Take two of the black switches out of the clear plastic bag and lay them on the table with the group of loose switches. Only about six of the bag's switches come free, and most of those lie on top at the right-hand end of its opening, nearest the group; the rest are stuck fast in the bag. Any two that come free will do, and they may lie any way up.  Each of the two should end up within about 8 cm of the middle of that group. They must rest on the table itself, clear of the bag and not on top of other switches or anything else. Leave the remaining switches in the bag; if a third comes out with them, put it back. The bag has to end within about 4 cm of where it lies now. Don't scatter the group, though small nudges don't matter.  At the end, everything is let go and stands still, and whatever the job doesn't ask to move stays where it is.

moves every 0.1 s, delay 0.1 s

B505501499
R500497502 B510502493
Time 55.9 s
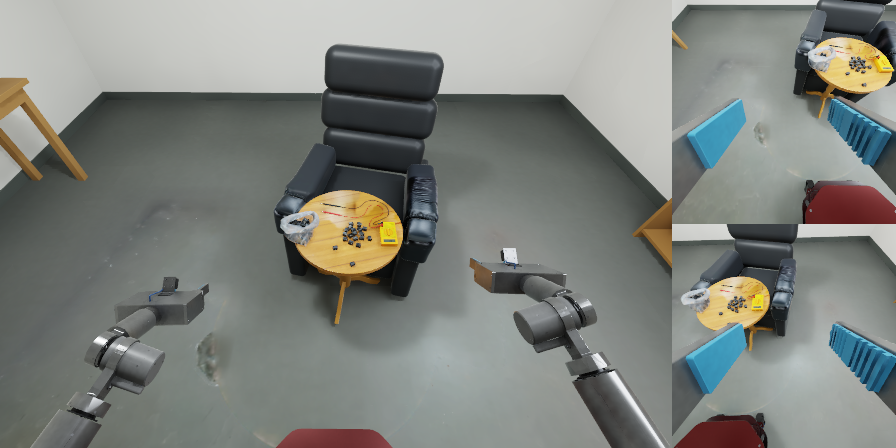C548 R598666364503567574600500497075e601627244 L410679353500567575600499502075e406630232 E500548

R500497502 B515503489
R500498501 B517504490
B518504487
B518504487
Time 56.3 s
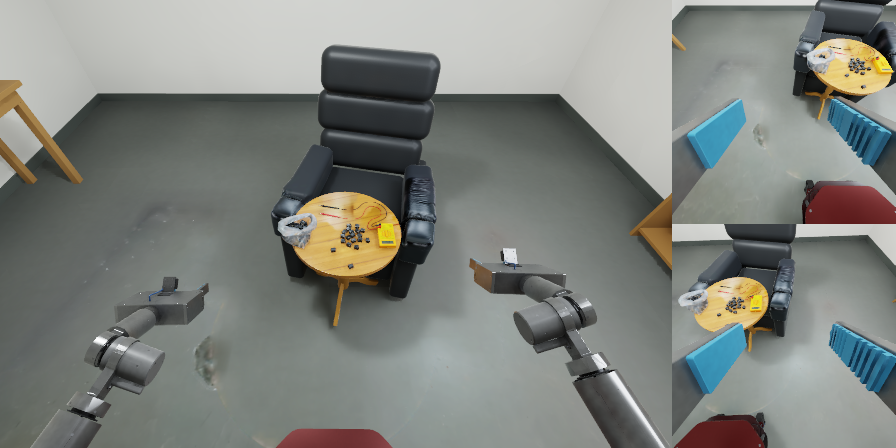C548 R597661364503567574600500496075e599622244 L408674355500567575600499501075e403625233 E500548

B518504487
B518504487
B518504487
B518504486
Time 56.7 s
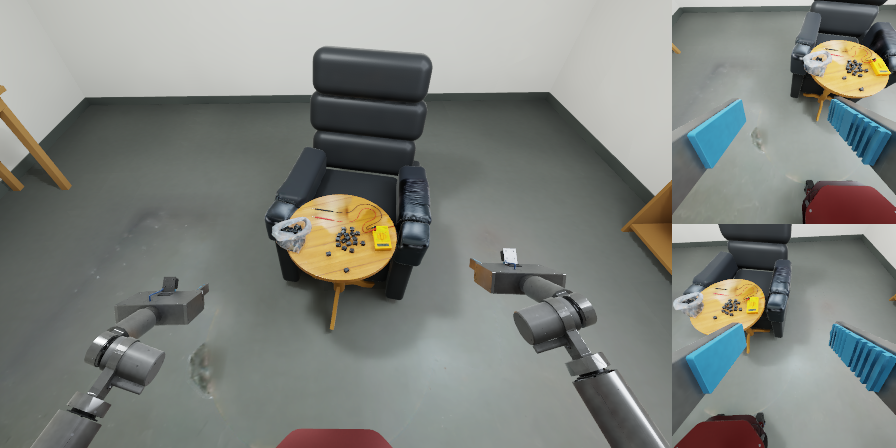C548 R598666366503567574600500496075e600627246 L410679357500567575600499501075e404630236 E500548

B518504486
B518504486
B518504487
B518505487
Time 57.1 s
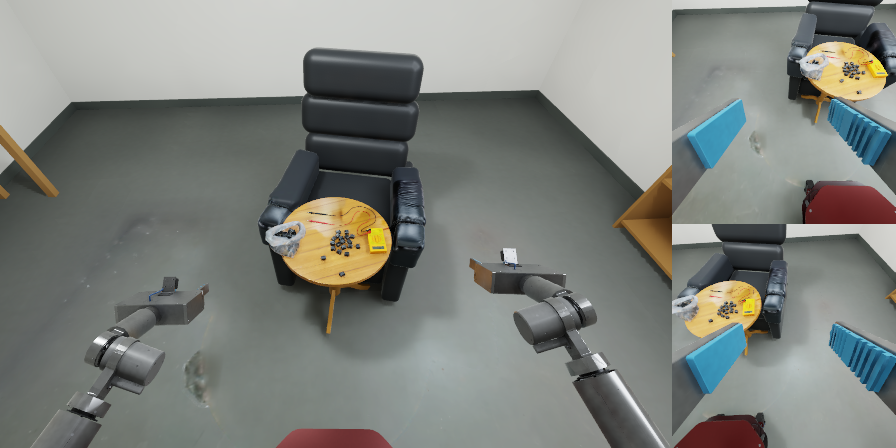C548 R599663361504567574600500495075e600625241 L410677354501567575600499500075e404627233 E500548

B518505487
B518505487
B518504486
B518504487
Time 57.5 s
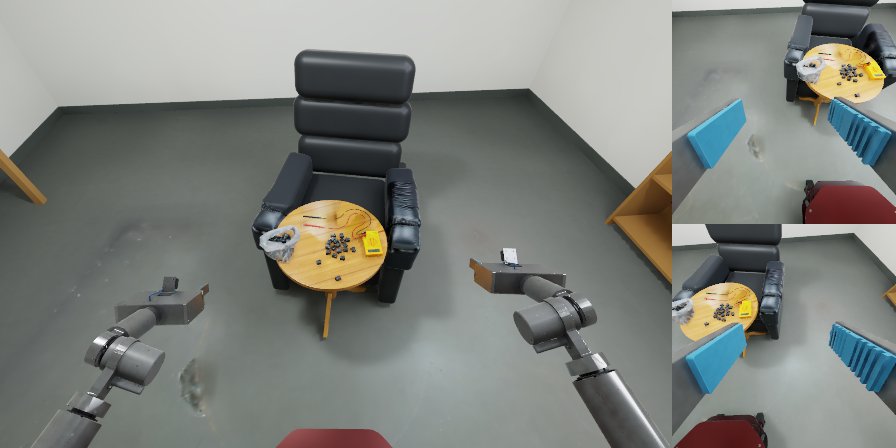C548 R598667361503567574600500496075e600628241 L410680352500567575600499501075e404631231 E500548

B518504487
B518504486
B518504487
B517504486
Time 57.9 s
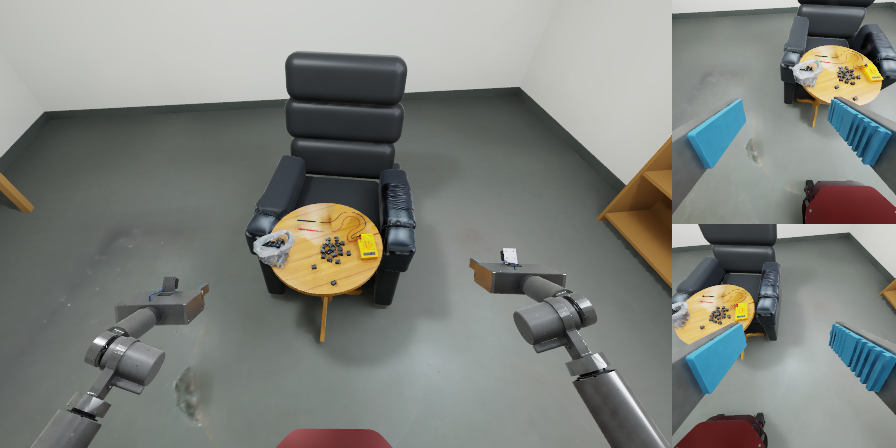C548 R599665364503567574600500496075e601627244 L410679355500567575600499501075e405629234 E500548

B517505487
B517505486
B518505486
B518504486
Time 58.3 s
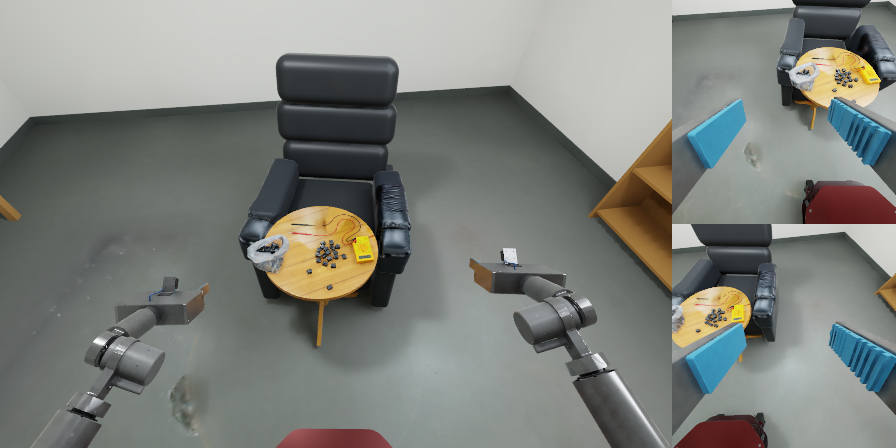C548 R600663369502567574600500498075e605624249 L412677356499567575600499503075e409627234 E500548

B518504486
B518504487
B518504487
B518504487
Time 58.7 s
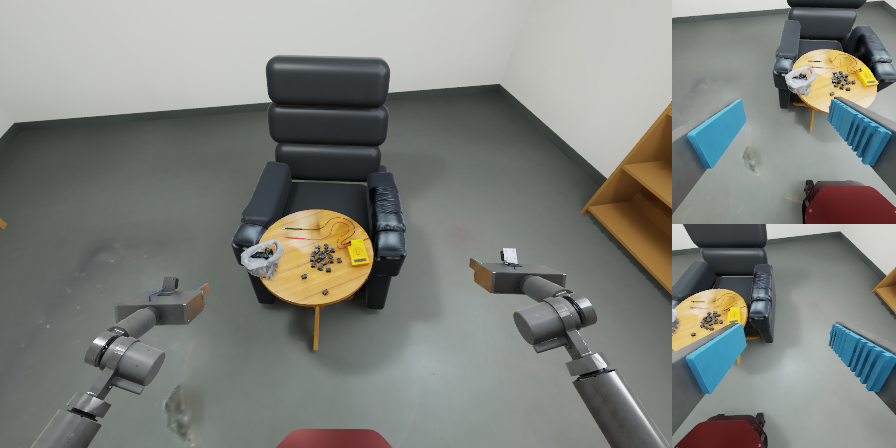C548 R594665366503567574600500496075e597626246 L406679357500567575600499501075e401629235 E500548

B518504487
B518504486
B518505486
B518504486
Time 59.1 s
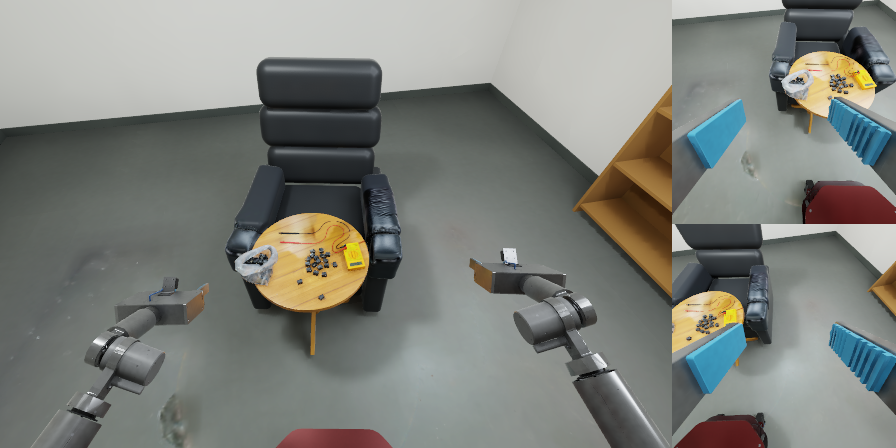C549 R600667366502567574600500497075e603629246 L411681355500567575600499502075e407631234 E500548

B518504487
B518504487
B518504487
B518504487
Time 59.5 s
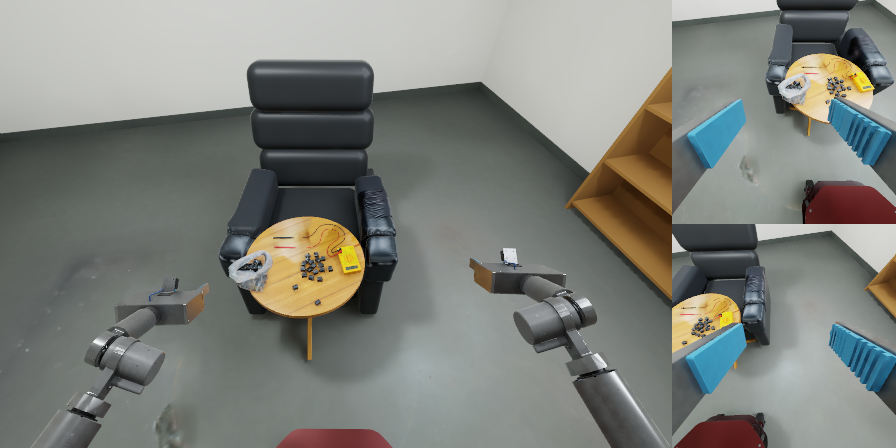C548 R598665365503567574600500496075e600627245 L409679355500567575600499501075e404629234 E500548

B518504486
B517504486
B518503487
B518503487
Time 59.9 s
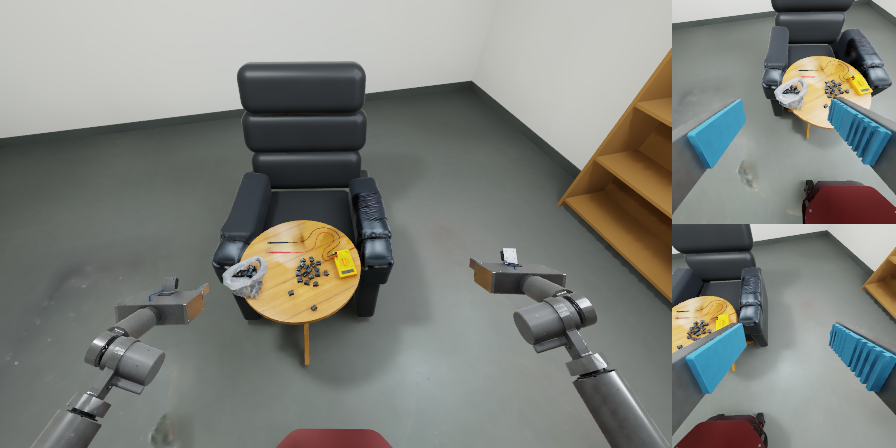C547 R597665366503567574600500496075e598626246 L408678357501567575600499501075e402629236 E500548

B518503487
B518503487
B518503486
B518502486
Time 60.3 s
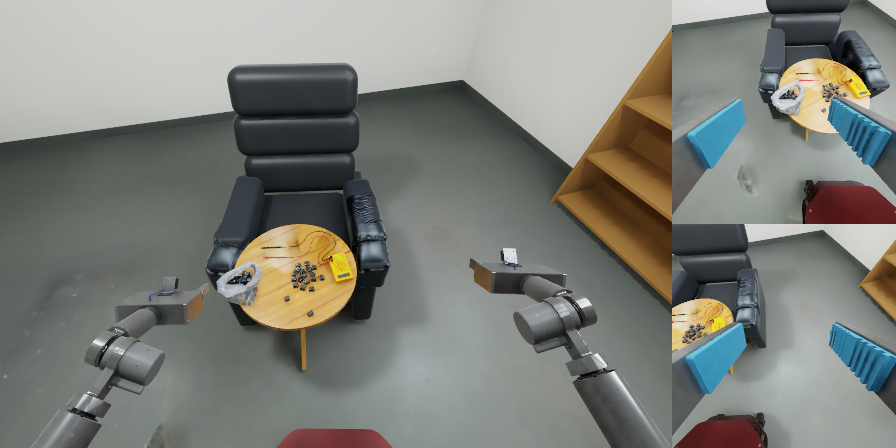C548 R597665366503567574600500497075e600626246 L409678355500567575600499502075e404629234 E500548

B518502487
B518502487
B518503487
B518503487
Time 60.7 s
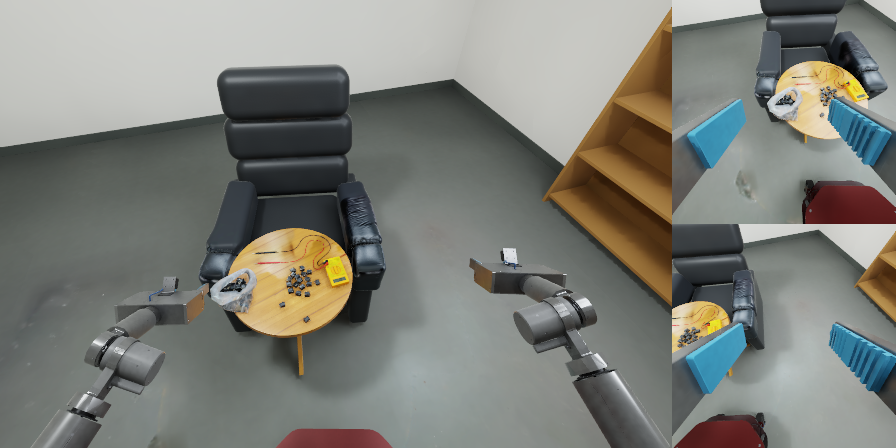C548 R593665366503567574600500497075e595627246 L404679356500567575600499502075e400629234 E500548

B518503486
B519502486
B519502486
B519502487
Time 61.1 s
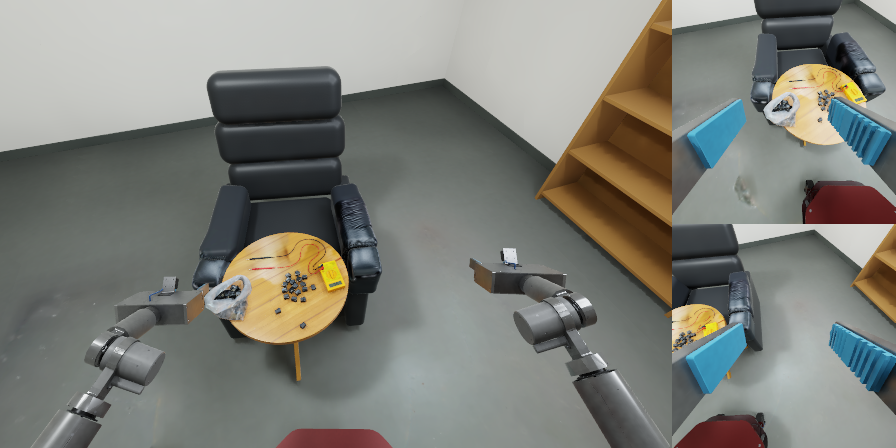C548 R595665365503567574600500496075e597627245 L407679356500567575600499501075e401629235 E500548

B518503487
B518503487
B518503487
B518502486
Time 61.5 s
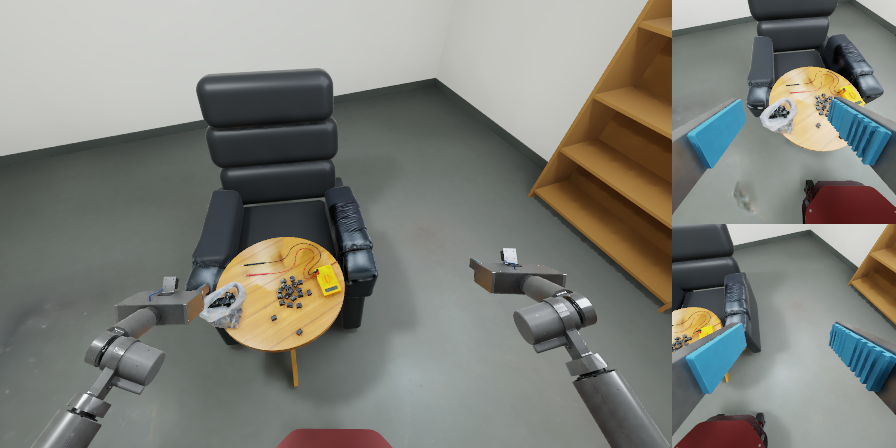C548 R603664362503567574600500496075e605625242 L415678354500567575600499501075e409628232 E500548

B518502486
B518502486
B518503487
B518503487
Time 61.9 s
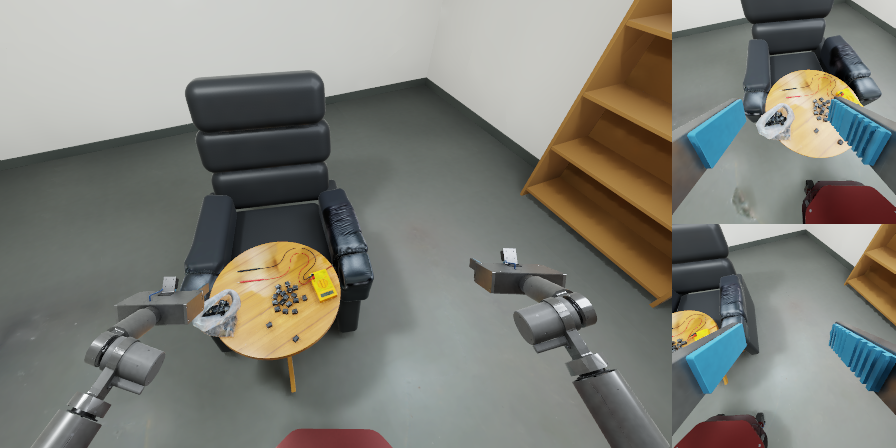C549 R594666362504567574600500495075e595627242 L406680356501567575600499500075e399630234 E500548

B519503487
B519503487
B519503486
B518503486
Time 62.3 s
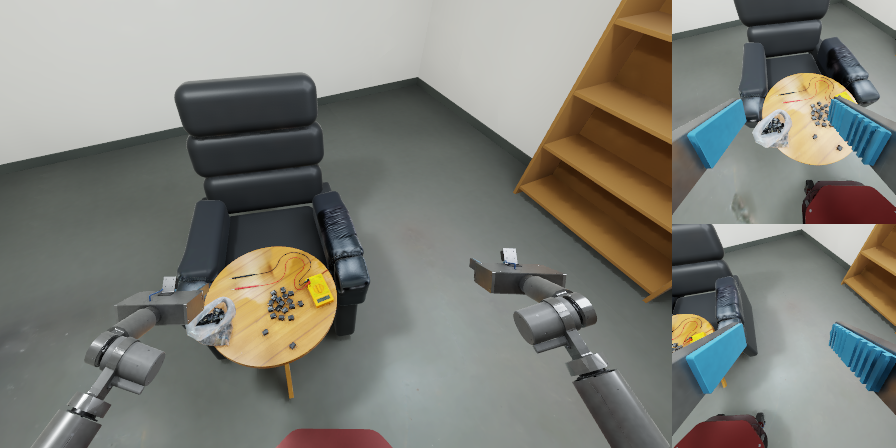C548 R601664371503567574600500496075e603626251 L412678361500567575600499501075e407628240 E500548

B518502487
B518502487
B518502487
B519503487
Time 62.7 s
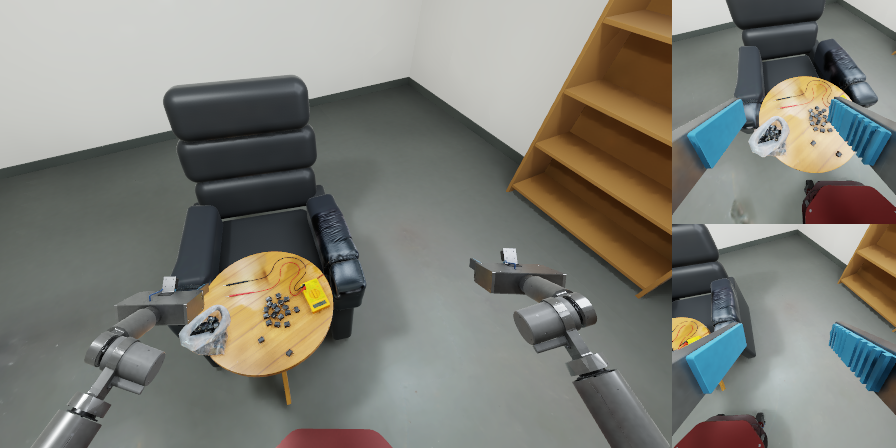C549 R595666365503567574600500496075e597627245 L406679356500567575600499501075e401630234 E500548

B519503487
B519503486
B518503486
B518503486
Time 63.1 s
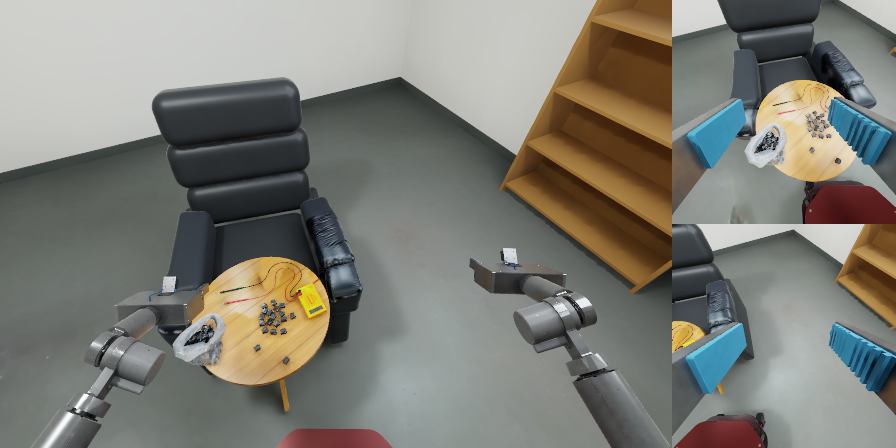C548 R598665365503567574600500496075e600627245 L409679355500567575600499501075e404630234 E500548

B518503487
B518503487
B518502487
B518502487
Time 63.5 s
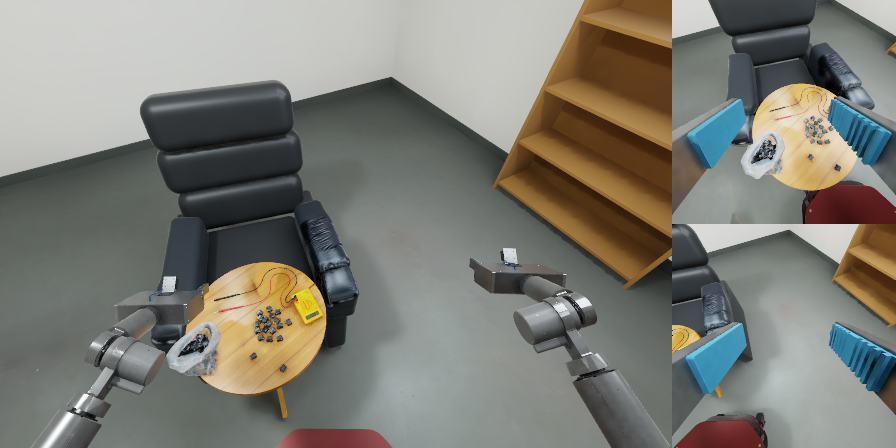C548 R596664362503567574600500496075e599626242 L408678352500567575600499501075e403628230 E500548

B518502486
B519503486
B519503487
B519503487
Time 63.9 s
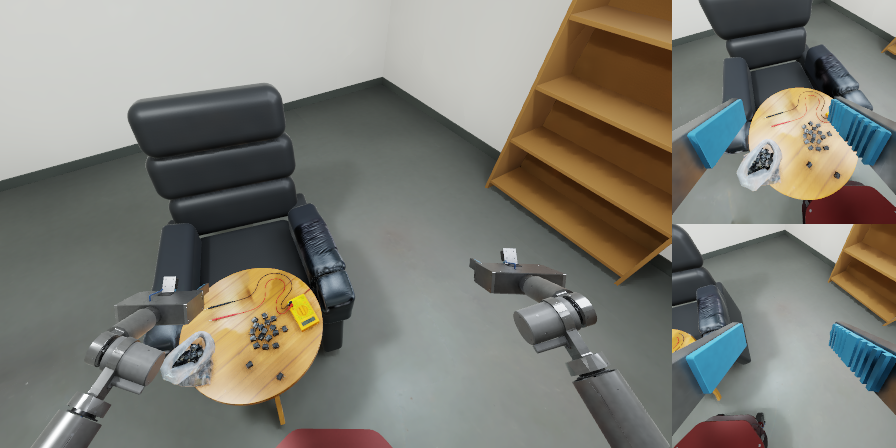C548 R593668364503567574600500496075e594629244 L404681356501567575600499501075e398632234 E500548

B519503487
B518503487
B518503486
B518503486
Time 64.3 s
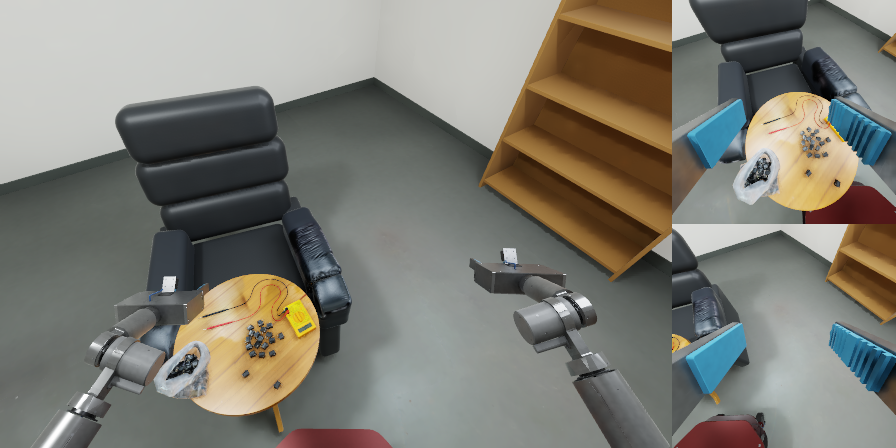C548 R598668365503567574600500496075e600629245 L409682356500567575600499501075e404632235 E500548

B518503486
B518503487
B518503487
B514502491
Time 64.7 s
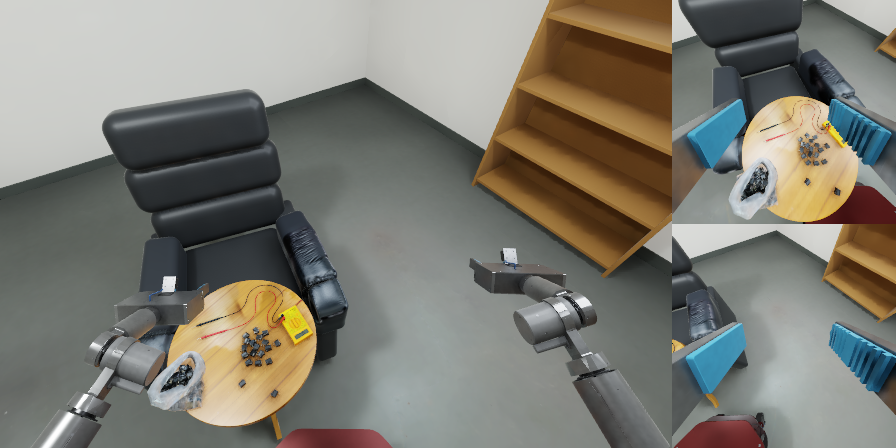C548 R594667368503567574600500497075e597628248 L405680357500567575600499502075e401631236 E500548

B509501494
hold
hold
hold
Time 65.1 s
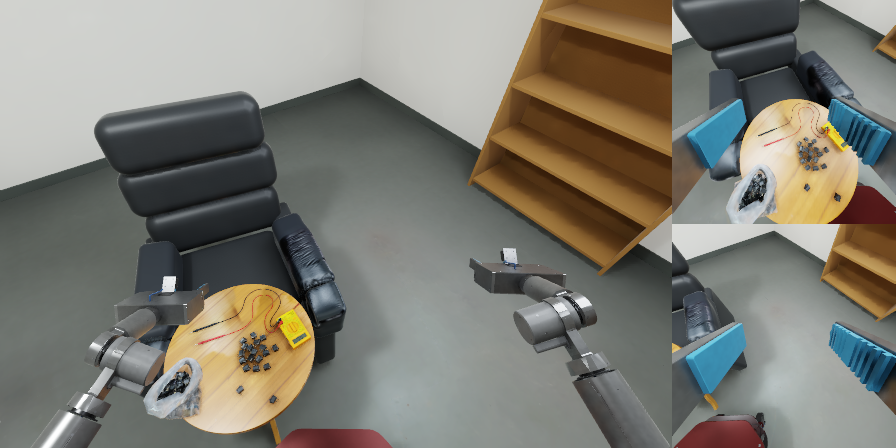C548 R596666364503567574600500496075e598628244 L407680354500567575600499501075e403630232 E500548

hold
hold
L498505501494496498460
L495511503489492496460
L496507504492493497479
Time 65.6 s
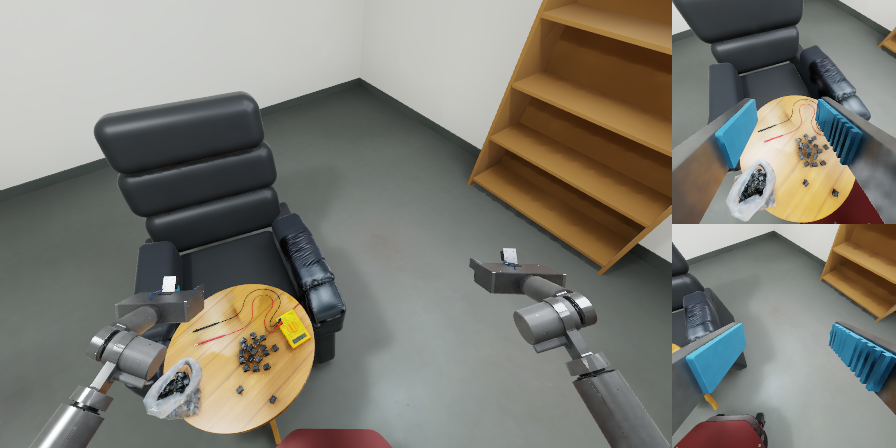C548 R596666364503567574600500497075e598628244 L407681353499570572600498504053e403630234 E500548

L496508503491493497492
L495512503488492496500
L496507504492494497500
L496507503491493497500
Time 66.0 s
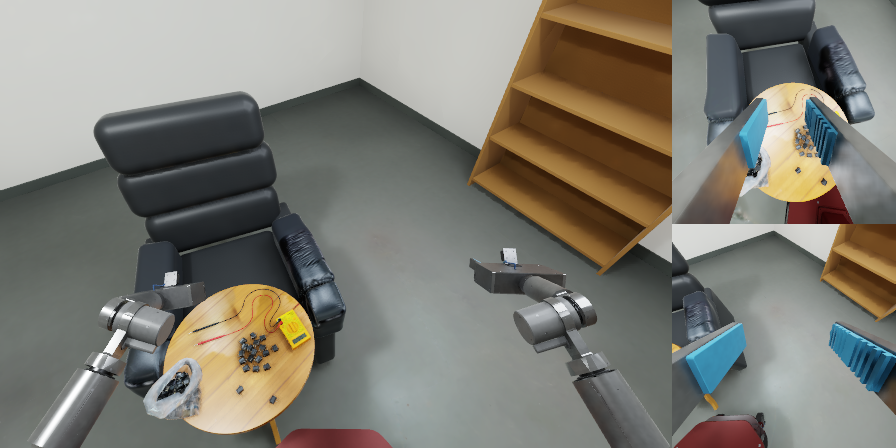C548 R596666364503567574600500496075e598628244 L405686355495581559598494517033e406629246 E500548

L495511503488491496500
L497508503491494497500
L497508503491494497500
L495511503489491496500
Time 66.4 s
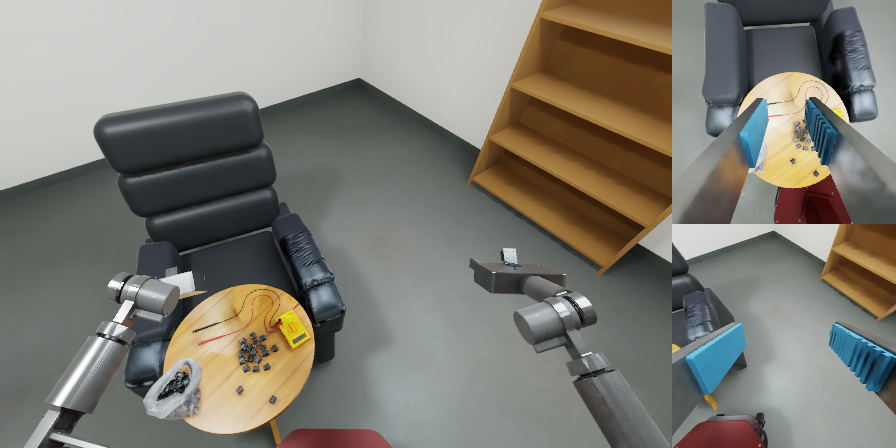C548 R596666364503567574600500497075e598628244 L403690356493589545596493528033e408626257 E500548

L496507503492493497500
L496507503491494497500
L495511503488492496500
L496507503491493497500
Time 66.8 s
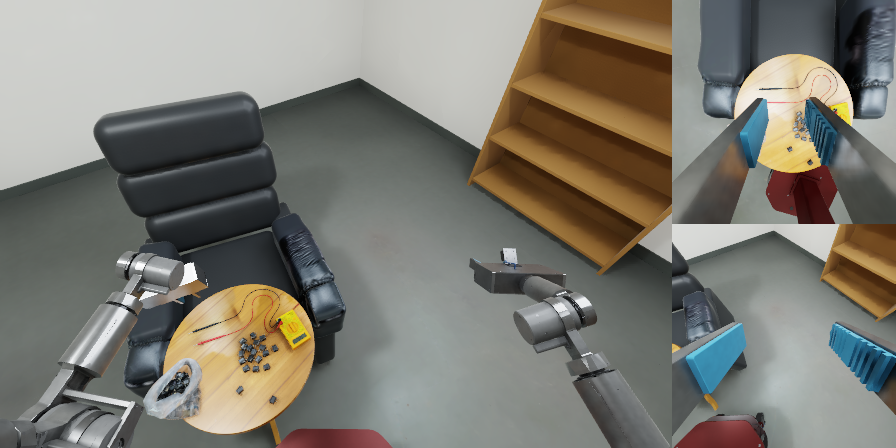C548 R596666364503567574600500497075e598628244 L402695356494595530592493539033e408620268 E500548

L497506504492493497500
L495510504489492496500
L496506505492494497500
L496504505493494497500
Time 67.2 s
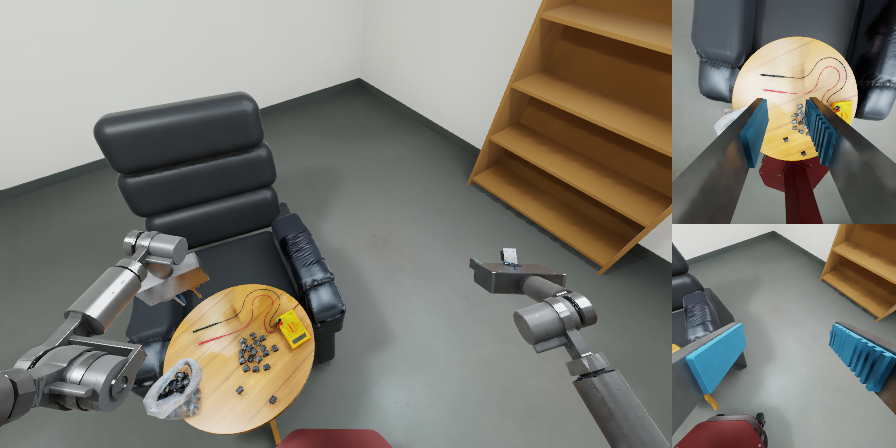C548 R596666364503567574600500497075e598628244 L401699357497599516587495549033e407608283 E500548

L496507503491493497500
L495504503493495498500
R500502500 L496502505496497499500
L498504503496497499500
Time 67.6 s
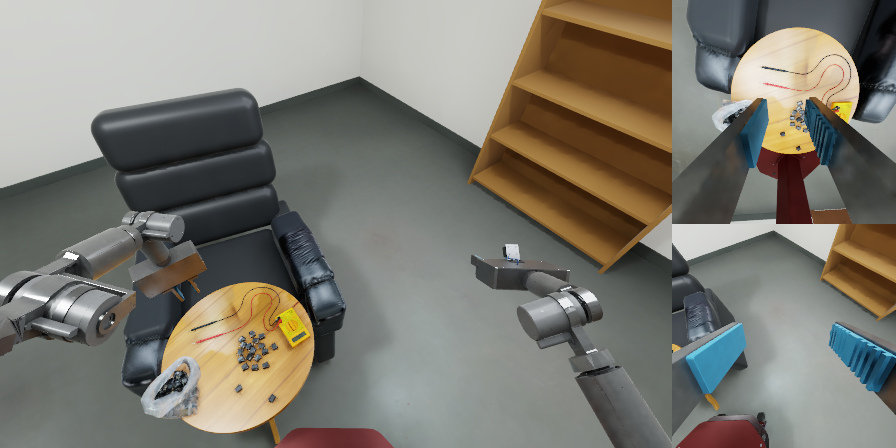C549 R598664364502567574600500497075e602630246 L402698358499600506582497557033e409592296 E500548

R500497500 L498506501495497499500
R500495500 L497509503497498499500
R499493499 L495511504
R499492499 L494513504
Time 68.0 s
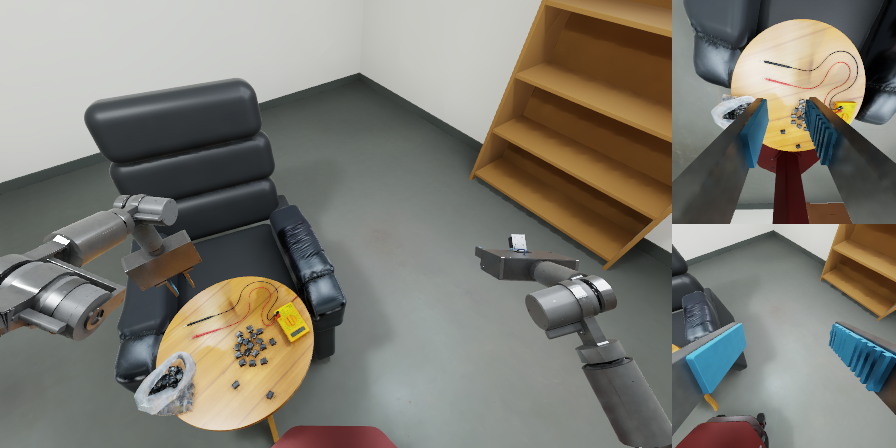C548 R593652366503567574600500495075e597625249 L397687361500600501581499559033e401584302 E500548

R500492499 L494514504
R500491499 L496510503
R500491499 L496510503
R500490499 L495512504
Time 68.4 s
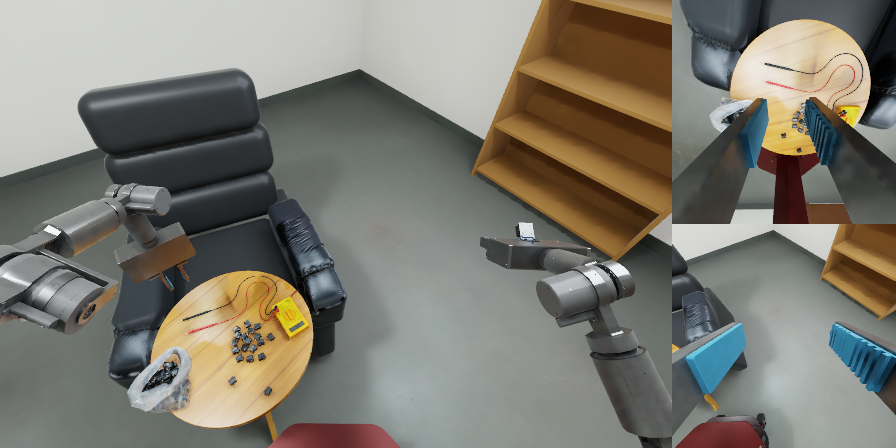C548 R596645367502567574600501497075e601624254 L397683361501600501580499560033e403582301 E500548

R500492499 L497509502
R499492499 L497509502
R500490499 L495511504
R500492500 L496509503
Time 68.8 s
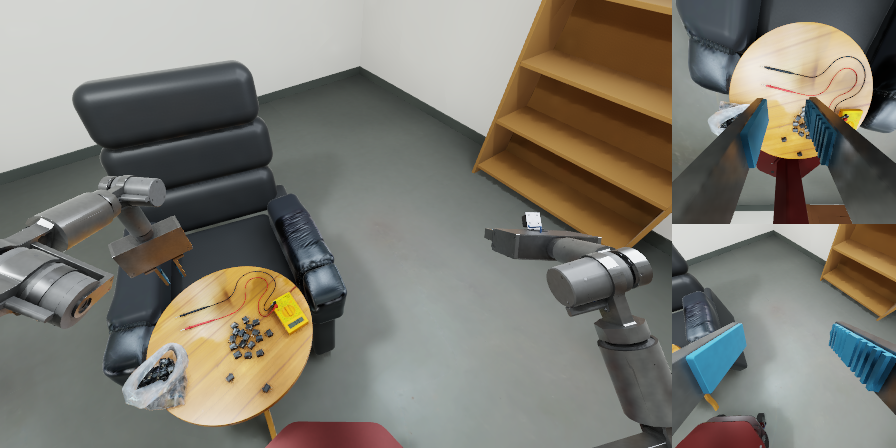C549 R594639365502567574600500497075e600625256 L394681359501600501580499560033e401581299 E500548

R500494499 L497508502
R500493499 L496509503
R500494500 L497509503
R500494499 L497509502
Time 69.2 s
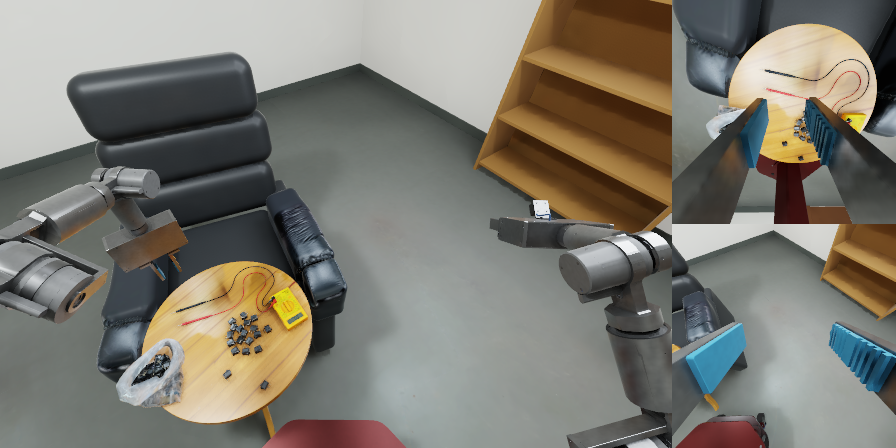C548 R596629366503567574600501496075e601621262 L394675364500600501580499559033e401578303 E500548

R500493499 L497508502
R500494500 L496509502
R500494499e500504511 L498505502e494505501
R500493499 L498504502
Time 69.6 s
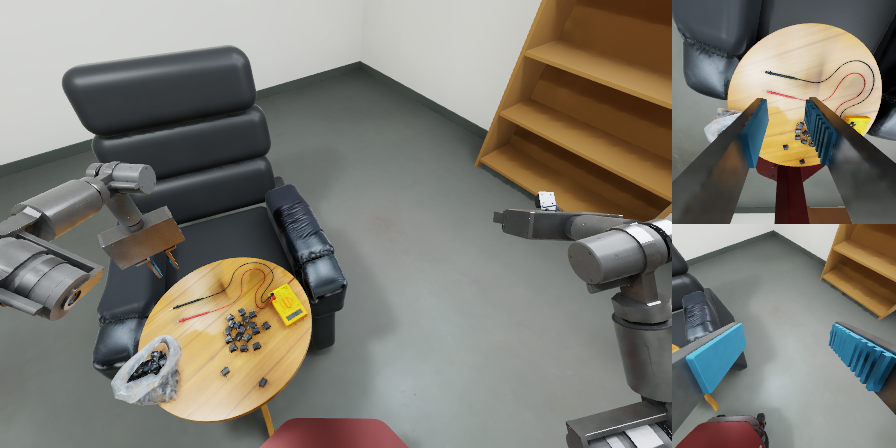C548 R598623367503567574600500496075e602618266 L394672366500600501581499559033e401575305 E500548

R500494500 L498506502
R500497500 L498508502
R500496500e500509517 L498507501
R500495499e500506516 L498503501
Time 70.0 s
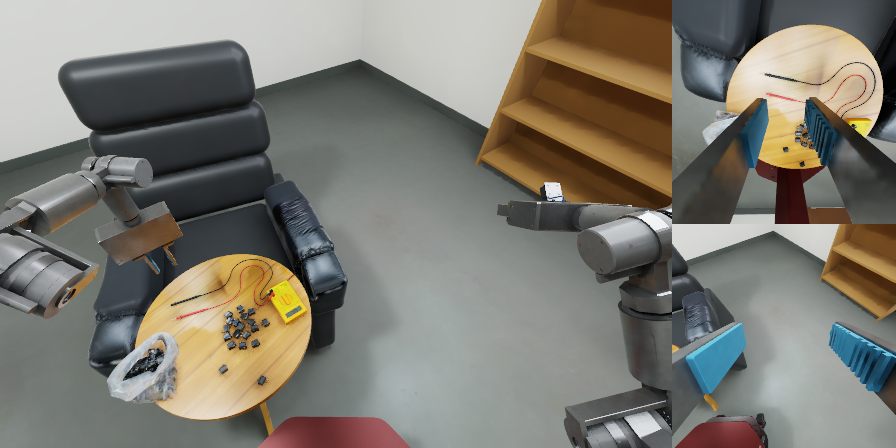C549 R597617364503567574600500496075e601616268 L392669366501600501581499559032e399574304 E500548

R500495500e500503511 L499504501
R500494500e501500509 L499504501
R500495499e501505516 L498504501
R500496499e500506515 L498504501
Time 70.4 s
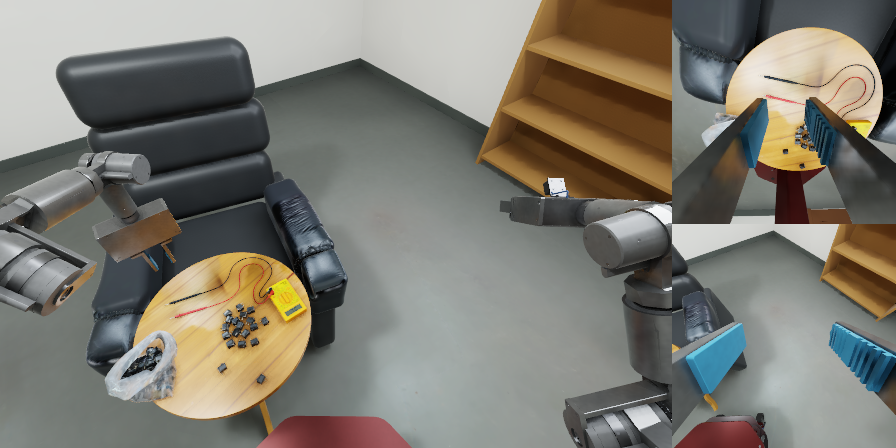C548 R597615366503567574600500497075e602615272 L392669366501600501580499559032e399574304 E500548

Re500505509 L498506501
R500497500e500506514 L498504501
R500497500e501505514 L499504501
L499505501
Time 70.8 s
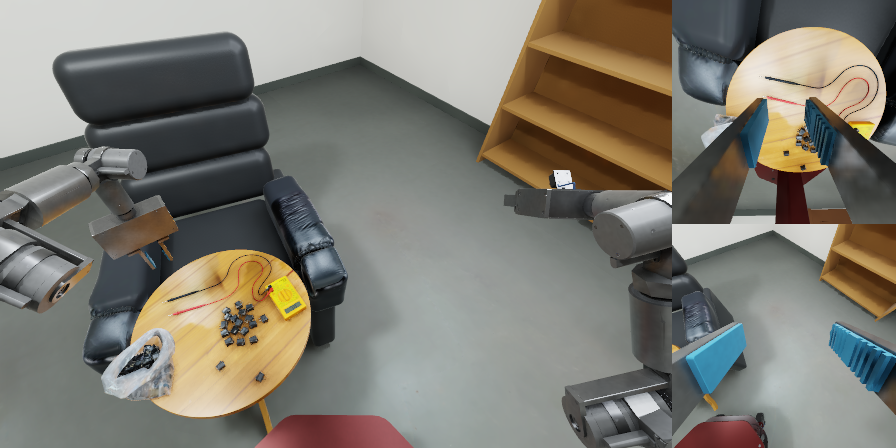C548 R595614367503567574600500497075e600616276 L390669367501600501580499560032e397575305 E500548

R500497500e500505514 L498503501
R500496500e500504515 L498504501e495506502
R500498500 L499505502
R500497500 L498504501
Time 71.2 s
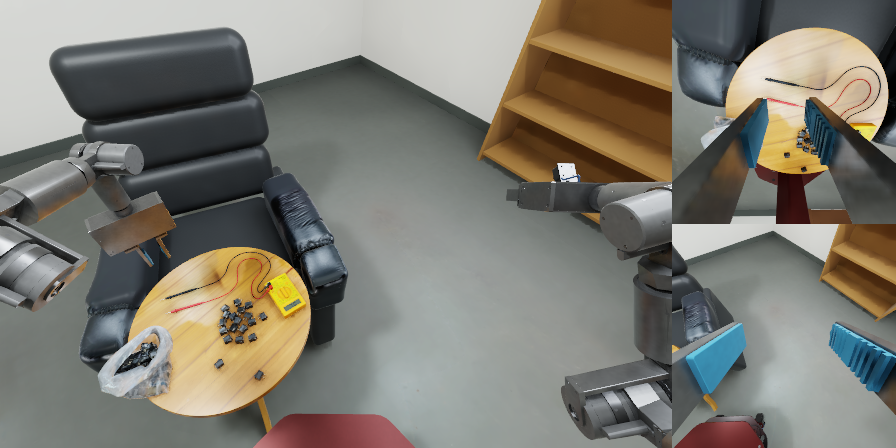C547 R600608367503567574600500496075e604612278 L393665369501600501581499559032e400572307 E500548

R500496500e500504515 L499502501e498505502
L500502500
R500497500
R500497500
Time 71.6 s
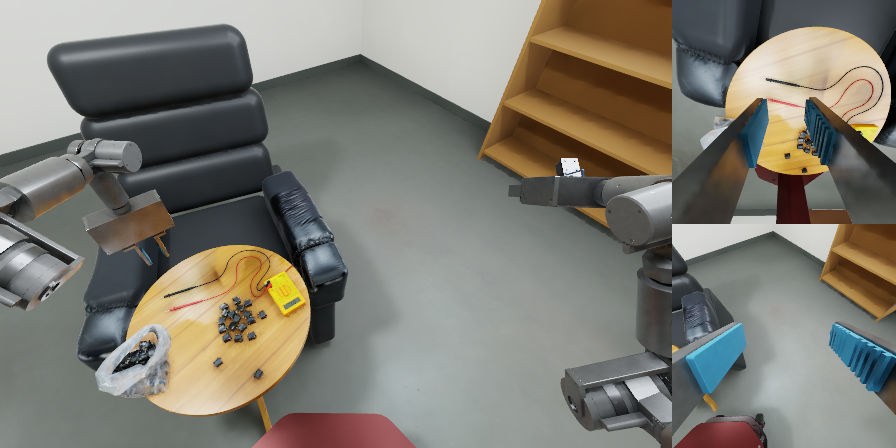C548 R598609367503567574600500497075e603614280 L391667368500600501581499559032e399574306 E500548

R500497500
hold
hold
hold
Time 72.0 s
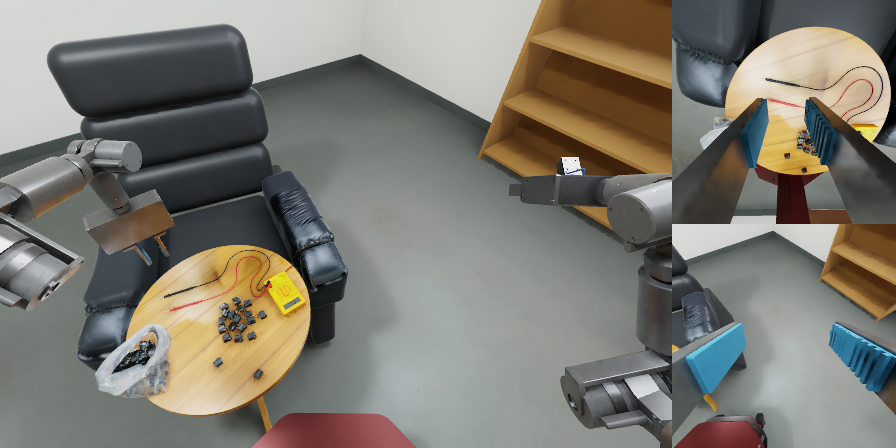C548 R598609367503567574600500497075e603614281 L391667368501600501581499559032e398574306 E500548

hold
L500502499e499502500
L502505498e498506498
L503510495499500499500e495511496
L504516491499501498500e492518494
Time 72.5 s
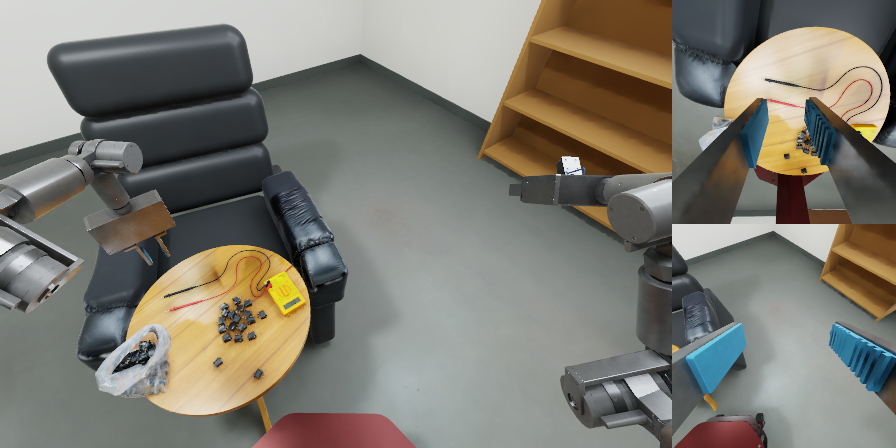C548 R598609367503567574600500497075e603613281 L392668368501600501580499559032e398576305 E500548

L505519489499501498500e488525490
L504521485498500498500e488526488
L504523482e486529486
L503523479498500498500e483533482
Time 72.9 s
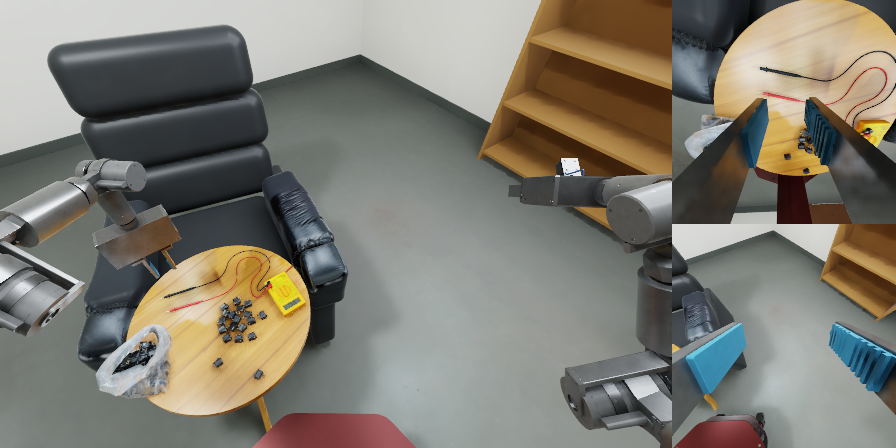C547 R599606367503567574600500496075e604610280 L396673364504600499581497558032e395582302 E500548

L500523475498500498500e484532480
L499521474e482533476
L497520470498500499500e482532473
L496517468e483529472
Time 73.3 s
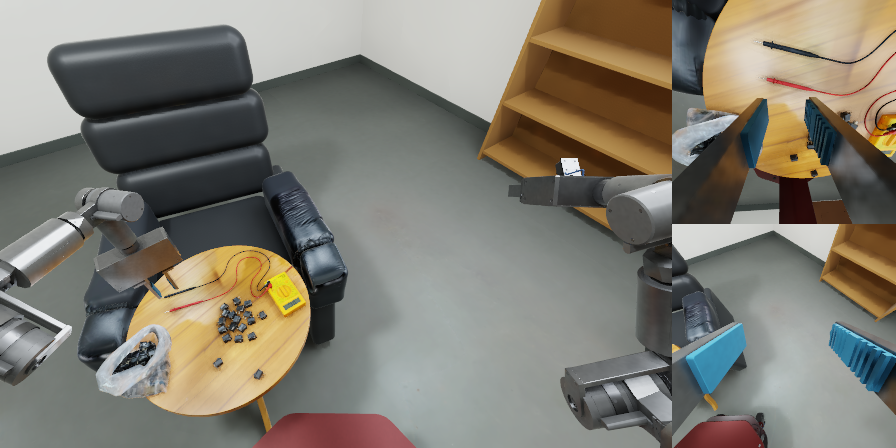C547 R599606367503567574600500496075e604610280 L396682354507600498581496558032e388595293 E500548

L494513468500499501500e481529468
L492511466e481527465
L492508465e482522466
L492504466500499501500e482519466
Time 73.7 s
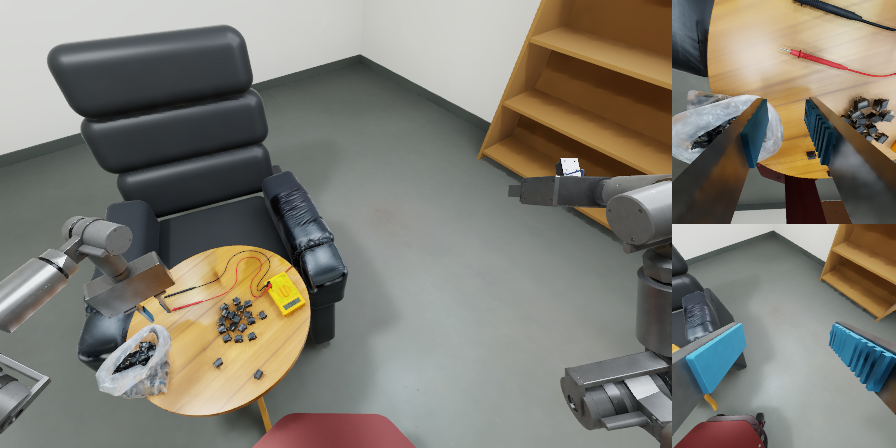C547 R599606367503567574600500496075e604610280 L394687341506600497581496559032e381606280 E500548

L491501467501499502500e484516467
L491499468501500503500e485513468
L492498470e486510472
L493496474500500502500e488507476
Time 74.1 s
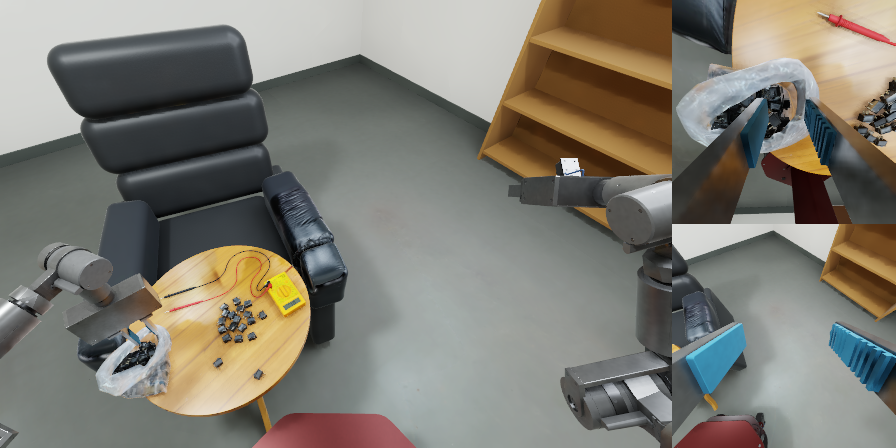C547 R599606367503567574600500496075e604610280 L391687328504600499581498559032e375612267 E500548

L494495478e490506479
L496496482501500502500e491504482
L497497487e493503487
L497498492e495502493
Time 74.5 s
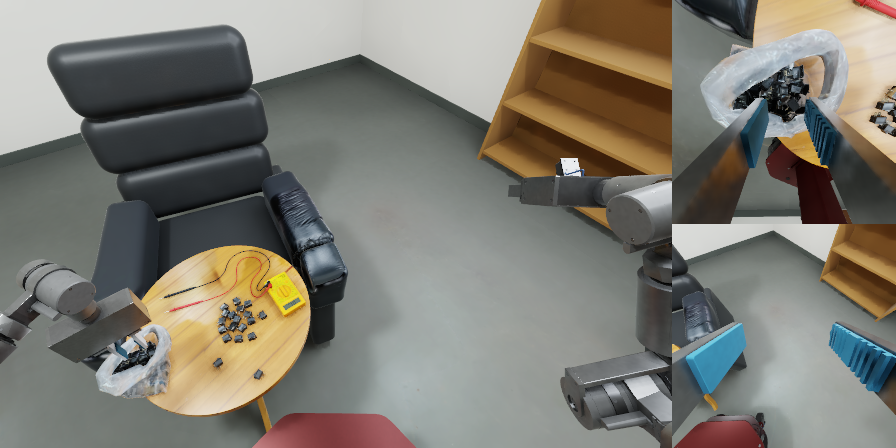C547 R599606367503567574600500496075e604610280 L389685320501600500580499559032e371613259 E500548

L499499497e497502498
hold
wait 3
L499503501
L498507502
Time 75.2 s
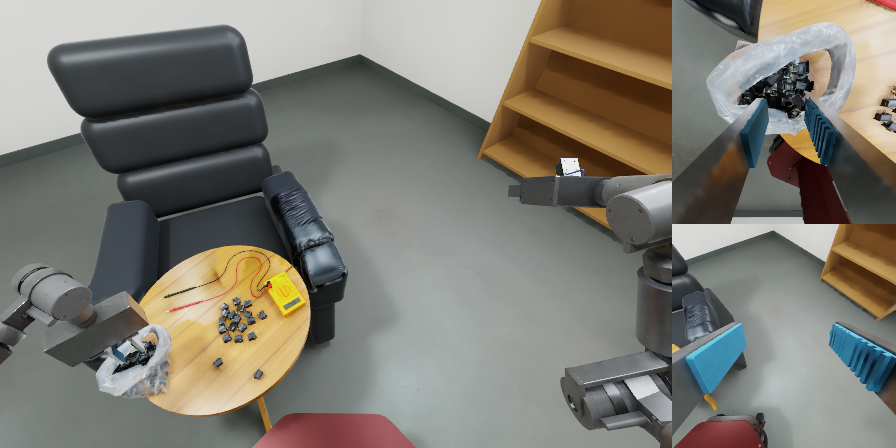C547 R599606367503567574600500496075e604610280 L388685318501600500580499560032e370613257 E500548

L497508503
L498507503
L498506502
L498505502
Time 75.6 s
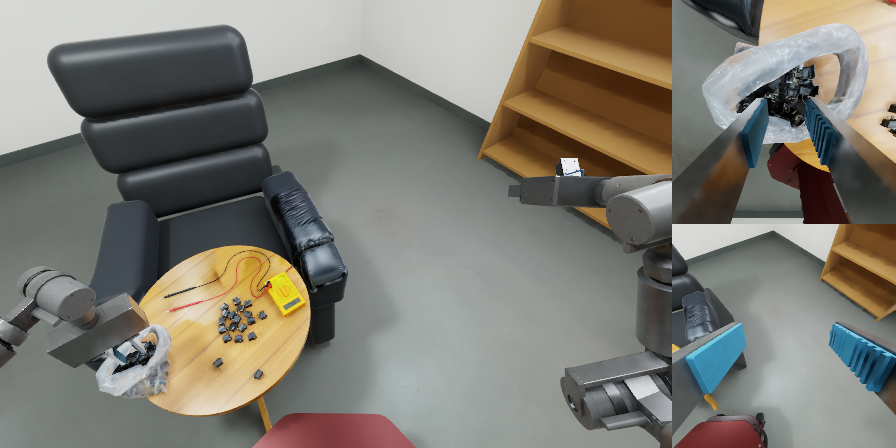C547 R599606367503567574600500496075e604610280 L387689319501600500580500560032e371614257 E500548

L499505502
L499504502
L499503501
L500502501
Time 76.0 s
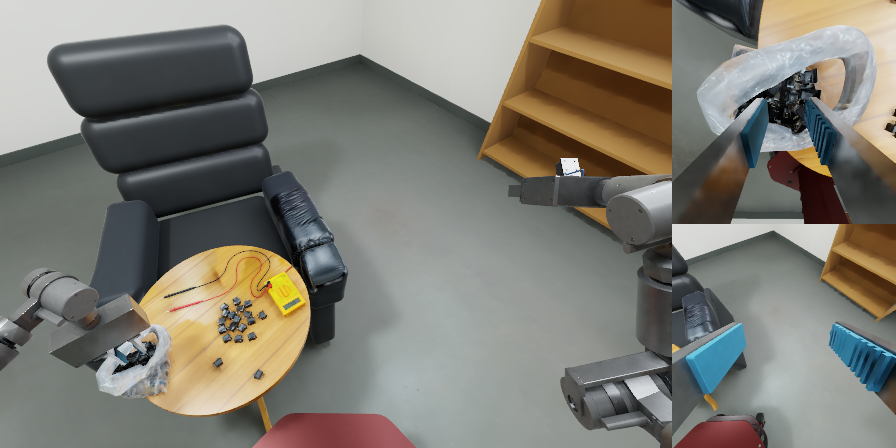C547 R599606367503567574600500496075e604610280 L386691319501600500580500560032e371614258 E500548

L500503500
L500504500
L500504500
L500504500
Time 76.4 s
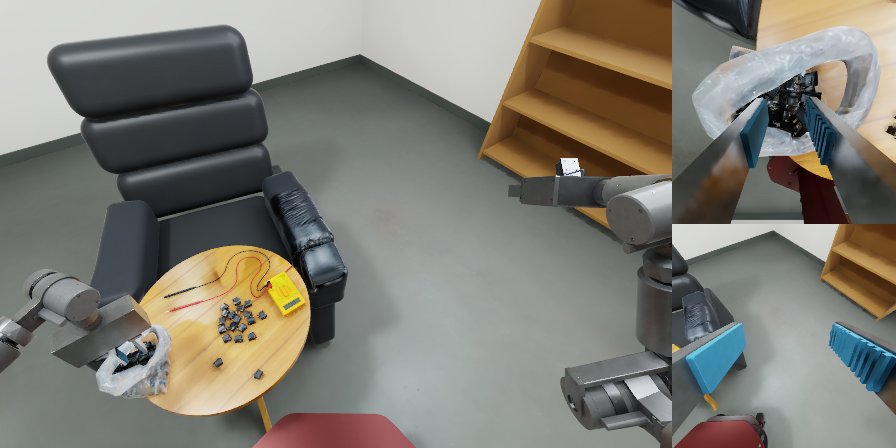C547 R599606367503567574600500496075e604610280 L386692320501600500580500560032e371614258 E500548

L500504500
L500503500
L500503500
L500504500
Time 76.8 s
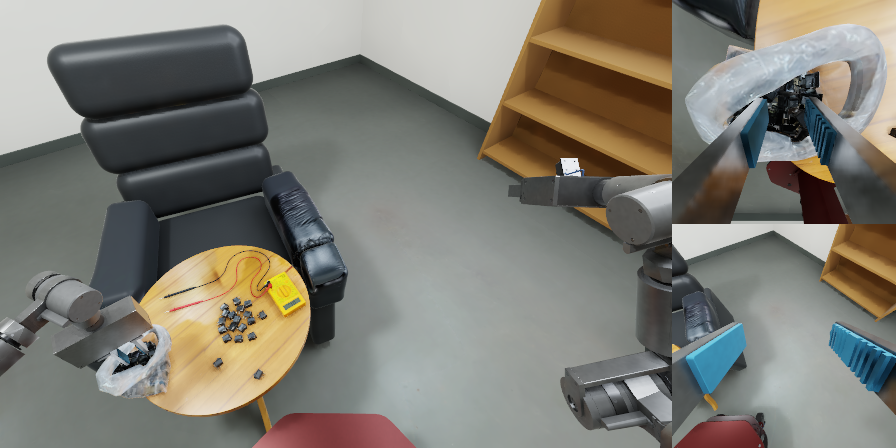C547 R599606367503567574600500496075e604610280 L386693320501600500580499560032e372614258 E500548

L500504500
L500503500
hold
hold
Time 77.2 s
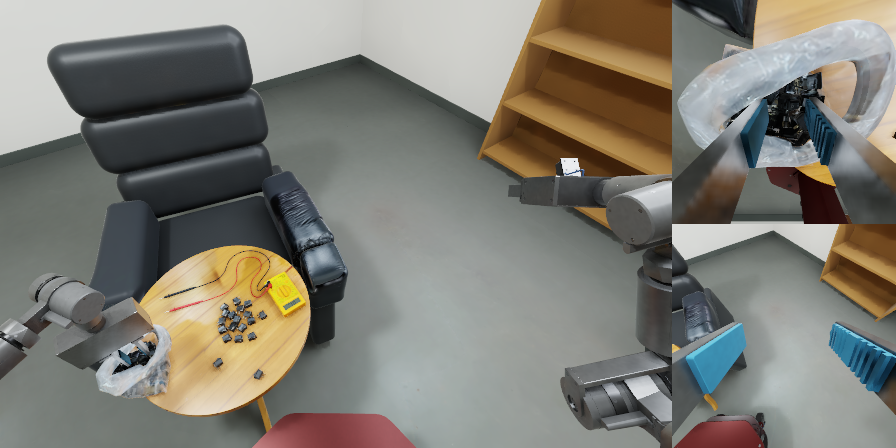C547 R599606367503567574600500496075e604610280 L386695320501600500580499560032e372615258 E500548

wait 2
L501501500
L502503500
L502503500501499500500
L502503500
L501504500
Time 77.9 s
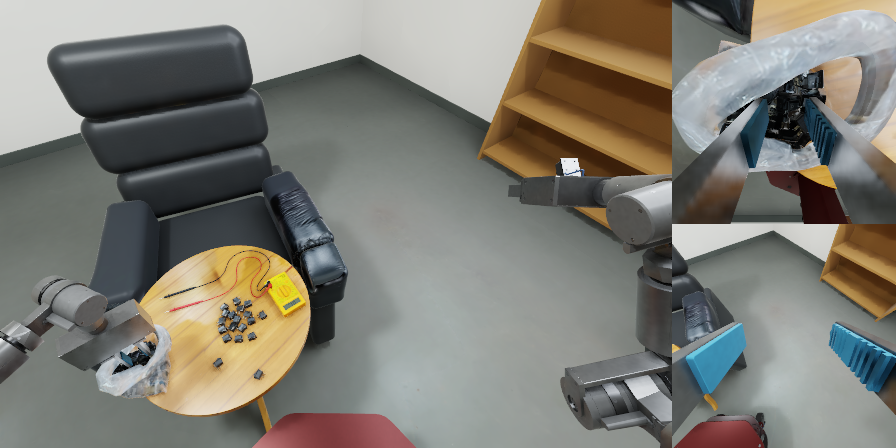C547 R599606367503567574600500496075e604610280 L386696320500600500580499560032e373615257 E500548

L500504500
L500504500
L500502500
L500502500
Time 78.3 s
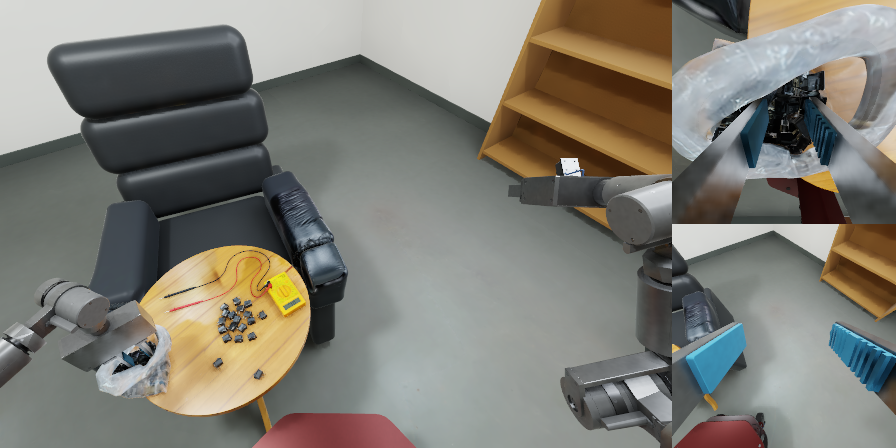C547 R599606367503567574600500496075e604610280 L386698320501600501580499561032e373615257 E500548

L500503500
L500504500
L500504500
L501502500
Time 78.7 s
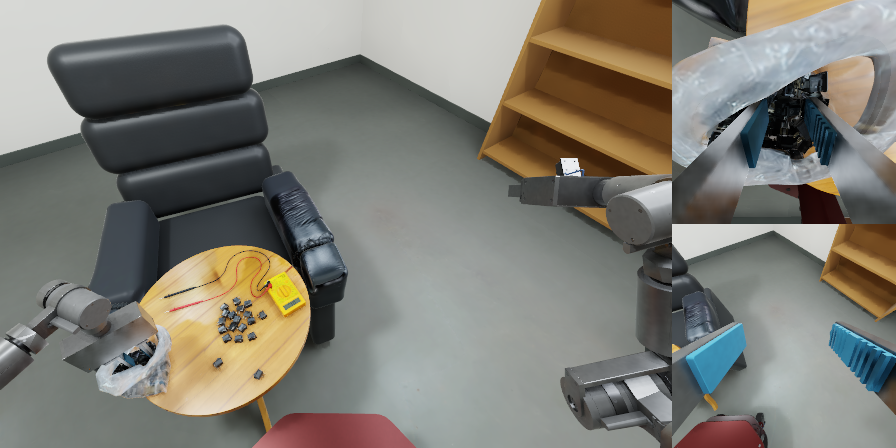C547 R599606367503567574600500496075e604610280 L386699320501600501580499561032e374616257 E500548

L501502500
L500500500
L500500500
hold
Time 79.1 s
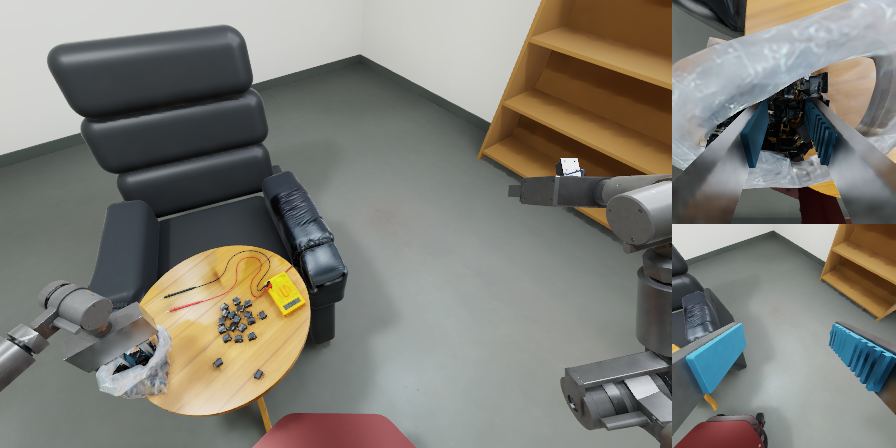C547 R599606367503567574600500496075e604610280 L386700320500600501580499561032e374616257 E500548

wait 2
L500499500
L500499500500500500495
L500500500500500500495
L500500500500500500491
L500499500500500500491
L500499500500500500491
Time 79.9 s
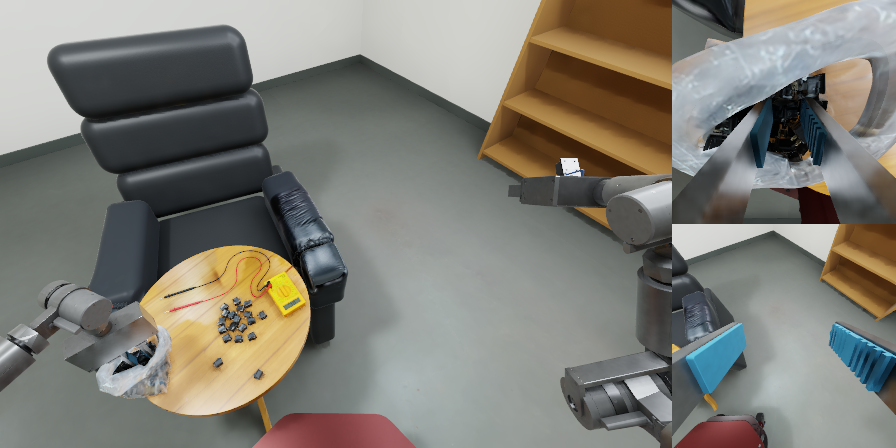C547 R599606367503567574600500496075e604610280 L387700321501600502580499560024e374616257 E500548

L500499500500500500491
L500500500500500500491
L500500500500500500495
L500499500500500500495
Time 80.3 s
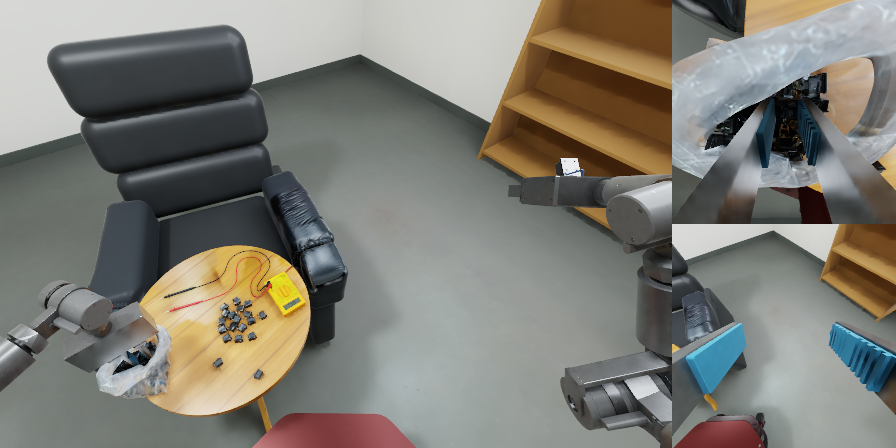C547 R599606367503567574600500496075e604610280 L386700320501600501580499560020e374616257 E500548

L500499500500500500495
L500500500500500500506
hold
hold
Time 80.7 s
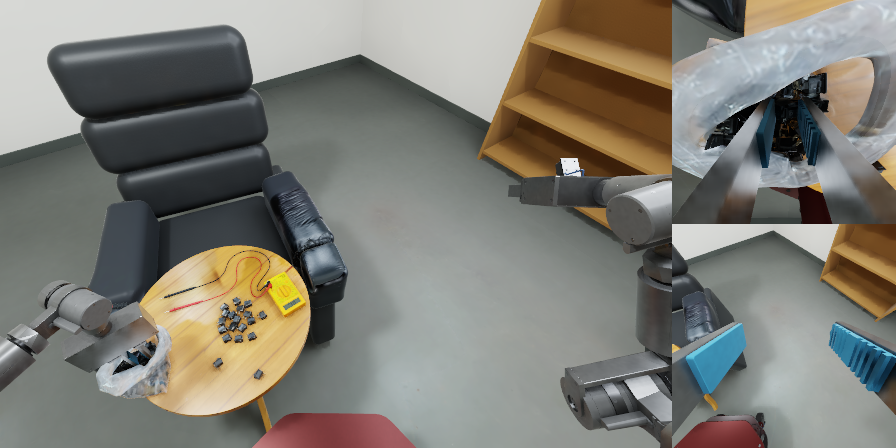C547 R599606367503567574600500496075e604610280 L386700320501600501580499560020e374616257 E500548

L500497500
L500495500
L500491499
L500487500
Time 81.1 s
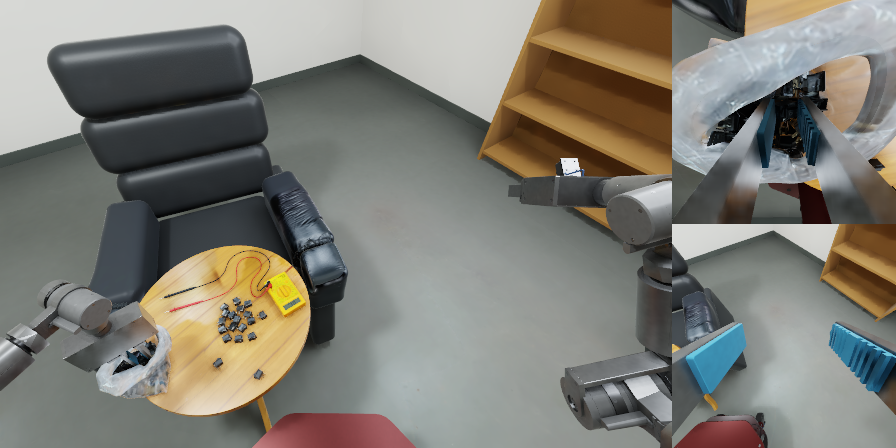C547 R599606367503567574600500496075e604610280 L387698320500600501580499560019e373615257 E500548

L500474500
L500462500
L509460509
L518463517
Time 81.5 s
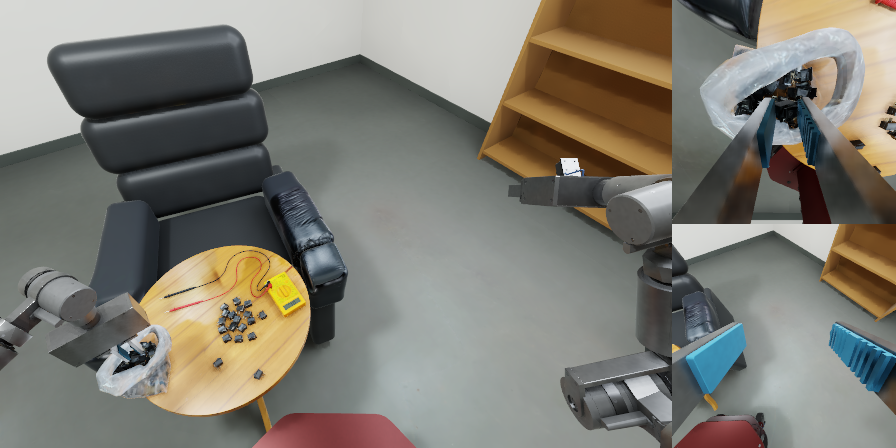C547 R599606367503567574600500496075e604610280 L387687320500600501580500560019e371614258 E500548

L513479512
L504494503
hold
hold
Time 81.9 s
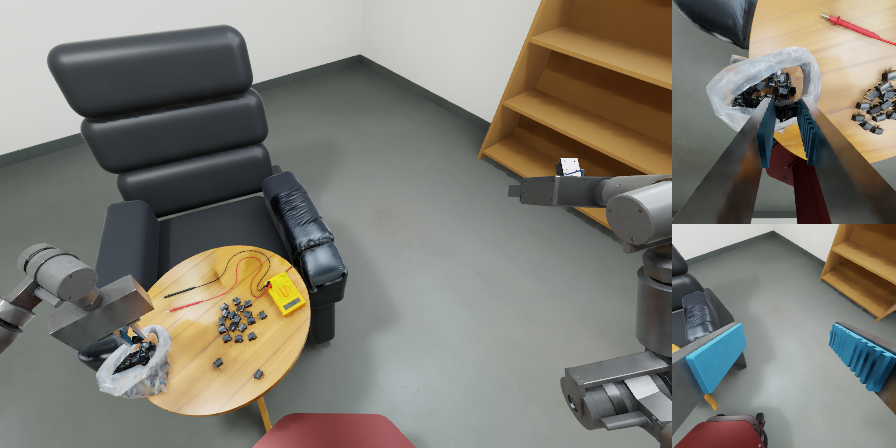C547 R599606367503567574600500496075e604610280 L391679324500600501580499560019e373612263 E500548

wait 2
L501501503500498500500e502500502
L506505509500492499500e509502507
L512509517500484499500e518504513
L519512524501478499500e525505519
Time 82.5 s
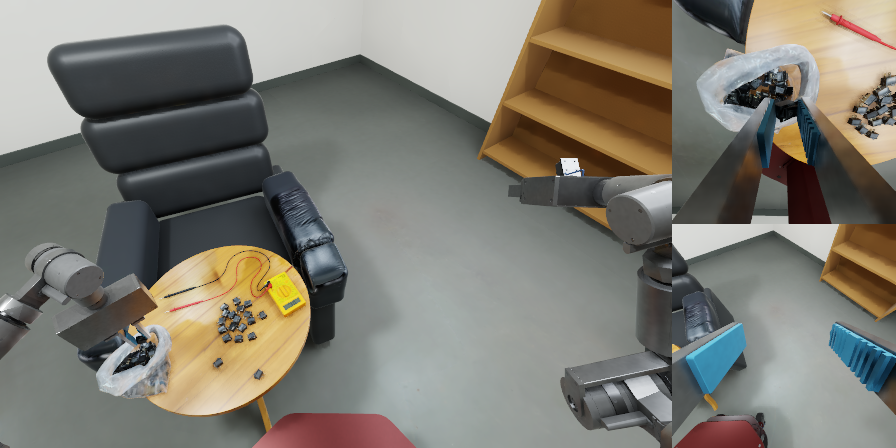C547 R599606367503567574600500496075e604610280 L393681326501600500574499567019e376613265 E500548

L526513529500475499500e531503524
L532512530500474499500e536500527
L536509530500475499500e538498527
L537507527499476500500e538494527
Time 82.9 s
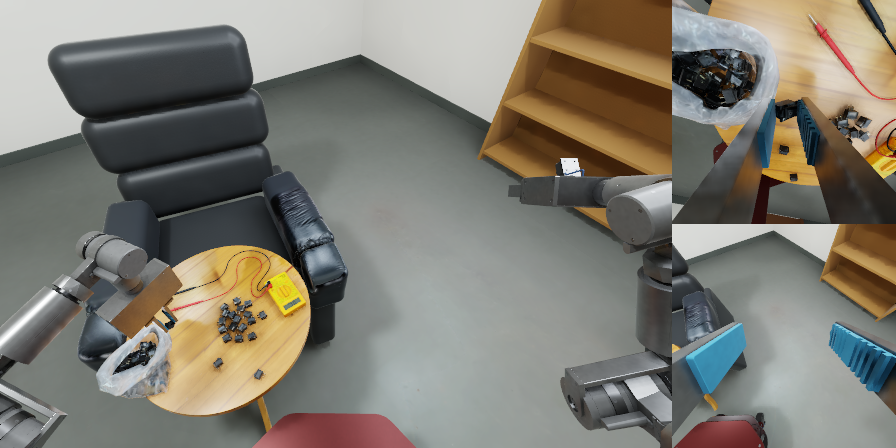C547 R599606367503567574600500496075e604610280 L404687337502600500543499590019e389614275 E500548

L536503525500479500500e536492525
L533501520500484501500e531491520
L526500514500488501500e524491515
L516498509500493500500e515494508
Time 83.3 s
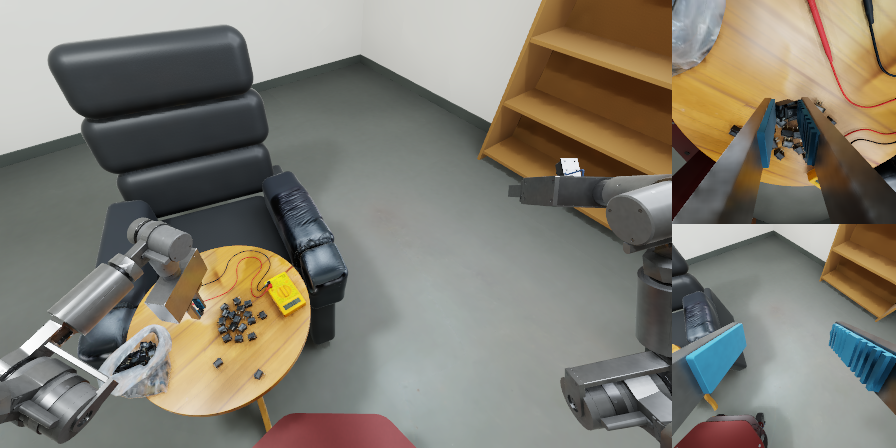C547 R599606367503567574600500496075e604610280 L418689346501600499515500599019e402611284 E500548

L506499504e506497503
L501499501
hold
hold
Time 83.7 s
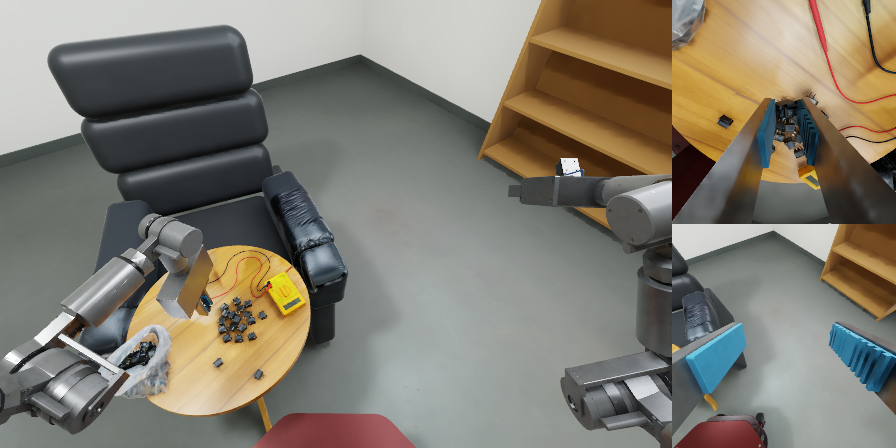C547 R599606367503567574600500496075e604610280 L421688347501600499511500599019e406610286 E500548

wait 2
L500505501
L500512501
L500514500
L500508500
L500508500
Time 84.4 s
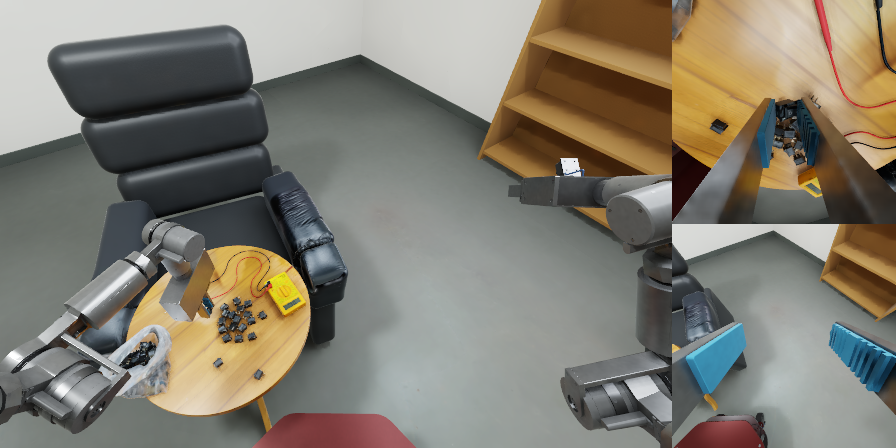C547 R599606367503567574600500496075e604610280 L421692348501600500510500600019e406610286 E500548

L501511500
L501513501501501501500
L500508501
L500508500
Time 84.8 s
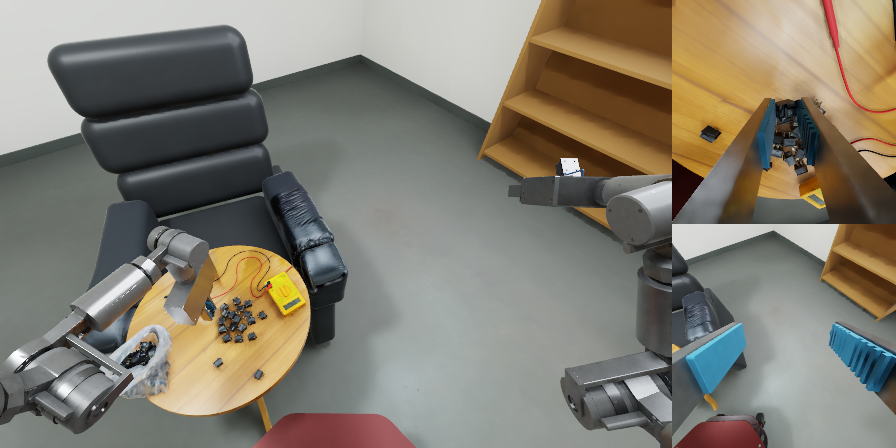C547 R599606367503567574600500496075e604610280 L421697348501600500510500599019e407610286 E500548

L500512500
L500509500
L500507501
L500507501
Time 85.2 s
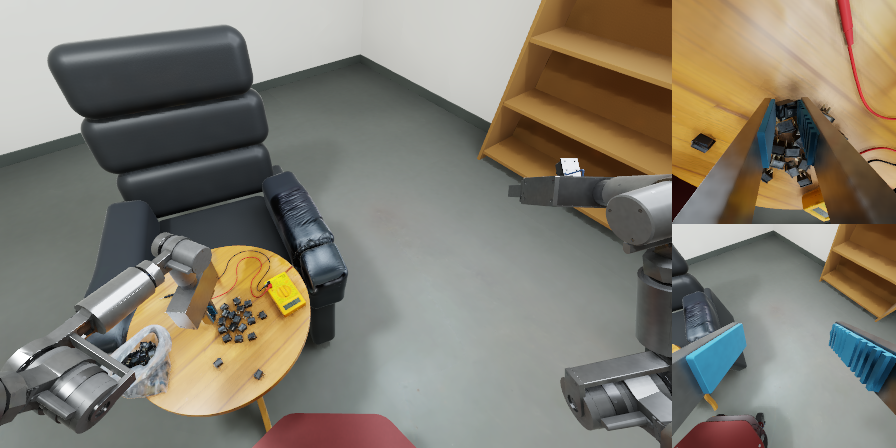C547 R599606367503567574600500496075e604610280 L421701347500600500511500599019e408609286 E500548

L500504500500500500514
L500500500500500500512
hold
hold
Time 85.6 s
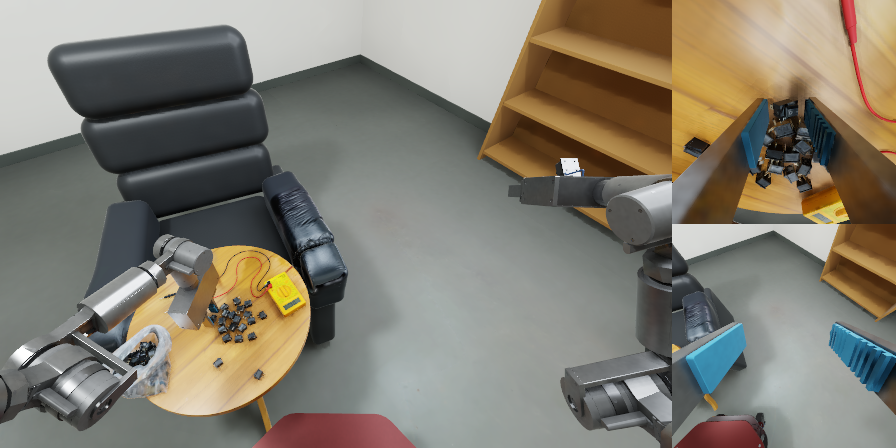C547 R599606367503567574600500496075e604610280 L421703348500600500511500599032e409609287 E500548

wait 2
L501489500
L500479500
L499472500
L499467499
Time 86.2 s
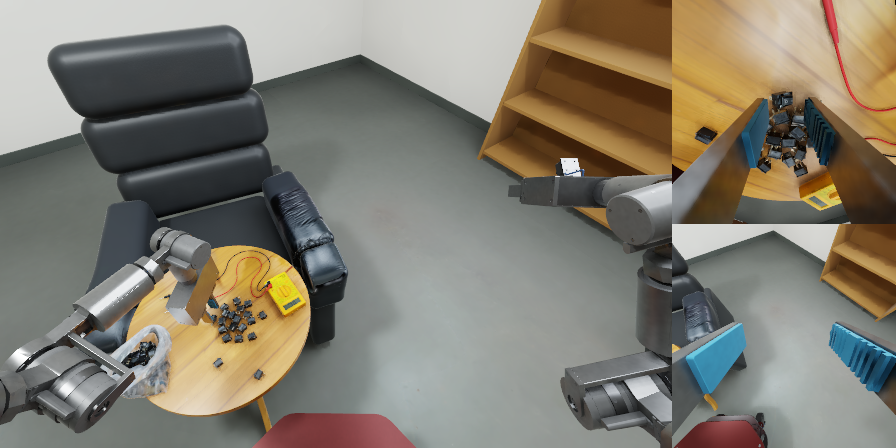C547 R599606367503567574600500496075e604610280 L422696348500600501511499599031e407610286 E500548

L492465493
L485466487
L489482490
L496496497
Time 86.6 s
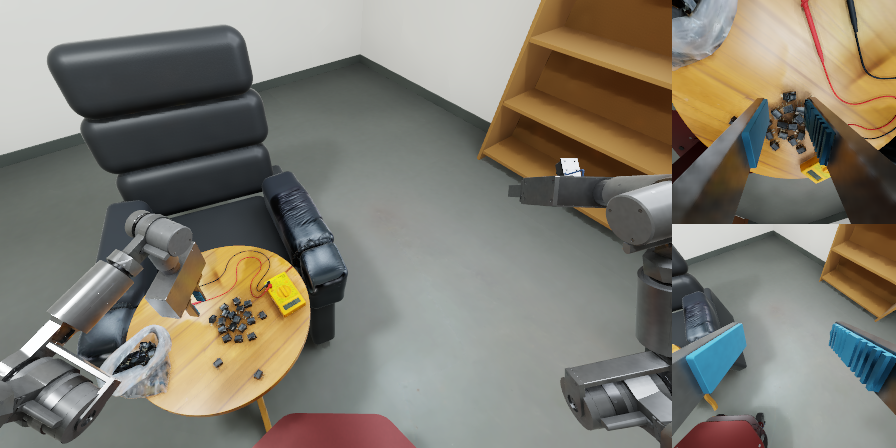C547 R599606367503567574600500496075e604610280 L418683346500600501511499599031e403612283 E500548

hold
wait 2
L499501498500501499500e498501498
L494503495500504499500e493503494
L487506491500508498500e486505489
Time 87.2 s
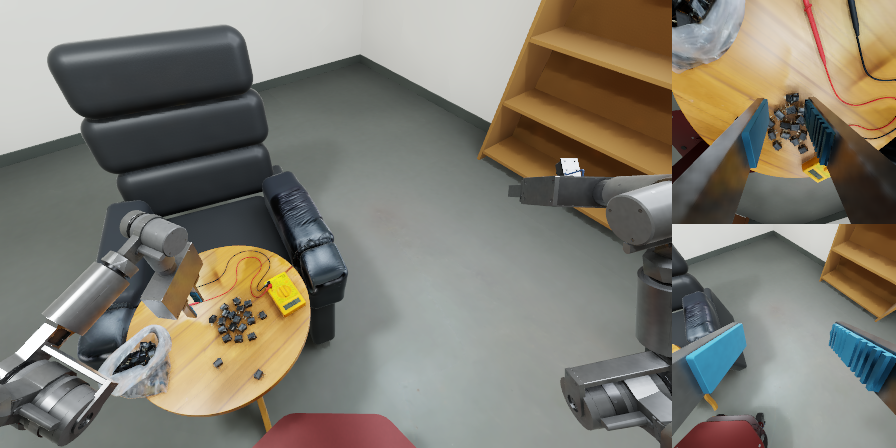C547 R599606367503567574600500496075e604610280 L417683344501600501513499599031e401612282 E500548

L481508486501512497500e479507483
L477509482502516497500e474508477
L474509479502518497500e470507474
L472506478503520497500e468504472
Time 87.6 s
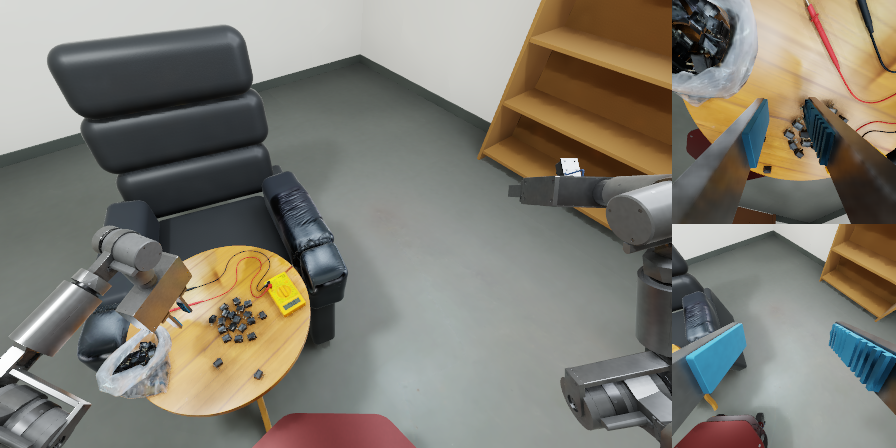C547 R599606367503567574600500496075e604610280 L409686339505600502533496594031e392615274 E500548

L472503476503522498500e468502470
L474500475504523498500e469499470
L477497477504524499500e470496471
L480495478504523500500e472493475
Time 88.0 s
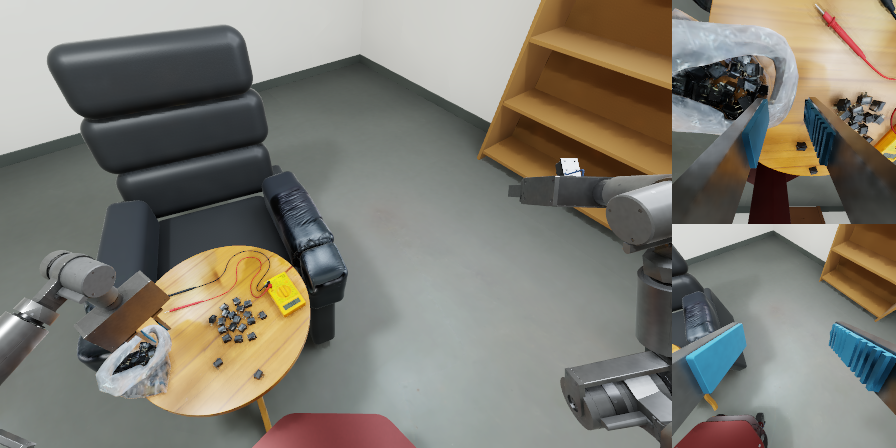C547 R599606367503567574600500496075e604610280 L397687329510599505563490577031e379616263 E500548

L485494480503521500500e476492477
L488494483502517500500e481493482
L492495488502513500500e486494486
L496497493502508500500e491496491
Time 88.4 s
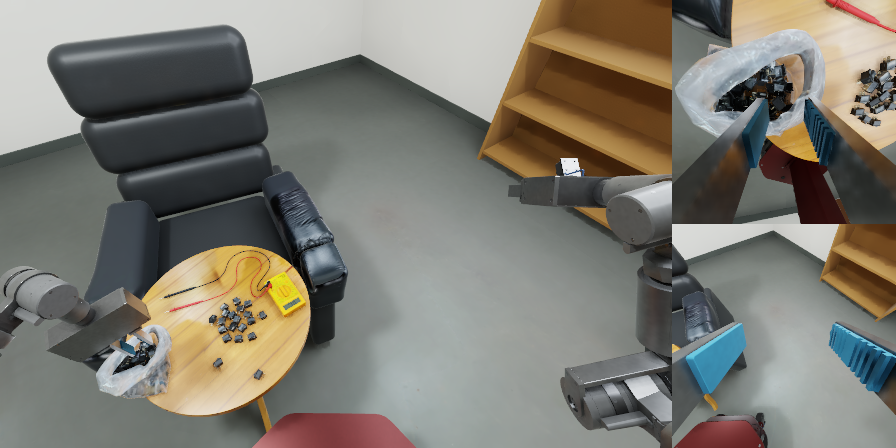C547 R599606367503567574600500496075e604610280 L392685322512599507581487557031e370614255 E500548

L499498497e496498496
hold
hold
hold
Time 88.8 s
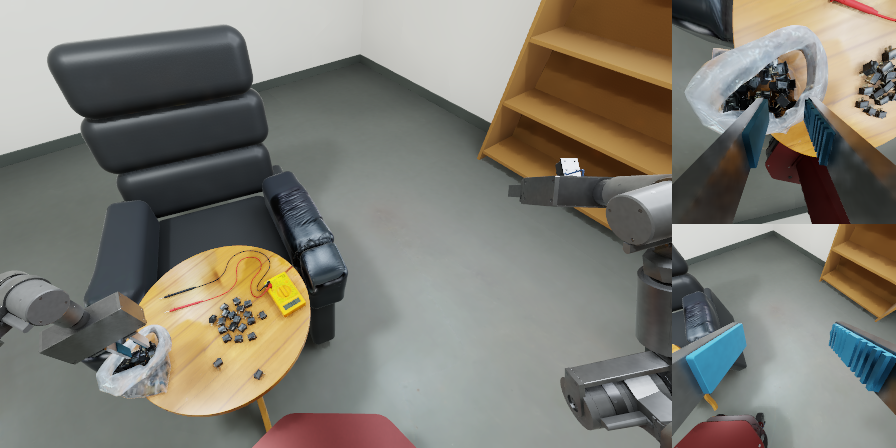C547 R599606367503567574600500496075e604610280 L391684320512599508585486551031e367613253 E500548

hold
L498505502
L497509504
L497509504
L498508504
L498508504
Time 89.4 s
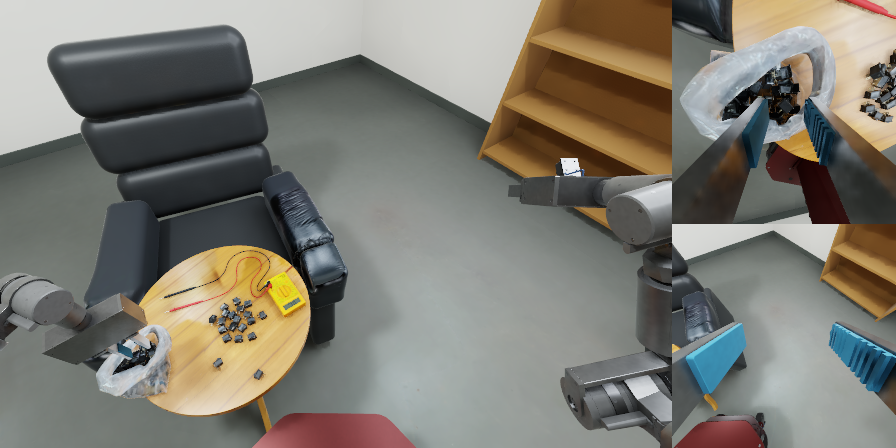C547 R599606367503567574600500496075e604610280 L390687321512599507585486551031e368613253 E500548

L499505503
L500504502
L501505501
L501506501
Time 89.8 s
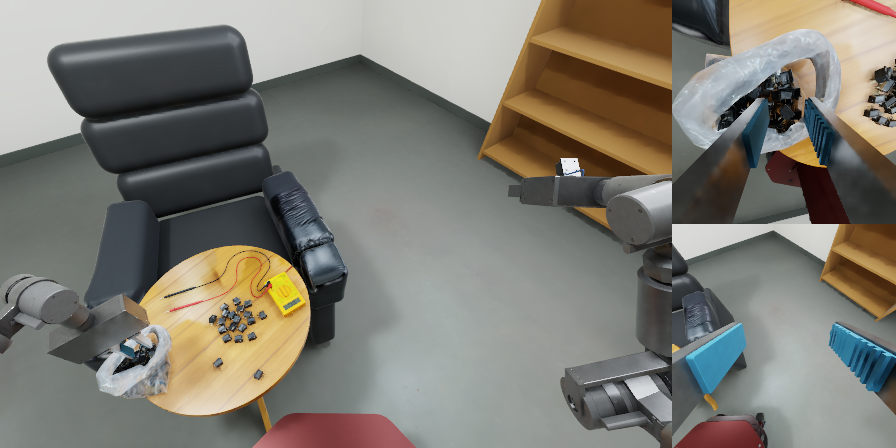C547 R599606367503567574600500496075e604610280 L389690322513599507585485551031e369613254 E500548

L500506501
L500505501
L500504501
L500504501
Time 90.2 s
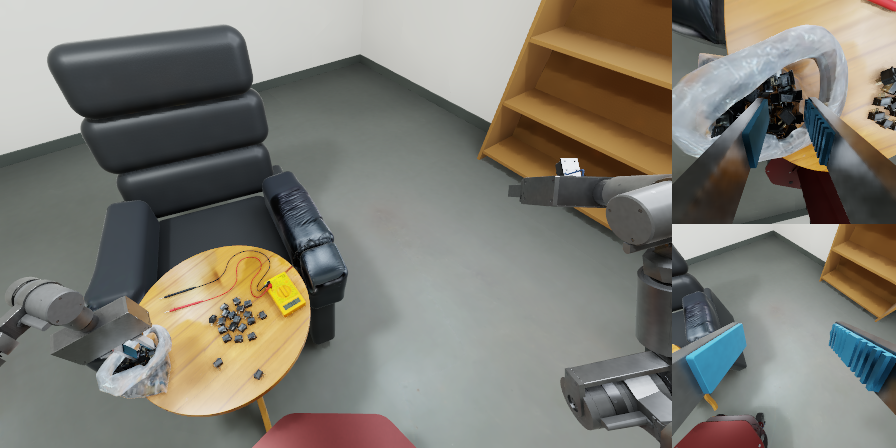C547 R599606367503567574600500496075e604610280 L389692323513599507585485551031e369614254 E500548

L501503501
L501503500
L501504500
L501504500
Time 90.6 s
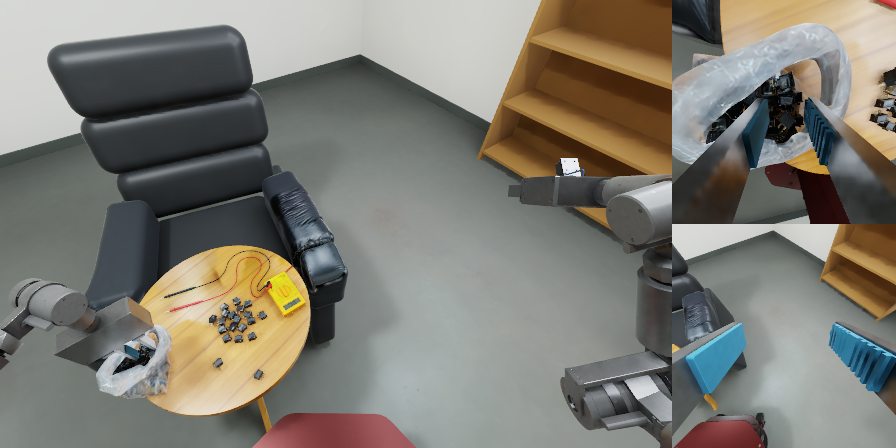C547 R599606367503567574600500496075e604610280 L390694323513599508585485551031e370614254 E500548

L501504501
L500504501
L501503500
L501503500
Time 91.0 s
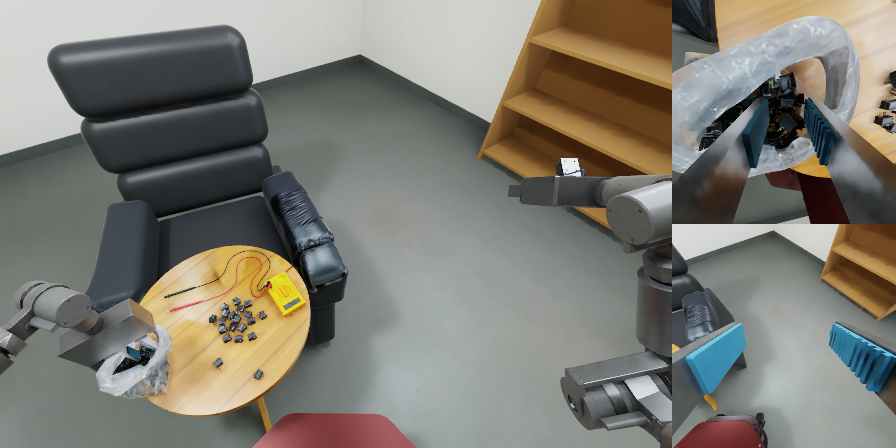C547 R599606367503567574600500496075e604610280 L390696323513599507585485551031e371614254 E500548

L500504500
hold
hold
hold
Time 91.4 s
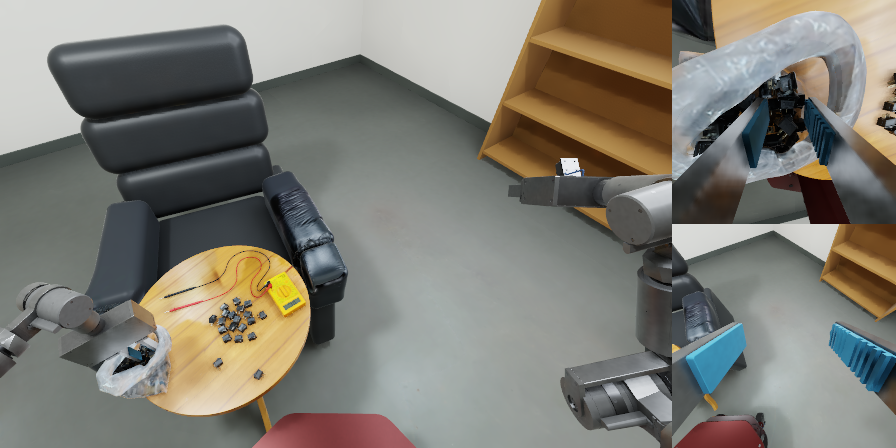C547 R599606367503567574600500496075e604610280 L390697323513599507585485551031e371615255 E500548

hold
L501501501499500500500
L501502502
L502502503
L501502501
L501502500
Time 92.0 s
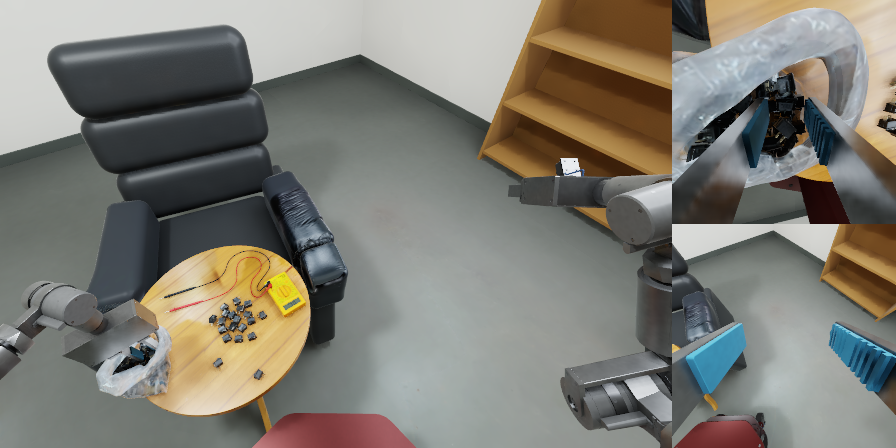C547 R599606367503567574600500496075e604610280 L390698324513599507585486551031e372615256 E500548

L501503500
L500504501
L500503501
L501502500
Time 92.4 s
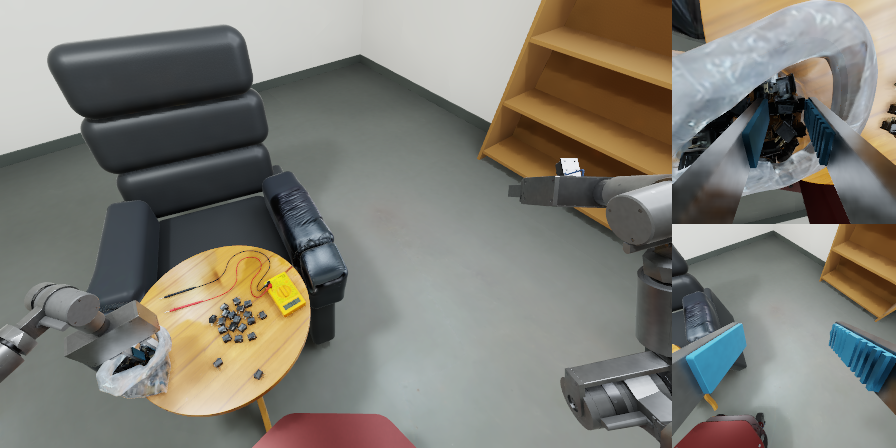C547 R599606367503567574600500496075e604610280 L391699324513599506585486551031e372615256 E500548

L501502500
L500503500
L500503501
L501504500
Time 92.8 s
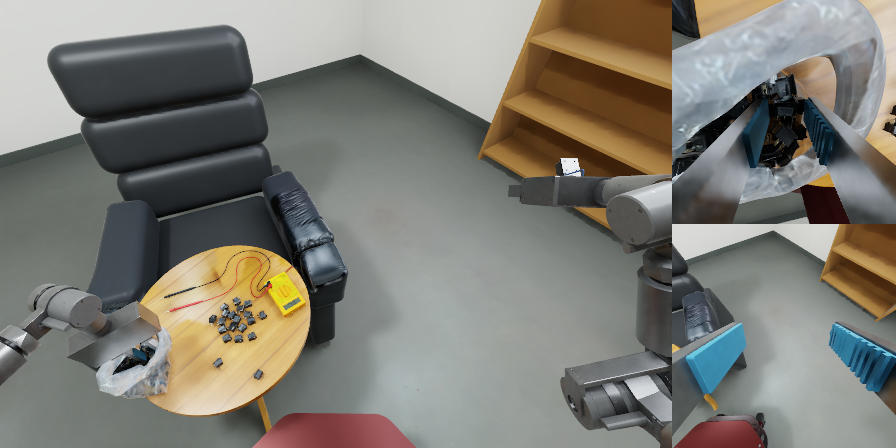C547 R599606367503567574600500496075e604610280 L391701324513599507585486551031e373615256 E500548

L501502500
L500502500
L500503501
L501504500
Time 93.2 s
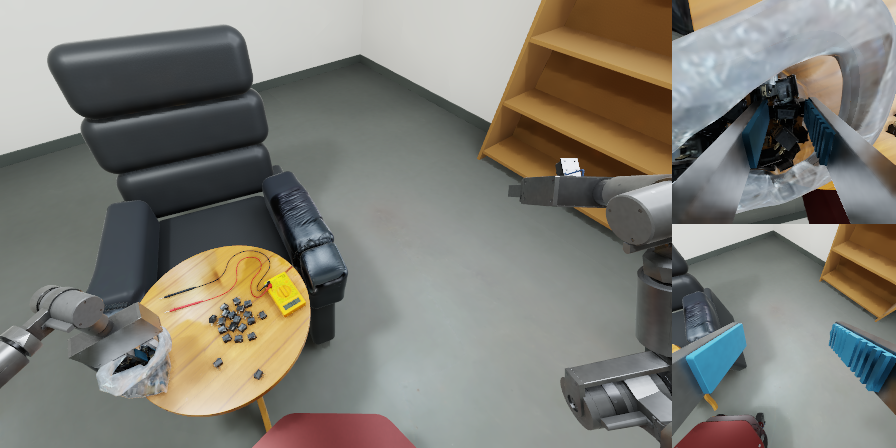C547 R599606367503567574600500496075e604610280 L391702324513599507585486551031e373616256 E500548

L501504500
L500500500
L500500500
hold
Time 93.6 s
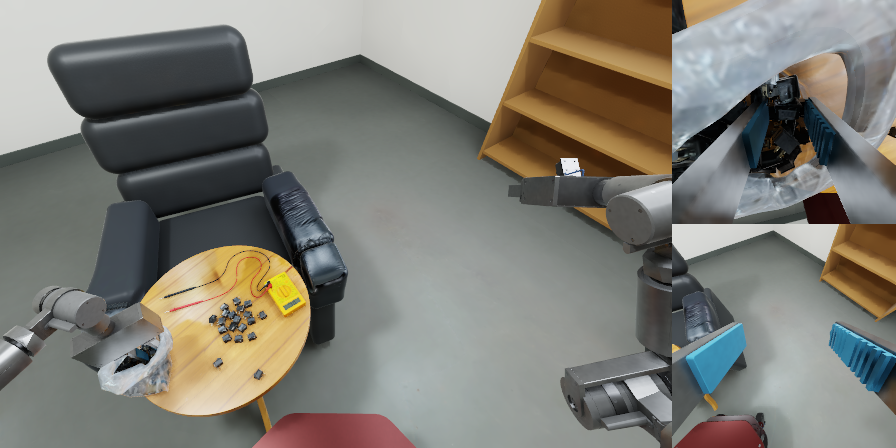C547 R599606367503567574600500496075e604610280 L391703325513599507585486551031e374616257 E500548

hold
L500500500500500500495
L500500500500500500495
L500500500500500500491
L500499500500500500491
L500499500500500500491
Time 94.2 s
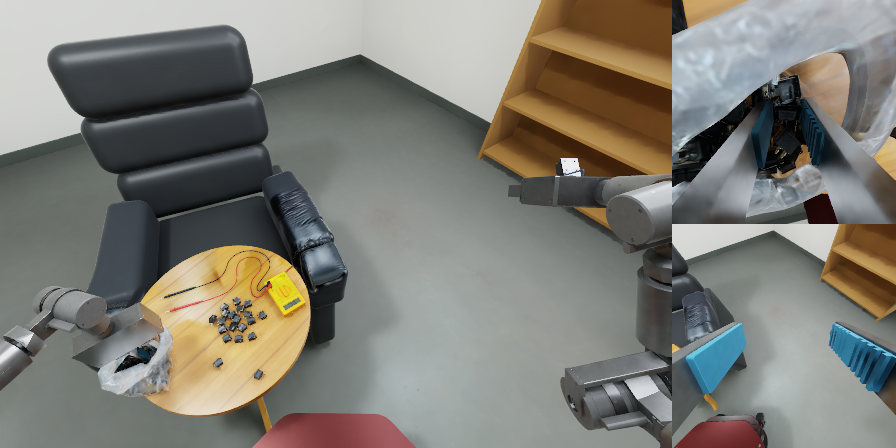C547 R599606367503567574600500496075e604610280 L391703325512599507585486551024e374616257 E500548

L500500500500500500491
L500500500500500500491
L500499500500500500495
L500499500500500500495
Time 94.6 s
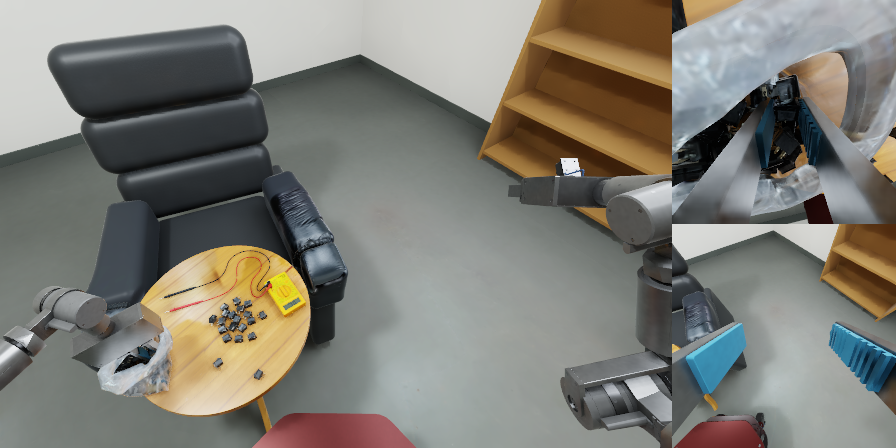C547 R599606367503567574600500496075e604610280 L391703325512599507585486551021e374616257 E500548

L500500500500500500495
L500500500500500500506
hold
hold
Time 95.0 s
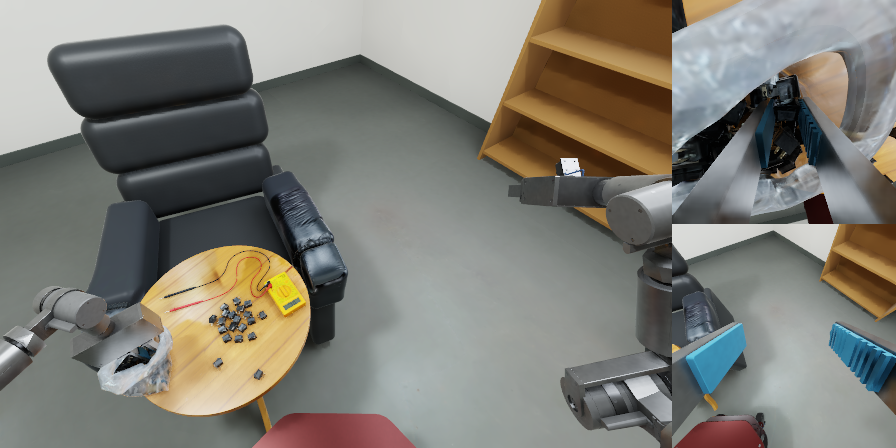C547 R599606367503567574600500496075e604610280 L391703325512599507585486551021e374616257 E500548

L500498500
L500496500
L499491499
L498487499
L496477498
L496469498
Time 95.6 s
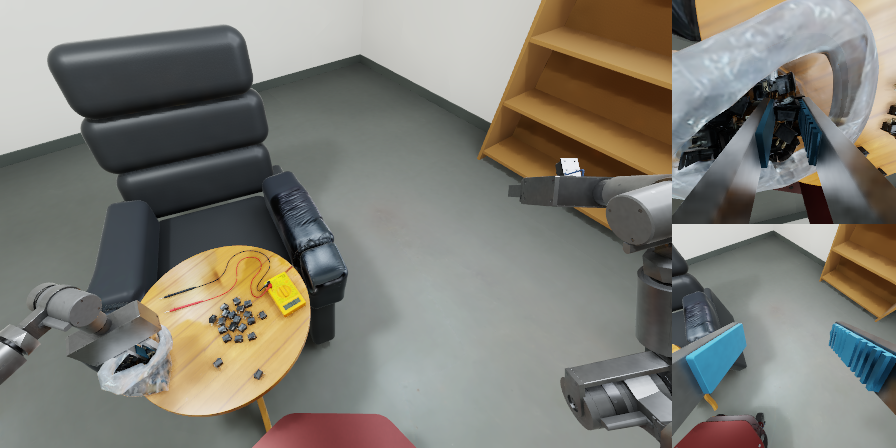C547 R599606367503567574600500496075e604610280 L391700324512599507585486550021e373615256 E500548

L497467499
L499467499
L509469504
L519472509
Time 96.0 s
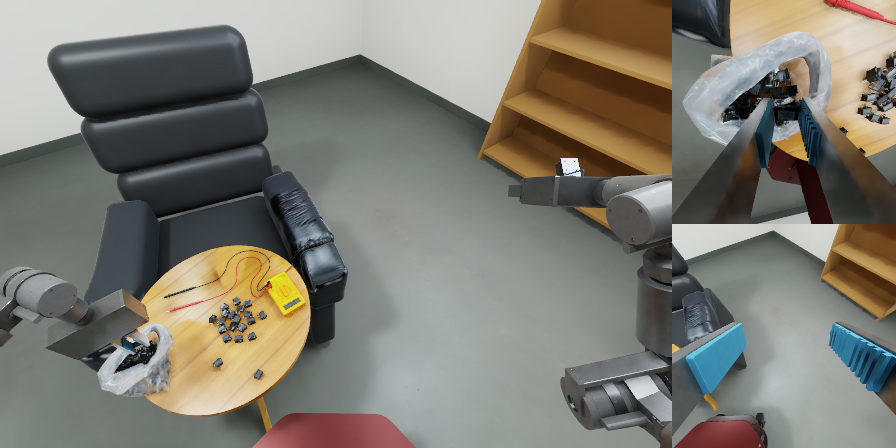C547 R599606367503567574600500496075e604610280 L390685323512599507585486551021e368612256 E500548

L513484507
L503496502
L500500500
hold
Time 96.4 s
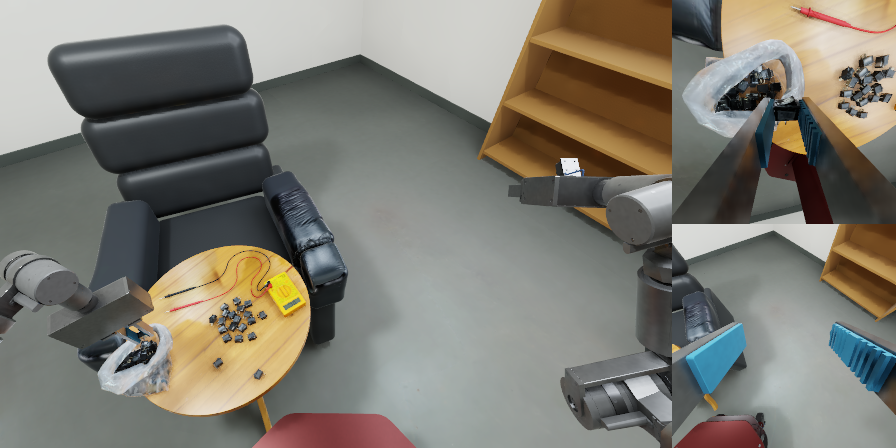C547 R599606367503567574600500496075e604610280 L395679326513599507585486550021e369612259 E500548

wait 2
L500500500500499500500e501500501
L502502502499495500500e504502502
L504505505499490500500e509504505
L506507507498485500500e513506506
L508509508498481500500e517507508
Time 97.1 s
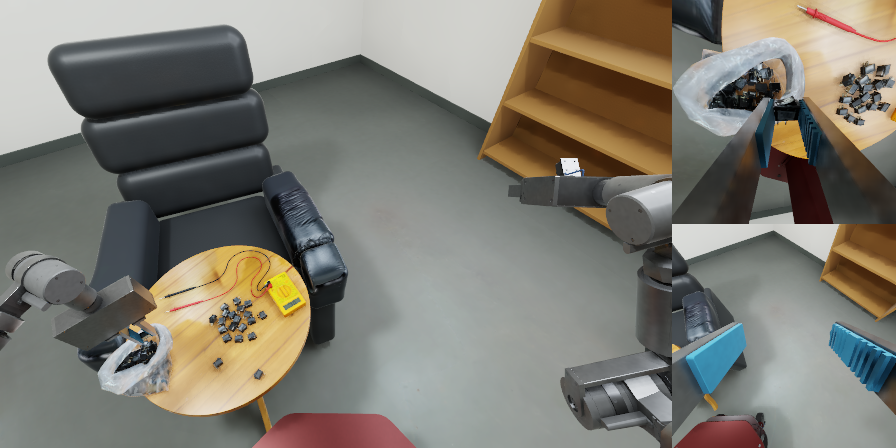C547 R599606367503567574600500496075e604610280 L395680326512599507581486557021e371613260 E500548

L511509510498479500500e520508509
L513510510497477500500e523508511
L515510510497475500500e526508512
L518510510497474501500e528507513
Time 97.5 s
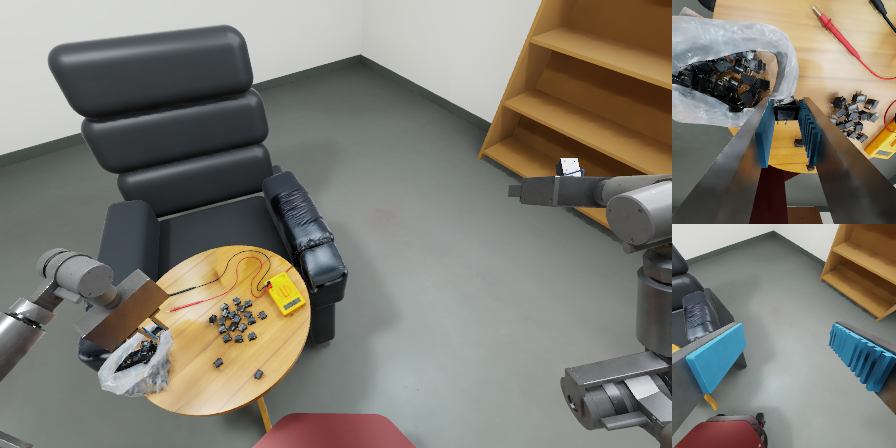C547 R599606367503567574600500496075e604610280 L400685331509599506554490583021e381616264 E500548

L520510510496474501500e529505514
L523508509496475501500e530504514
L523506509497476501500e529503512
L523505508498477502500e528501511
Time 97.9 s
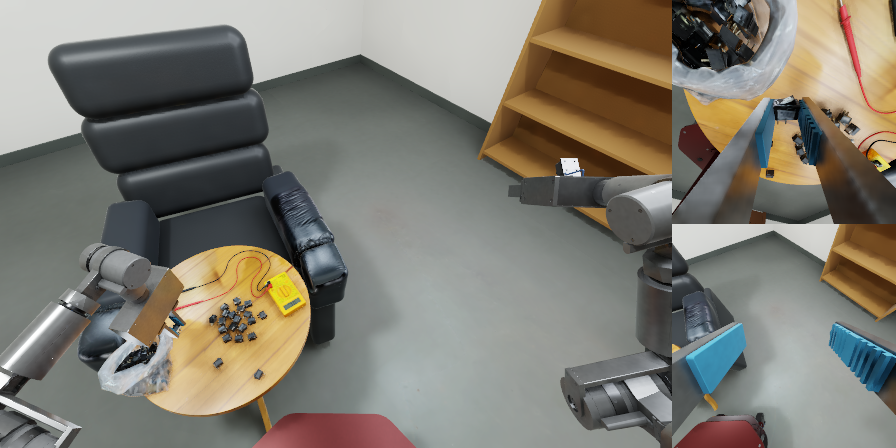C547 R599606367503567574600500496075e604610280 L409690334506600503518496598021e393619269 E500548

L523503507498479502500e526500510
L522502506498482502500e524499510
L519500505499484502500e521498508
L516499504499488501500e518498506
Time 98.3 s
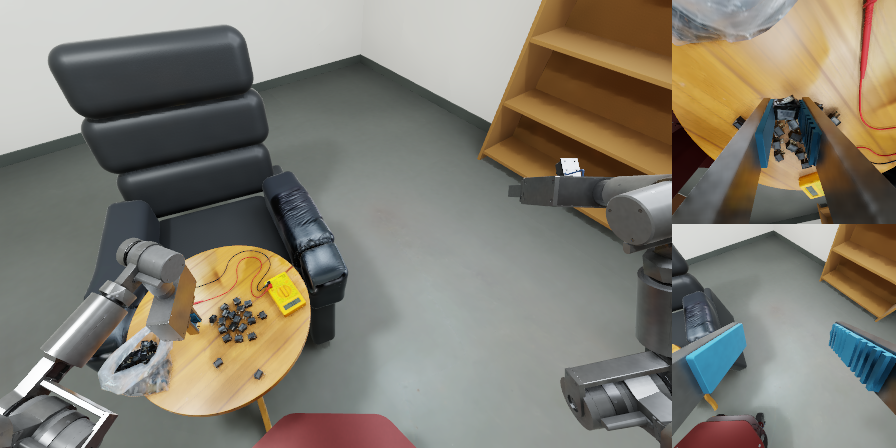C547 R599606367503567574600500496075e604610280 L418691337502600501487500599021e403619274 E500548

L512500502499491501500e513498505
L507500502500495501500e507499503
L502499501e503499501
hold
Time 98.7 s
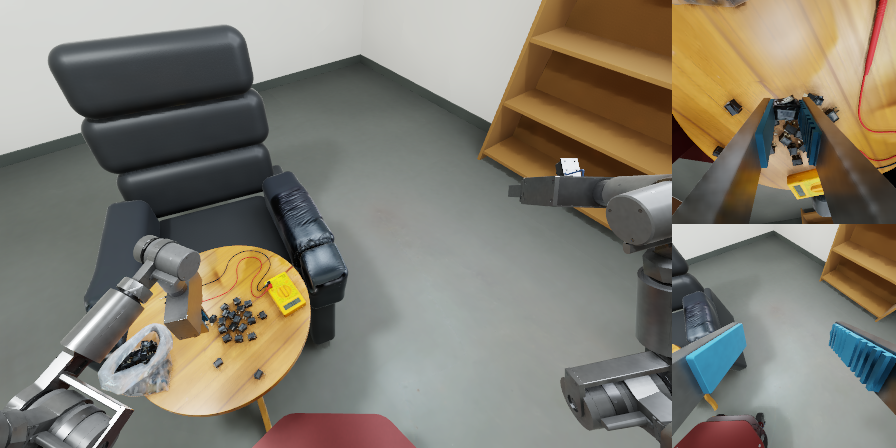C547 R599606367503567574600500496075e604610280 L422691338501600500477500597021e408618275 E500548

hold
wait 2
L501506500
L501512499
L501513499
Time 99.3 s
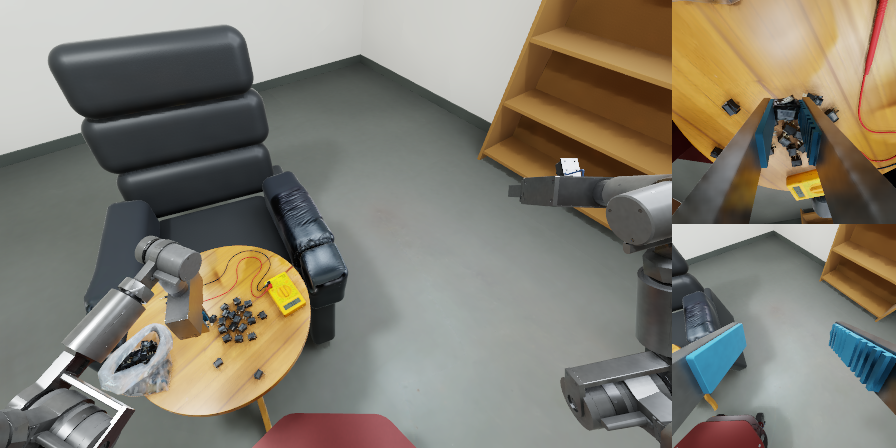C547 R599606367503567574600500496075e604610280 L422692338501600500476500597021e408618275 E500548

L501508499
L501508499
L501512500
L501514499
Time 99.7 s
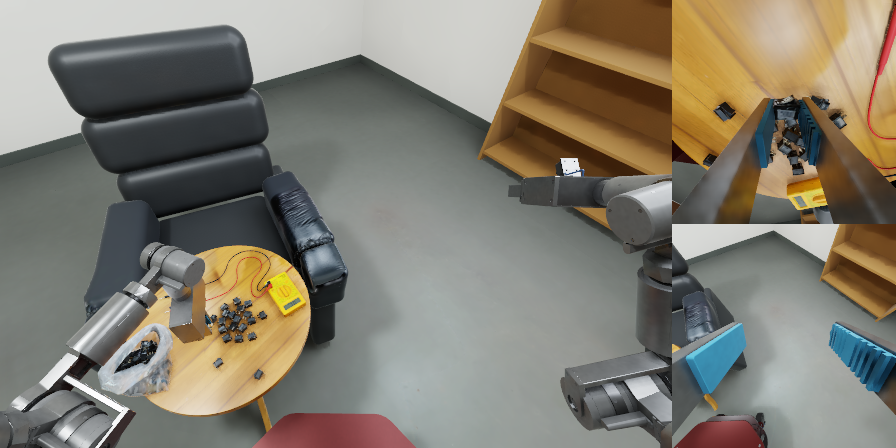C547 R599606367503567574600500496075e604610280 L422696338501600500476500597021e409618275 E500548

L501508499
L501508500500499500500
L501511500
L501509500
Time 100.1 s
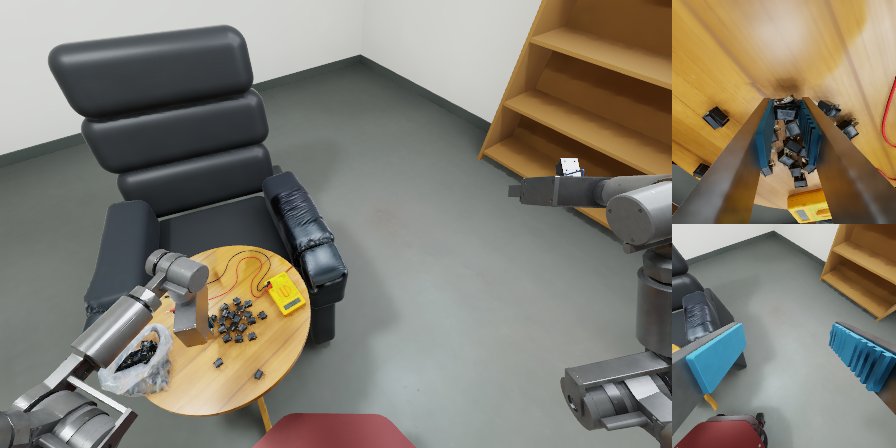C547 R599606367503567574600500496075e604610280 L423702337501600500476500597021e409619275 E500548

L500507500
L500507500
L500504500500500500514
L500501500500500500511
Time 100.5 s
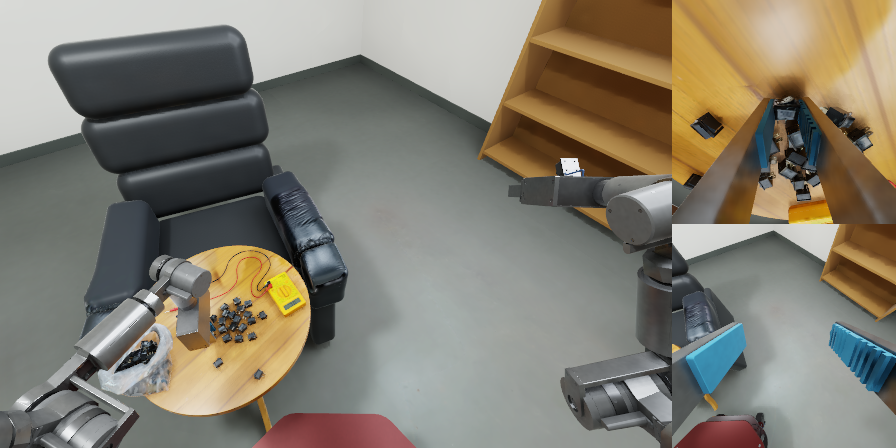C547 R599606367503567574600500496075e604610280 L423705337501600500475500597025e410619275 E500548

hold
hold
hold
hold
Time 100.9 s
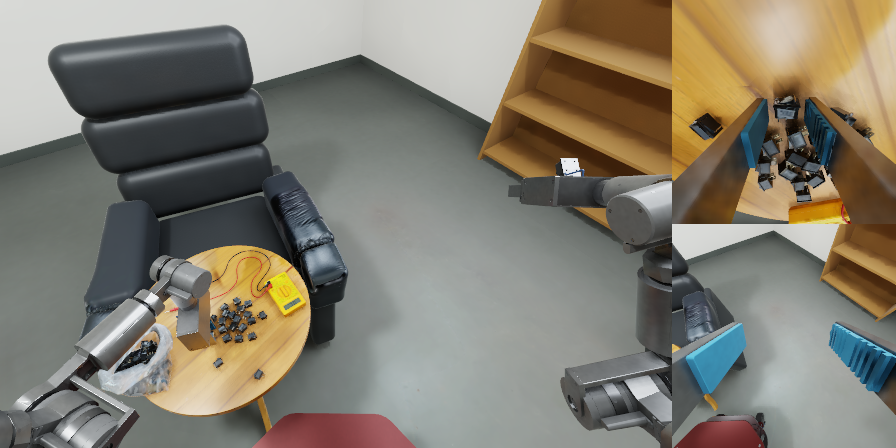C547 R599606367503567574600500496075e604610280 L423705337501600500475500597032e410619275 E500548

L501487500
L500475500
L501467498
L502462496
L504458494
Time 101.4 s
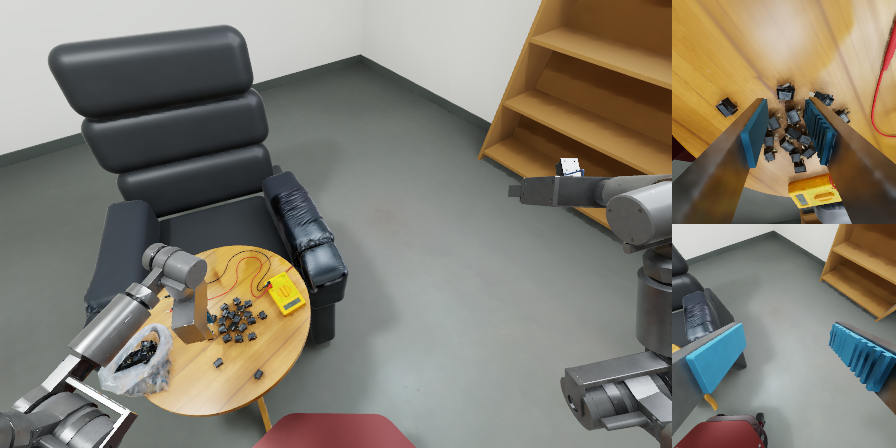C547 R599606367503567574600500496075e604610280 L424694337501600500476500597032e410619274 E500548

L504454493
L505452492
L505452492
L503473496
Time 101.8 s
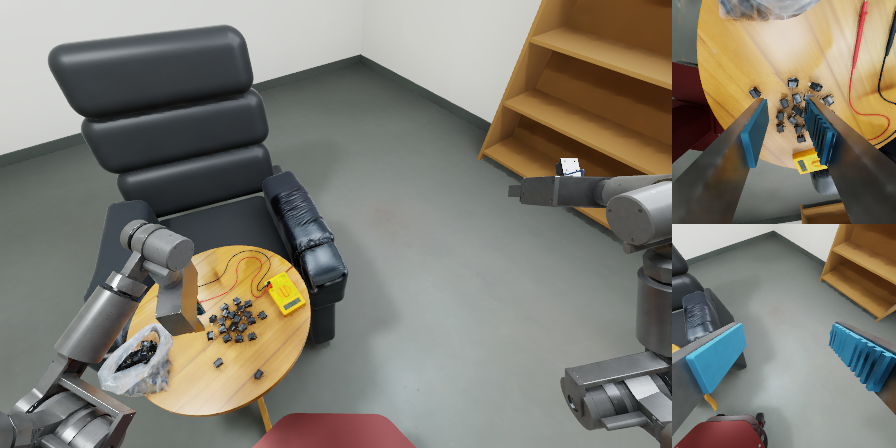C547 R599606367503567574600500496075e604610280 L425677334501600500476500597032e410619274 E500548

L501493500
hold
hold
hold
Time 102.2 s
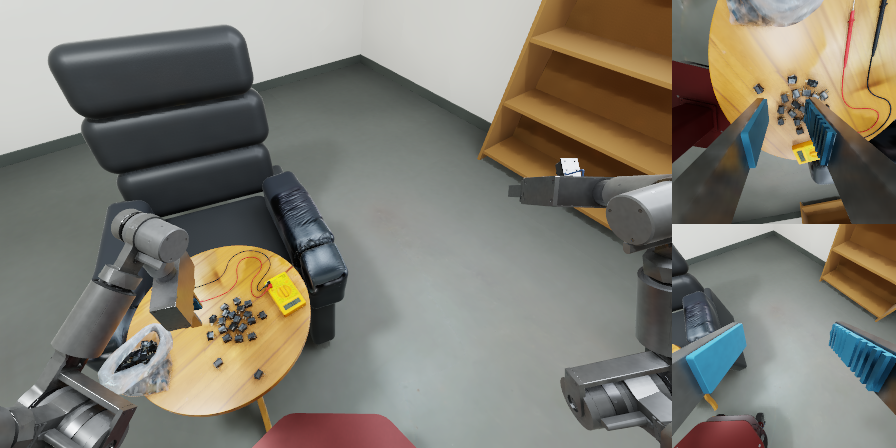C547 R599606367503567574600500496075e604610280 L425670333500600500476500597032e411618276 E500548

hold
hold
hold
hold
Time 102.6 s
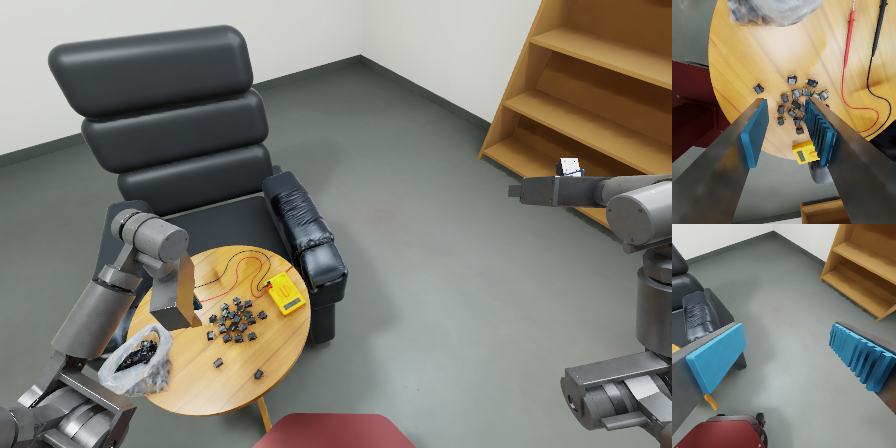C547 R599606367503567574600500496075e604610280 L425670333500600500476500597032e411618276 E500548

hold
hold
hold
hold
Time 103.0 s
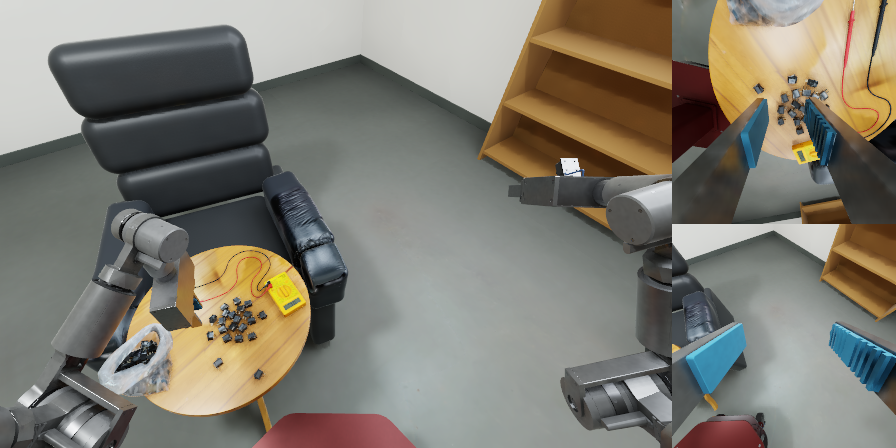C547 R599606367503567574600500496075e604610280 L425670333500600500476500597032e411618276 E500548

hold
hold
hold
hold
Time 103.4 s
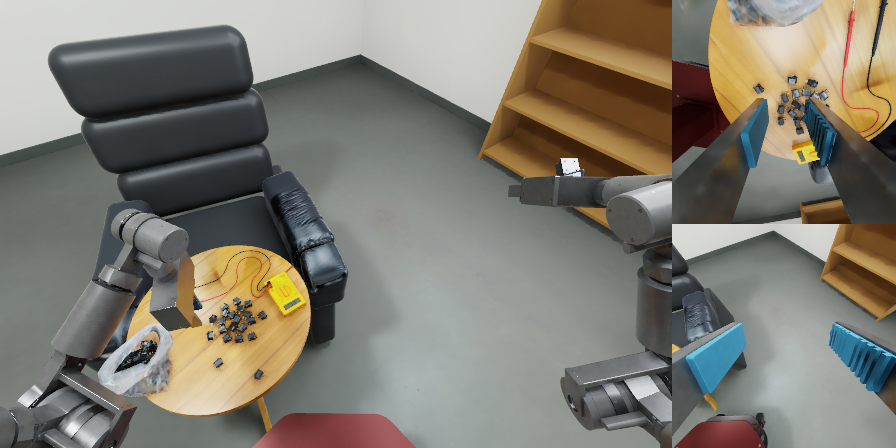C547 R599606367503567574600500496075e604610280 L425670333500600500476500597032e411618276 E500548

done
